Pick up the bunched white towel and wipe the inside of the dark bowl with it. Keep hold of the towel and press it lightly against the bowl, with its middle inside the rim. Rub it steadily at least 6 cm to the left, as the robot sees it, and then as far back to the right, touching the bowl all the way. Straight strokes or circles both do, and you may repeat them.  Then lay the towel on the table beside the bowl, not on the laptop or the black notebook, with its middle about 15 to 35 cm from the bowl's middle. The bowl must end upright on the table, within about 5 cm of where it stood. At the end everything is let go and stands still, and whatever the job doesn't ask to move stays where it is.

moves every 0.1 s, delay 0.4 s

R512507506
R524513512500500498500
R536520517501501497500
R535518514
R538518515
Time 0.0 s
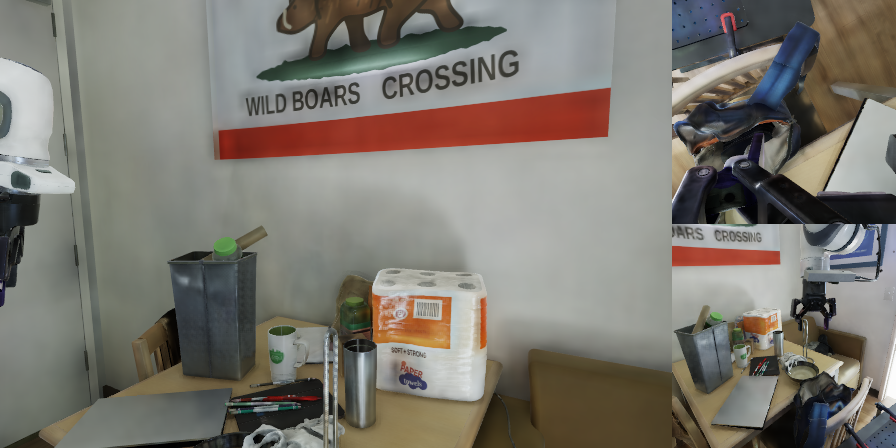C506 R368545401482598497452494588088e327469296

R540517516500499497500
R544518519501499496500
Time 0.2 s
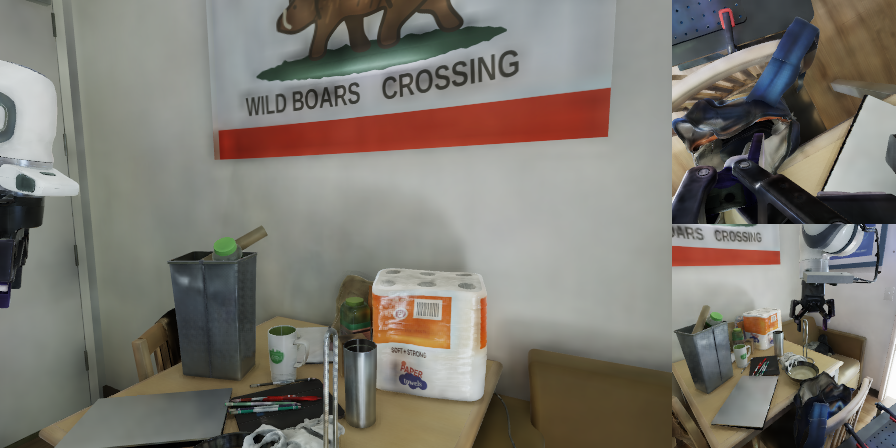C506 R370547403483599498453493588088e328469297

R537514516500499497500
R538515516500499497500
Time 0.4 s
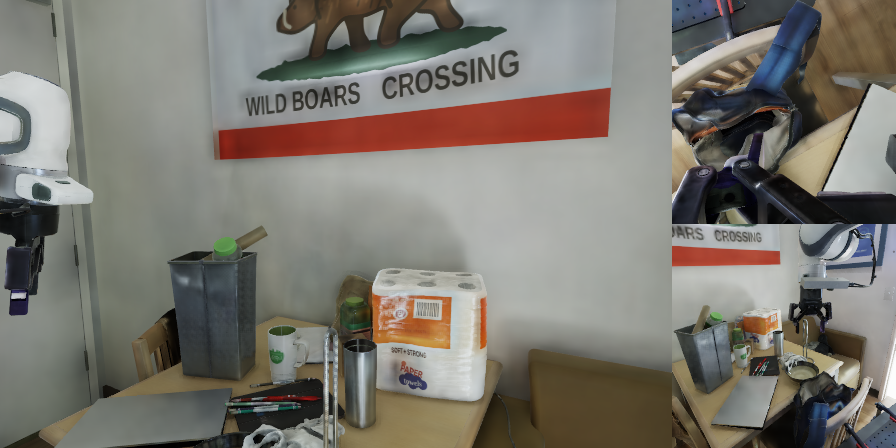C506 R375550405484599499453494588088e330468301

R540515518500499497500
R544517520501499496500
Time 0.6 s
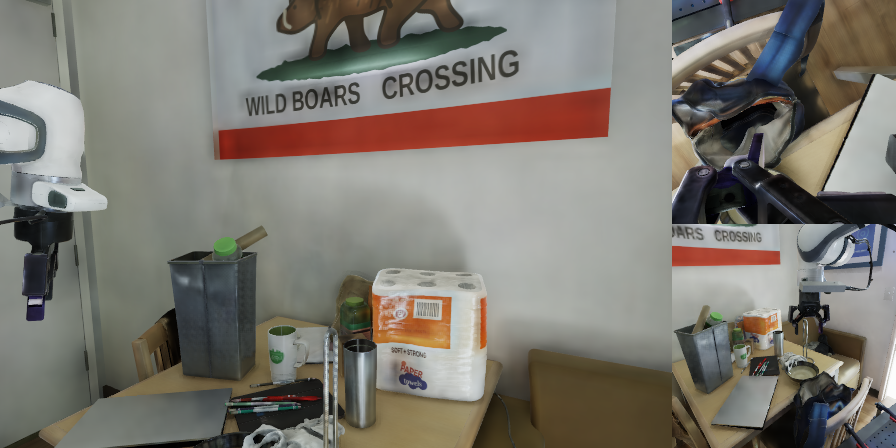C506 R380553407485599499454494588088e332467304

R537514516
R538516516500499497500
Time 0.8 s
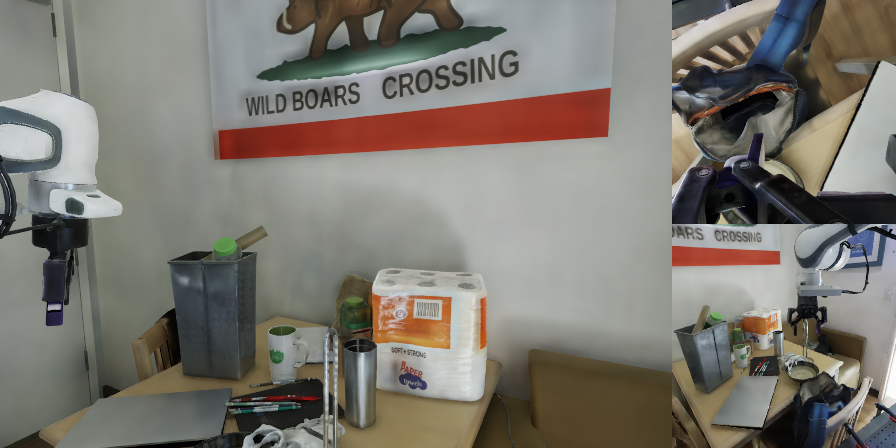C506 R385556409486599499454494589088e335466307

R540516517
R544518520501500497500
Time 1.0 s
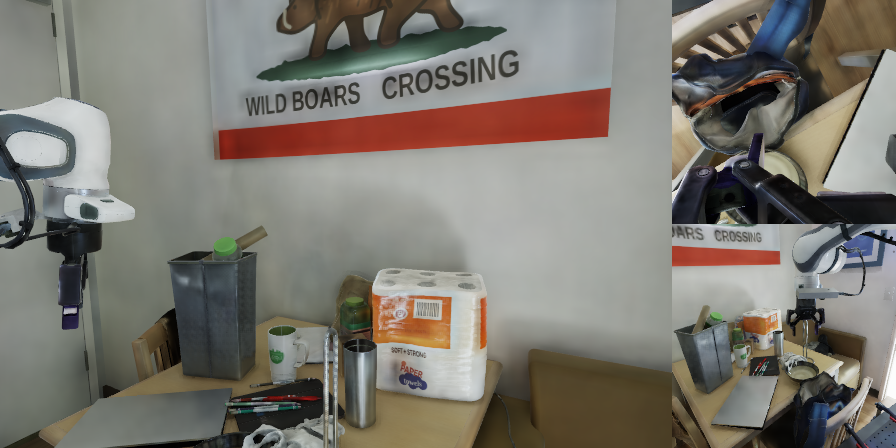C506 R390559411488599500454495589088e338466311

R538515517
R539516517500499497500
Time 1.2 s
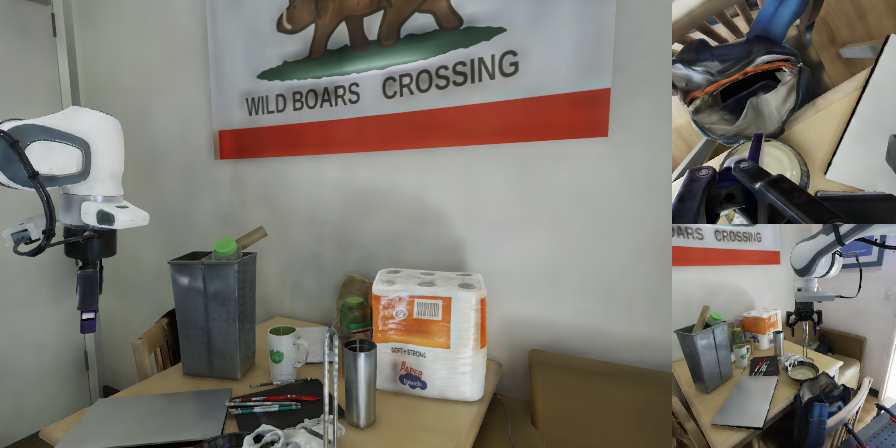C506 R394561414489599500454495589088e341466314

R541517517500499496500
R545518520500499496500
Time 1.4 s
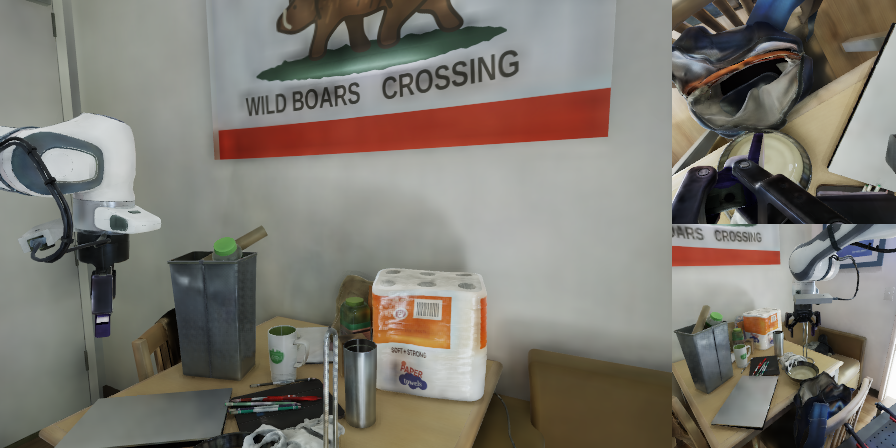C506 R399564416490600500454495589088e344466317

R537515516500499497500
R539516517500499497500
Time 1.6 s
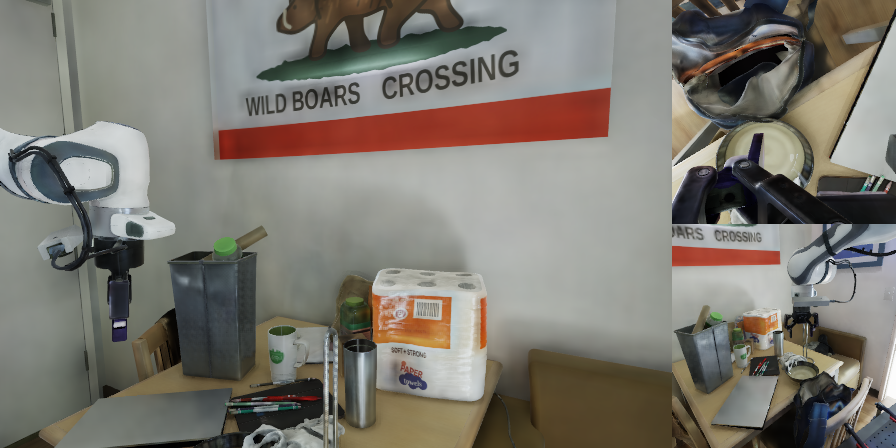C506 R404567418491600501455495589088e348466321

R541517518501499497500
R545518520501499496500
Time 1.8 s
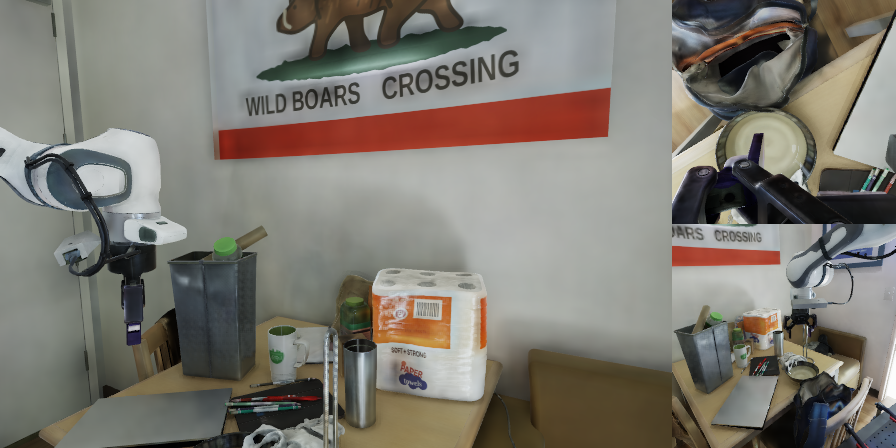C506 R410570421493600501455496589088e352467325

R538515516501499497500
R539517517500499497500
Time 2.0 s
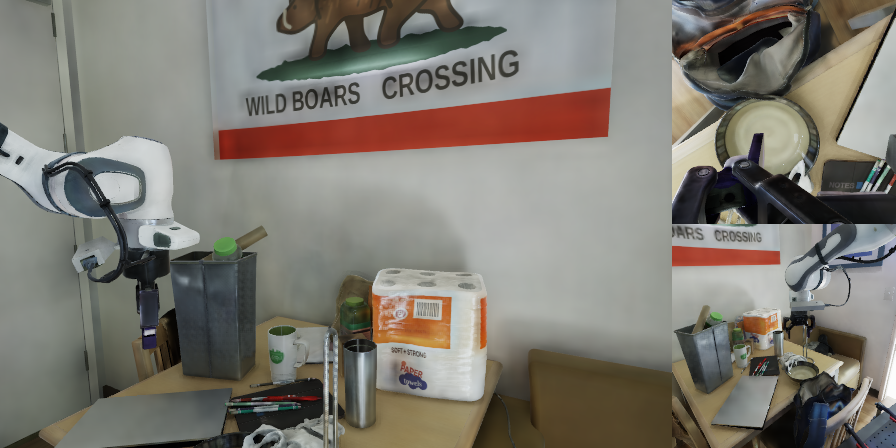C506 R414572423494600501455496589088e355468328

R541517518500499497500
R545519520501499496500
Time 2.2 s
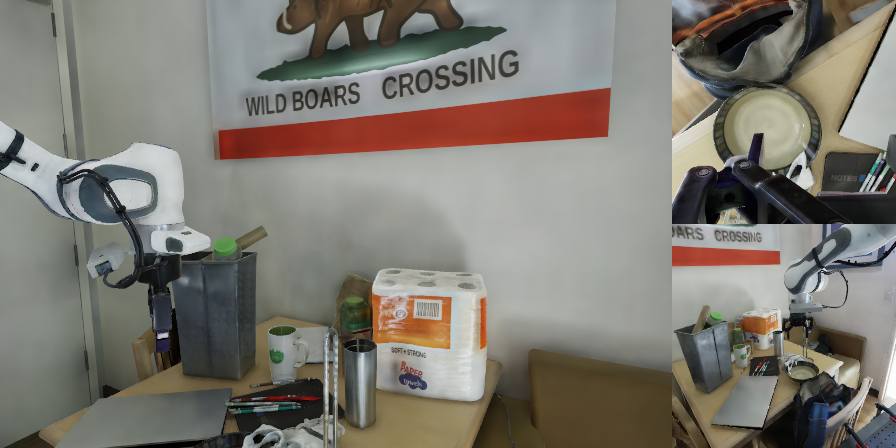C506 R419575425495600501455497589088e358469331

R538515517501500497500
R539517517501500497500
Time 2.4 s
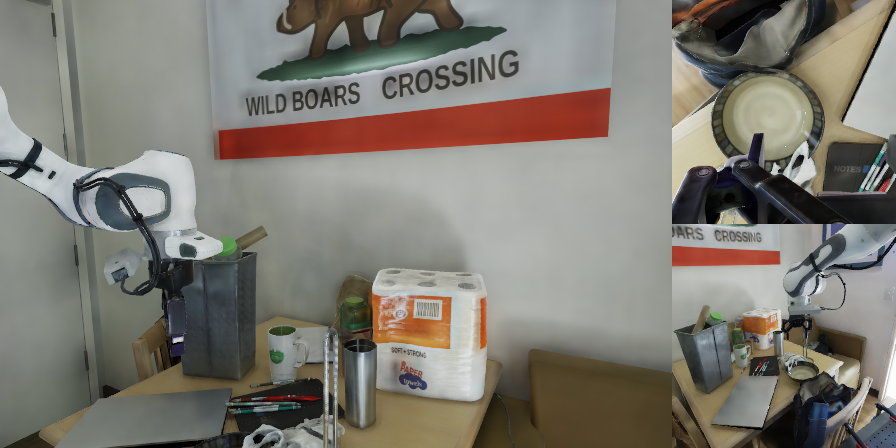C506 R424577428496600502456497590088e362471334

R541517518500499496500
R545519520500499496500
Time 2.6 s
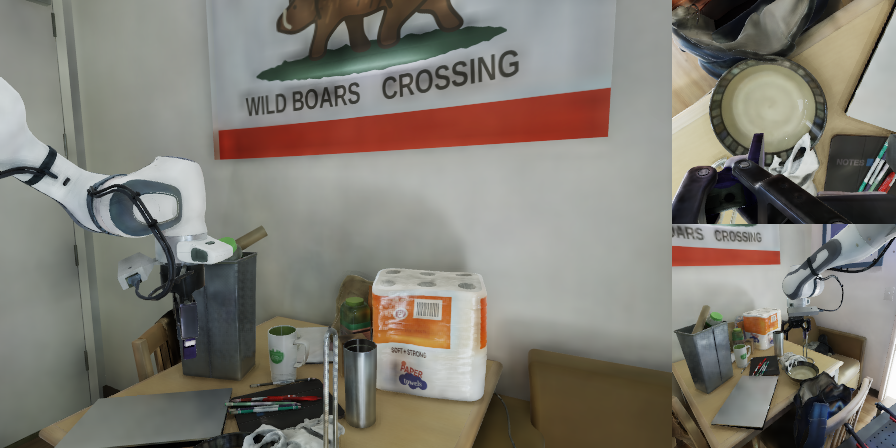C506 R428580430497600502456497590088e365473337

R538515517500499496500
R540517517501500497500
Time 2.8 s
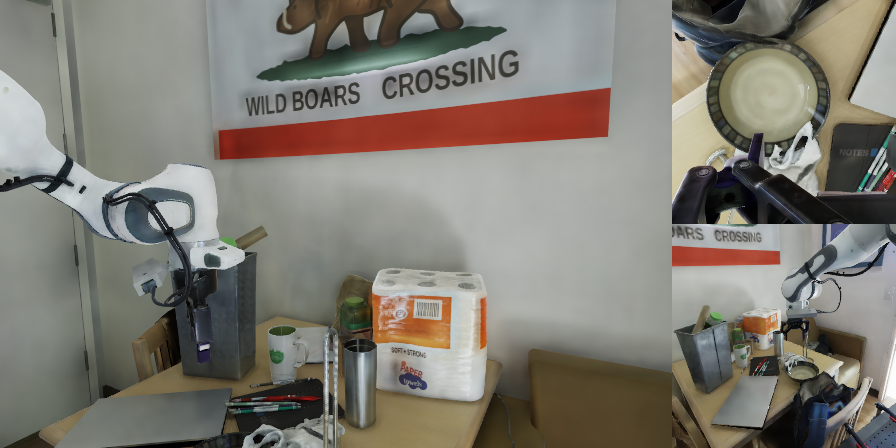C506 R433583432499600503456497590088e368475340

R542518518501500496500
R546519520501500496500
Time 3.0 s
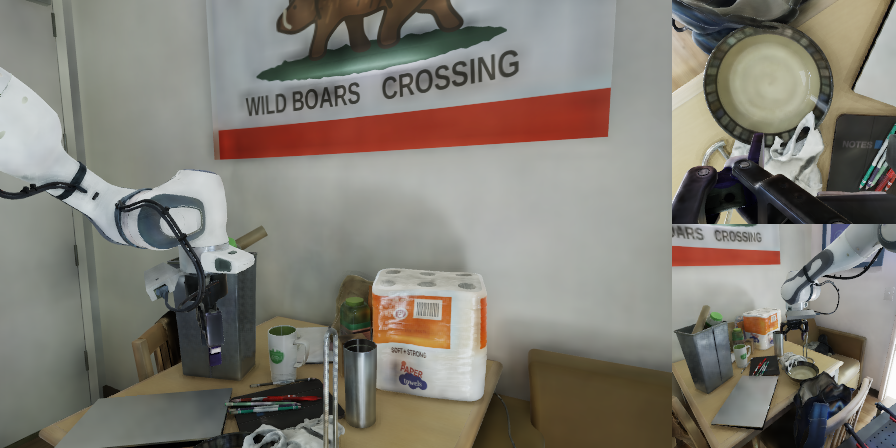C506 R438585434500600503456497590088e372477343

R539516516500499496500
R540517518500499496500
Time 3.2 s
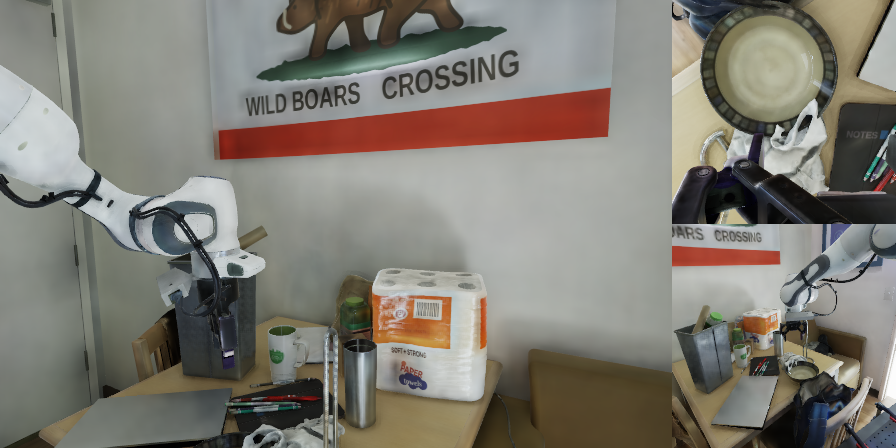C506 R443588437501600503457498590088e375480345

R541518519500499496500
R544518520501499496500
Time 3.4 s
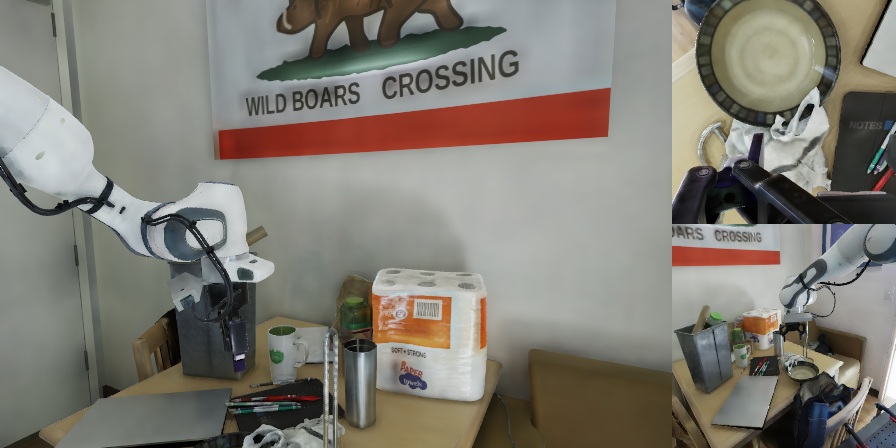C506 R448591439502600504457498590088e378483348

R539516517501499496500
R536515516501499497500
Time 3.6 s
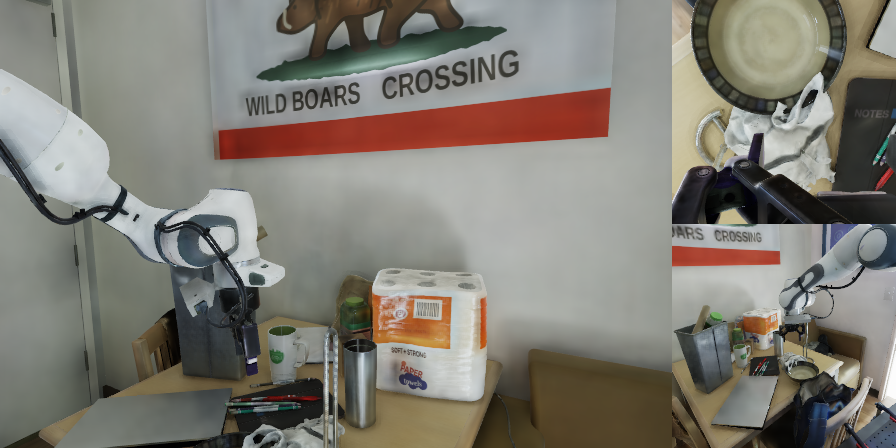C506 R453594441504600504458498591088e381486351

R533513514500499497500
R530510513500499497500
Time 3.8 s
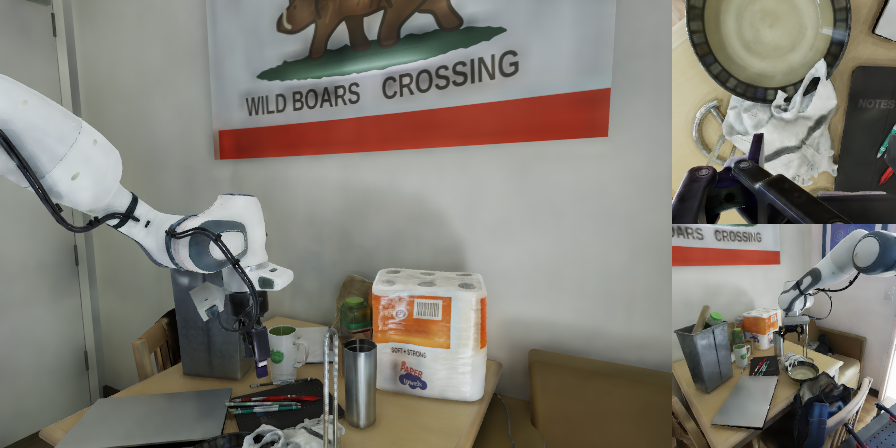C506 R458596443505600504458499591088e384489353

R527508510500499497500
R523506508
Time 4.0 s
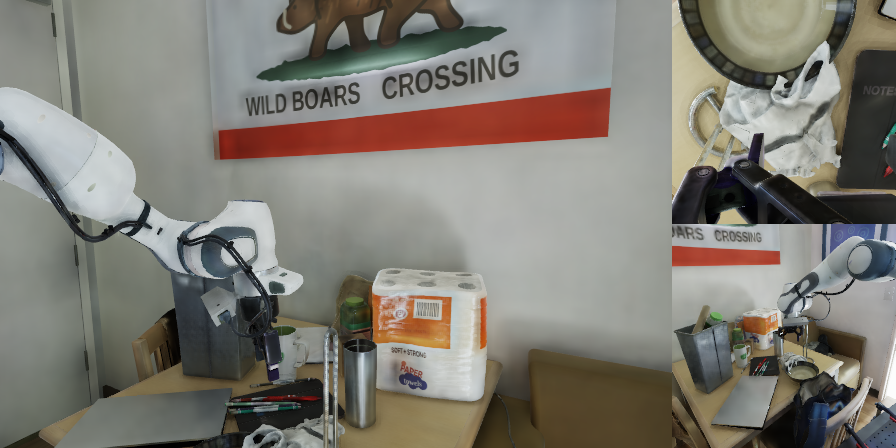C506 R462599446506600504458499591088e386493356

R520504506
R517503504
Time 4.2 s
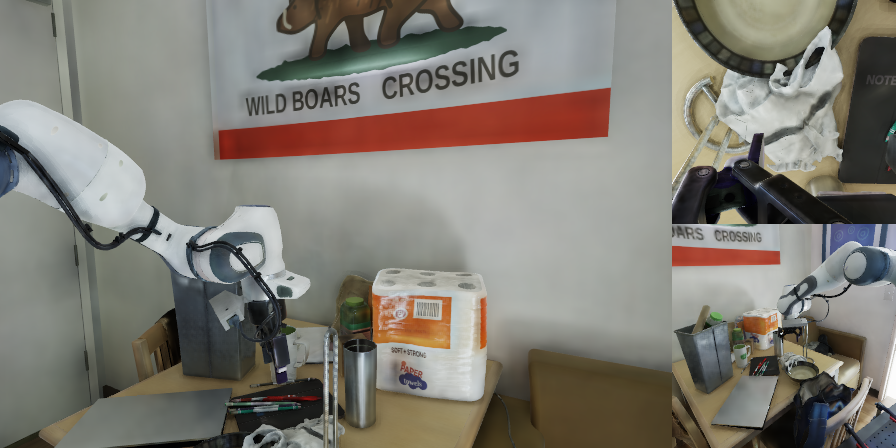C506 R466601448507600505458498591088e389497358

R516503503
R514503501498498498500
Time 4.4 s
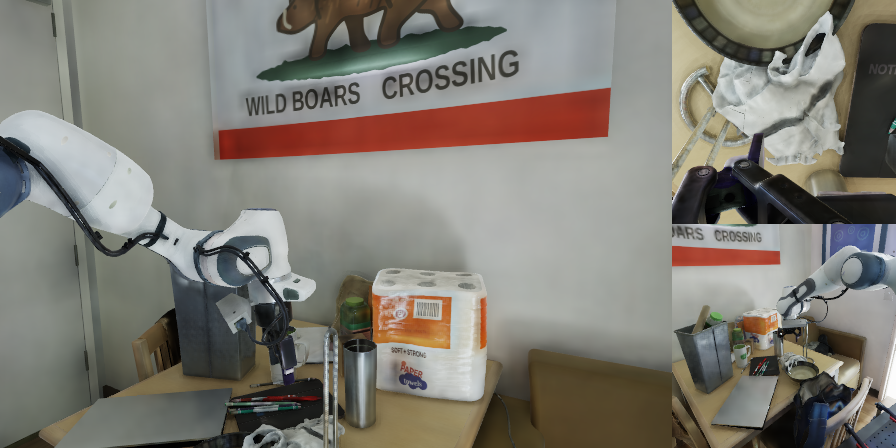C506 R469603449508600505459498591088e390499359

R514503501
R512502499
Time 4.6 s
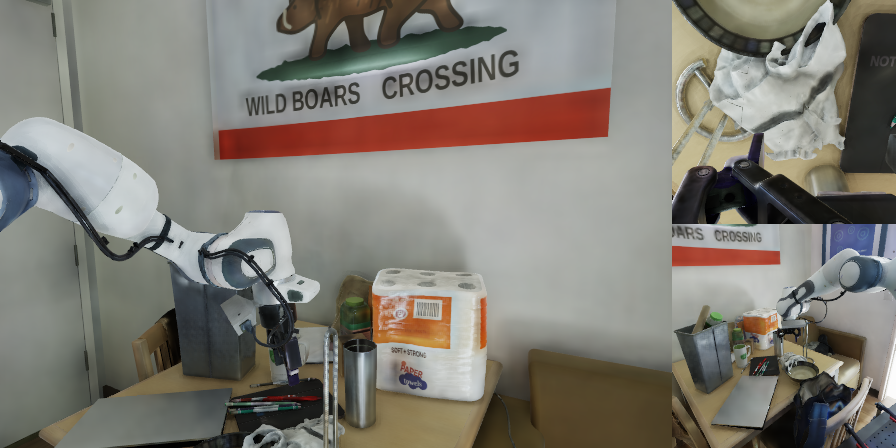C506 R471604451509599506459498591088e391501360

R509500498
R507499497
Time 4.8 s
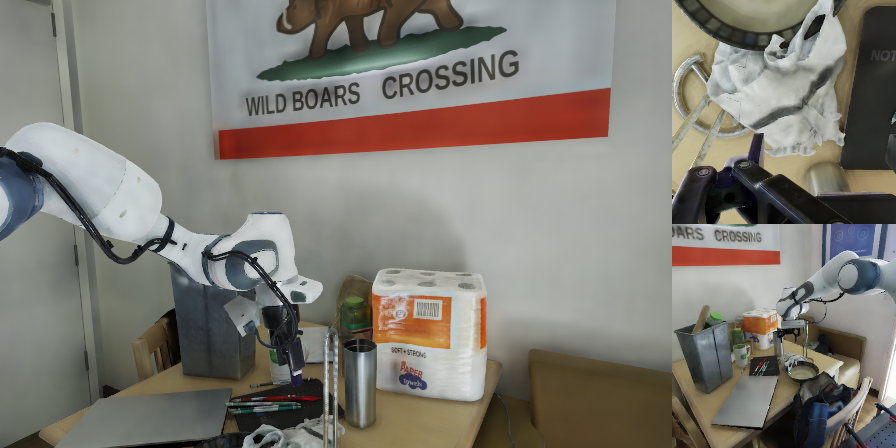C506 R472604452509599506459498591088e392503361

R506498497
R505497496
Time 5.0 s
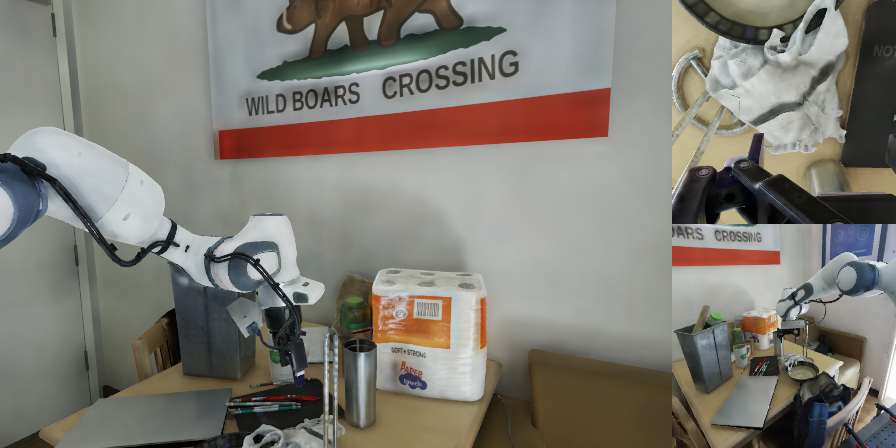C506 R474605452510599506459498591088e393504361

R505498496
R504498496
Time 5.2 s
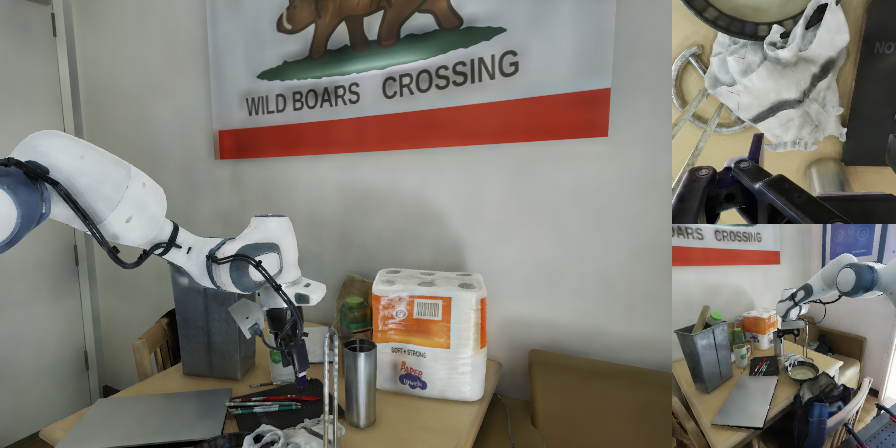C506 R474606453510599506459498591088e393505362

R502499498
hold
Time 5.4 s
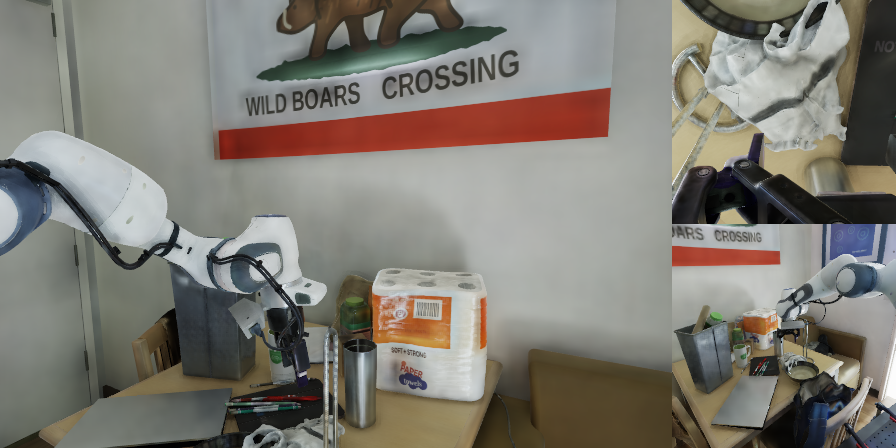C506 R475606453510599506459498591088e393505362

hold
hold
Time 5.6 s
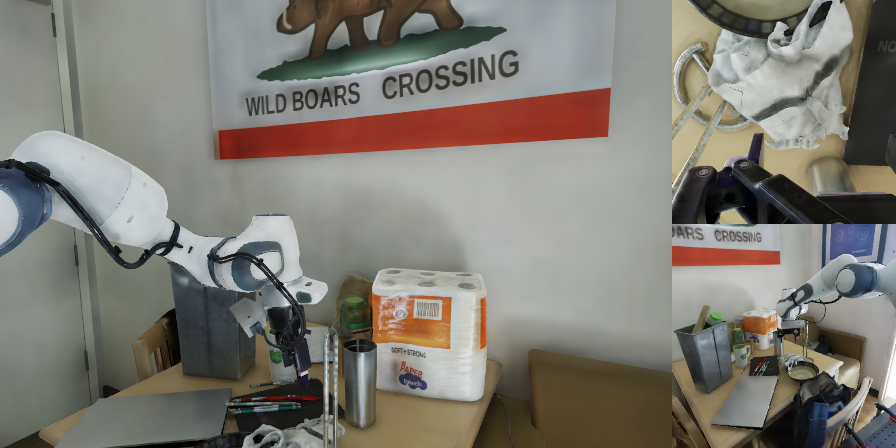C506 R475605452510599505458499591088e393506362

hold
hold
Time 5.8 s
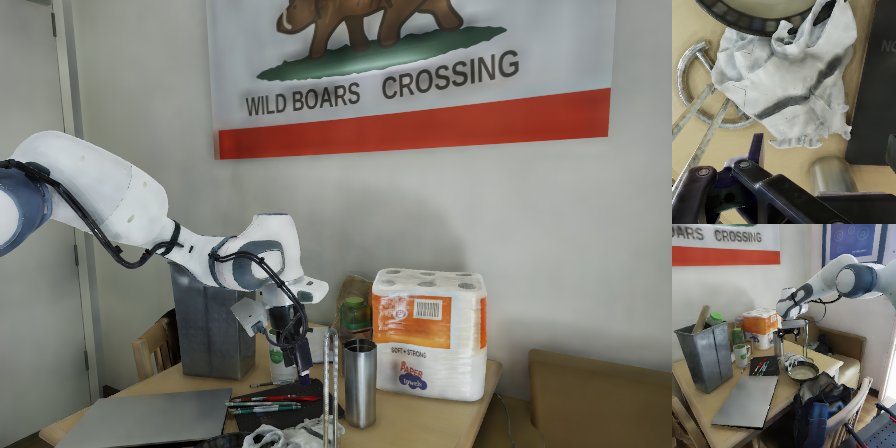C506 R476605452510599505457500590088e393506362

hold
R509511504501502498482
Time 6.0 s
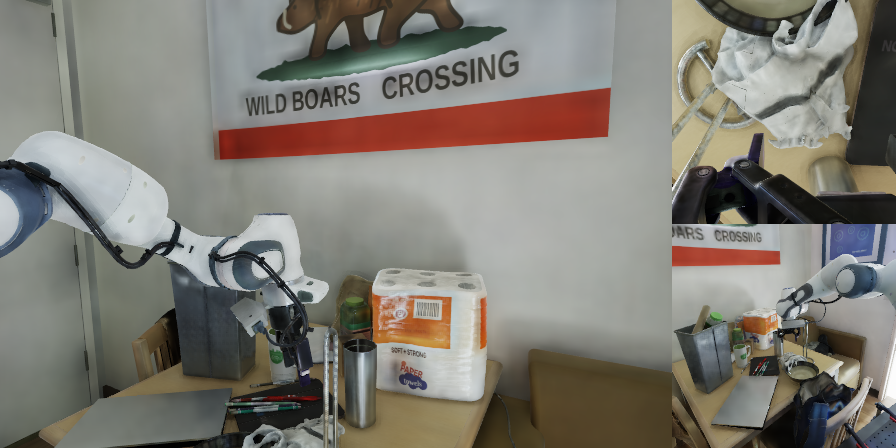C506 R476605452510599505457500590088e393506362

R519522508502503496483
R527531511502504494486
R533537515503505492495
R535539519504505491500
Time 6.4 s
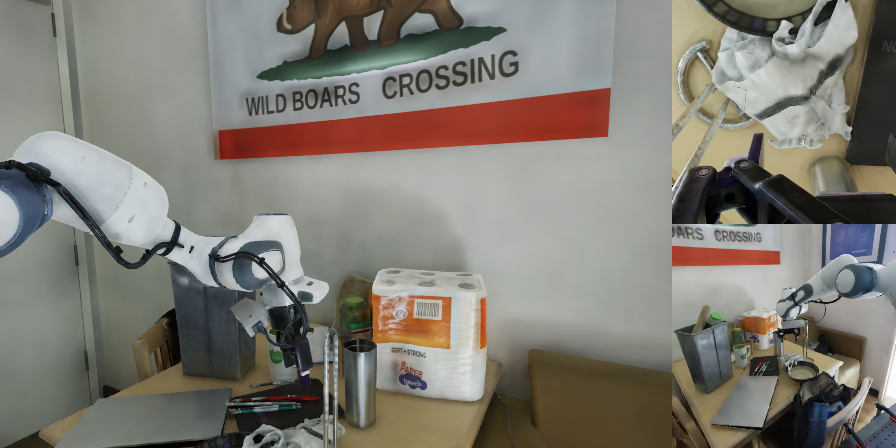C506 R476605452510599505457500590086e393506362

R534537521504505491500
R533537521504506491500
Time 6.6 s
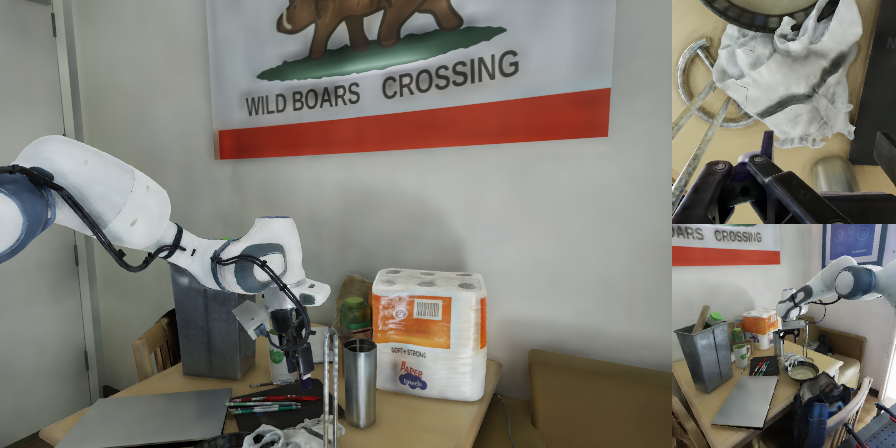C506 R478607452511599504458501591073e394508363

R533537521504506490500
R532536520504506490500
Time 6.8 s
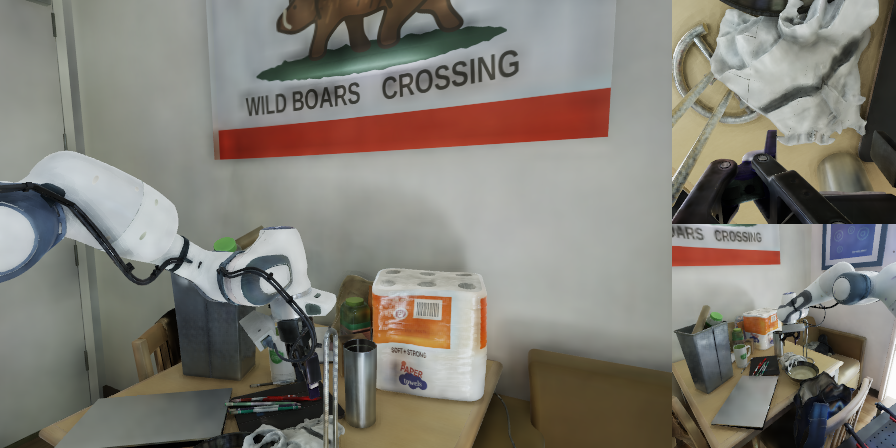C506 R482613452514599505459502591070e396513364

R526537518504505492500
R519535515504503494500
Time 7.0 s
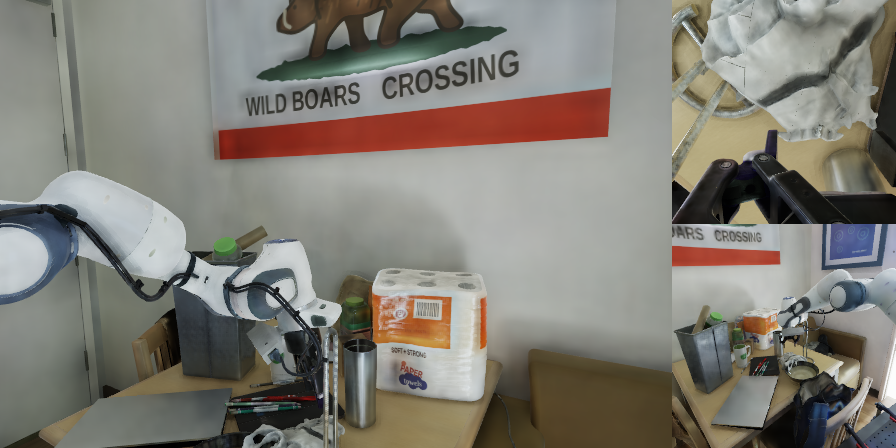C506 R486619454518598506460502592070e398519366

R514531512503502496500
R511520510503502497500
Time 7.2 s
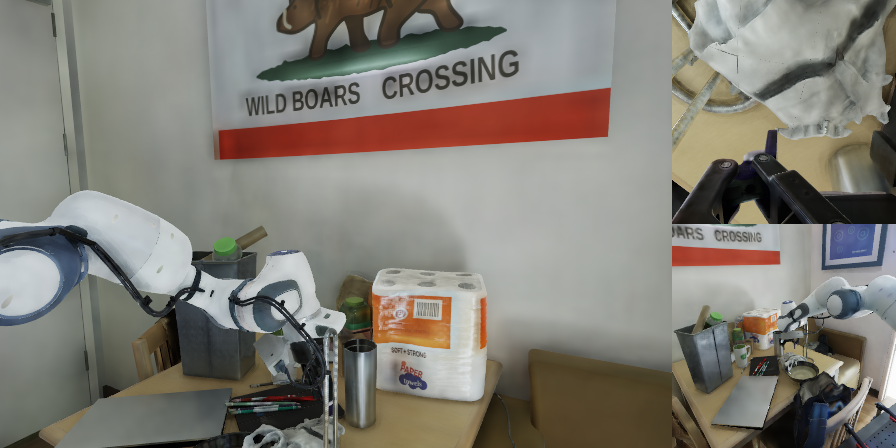C506 R491624456521597506462503593070e399526368

R508515508502502497500
R506512507502502498500
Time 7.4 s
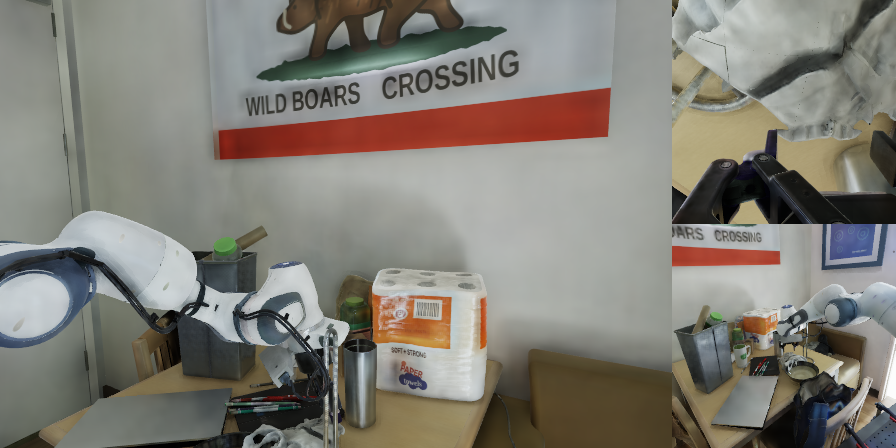C506 R493630457524597506464503593070e400532370

R505512505502502498500
R503512504502502498500
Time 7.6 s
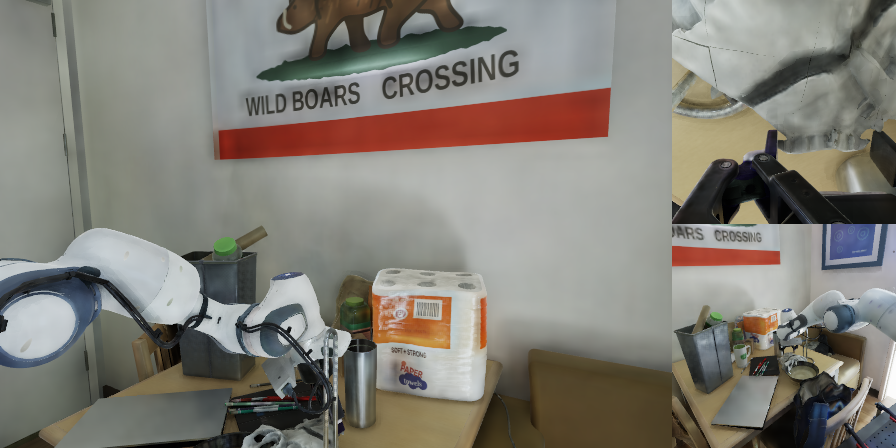C506 R495635458525597507464503593070e400538370

R503512503501502498500
R502513503501502499500
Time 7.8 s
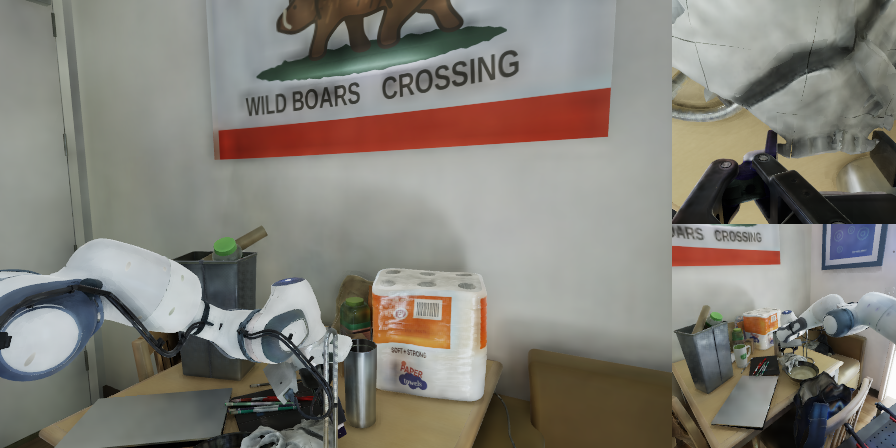C506 R495637459526596507464503593070e400541370

R502513503501502499500
R502513502501502499500
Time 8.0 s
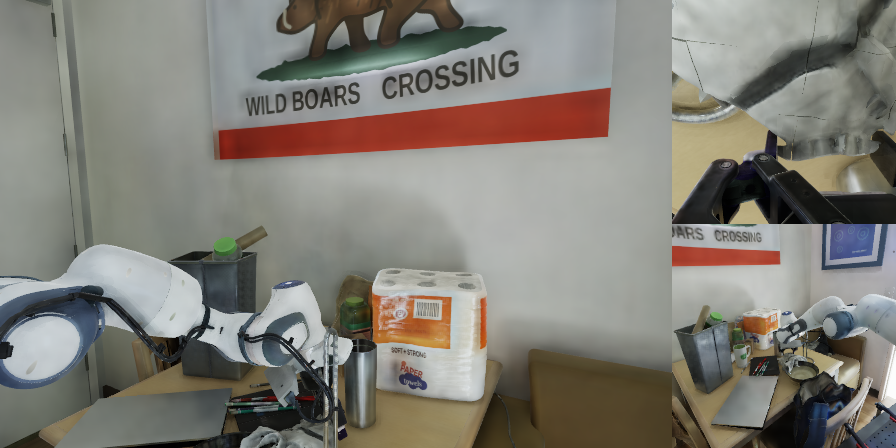C506 R496639459526596508464502593070e401543371

R501511501
R500510500
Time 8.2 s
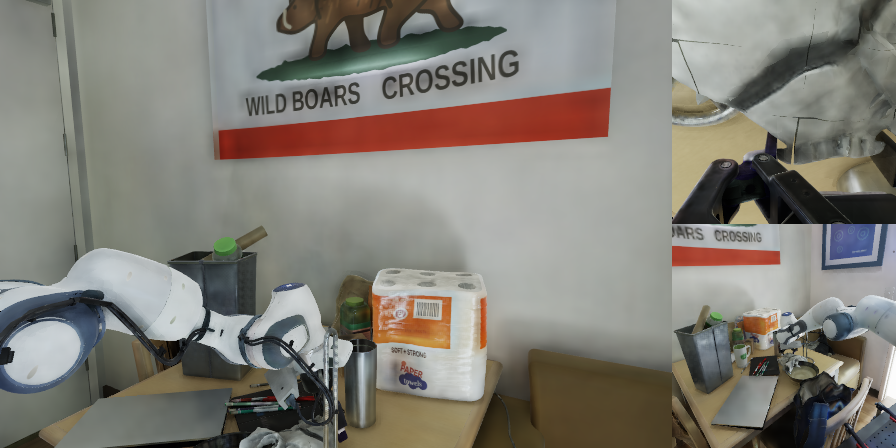C506 R496640459526596508464503593070e401545371

R499509500
R499508500
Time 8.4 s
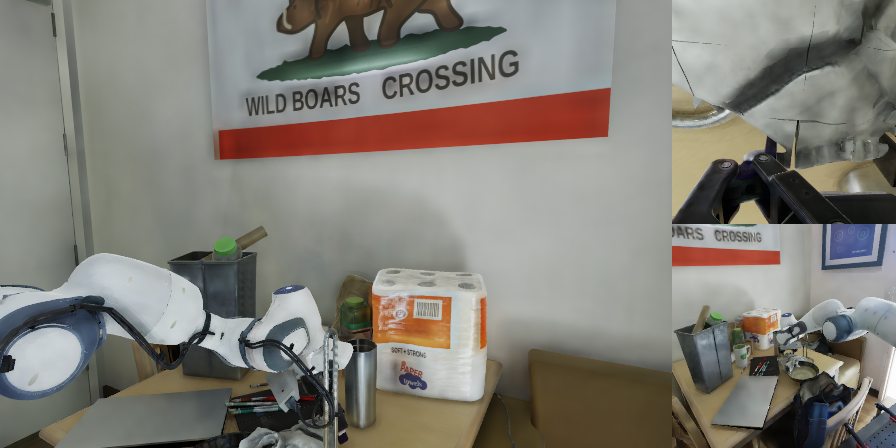C506 R496641460526596508464502593070e401547371

R499505500
hold
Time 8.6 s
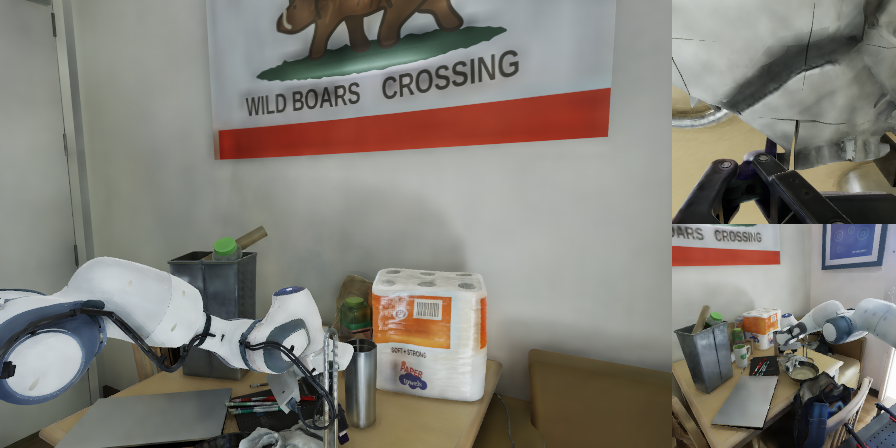C506 R497642460527596508464502593070e401548371

hold
hold
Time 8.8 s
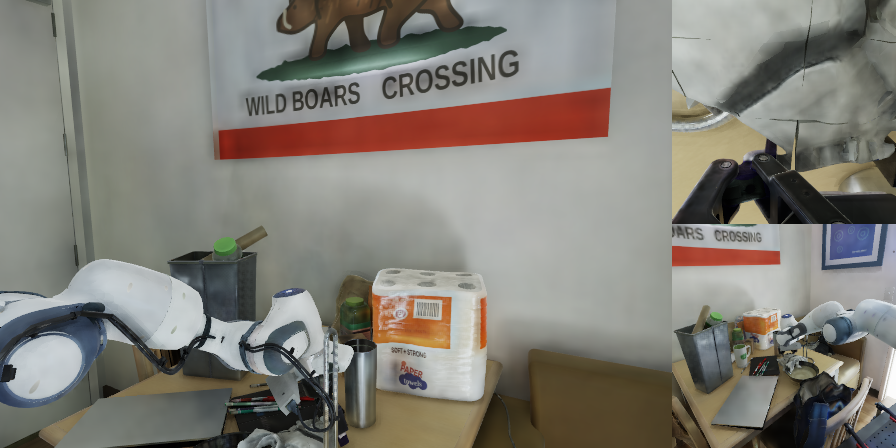C506 R497643460527596508464502593070e401549371

hold
hold
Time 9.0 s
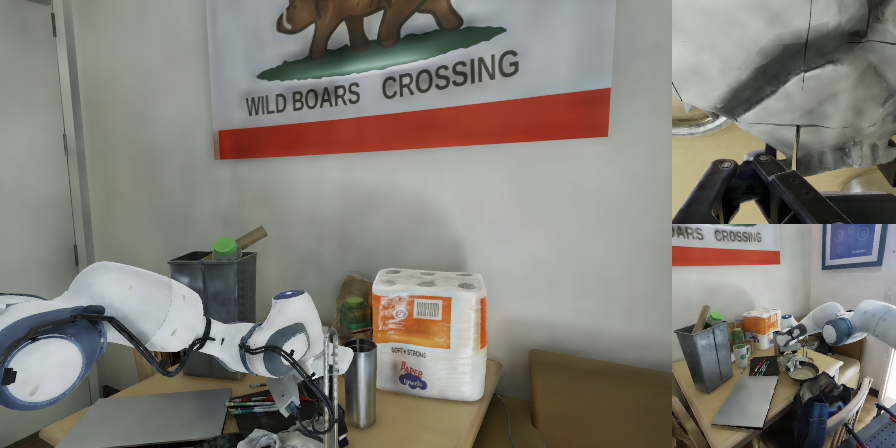C506 R497644460527596508464502593070e401549371

hold
hold
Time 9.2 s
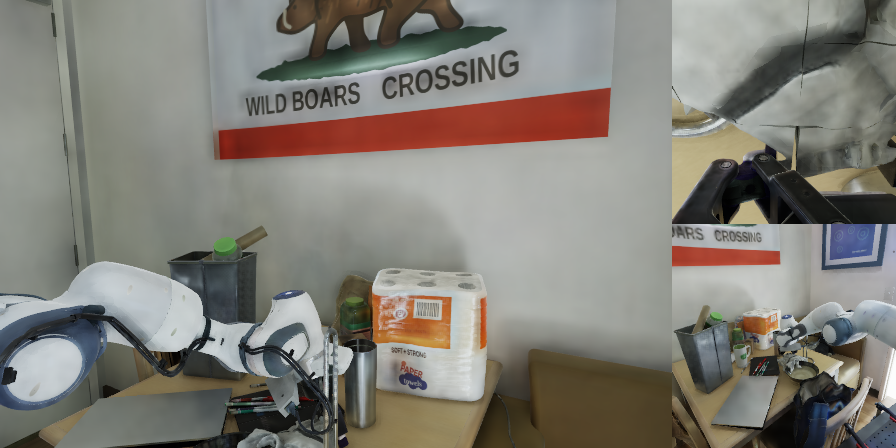C506 R496644460527596508465502594070e400549371

R500500501501500500460
R500500501501500500460
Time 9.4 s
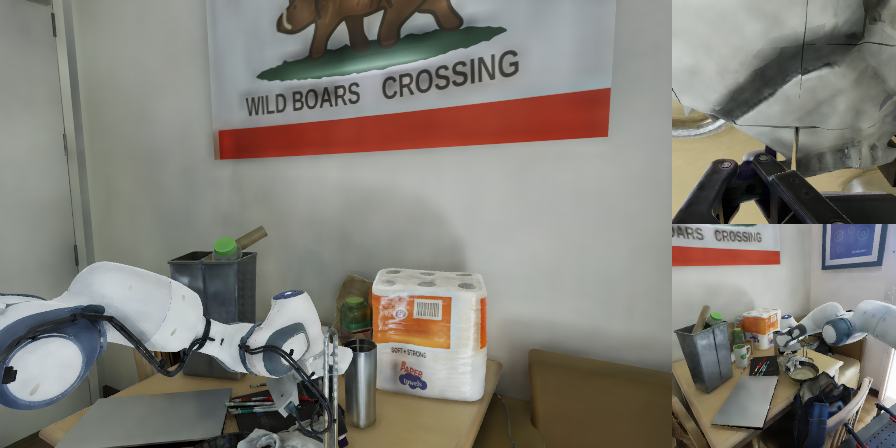C506 R496644460527596508466502594070e400549371

R500500500501500500460
R500499500500500500460
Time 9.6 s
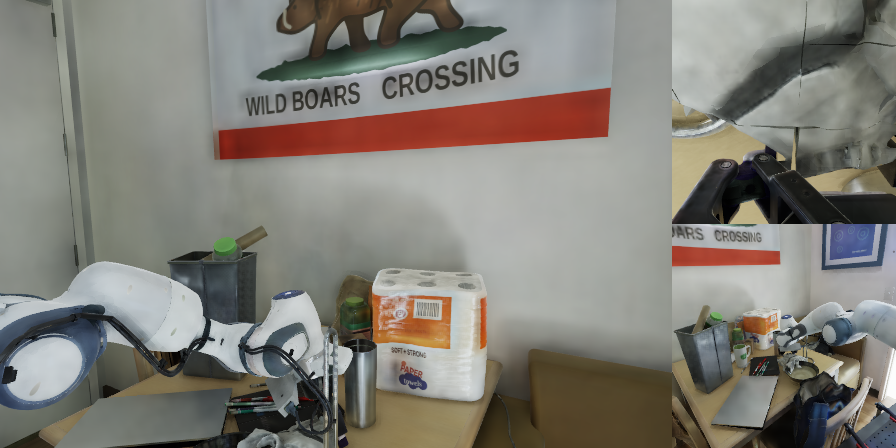C506 R496644460527596508466502594070e400549371

R500499499500500500460
R499499499500500500460
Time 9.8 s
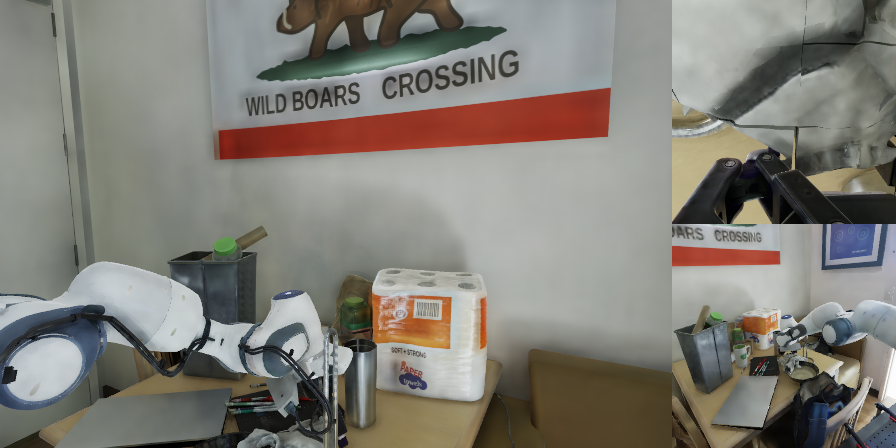C506 R497644460527596508466502594061e400549371

R499499499500500500460
hold
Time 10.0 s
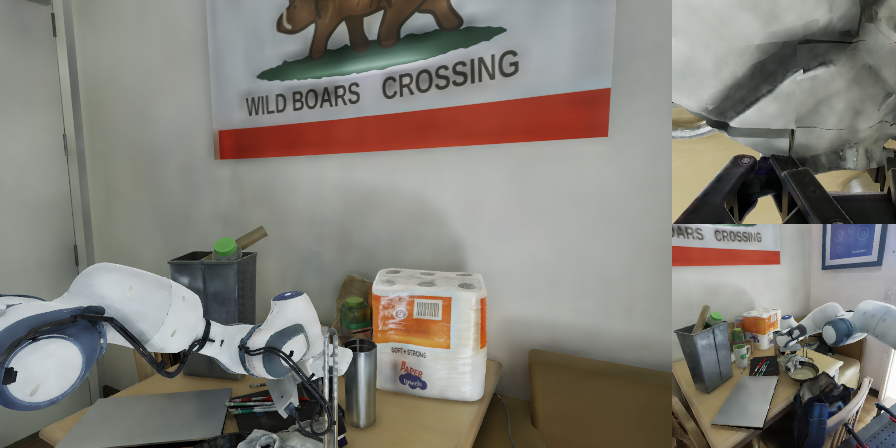C506 R497644460528596508465502594052e400550371

R499499499
R499499498
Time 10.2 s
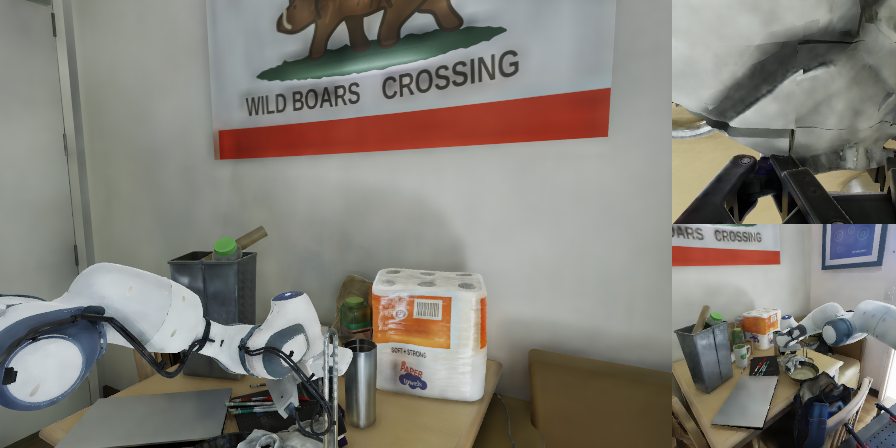C506 R497644460528596508465502594052e400550371

R499499498
R499499498
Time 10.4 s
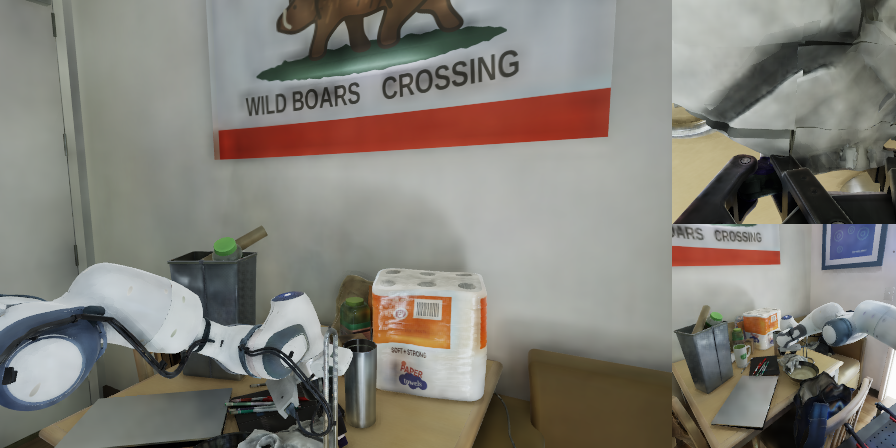C506 R497644460528596509465502594052e400550371

R499499499
hold
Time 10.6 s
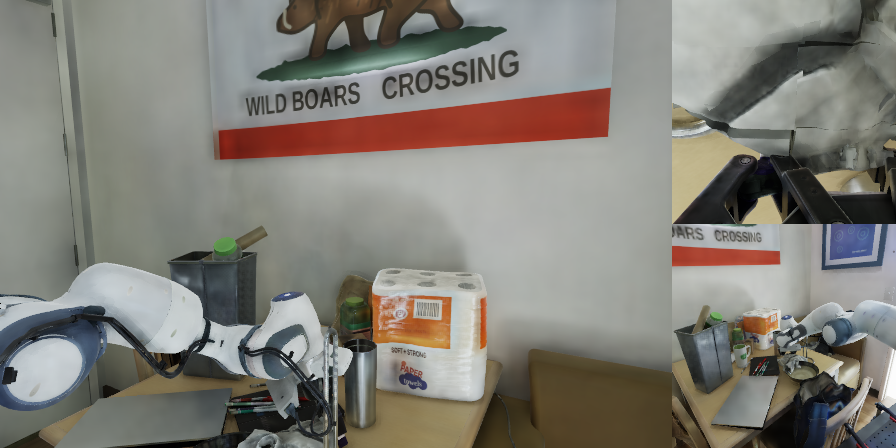C506 R497644460528596509465502594052e400550371

hold
hold
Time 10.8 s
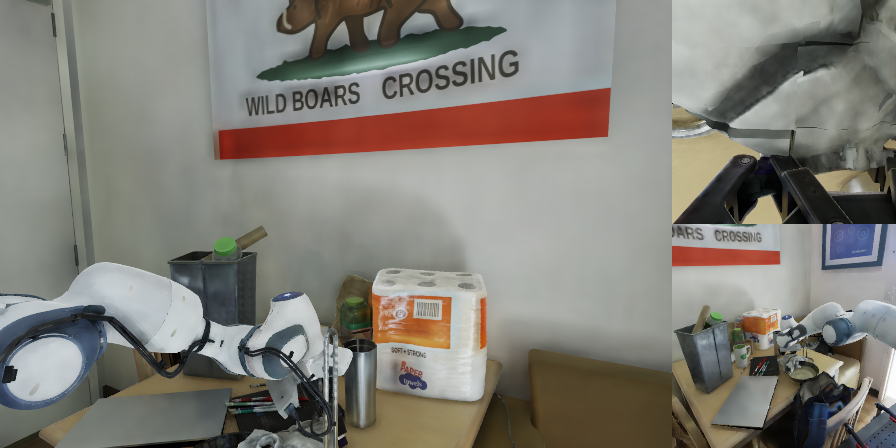C506 R497644460528596509465502594052e400549371

R495476499
R490452497
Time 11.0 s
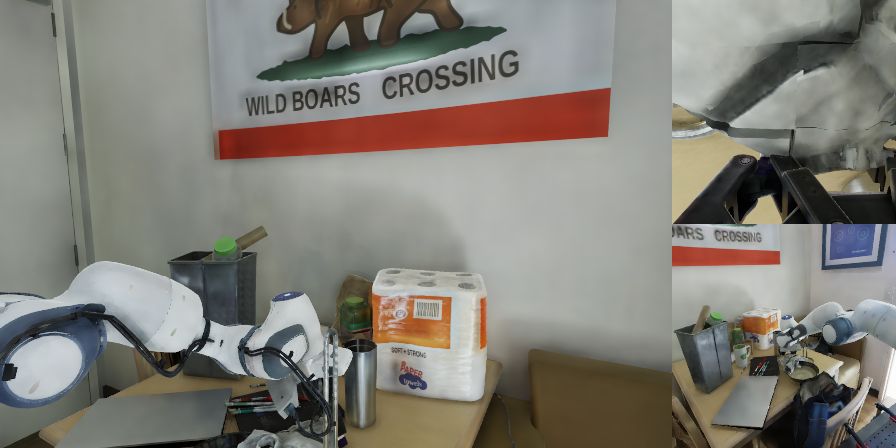C506 R497644460528596508466502594052e400549371

R486431496
R482418494
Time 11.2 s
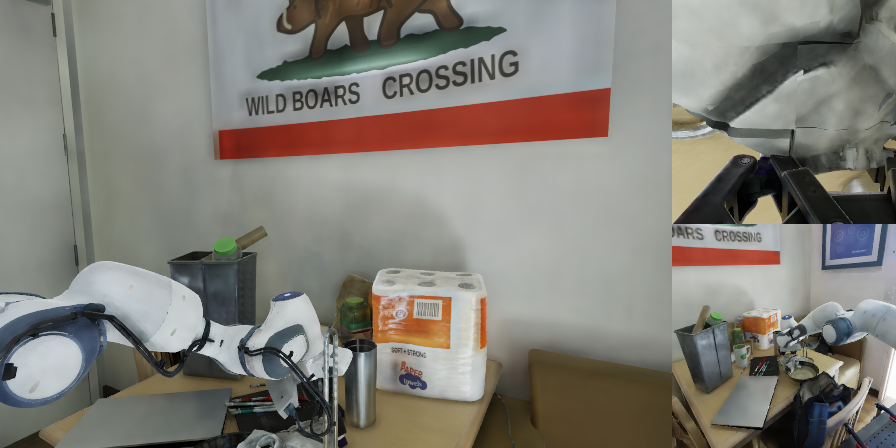C506 R497644460528596508466502594052e400549371

R479414492
R477417489
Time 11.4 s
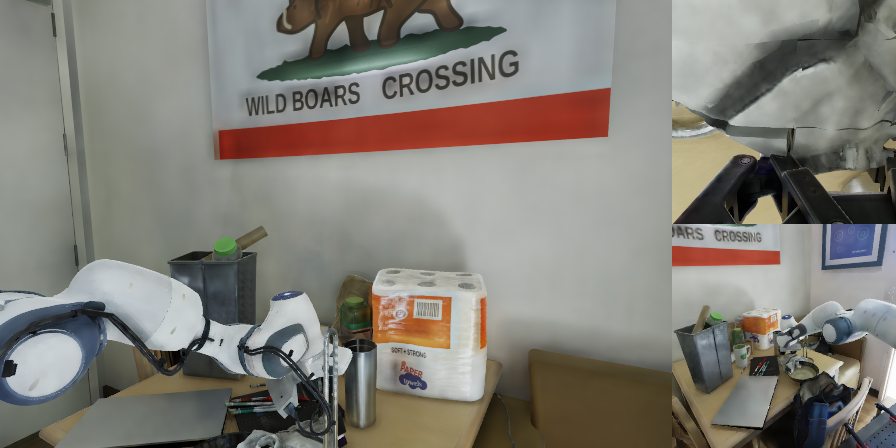C506 R496643460528596508465502594052e400546371

R474421486
R473424485
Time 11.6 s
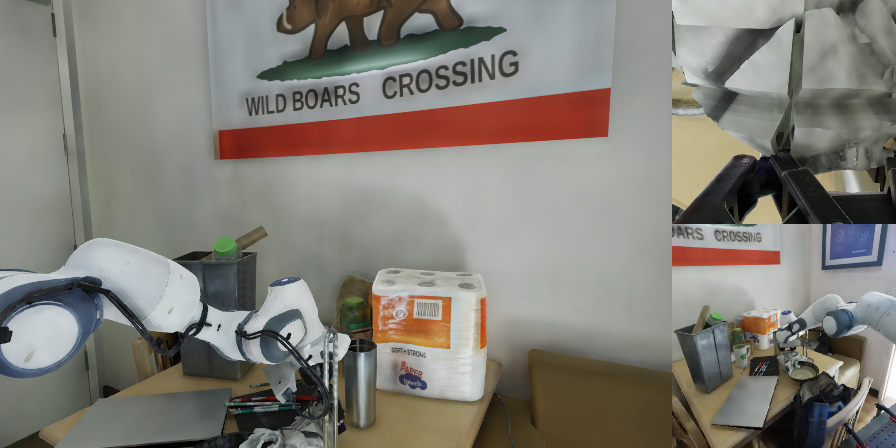C506 R496633461528595509465501594052e399538371

R465433478498497502490
R457440471499493502490
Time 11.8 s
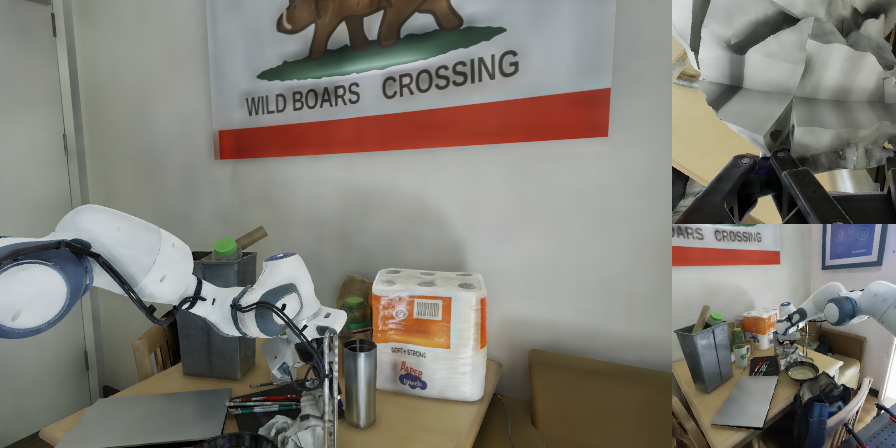C506 R494620461529595510466501594052e398527370

R452460466499489501490
R450475465499485501490
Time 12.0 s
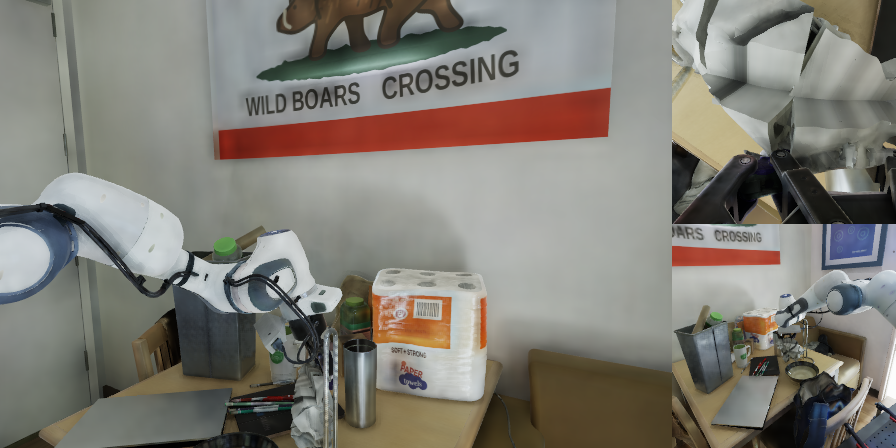C506 R491608460529595510466501594052e395517368

R450487466500482501490
R462493477501484500490
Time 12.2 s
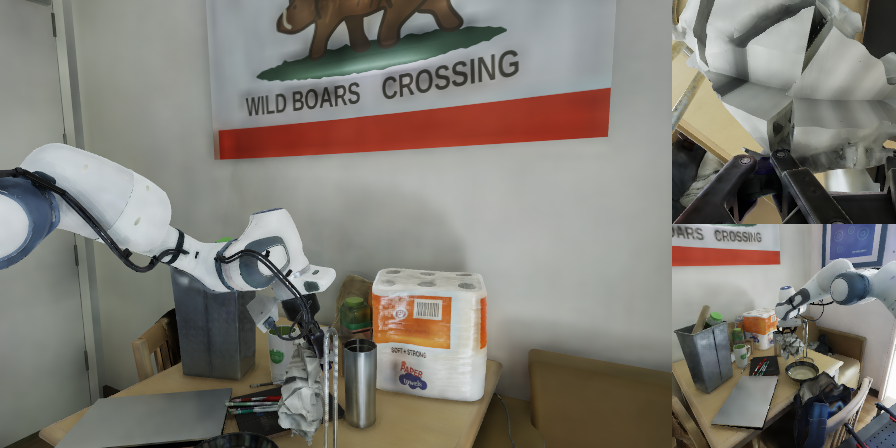C506 R488598457528595509465501594052e392508365

R465495478502484500490
R466495479503484500490
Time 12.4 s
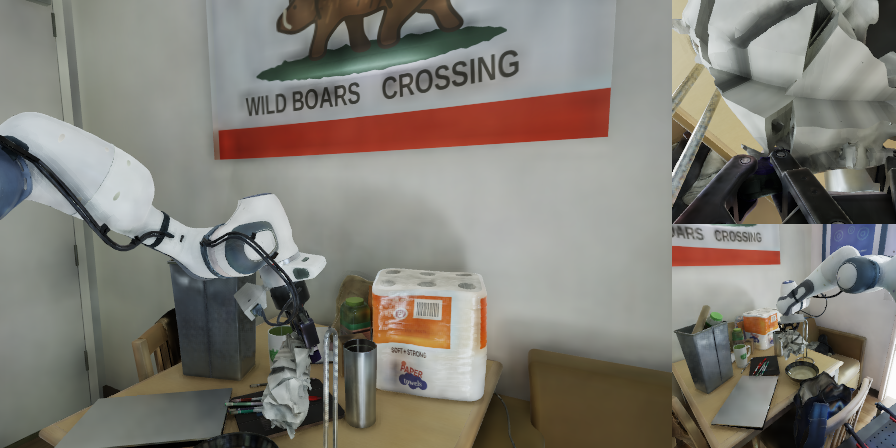C506 R482592452527596509462502593052e388498360

R465495478503483500490
R471493484503486500490
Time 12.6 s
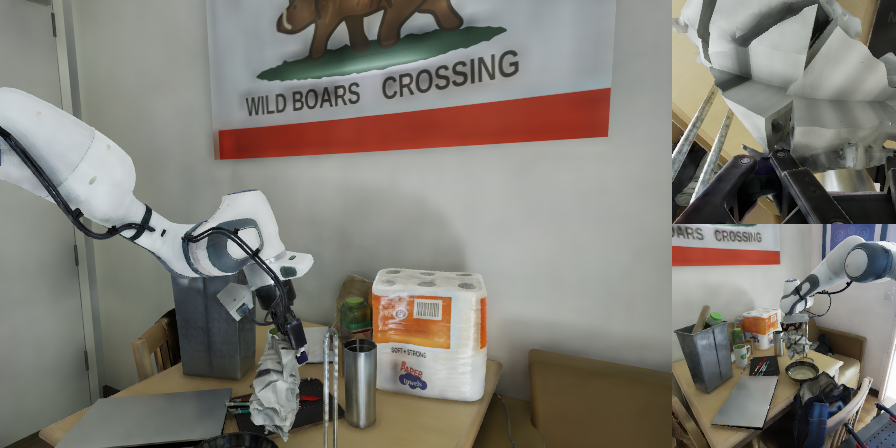C506 R475591447526596510456502590052e384491356

R474491487503487499490
R478490492503488499490
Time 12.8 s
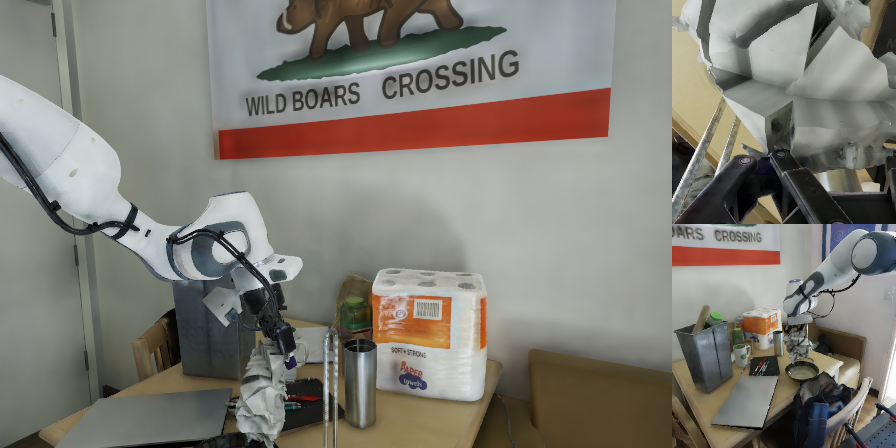C506 R470592443525596511451502587051e381487352

R482490495504489499490
R486490498504490499490
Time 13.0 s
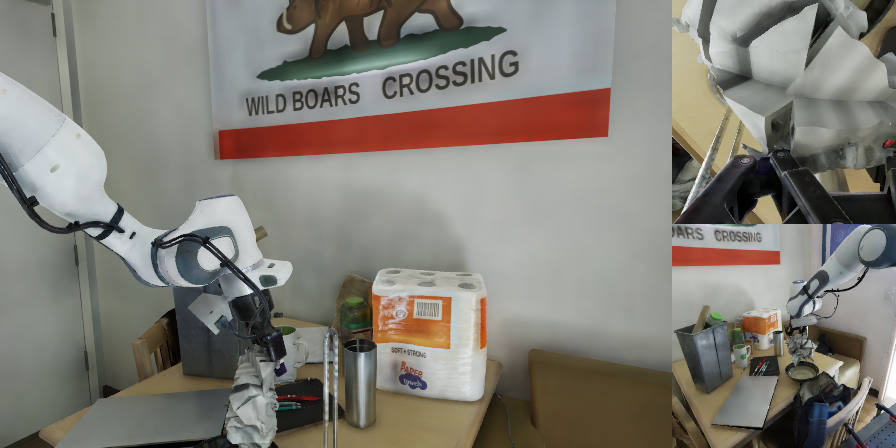C506 R465593438523596513445502584051e379483348

R490490500504491499490
R493489503503492499490
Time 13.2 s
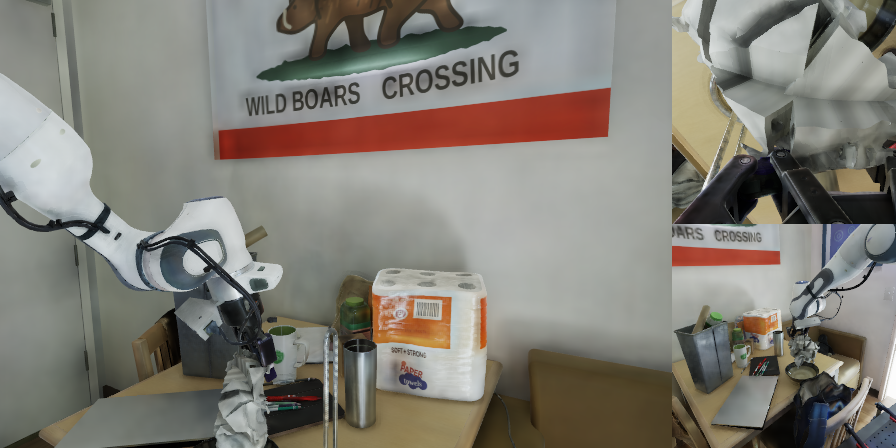C506 R461593434523596514441502581051e377480345

R496489506503493499490
R497489508503493499490
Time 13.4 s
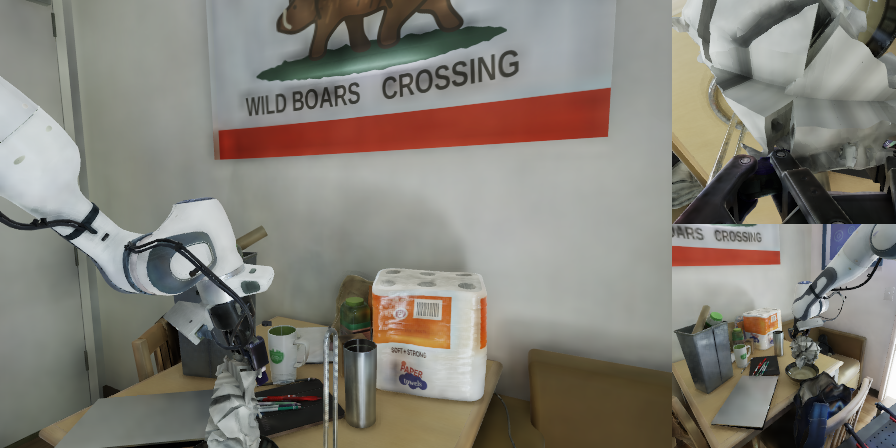C506 R457593432522596515438502579051e375478343

R498489509504493499490
R498489509504493499490
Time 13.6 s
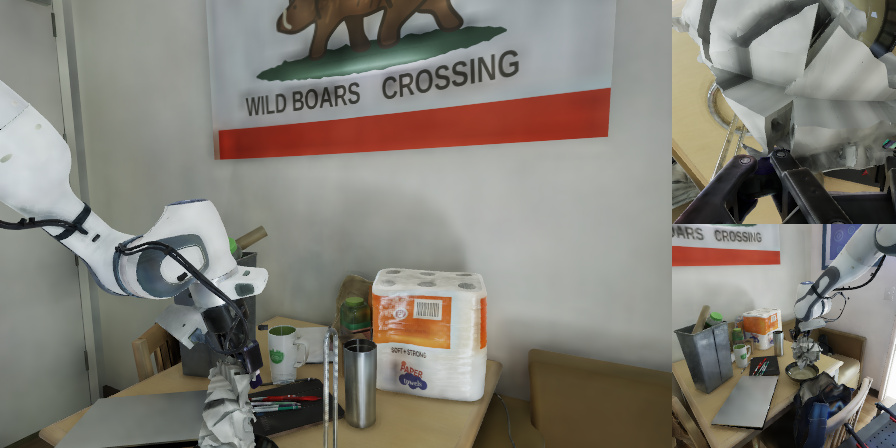C506 R455594430521597515436502577051e373477341

R501488510504494499490
R504488512503495498490
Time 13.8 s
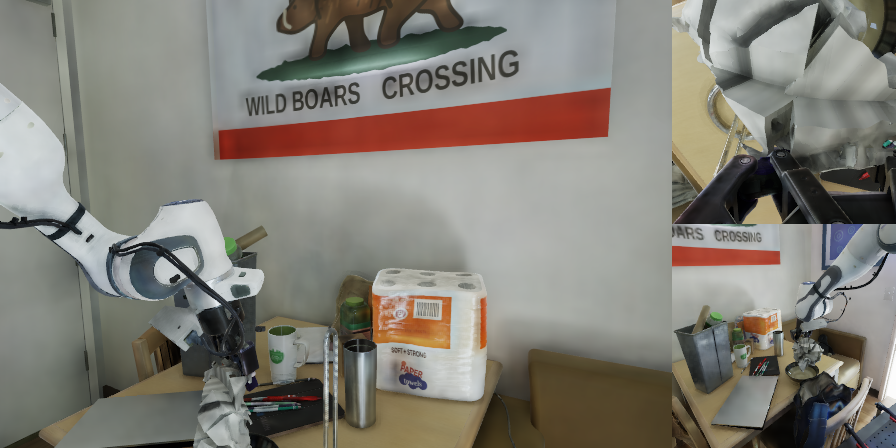C506 R453594428521597516435502576051e372476340

R506487514503496498490
R507488515503496498490
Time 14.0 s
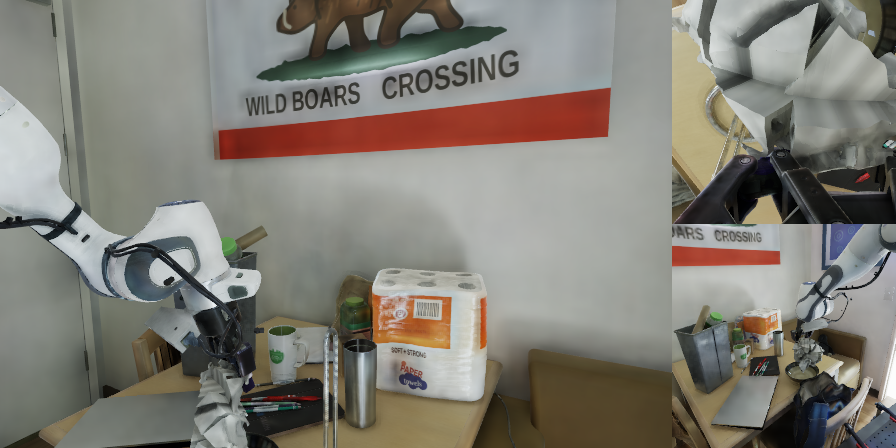C506 R452594427520597516433501575051e372476339

R507488515503496498490
R507488516503496498490
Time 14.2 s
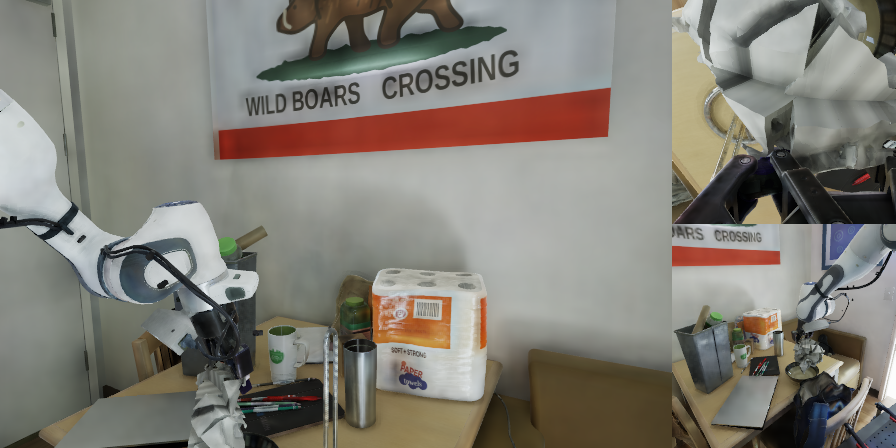C506 R451594427520597517433501574051e371475339

R507490514503497499490
R507492511
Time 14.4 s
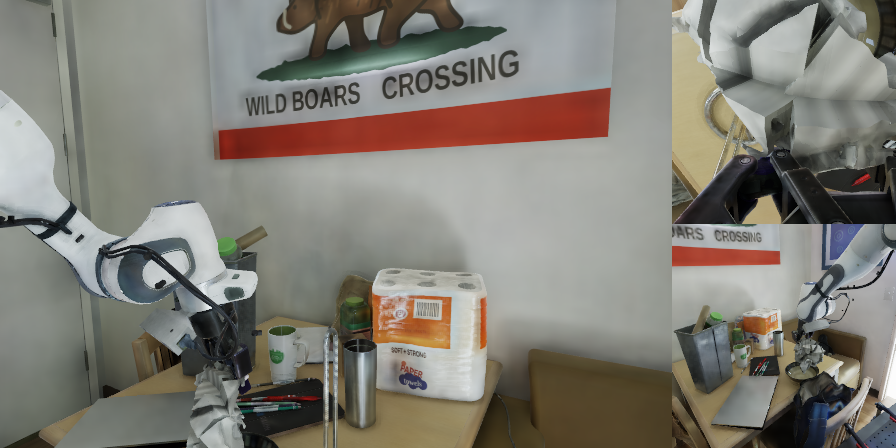C506 R451594426520597517433501574051e371475338

R506496507
R504500504
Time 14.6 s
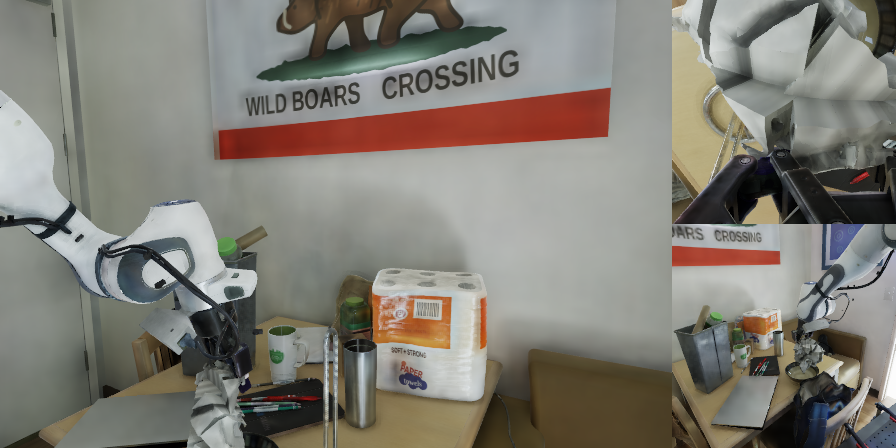C506 R451593427520596518432501573052e371475338

R501503502
R500504502
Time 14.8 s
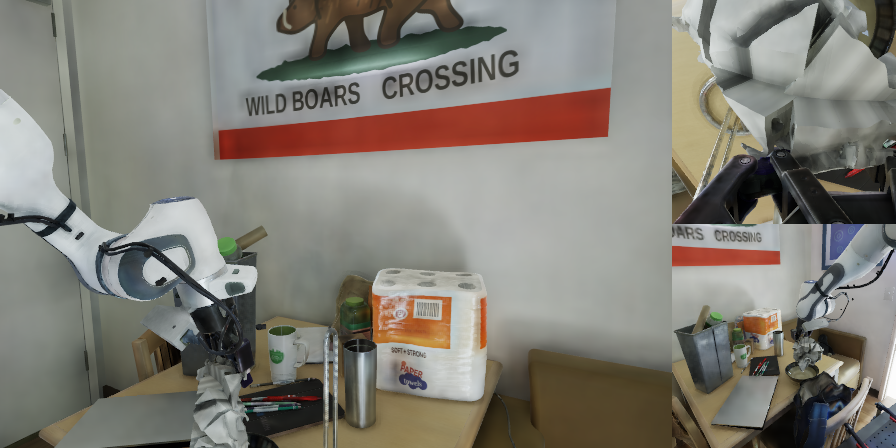C506 R451592429521596519431500572052e371475338

R500504502
R500503501
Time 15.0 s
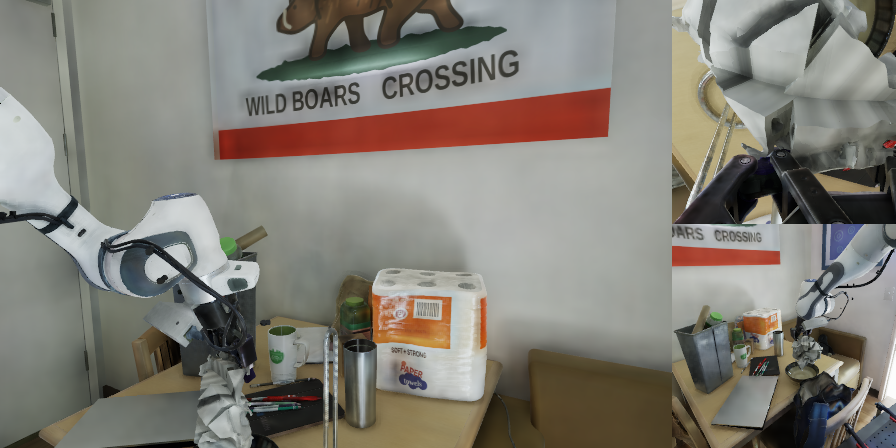C506 R452590430521596520430500572052e371475338

hold
hold
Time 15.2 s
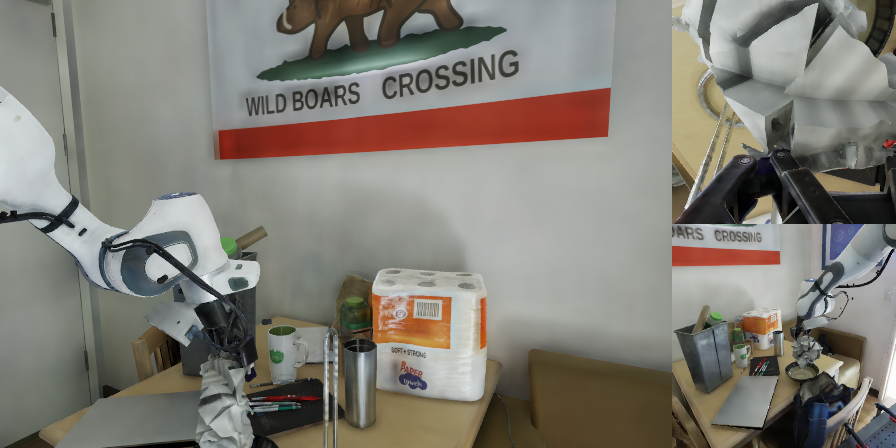C506 R453590430521596521430500572052e371475338

hold
hold
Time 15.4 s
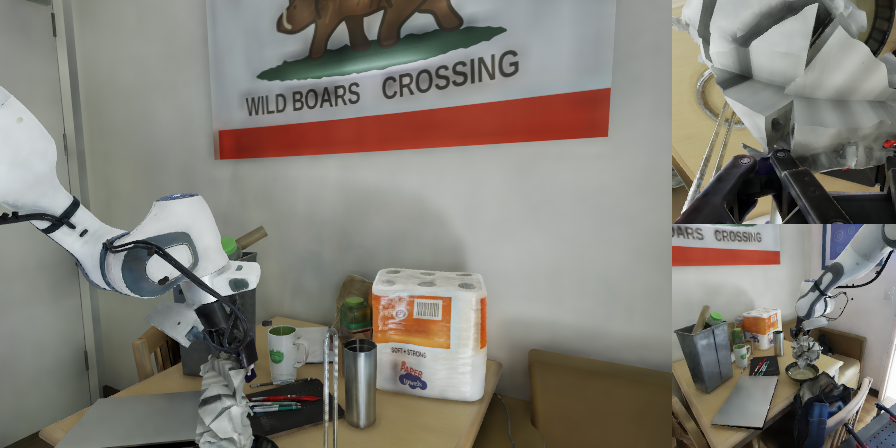C506 R453591430520596521430500572052e372475338

hold
hold
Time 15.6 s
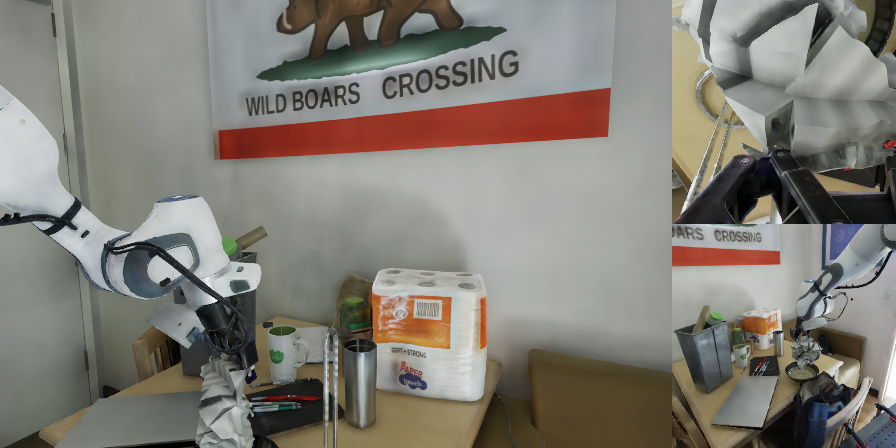C506 R453591430520596520430499572052e372475339

R500514500499501500490
R502529502499502500490
R502538503
R510543510500503499490
R517544517501503498490
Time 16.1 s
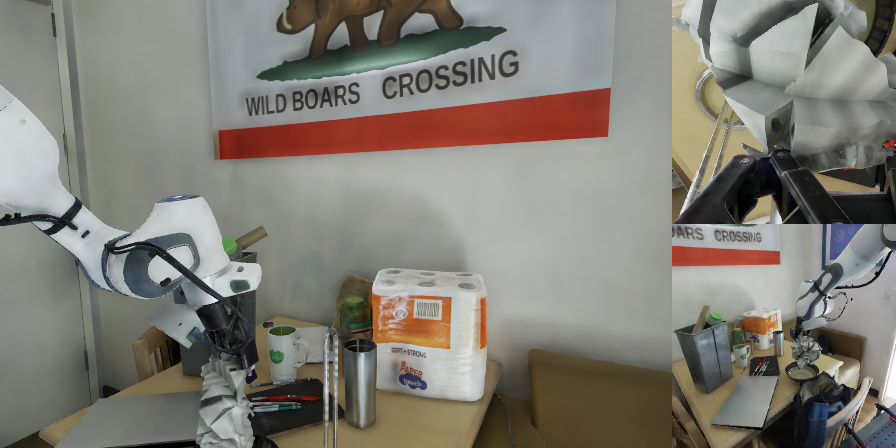C506 R453591430520596520430499572052e372476339

R520538519501503497490
R525534525500502497490
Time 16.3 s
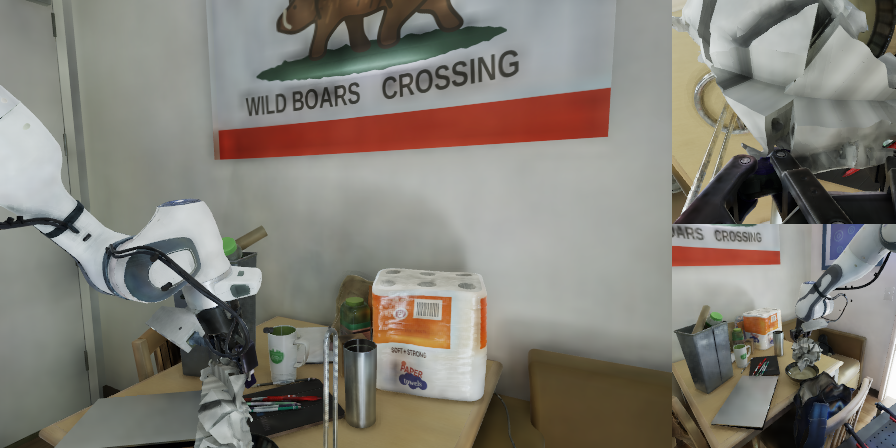C506 R452595430519596520431499572052e373477340

R529532529500501496490
R529527530500501496490
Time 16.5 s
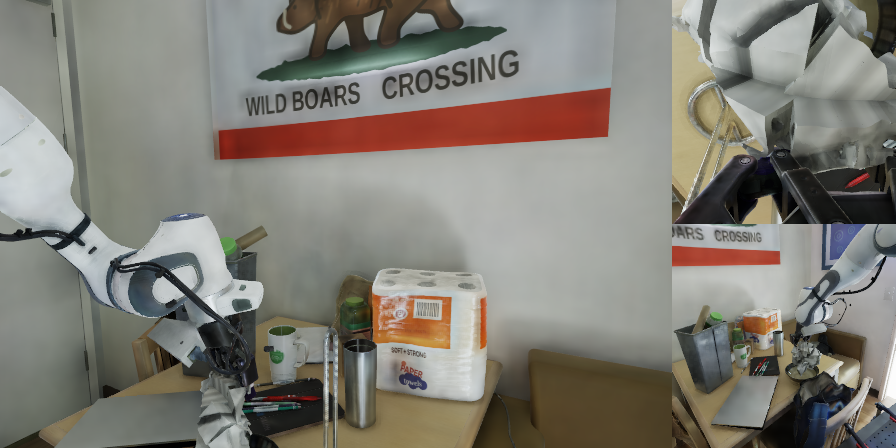C506 R452601431518596519431498573052e376479342

R531518509500504496490
R531510488500506496490
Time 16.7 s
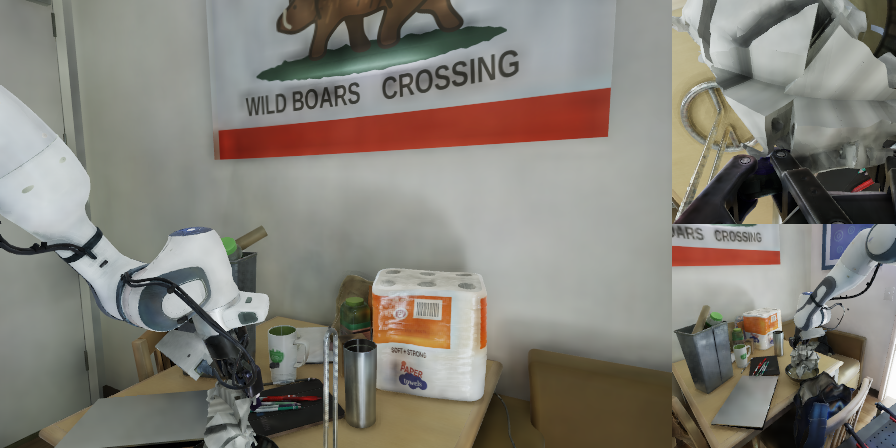C506 R454607433518596520432498573052e380482346

R531503472499508496490
R524495461500509497490
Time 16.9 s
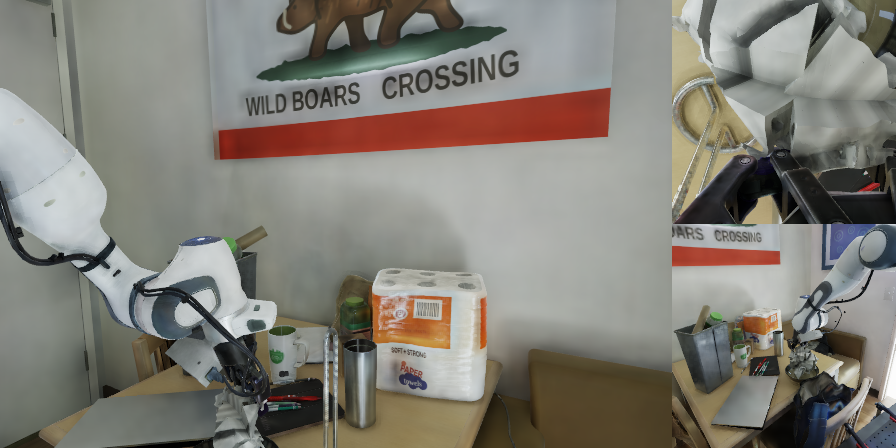C506 R458611436518596520432498574052e383486349

R515489455500510497490
R507486452500510498490
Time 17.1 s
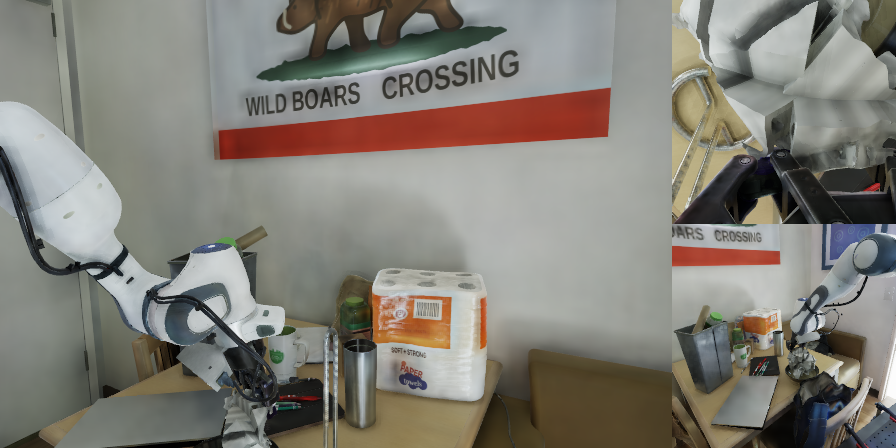C506 R461614438518596519433498575052e386489351

R498491477500504498490
R493498503500499498490
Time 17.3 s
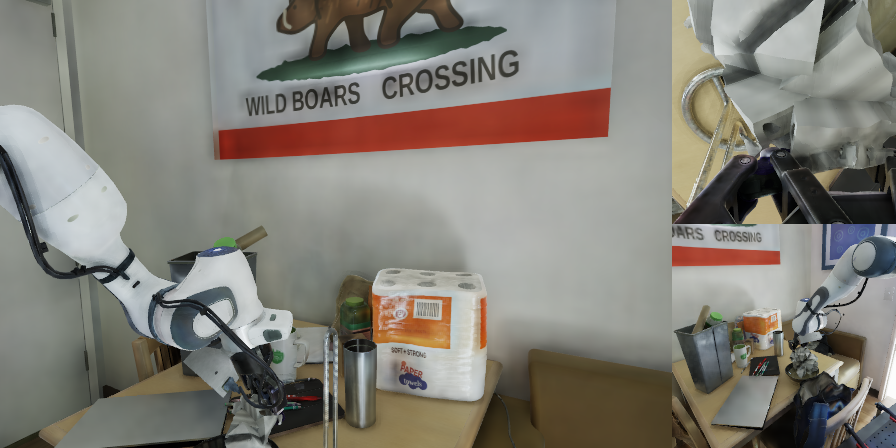C506 R466615435520596518436498577052e387490351

R491504517500496498490
R487509529500494498490
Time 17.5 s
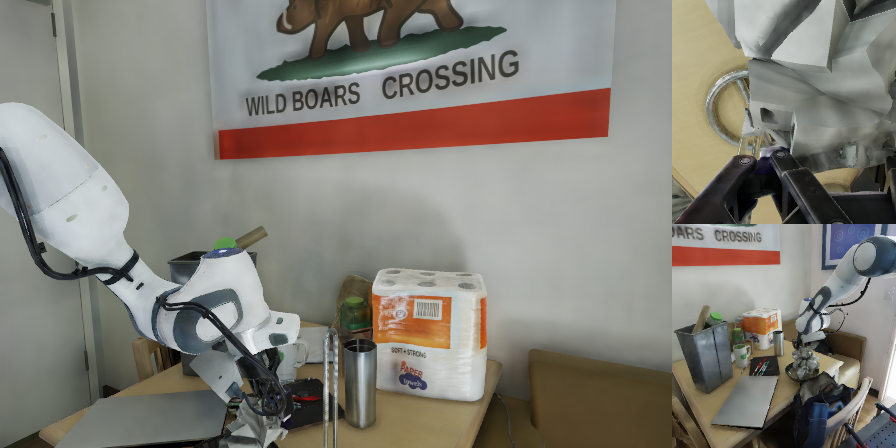C506 R470614429521596517440499580052e387489350

R485511538500492498490
R488511535500493498490
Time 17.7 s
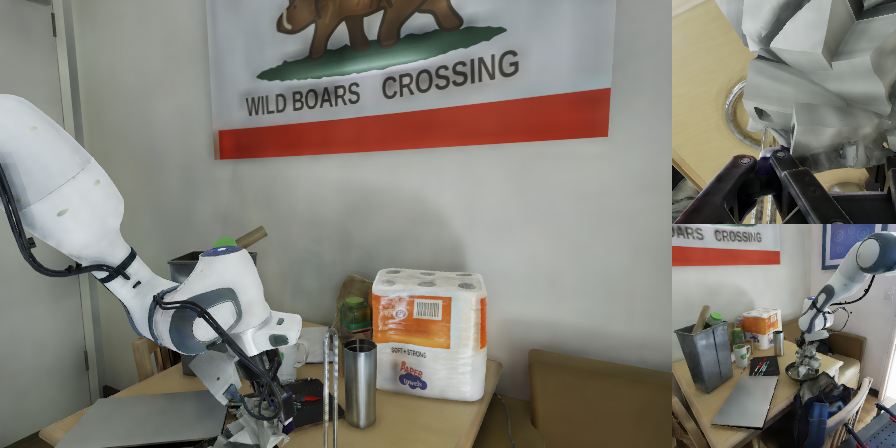C506 R470613426522596517442499581052e386488348

R483509535500492498490
R479507533499491497490
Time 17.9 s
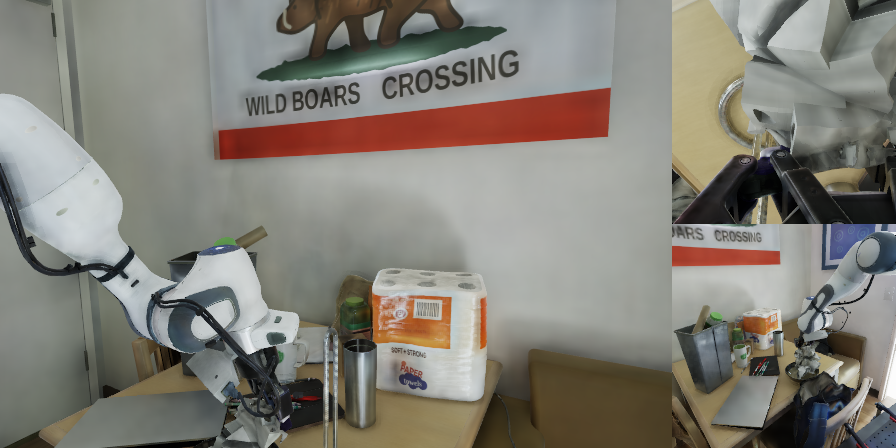C506 R469613428521596517440499580052e386488349

R481505526499491497490
R474502523499491497490
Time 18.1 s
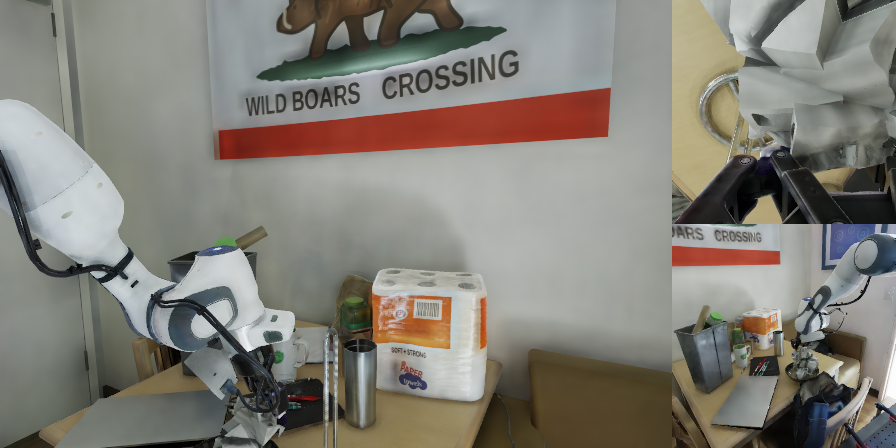C506 R466614433520596518438498578052e386489351

R468500520499491498490
R472499514499492498490
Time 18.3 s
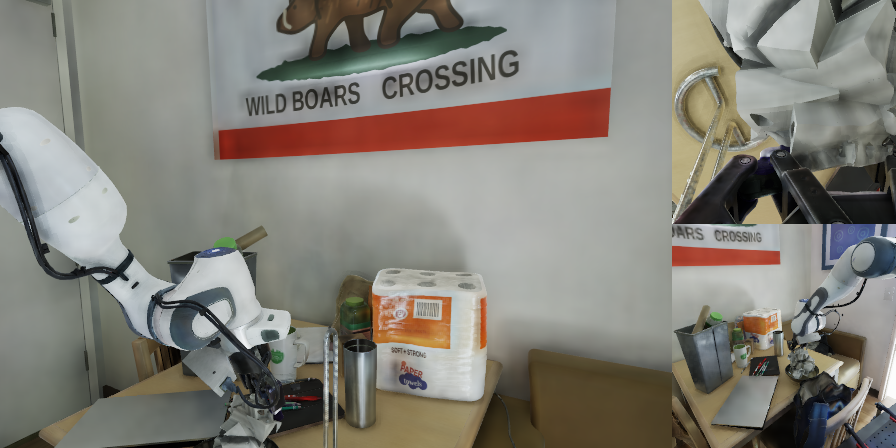C506 R463615439519596519435498576052e386491353

R465496507499491498490
R460494500499490497490
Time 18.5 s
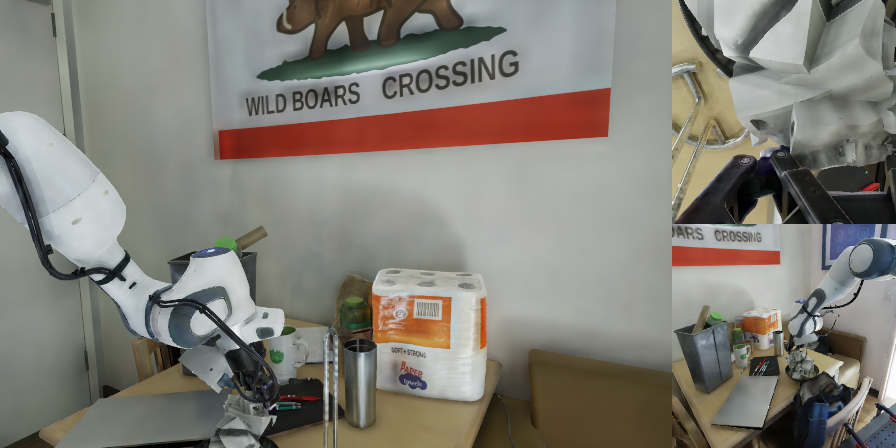C506 R459616443519596520432498573052e385491354

R463492495499491497490
R459486487500491497490
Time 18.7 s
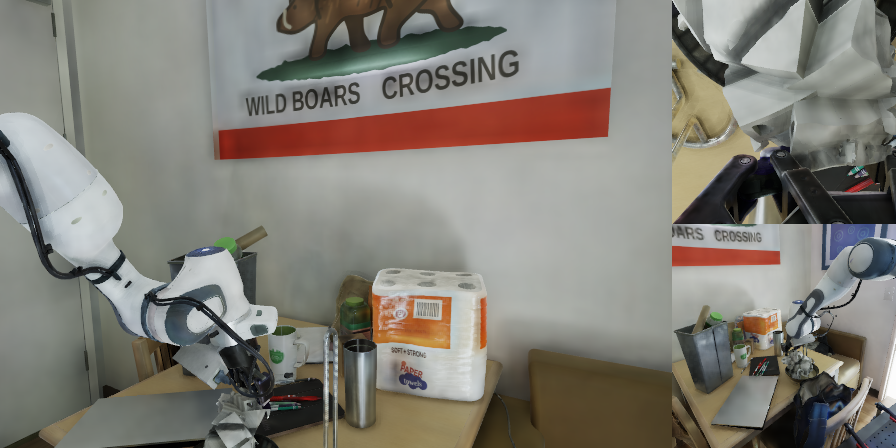C506 R455616446518596521430498571052e385491355

R456482481500491497490
R460482479500491497490
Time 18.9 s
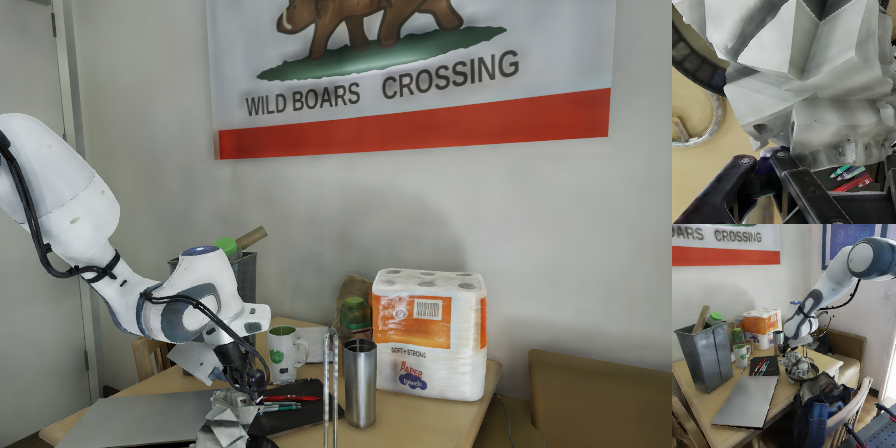C506 R450616449517596521427498568052e383491356

R484490486500496497490
R508499495500501497490
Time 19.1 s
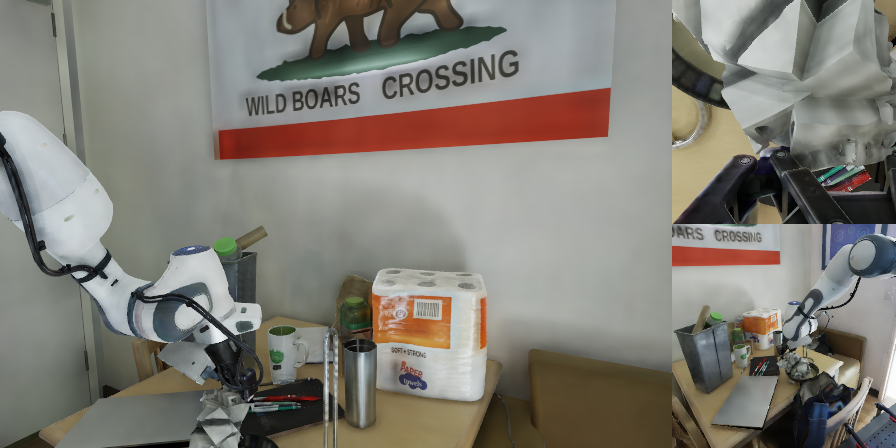C506 R445616450516596522424498565052e382490355

R521505500500503497490
R534509501500506497490
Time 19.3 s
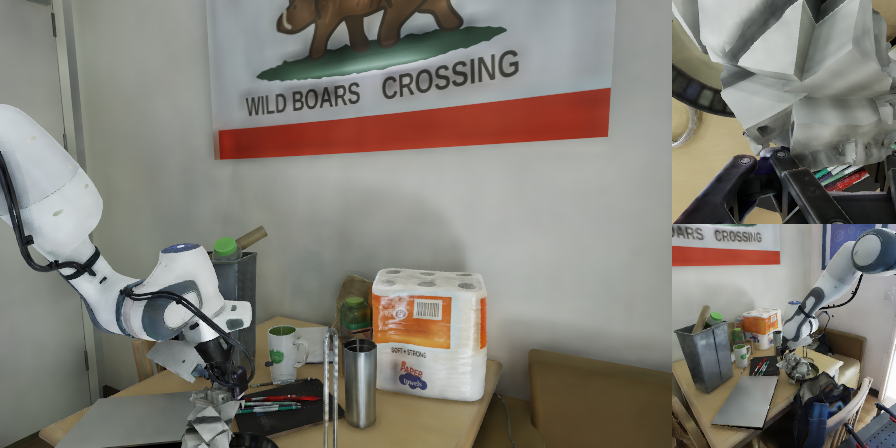C506 R440614449515596522422498562052e380487354

R543512502500508498490
R539512502500508498490
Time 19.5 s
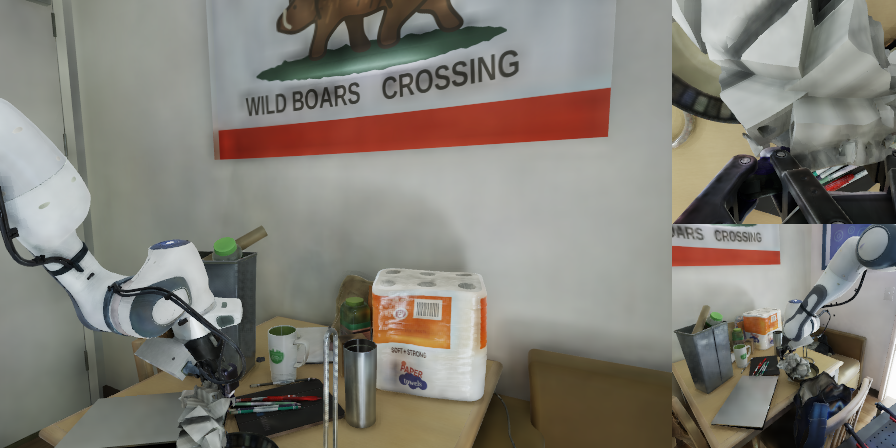C506 R437612447515596522421498561052e378485352

R541511496500508499490
R542509490500509499490
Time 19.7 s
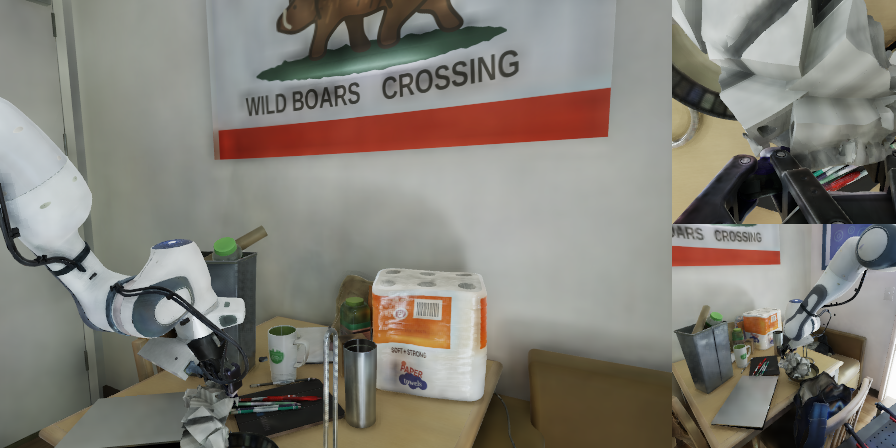C506 R440612447516596522422499562052e379486352

R535506489499508499490
R534502482499509499490
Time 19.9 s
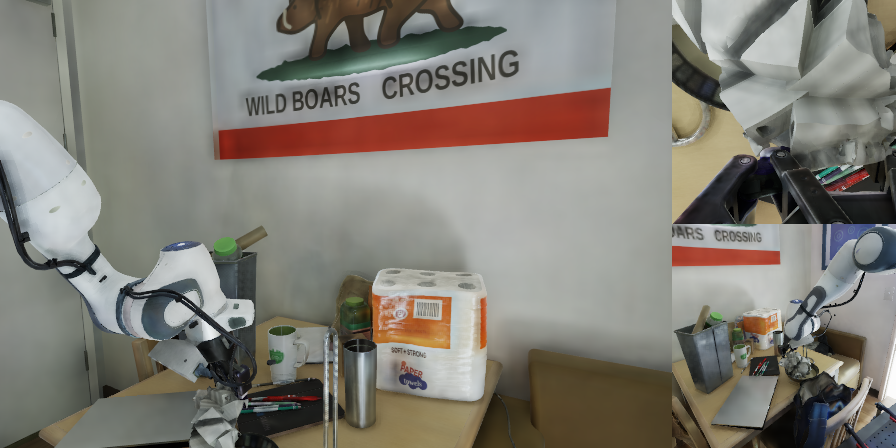C506 R446614447517596522424499565051e381487353

R532500476499510500490
R525499478500508500490
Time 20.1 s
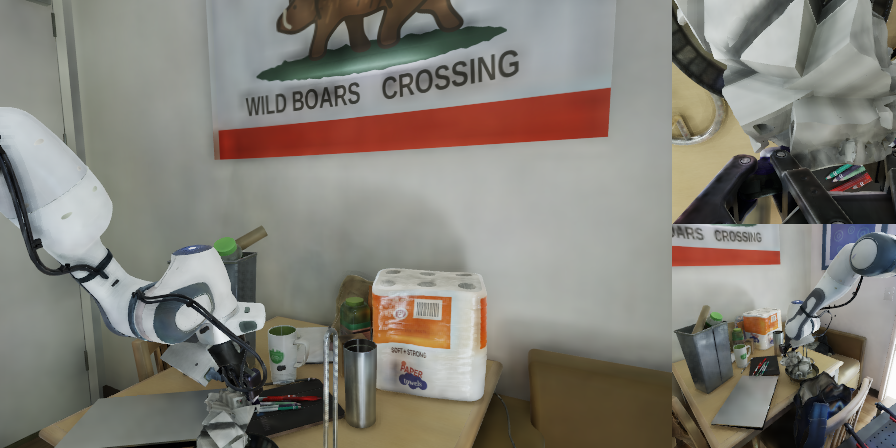C506 R451615446519596522426499567051e383490354

R522497471500509500490
R519495465500509500490
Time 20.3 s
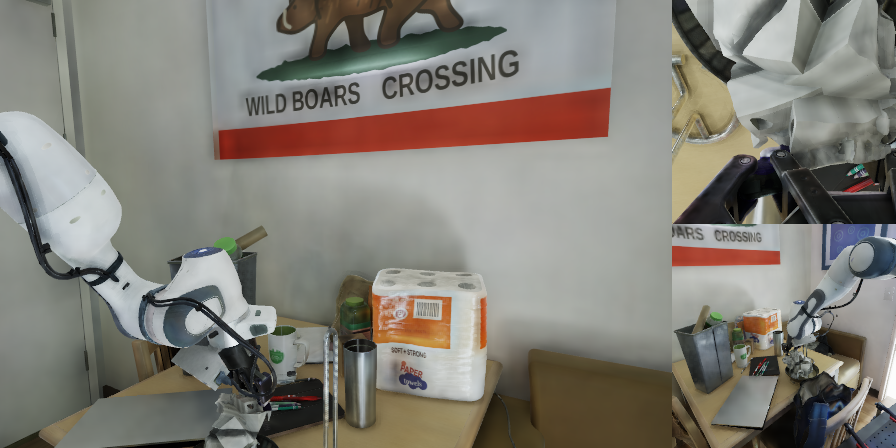C506 R457616444520596521429500570051e385491354

R513494467499508500490
R506489460499509500490
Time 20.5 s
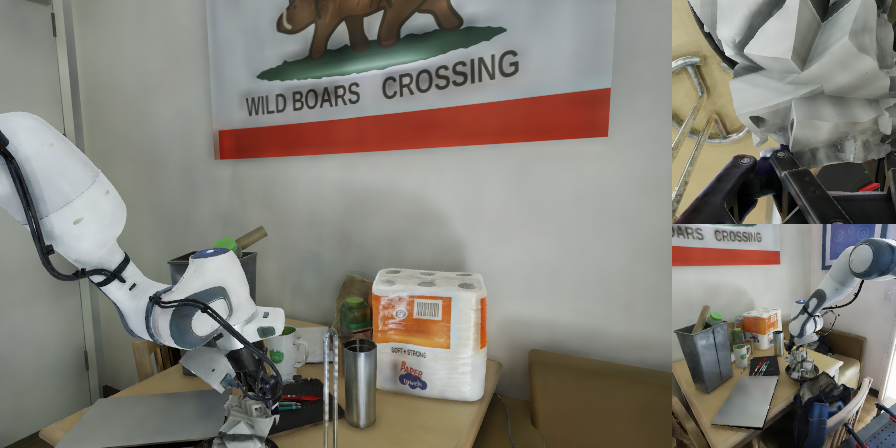C506 R463615440521596520432500574051e386491353

R498485454499509500490
R493484456500508500490
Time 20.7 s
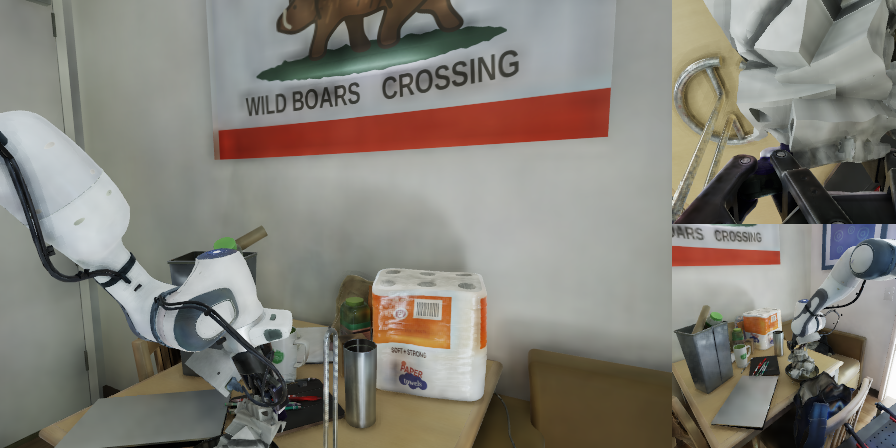C506 R466615437521596519434499576051e387491352

R490491481500503500490
R489499506500499499490
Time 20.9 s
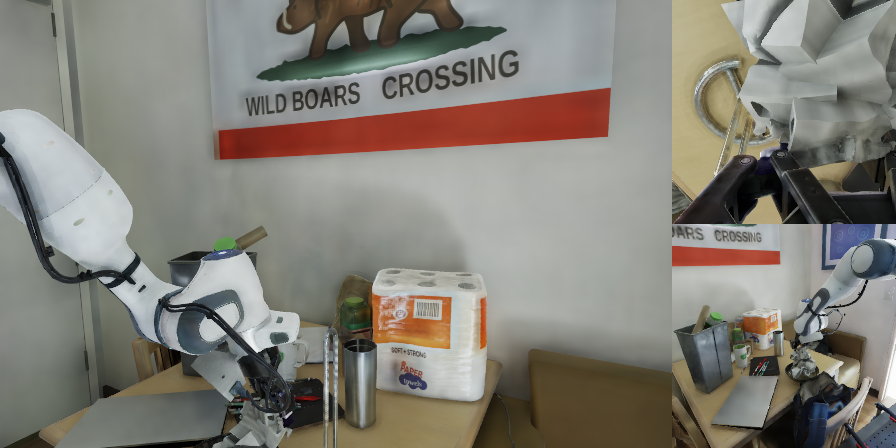C506 R470615433522596518437499578051e388491351

R489505519500497499490
R485509531500494499490
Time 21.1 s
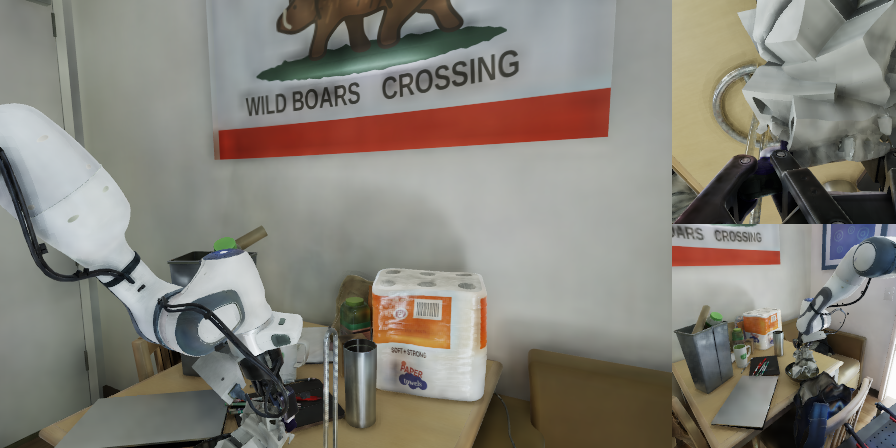C506 R471614428522596517440500580051e387489349

R484511539500493499490
R488511535500493499490
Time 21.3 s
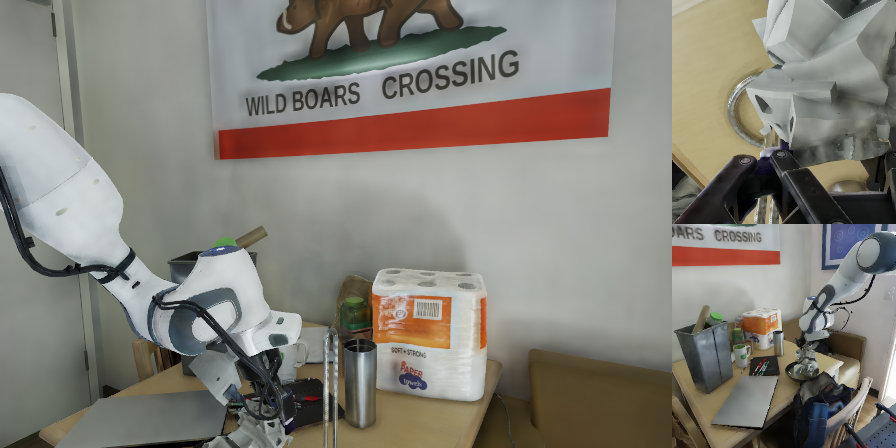C506 R471612425522596517441500581051e386488348

R483510534499492499490
R478508532499491499490
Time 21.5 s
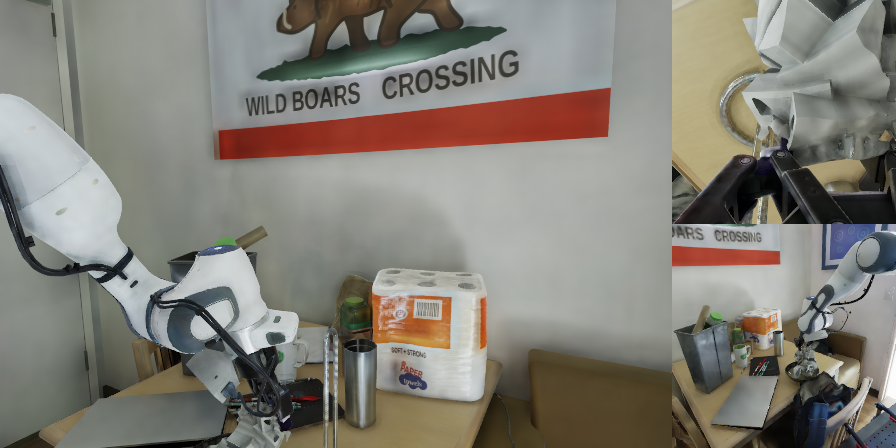C506 R469613428522596517440499580051e386488349

R479506525499492498490
R472503522498491498490
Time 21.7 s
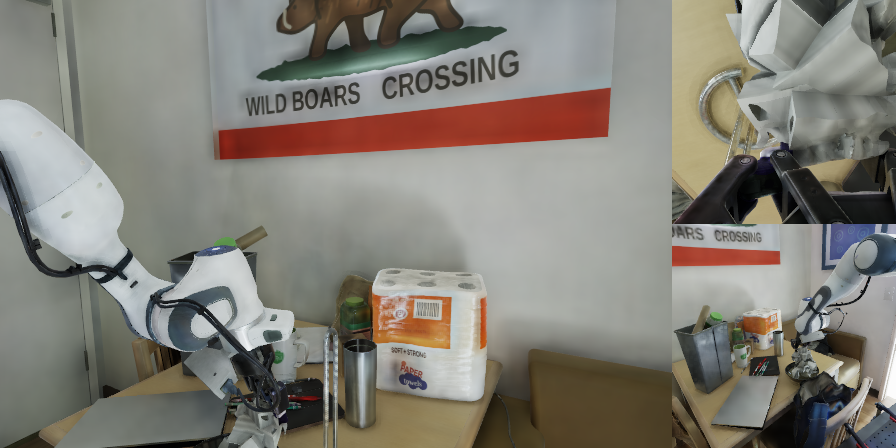C506 R466614434521596519437499578051e386489351

R467500518498491498490
R470499513499492498490
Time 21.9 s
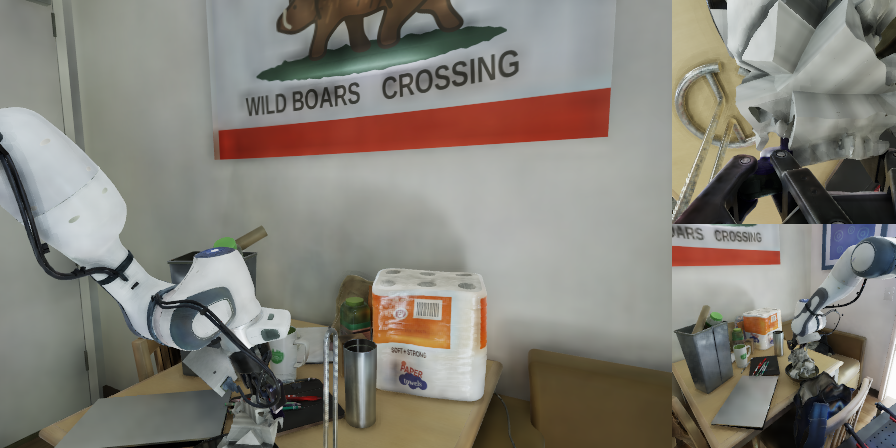C506 R463615439520596520435498576051e386491353

R464496506499491498490
R459494499498491498490
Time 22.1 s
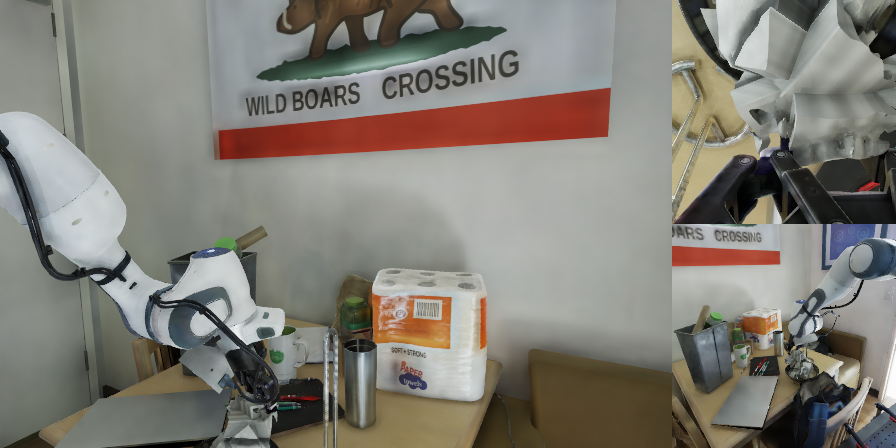C506 R459616443519596521432498573051e386491354

R462492494499492498490
R459486487499491497490
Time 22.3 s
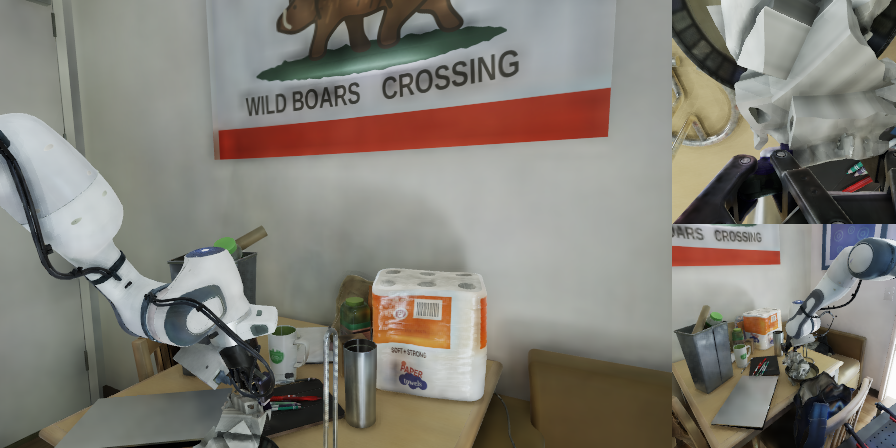C506 R455616447518596522429498571051e384491355

R456482480500490497490
R460483478500491497490
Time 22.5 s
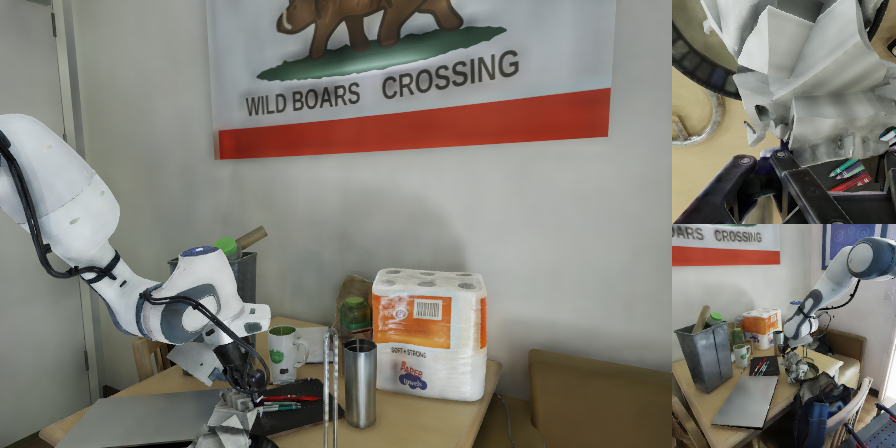C506 R451616449517596522427498568051e383491356

R483491486500496497490
R508500494500502497490
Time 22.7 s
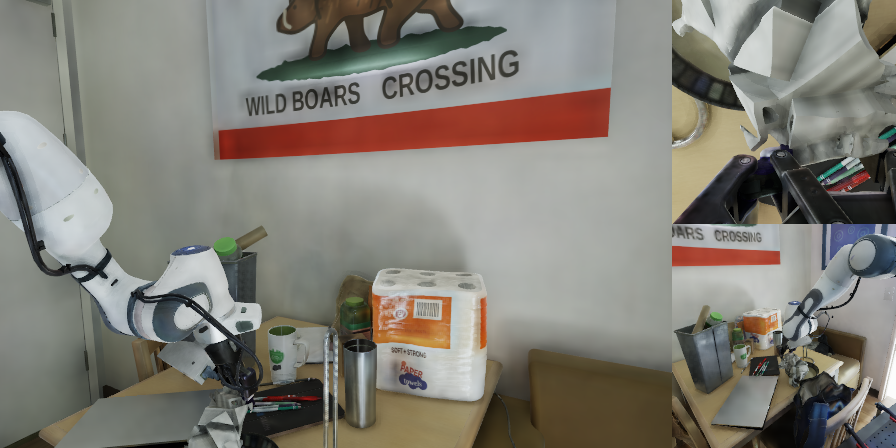C506 R445615450516596522424498566051e382490355

R520506500500504497490
R533510501500506498490
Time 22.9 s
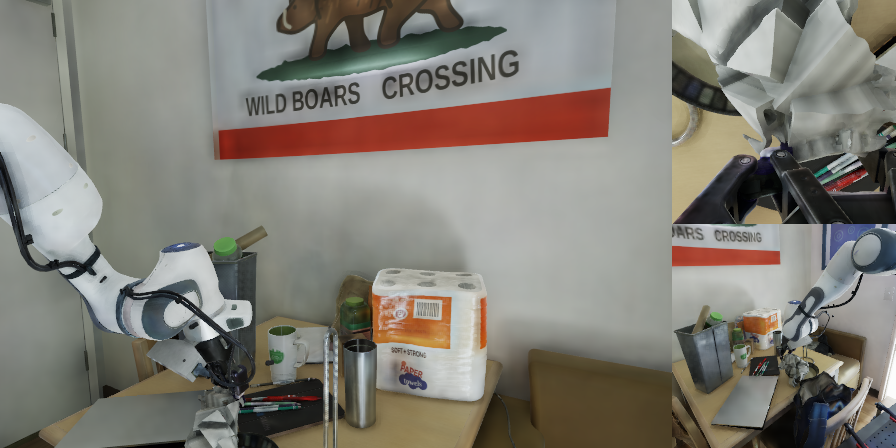C506 R440614449515596522422498562051e380487354

R542513502500508498490
R539512502500507498490
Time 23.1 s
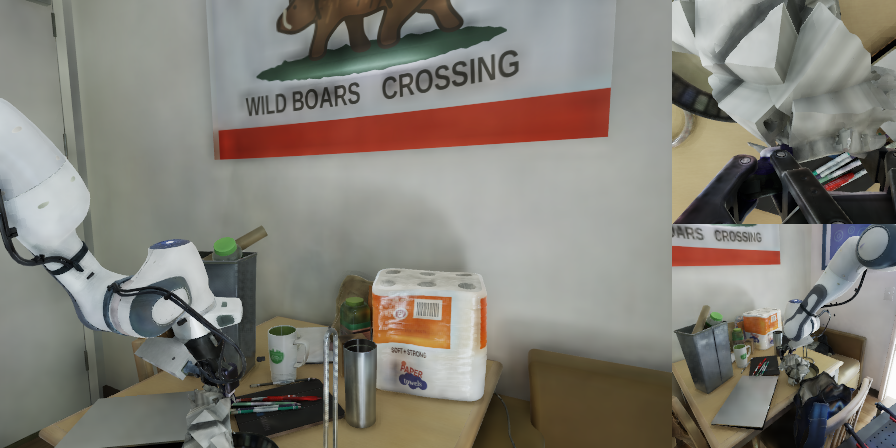C506 R438612447515596523421498561051e378485352

R541511496499508499490
R542509490499509499490
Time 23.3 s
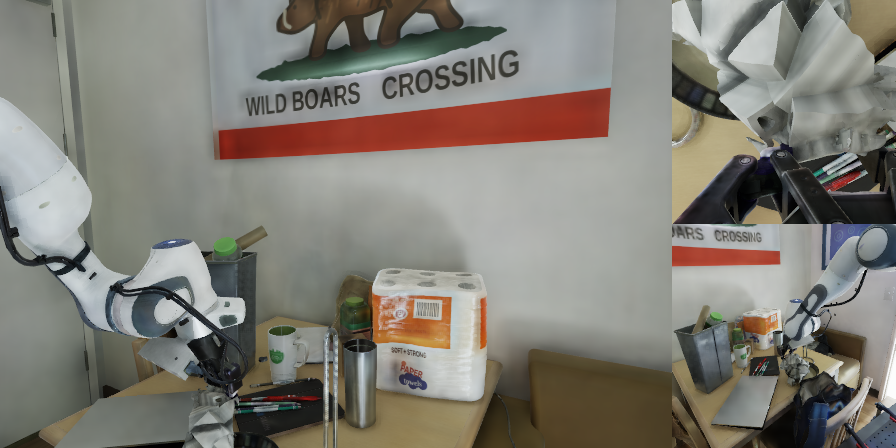C506 R440612447516596522422498562051e379485352

R535506490499508499490
R534503482500509499490
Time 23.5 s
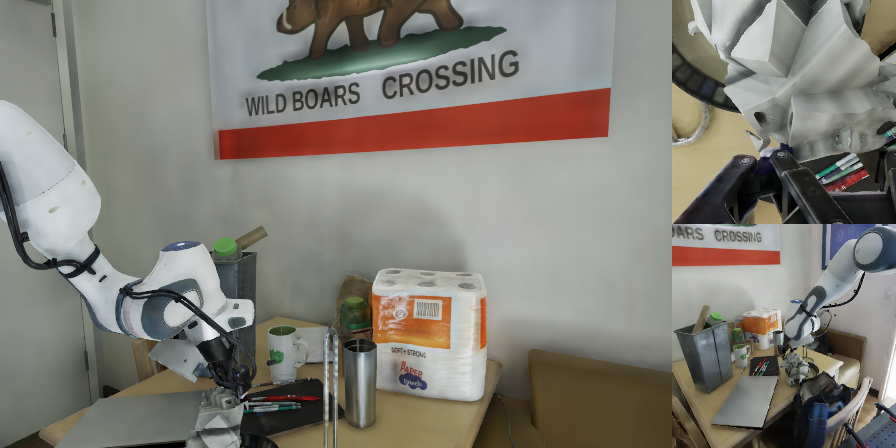C506 R446613447517596522424499565051e380487353

R532501476500510500490
R526500477500509500490
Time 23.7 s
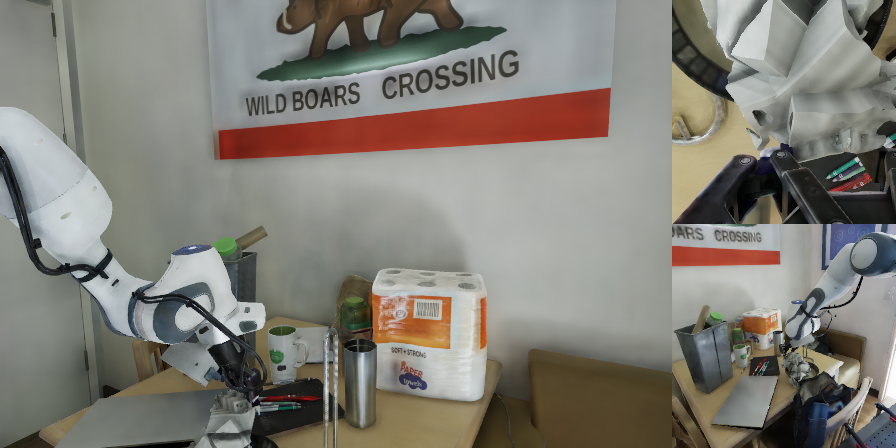C506 R451615446518596522426499567051e383490354

R522497471499509500490
R517495469499508500490
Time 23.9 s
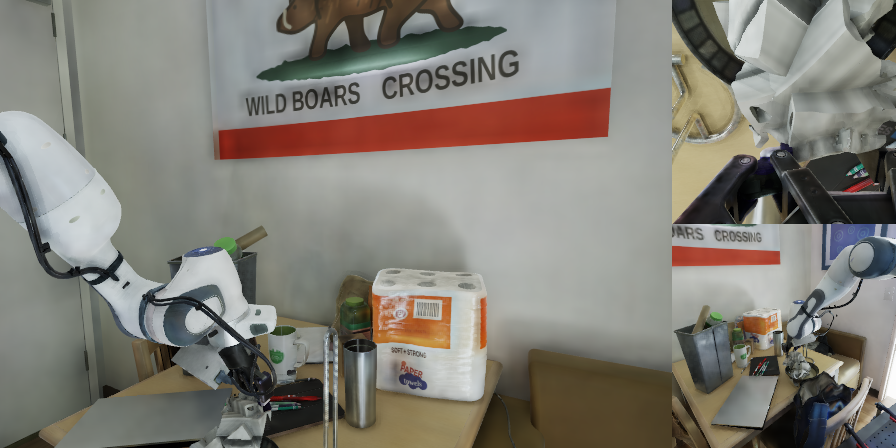C506 R457615444520596521429500570051e385491354

R513493468499508500490
R506493475499506500490
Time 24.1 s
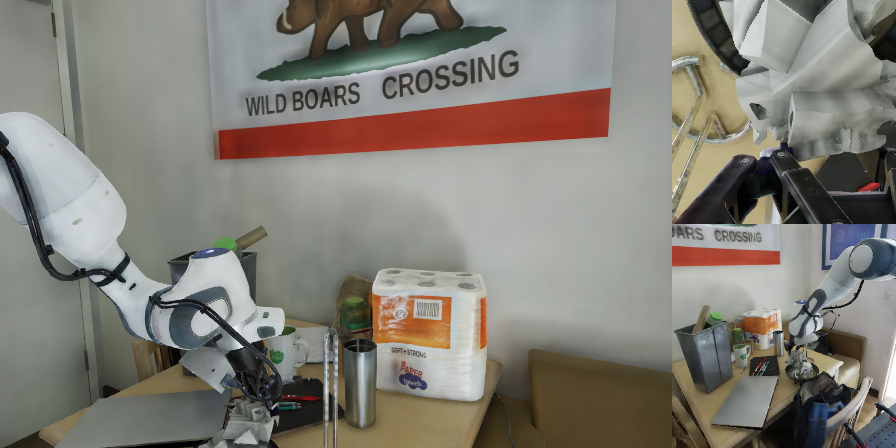C506 R463615440521596520432499574051e386491353

R499491475499506500490
R494491475500505500490
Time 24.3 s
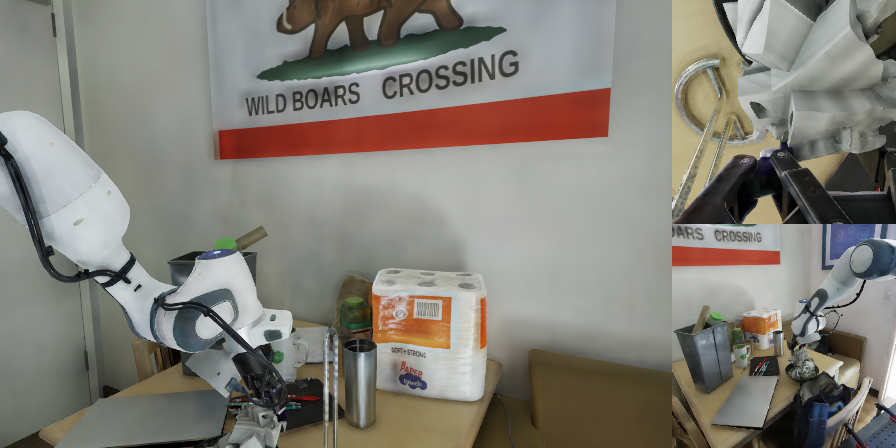C506 R466616437521596519434499575051e387491353

R492490474500505500490
R492490474500505500490
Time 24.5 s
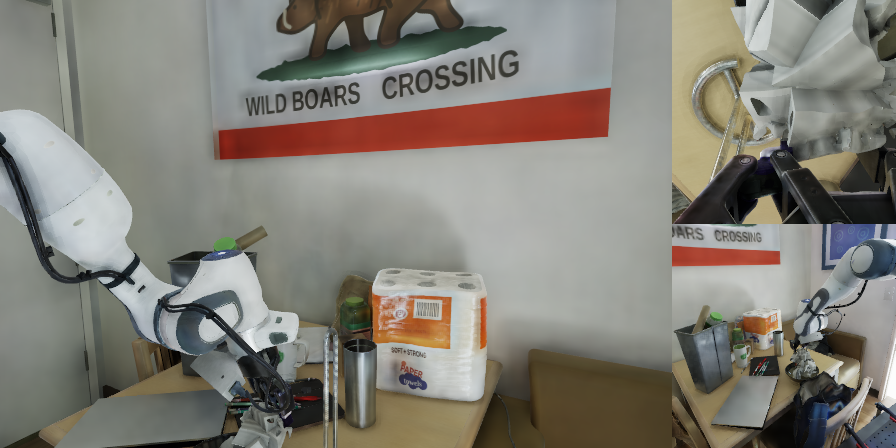C506 R470615433522596518437500578051e388491351

R493491476500504499490
R493492479500504499490
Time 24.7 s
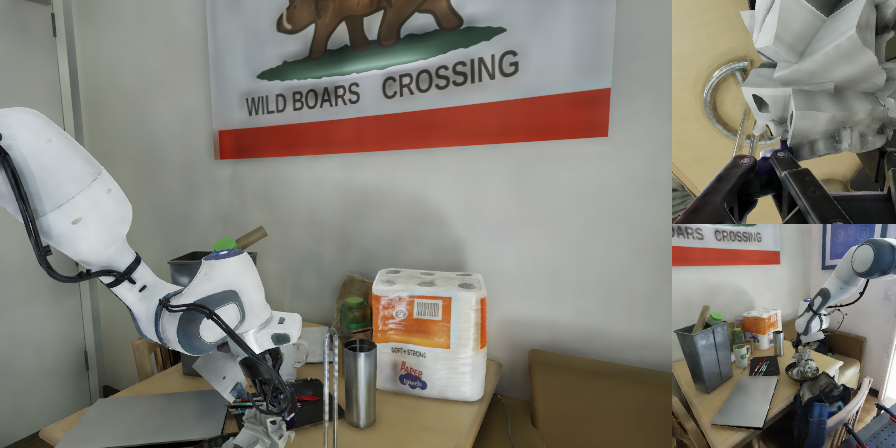C506 R470615432522596518438500579051e388491351

R494492481500504499490
R494493481500504499490
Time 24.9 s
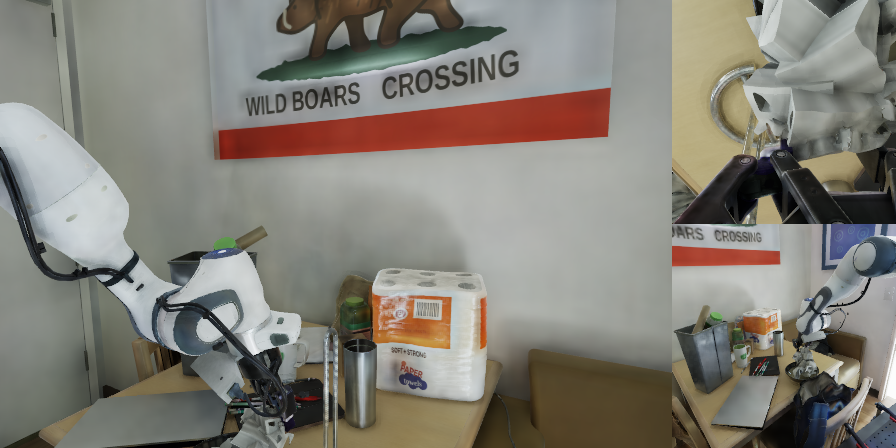C506 R470614429522596518440499580051e387489350

R495493481500504499490
R495494484500503499490
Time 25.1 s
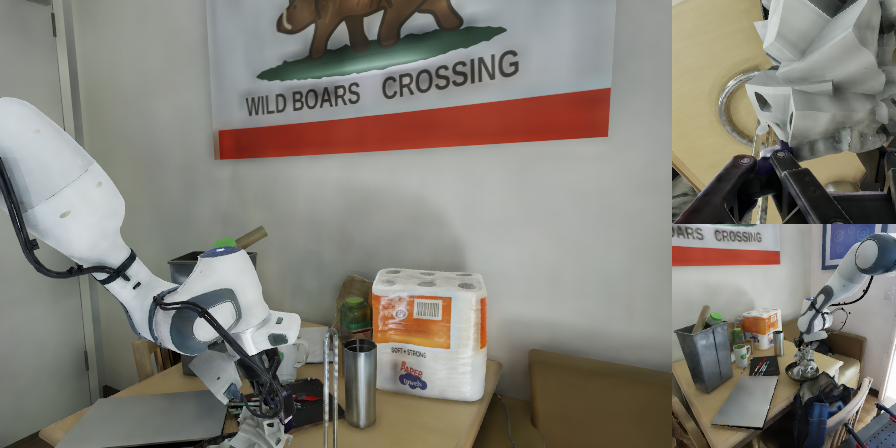C506 R470613427522596517441499580051e386488349

R495494487
R495495490
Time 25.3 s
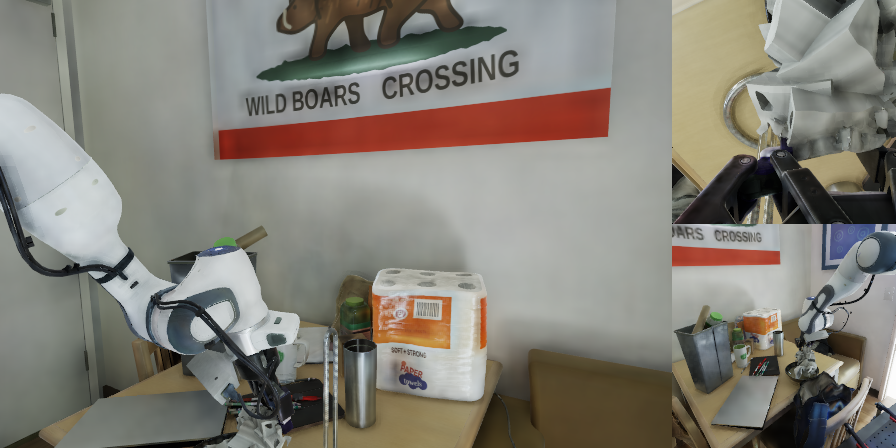C506 R470613426522596517442500581051e386487348

R495496491
R495496491
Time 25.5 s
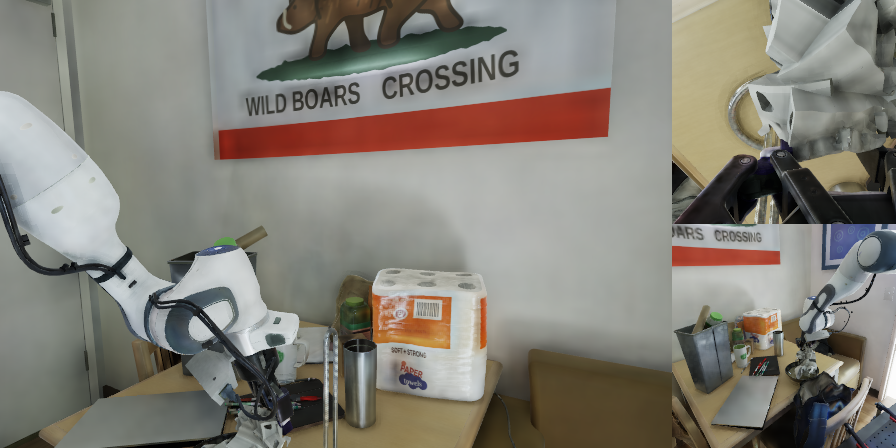C506 R470612424522596516442500582051e385487348

R495496491
R496496492
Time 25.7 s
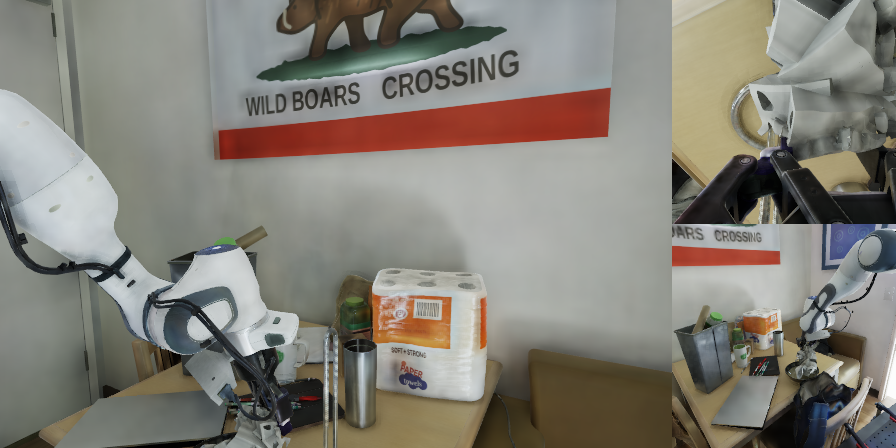C506 R470612424523596516443500582051e385486347

R497497495
R498498498
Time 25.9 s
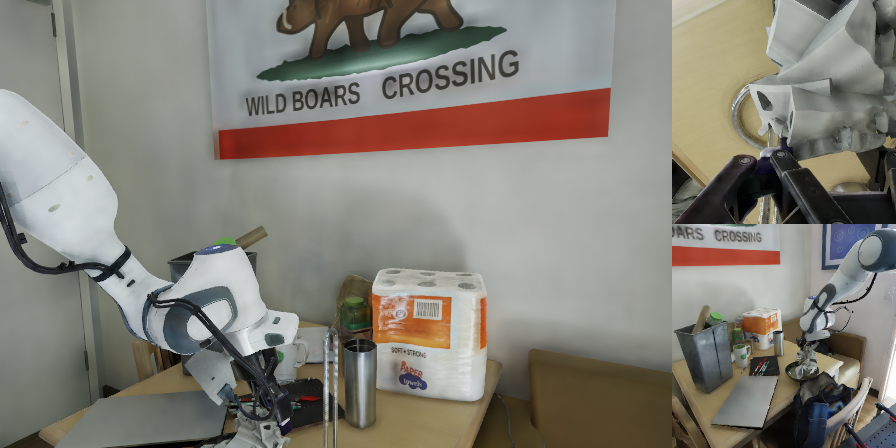C506 R470612424522596516443500582051e385486347

hold
hold
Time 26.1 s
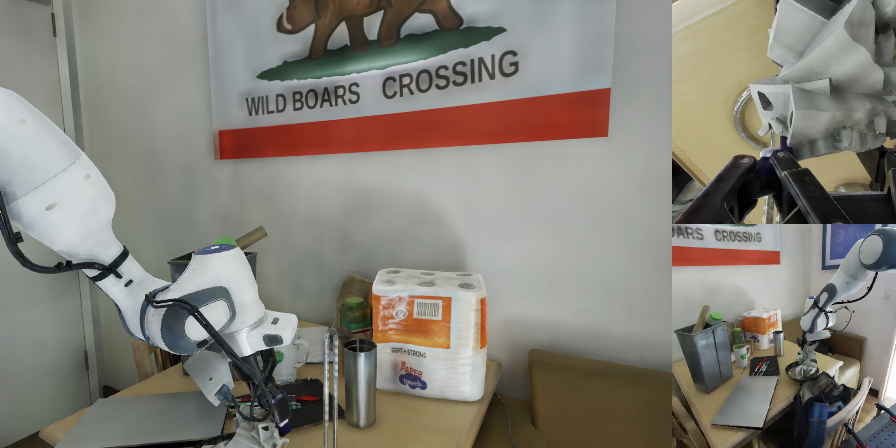C506 R469611422523596516444500583051e384486347

R501501502
R501501502
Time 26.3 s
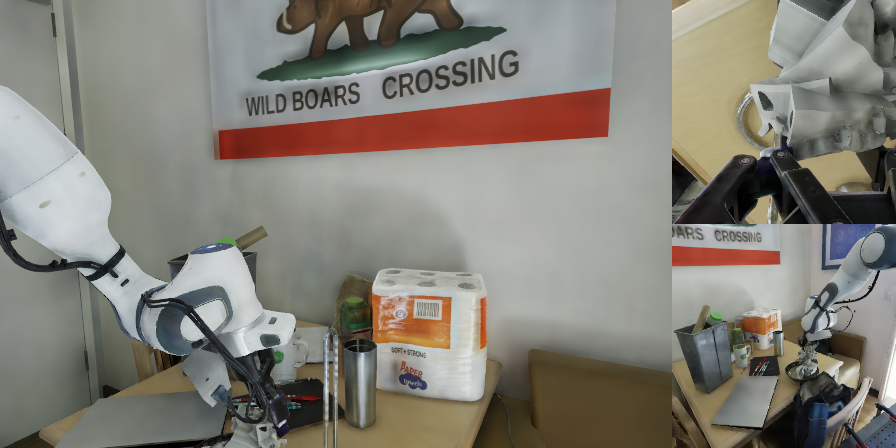C506 R469611421523596516444500583051e384485346

R502501501
R502501501
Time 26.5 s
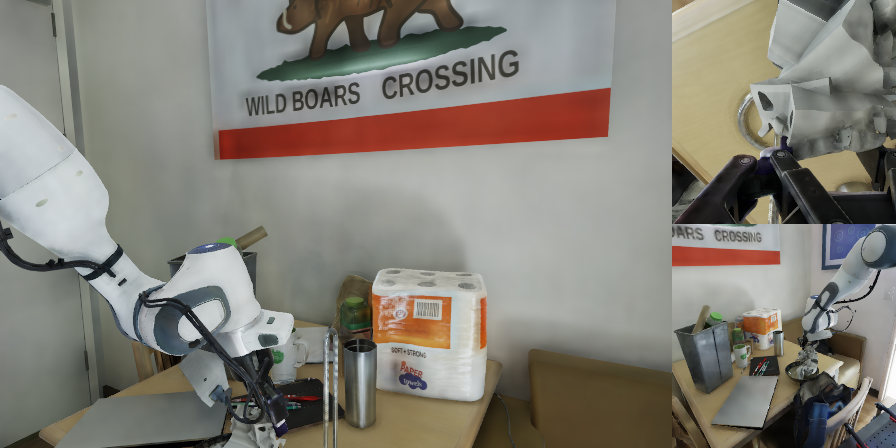C506 R468611421523596516444499583051e383484346

R502501501
R502501501
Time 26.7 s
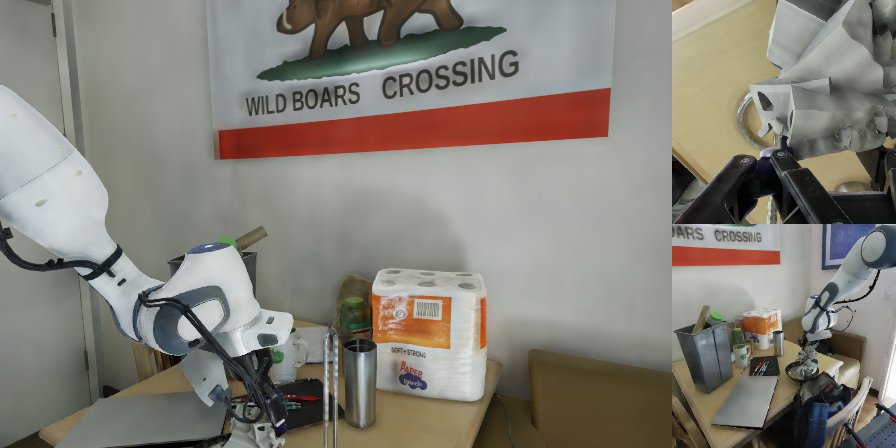C506 R468611421523596516444500583051e383484346

R502501501
R502501501
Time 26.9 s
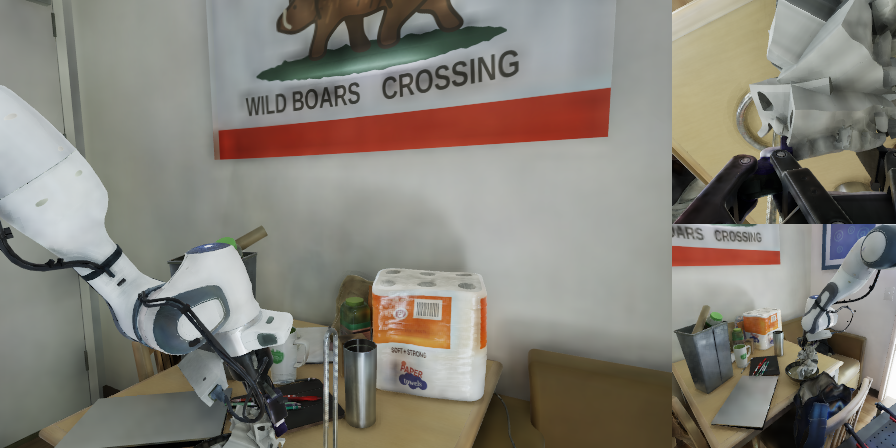C506 R468611421523596516444500583051e383484346

R502501501
R502501501
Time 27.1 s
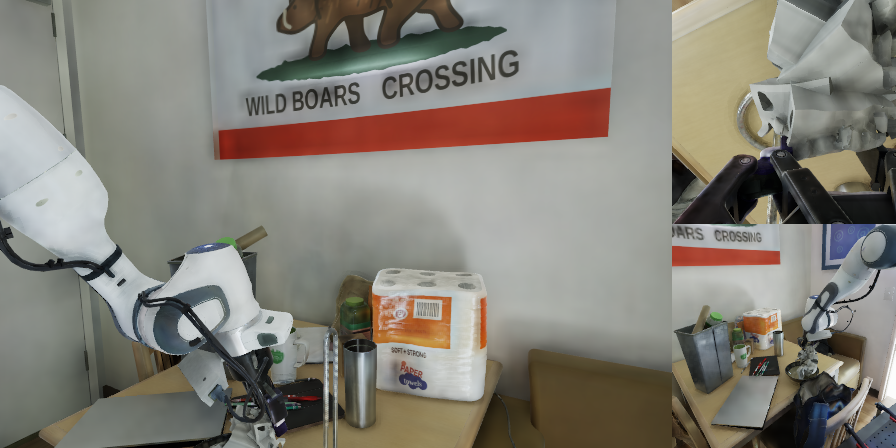C506 R468611421524596516444500583051e383484346

R502501501
R502501501
R501501501
R498479509499502500490
R495457516499504499490
R495440526497506499490
R494430532496508499490
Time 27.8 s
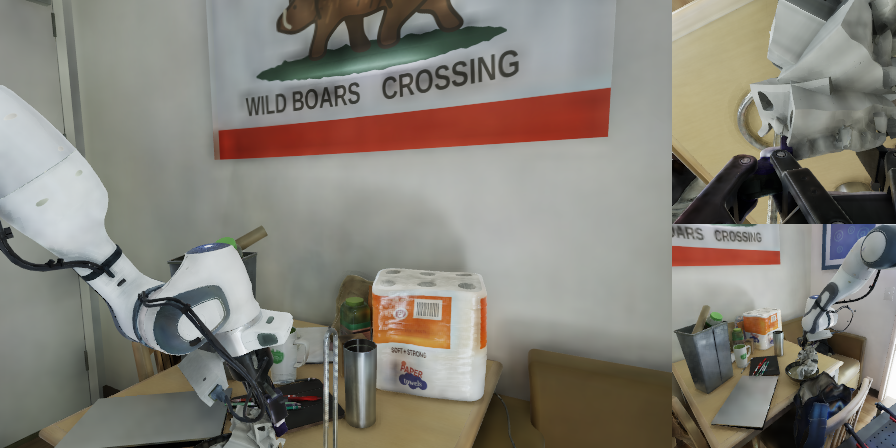C506 R468611421524596516444500583051e383484346

R502445535496508499490
R510466536496507500490
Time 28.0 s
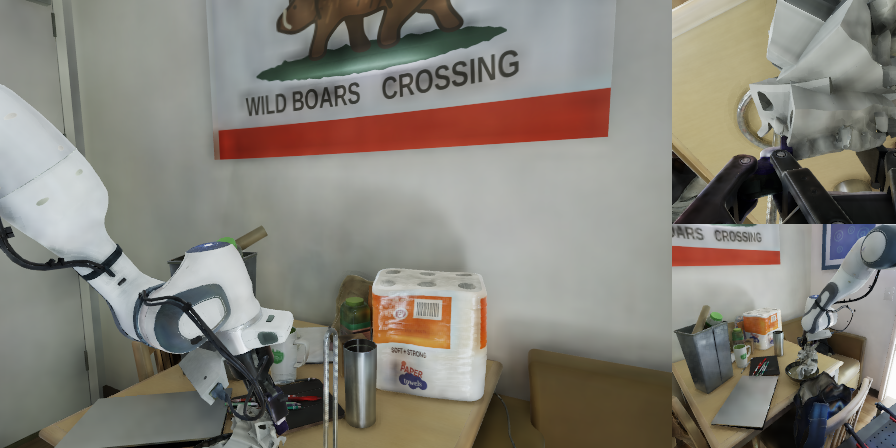C506 R469609422524596516445500583051e382484346

R518486537496506500490
R518499527496505500490
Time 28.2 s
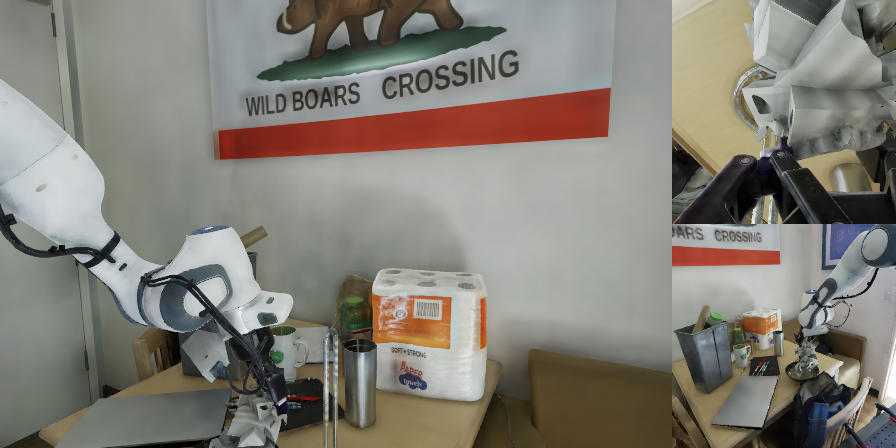C506 R469601427526595515447501585051e380483346

R522508530496505500490
R524512533496505500490
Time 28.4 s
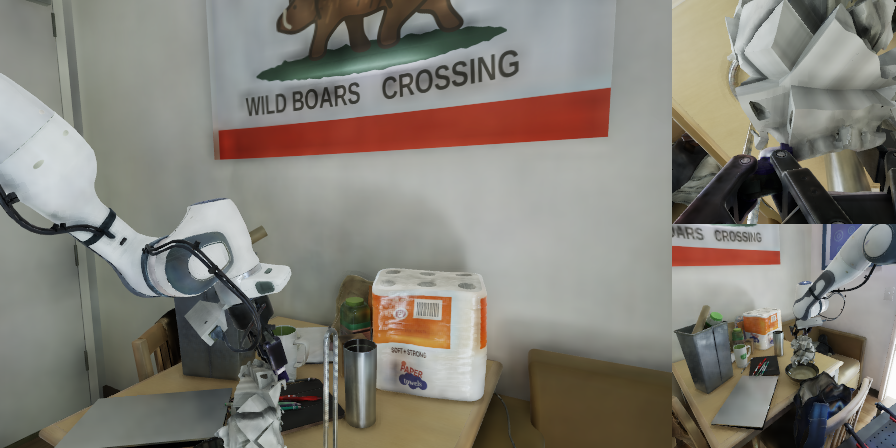C506 R469589435528595512451503587051e378482347

R527511539496505500490
R521509532496504500490
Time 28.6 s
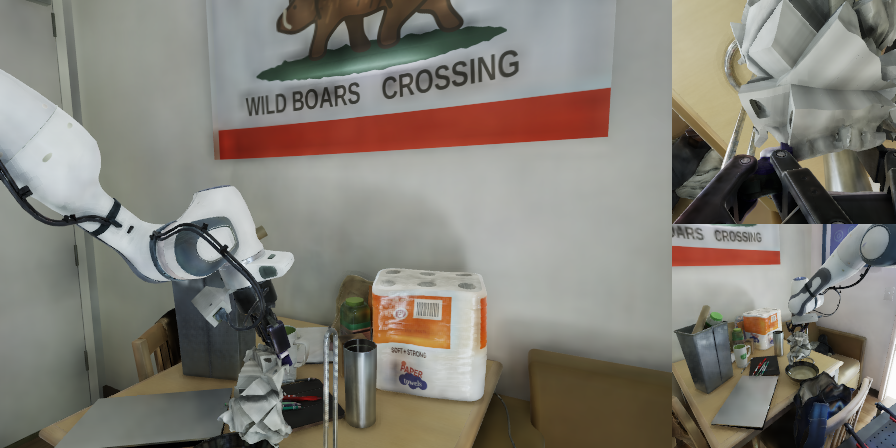C506 R471588438529595511453504588051e378483349

R522518527497503501490
R523527523497502501490
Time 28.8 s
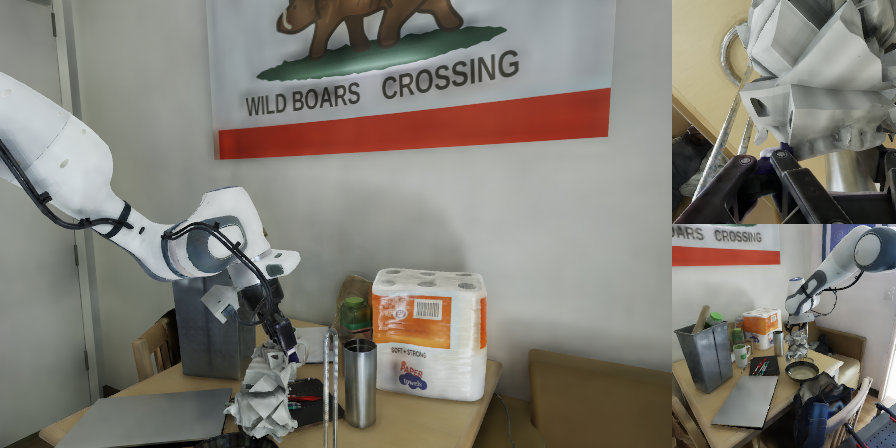C506 R474589442529595509455505589051e380487353

R526534521
R520528516
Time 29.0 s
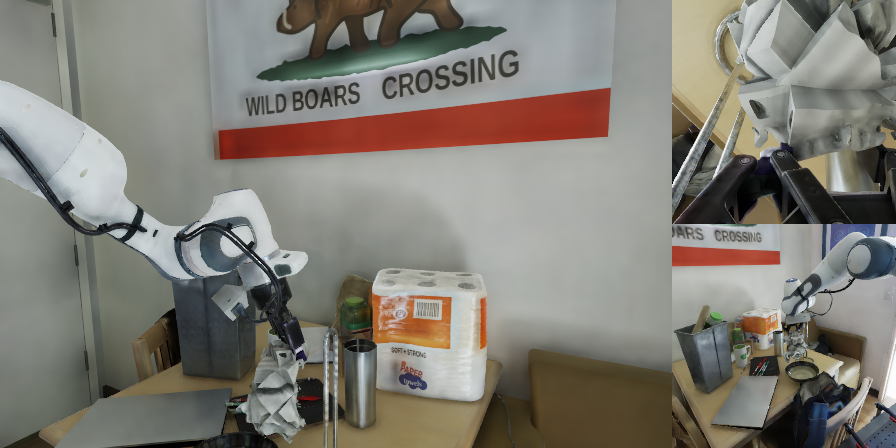C506 R477590446530595508457506590051e383491357

R520531515
R521532513500501501490
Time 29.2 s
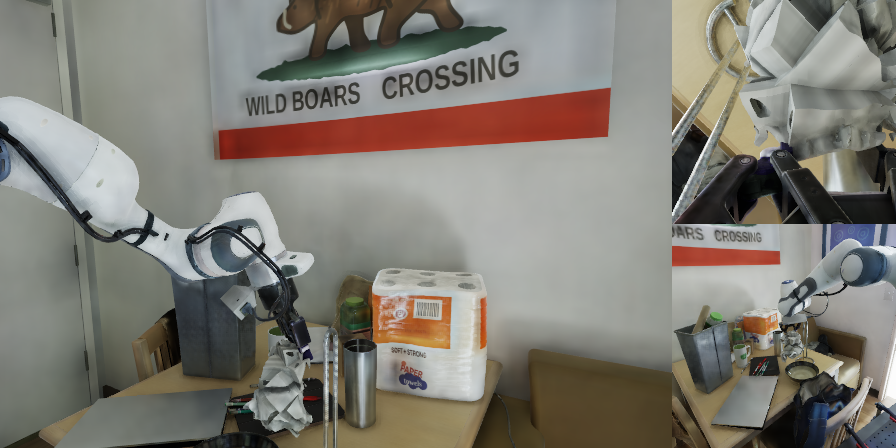C506 R480592450530595506458507590051e385496360

R524534512
R528537512501500500490
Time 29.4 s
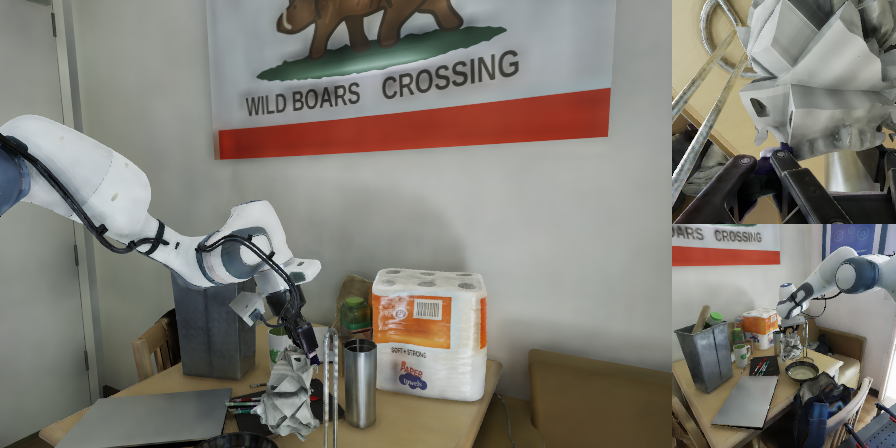C506 R484597453531595505458509591051e388502363

R531538514502500499490
R529534514
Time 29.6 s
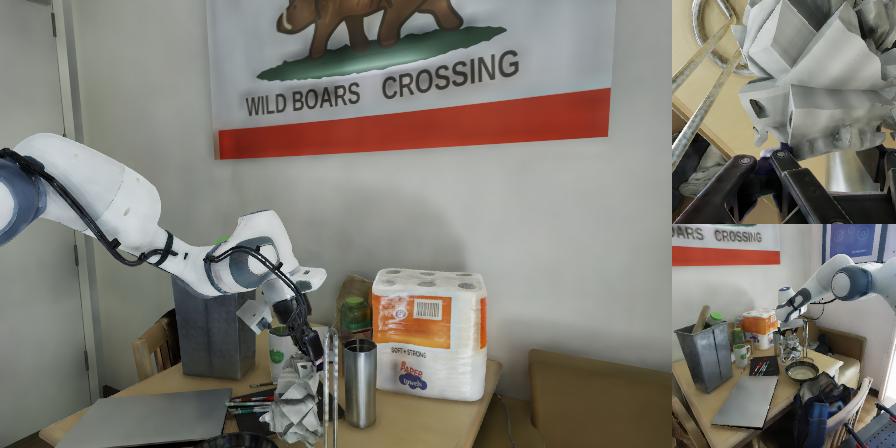C506 R486601455531595505459509591051e390507366

R527534514503499498490
R525533513503499498490
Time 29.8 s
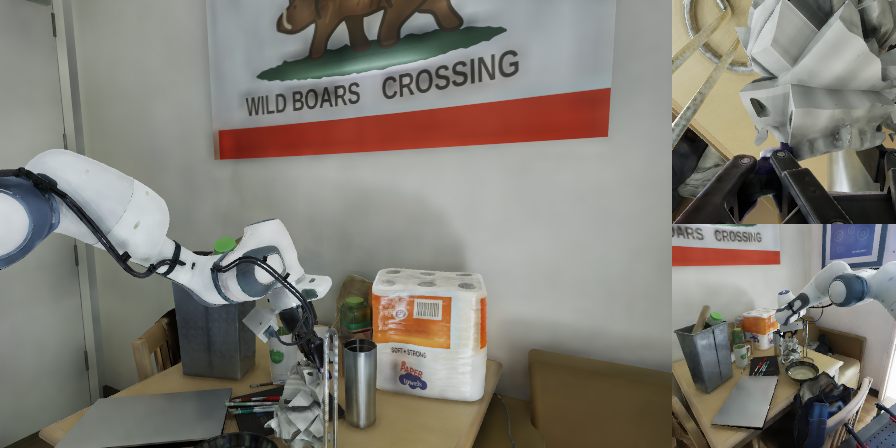C506 R490606456532595504459510591051e392512368

R522531511503499498490
R517524509502499499490
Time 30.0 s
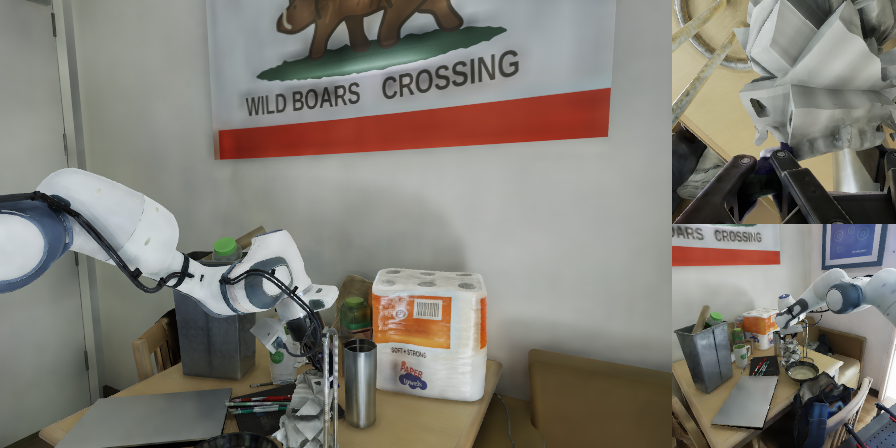C506 R493612457533594504460510591051e394519369

R514520508502499499490
R512517506
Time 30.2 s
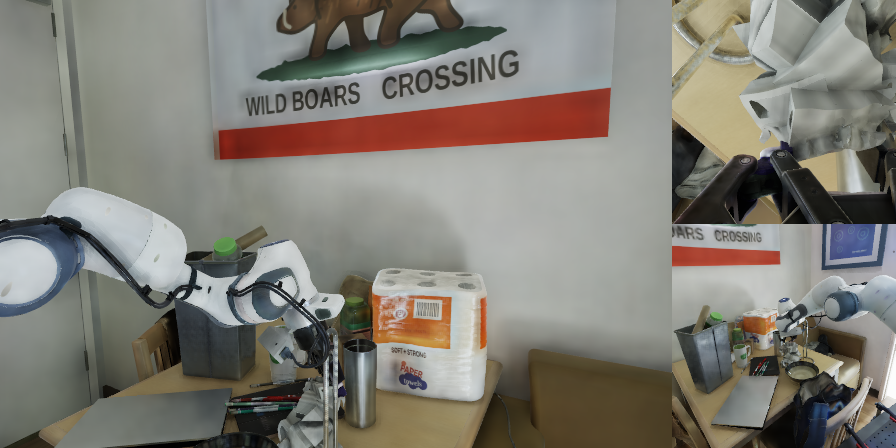C506 R497617458534594505460510591051e396525370

R510516504502499500490
R508517502
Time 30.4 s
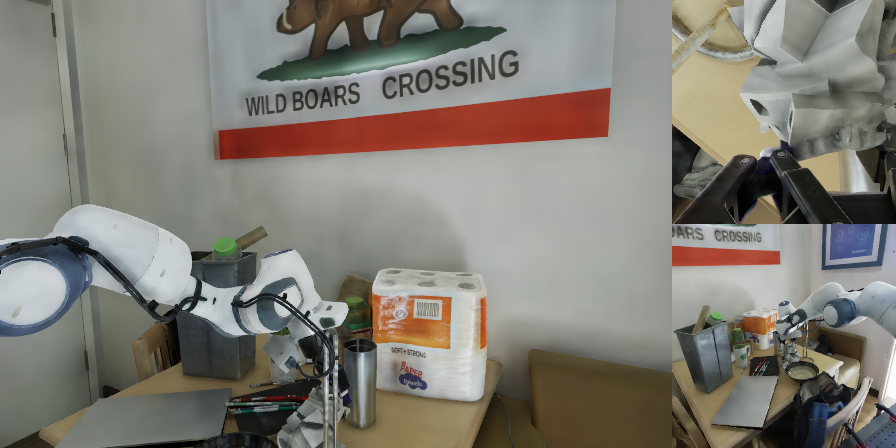C506 R500621459536593505460510591051e398531371

R507517500501499500490
R506517499
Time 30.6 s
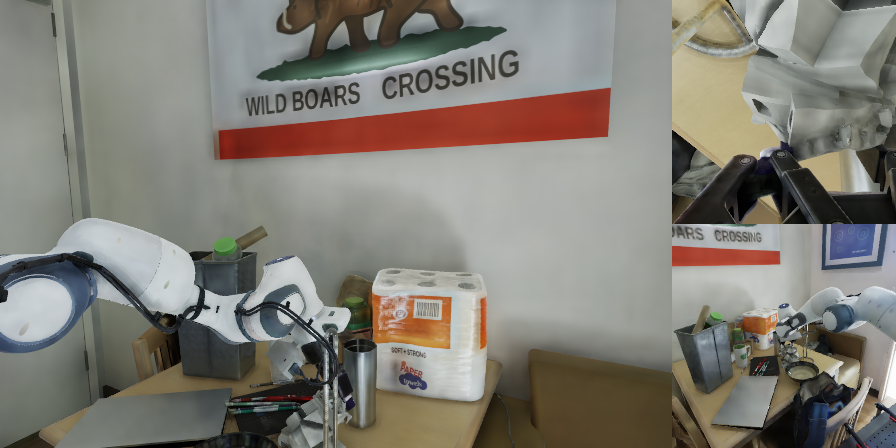C506 R501624461537593506460510591051e398536372

R506517499
R506516500
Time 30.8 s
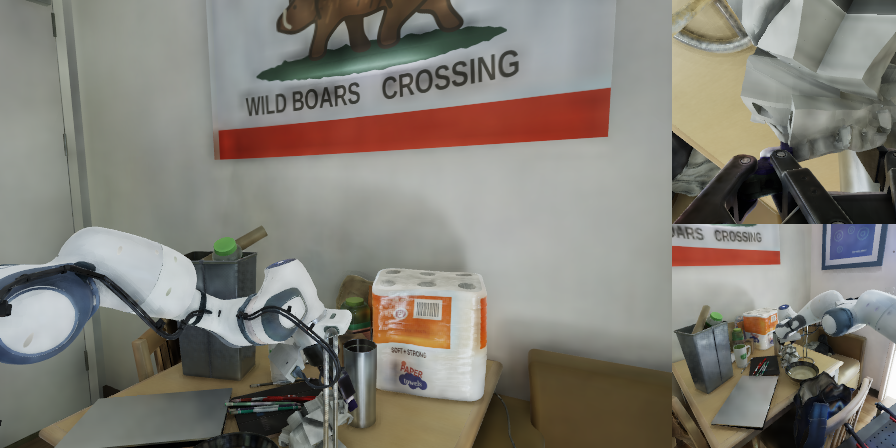C506 R502625462538592507460510591051e399539372

R505514499501499501490
R504512498e503513497
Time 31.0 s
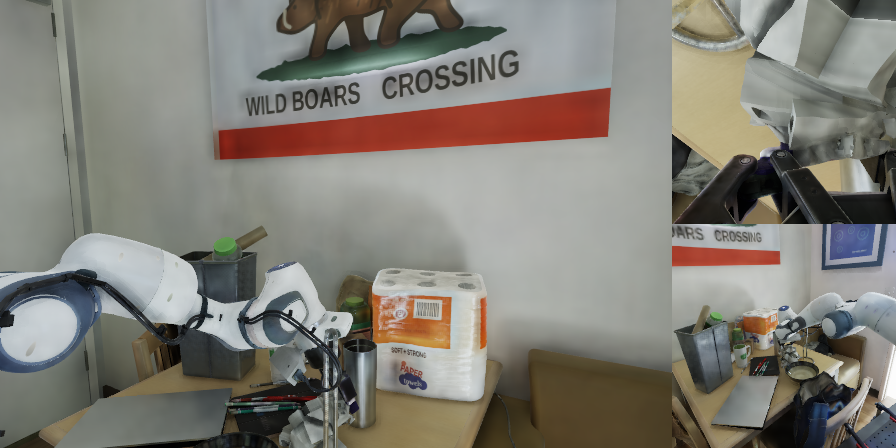C506 R503627462539592507460510591051e399541372

R502511496
R501510496
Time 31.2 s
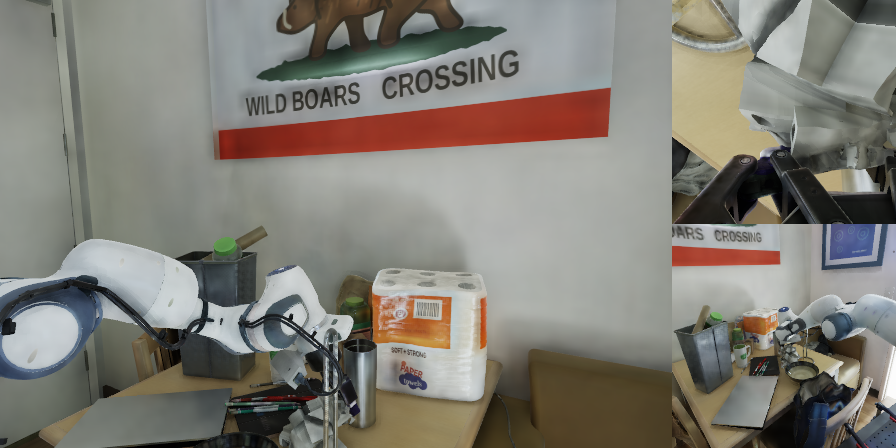C506 R504628462539592507460510591051e399543372

R501510495
R500510495
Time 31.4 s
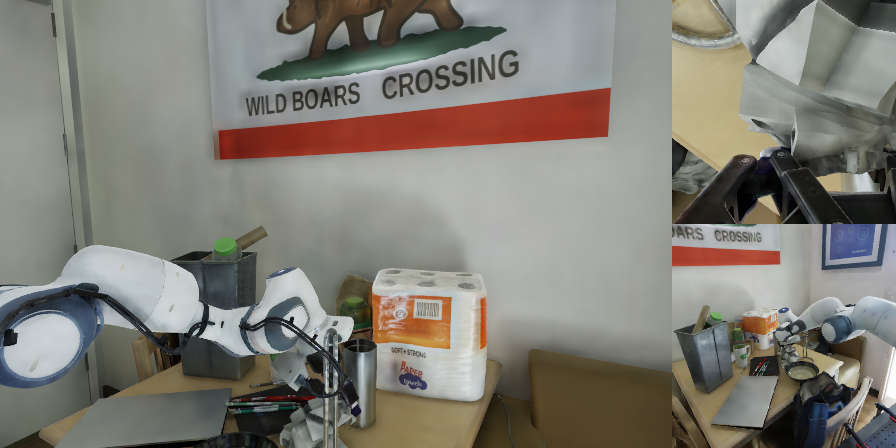C506 R504629463540591508460510591052e399545372

R500509495
R498508496
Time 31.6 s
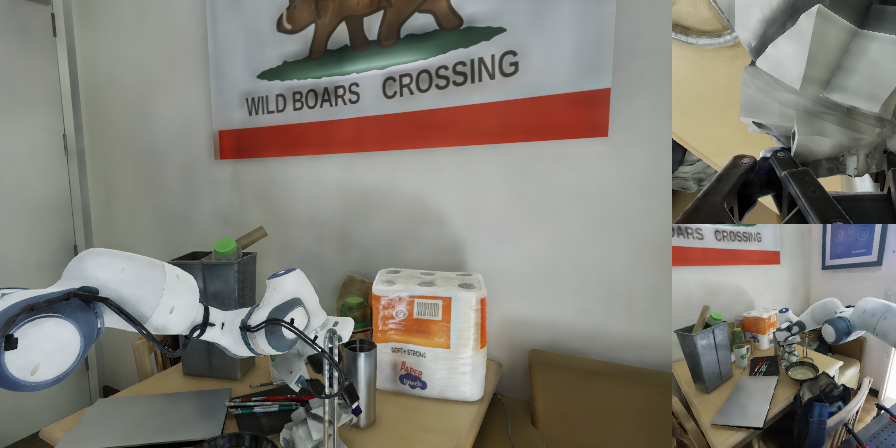C506 R505629463540591508460509591051e399546372

R497507498
R495506499
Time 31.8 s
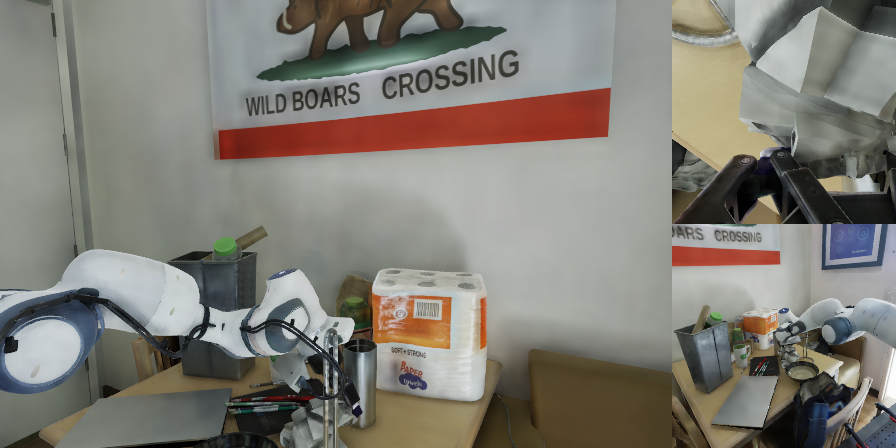C506 R505629463540591508460510591051e400547372

R495505500e500498500
R495505500
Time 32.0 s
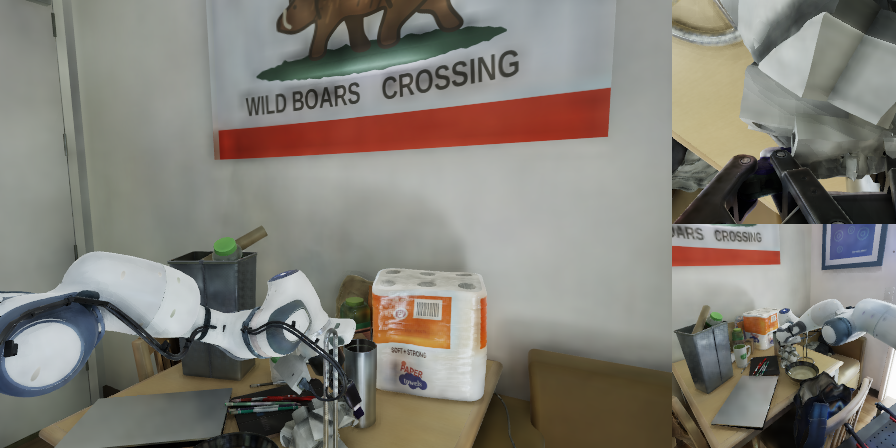C506 R506630462540591508459510591051e400548371

R495505500
R496504500
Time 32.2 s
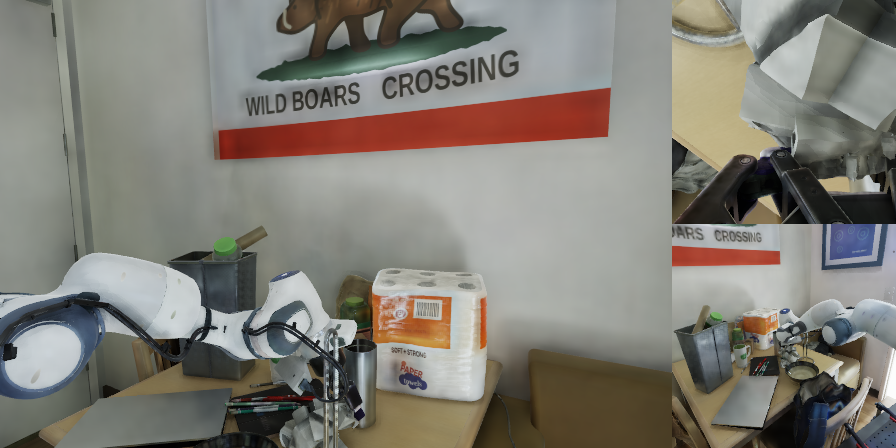C506 R506630462540591508459510591051e400548371

R497504500
R497503499
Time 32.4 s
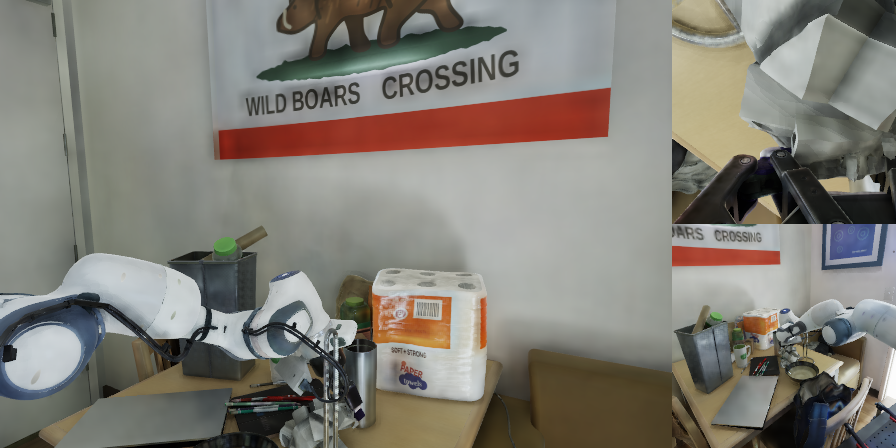C506 R506630462540591508459510591051e400548371

R498502499e500496500
R498502499
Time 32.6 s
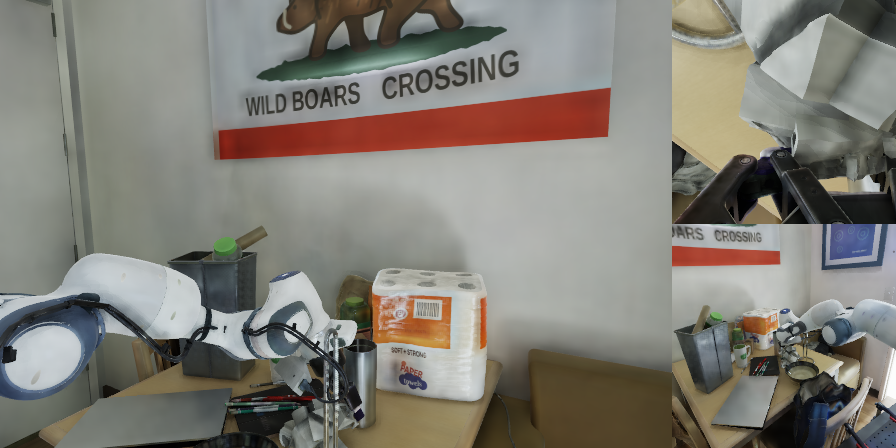C506 R506631462539592508459509591051e400548371

R499502499
R499501499
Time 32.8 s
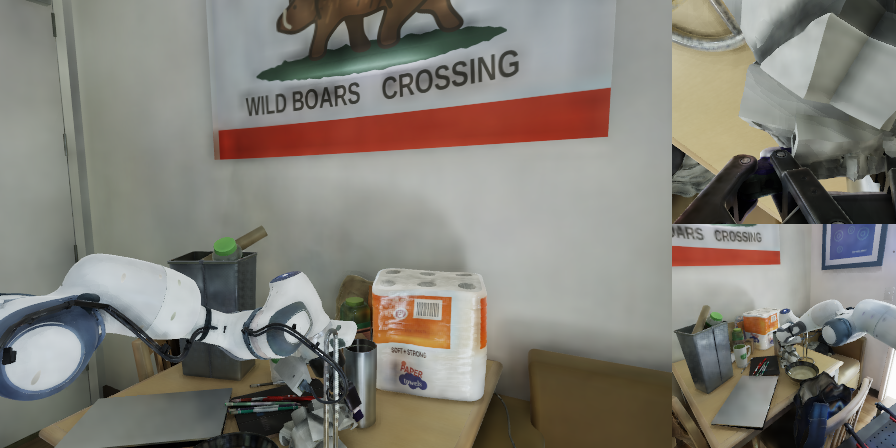C506 R505631462539592508459509591051e400548371

hold
hold
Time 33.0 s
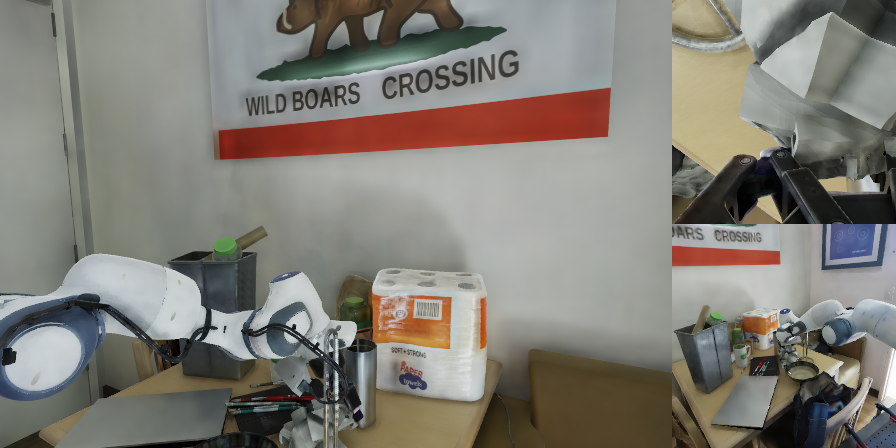C506 R505631462539592508459509591051e400548371

hold
R499501500500500500523
R499501500500500500523
R499501500500500500523
R500498500501500500517
R502491503501500499508
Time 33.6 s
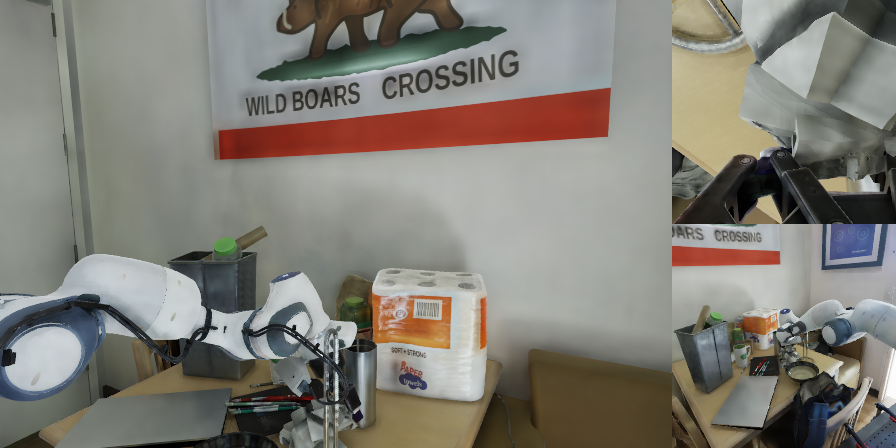C506 R505631462538592508459509591051e400548371

R503487505
R502487504
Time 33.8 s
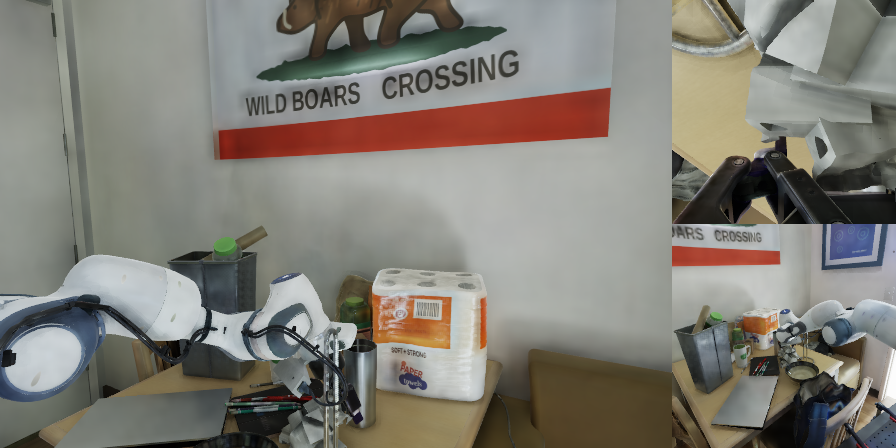C506 R505633461538592508459509591062e400549371

R501490504
R500494502
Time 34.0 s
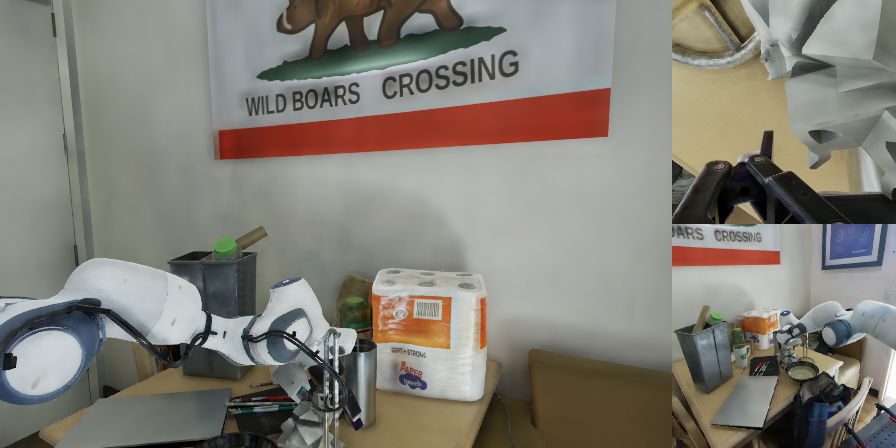C506 R504635461537593507459509591075e400549371

hold
R499501500
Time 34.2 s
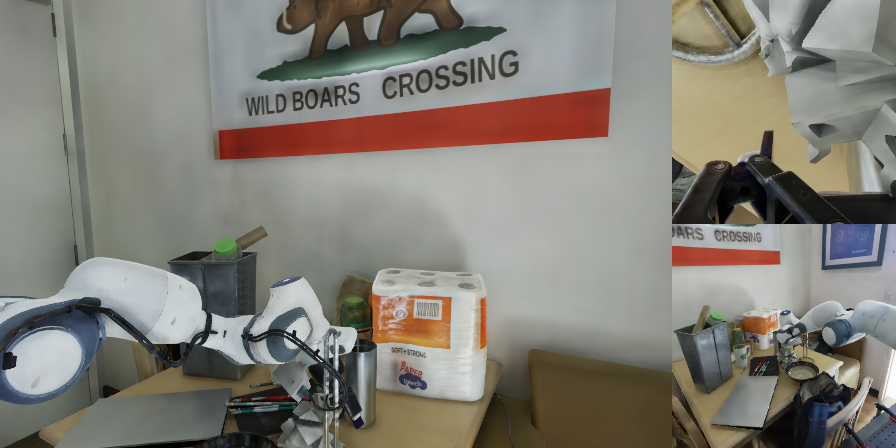C506 R505633461538592508459509591075e400549371

R498502499
R491485497
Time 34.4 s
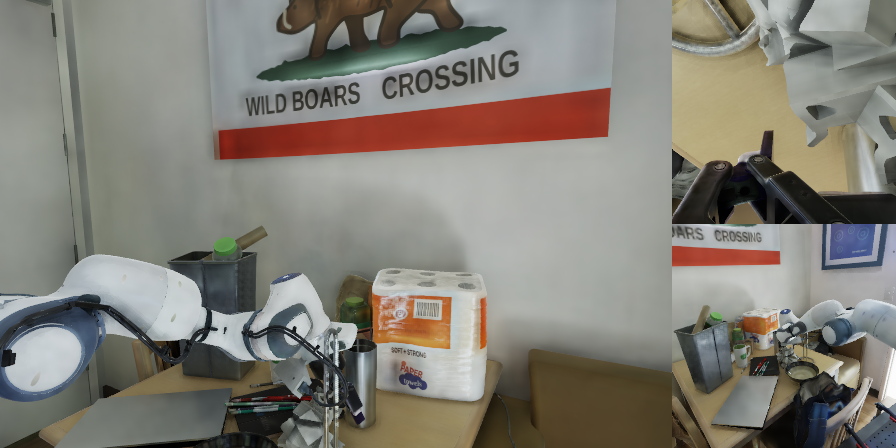C506 R505631462538592509459508591075e400548371

R484468496
R474452493499500502500
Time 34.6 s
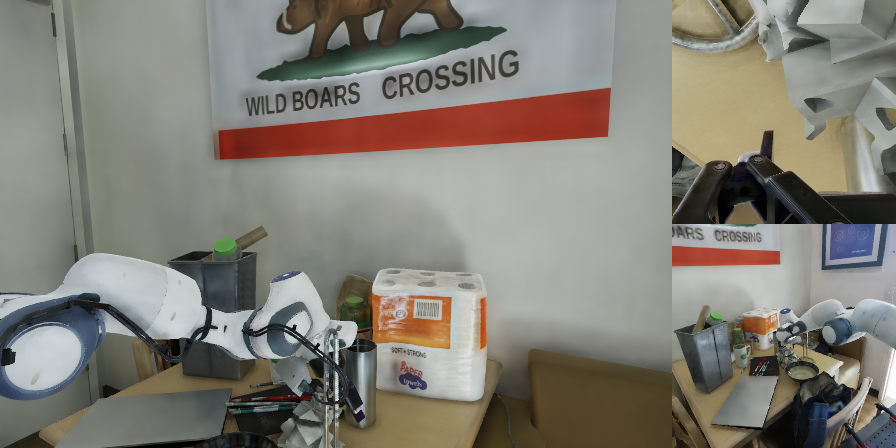C506 R505631462538592509459508591075e400548371

R467443488498501505500
R459443484496502510500
R452448480495502514500
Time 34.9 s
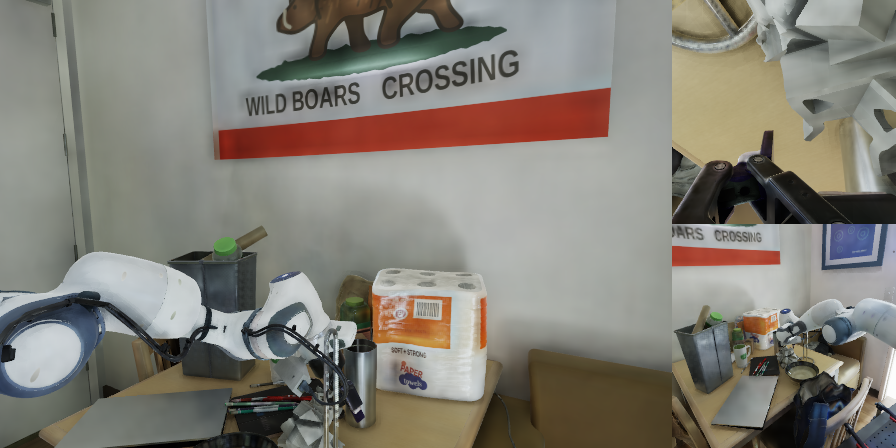C506 R505630462538592510459508591075e400545371

R448453479494501517500
R448455480494500518500
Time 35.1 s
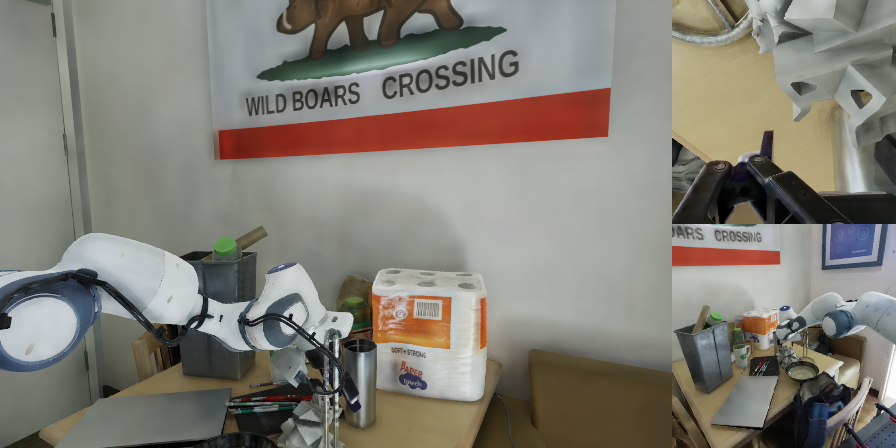C506 R502624463538592511458507590075e399537371

R463470483496500513500
R480483486498500508500
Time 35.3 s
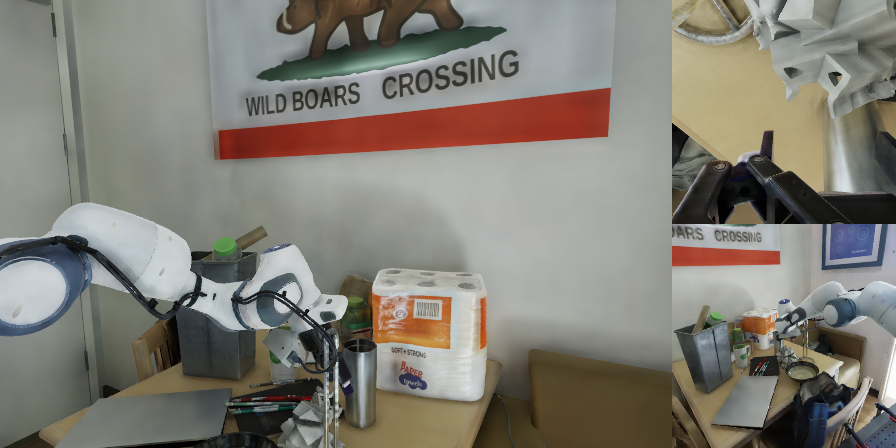C506 R498615463535593510458506591075e397527371

R493496488499500504500
R499503490499501503500
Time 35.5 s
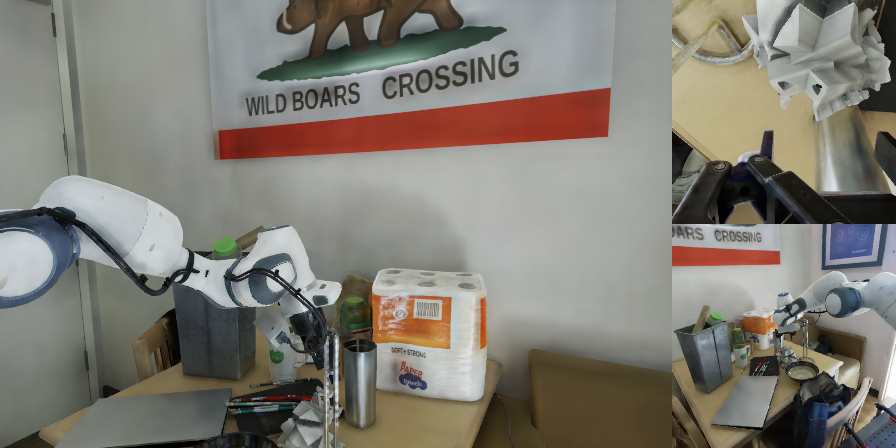C506 R490607461527596507458505591075e395519369

R501504492
R502501495
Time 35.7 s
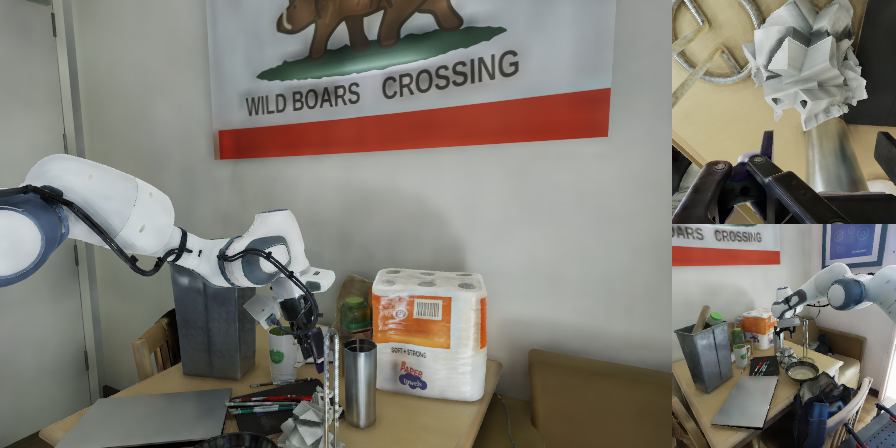C506 R484601460521598506458504590075e393514368

R502499496
R502498498
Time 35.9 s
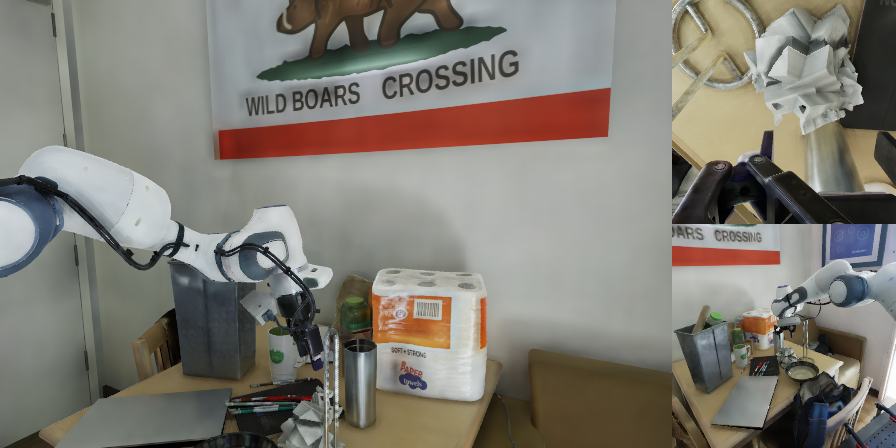C506 R483601459520598505457504590075e393512367

R501498499
R500498501
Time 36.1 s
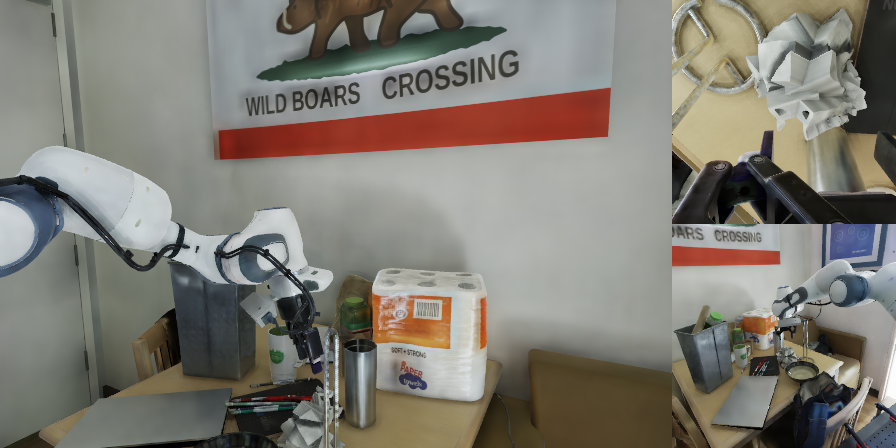C506 R483602458519598505458504591075e393512367

R500498501
hold
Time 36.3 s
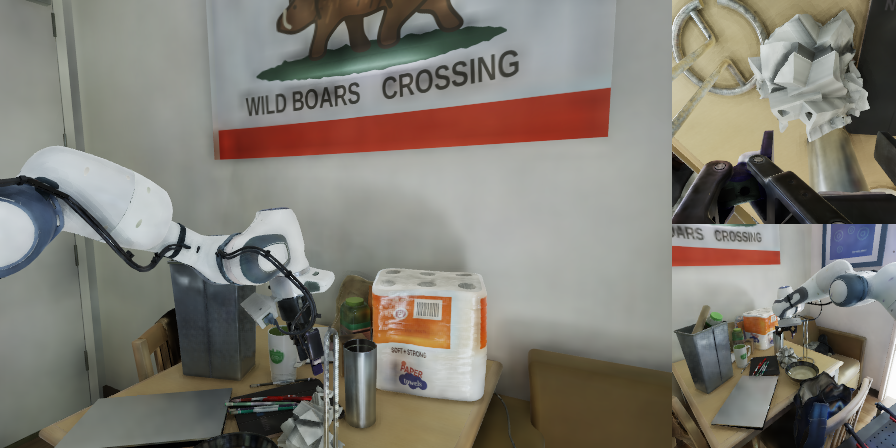C506 R483602457518598505458503591075e393512366

hold
hold
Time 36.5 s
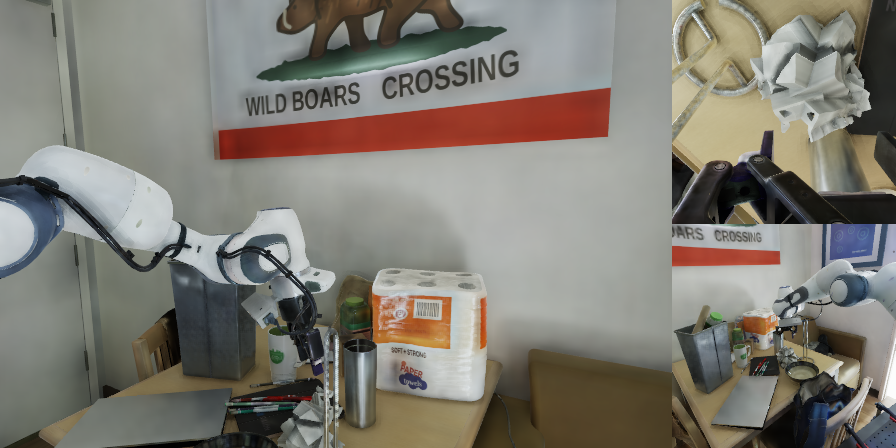C506 R483602457518598505458503591075e393512366

hold
hold
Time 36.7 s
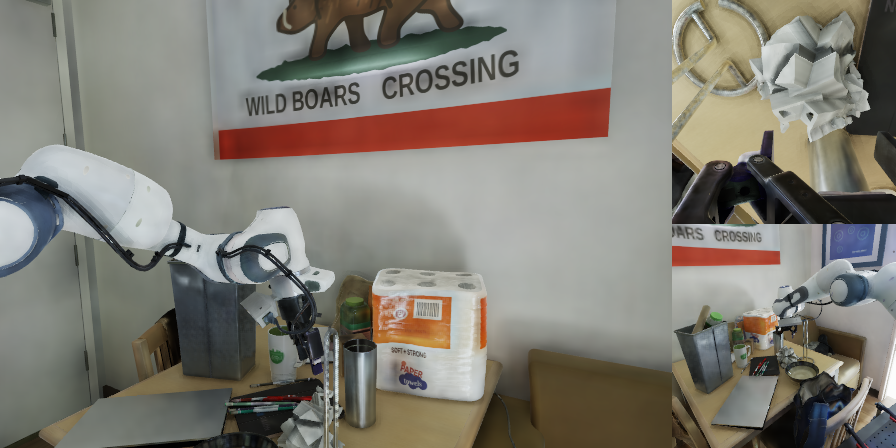C506 R483601457518598505458503591075e393511366

hold
hold
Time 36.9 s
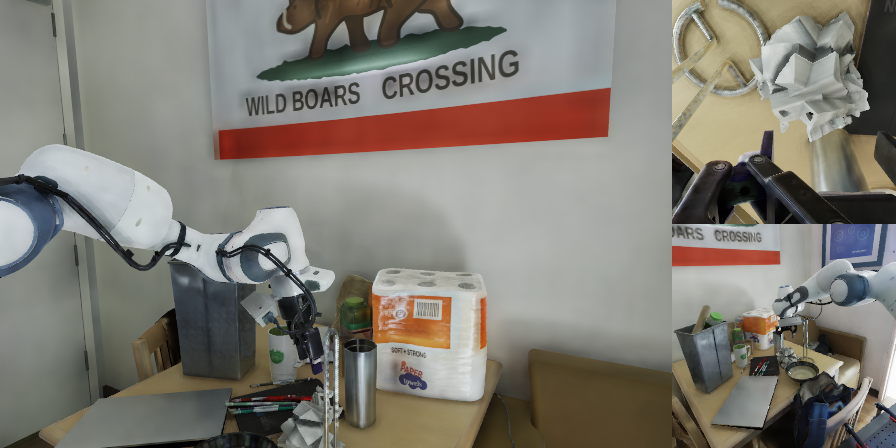C506 R483601457518598505458503591075e393511366

hold
hold
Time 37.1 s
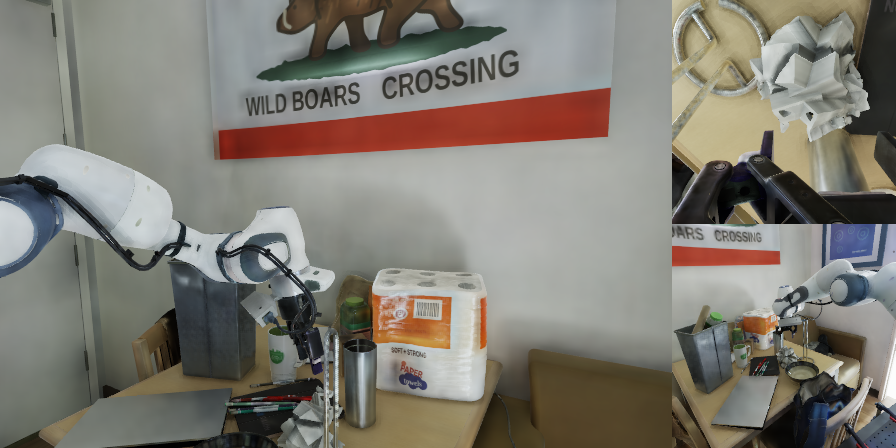C506 R483601457518598505458503591075e393511366

hold
R501501501
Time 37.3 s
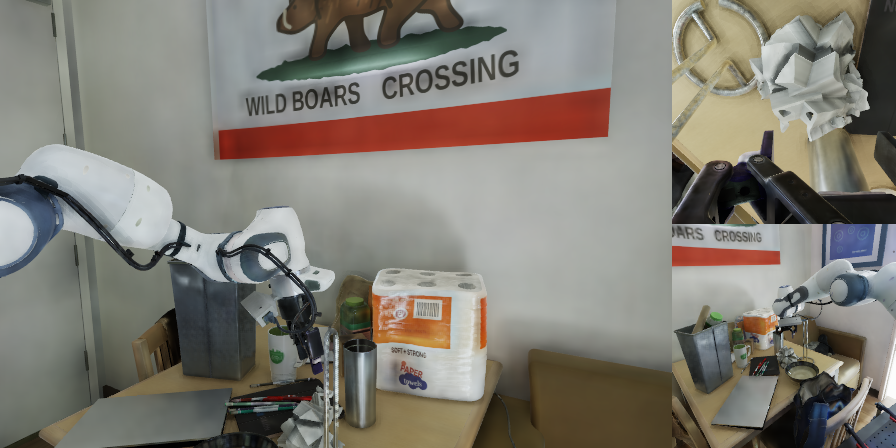C506 R483601457518598505458503591075e393511366

R501501501
R501502501
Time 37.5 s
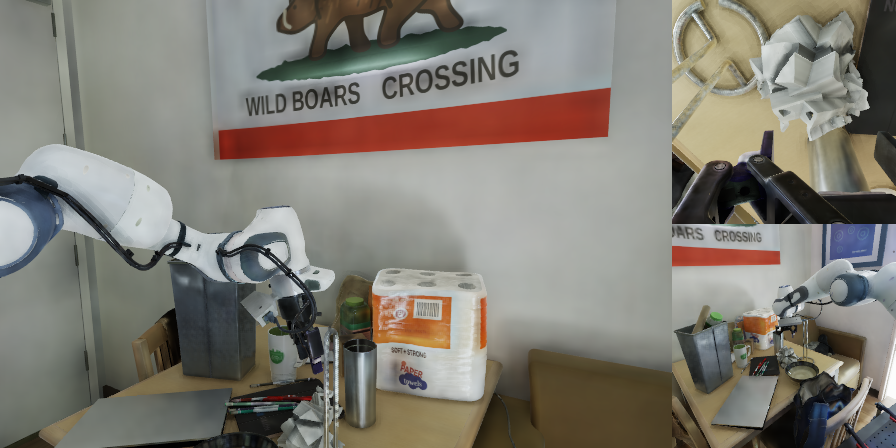C506 R483601457518598505458503591075e393511366

R501502501
R501502501
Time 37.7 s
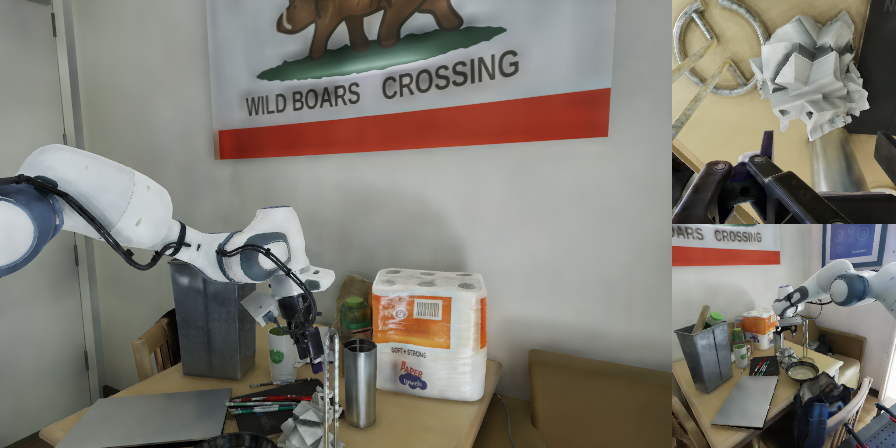C506 R483601457518598505458503591075e393511366

R501502501
hold
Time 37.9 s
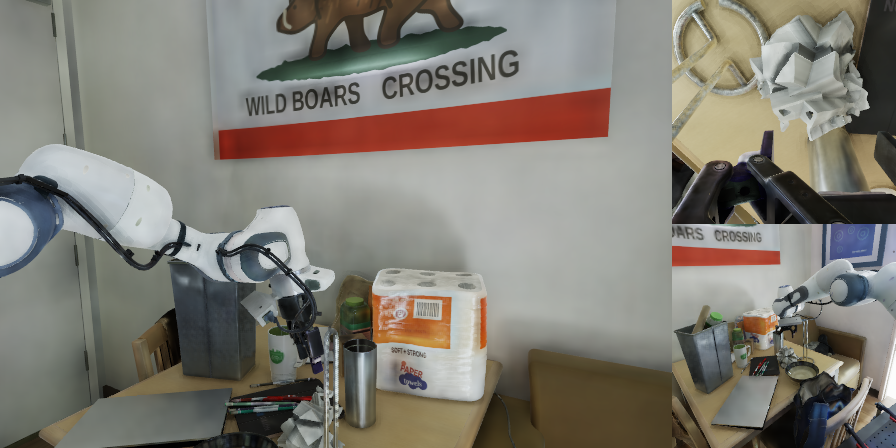C506 R483601457518598505458503591075e393511366

done
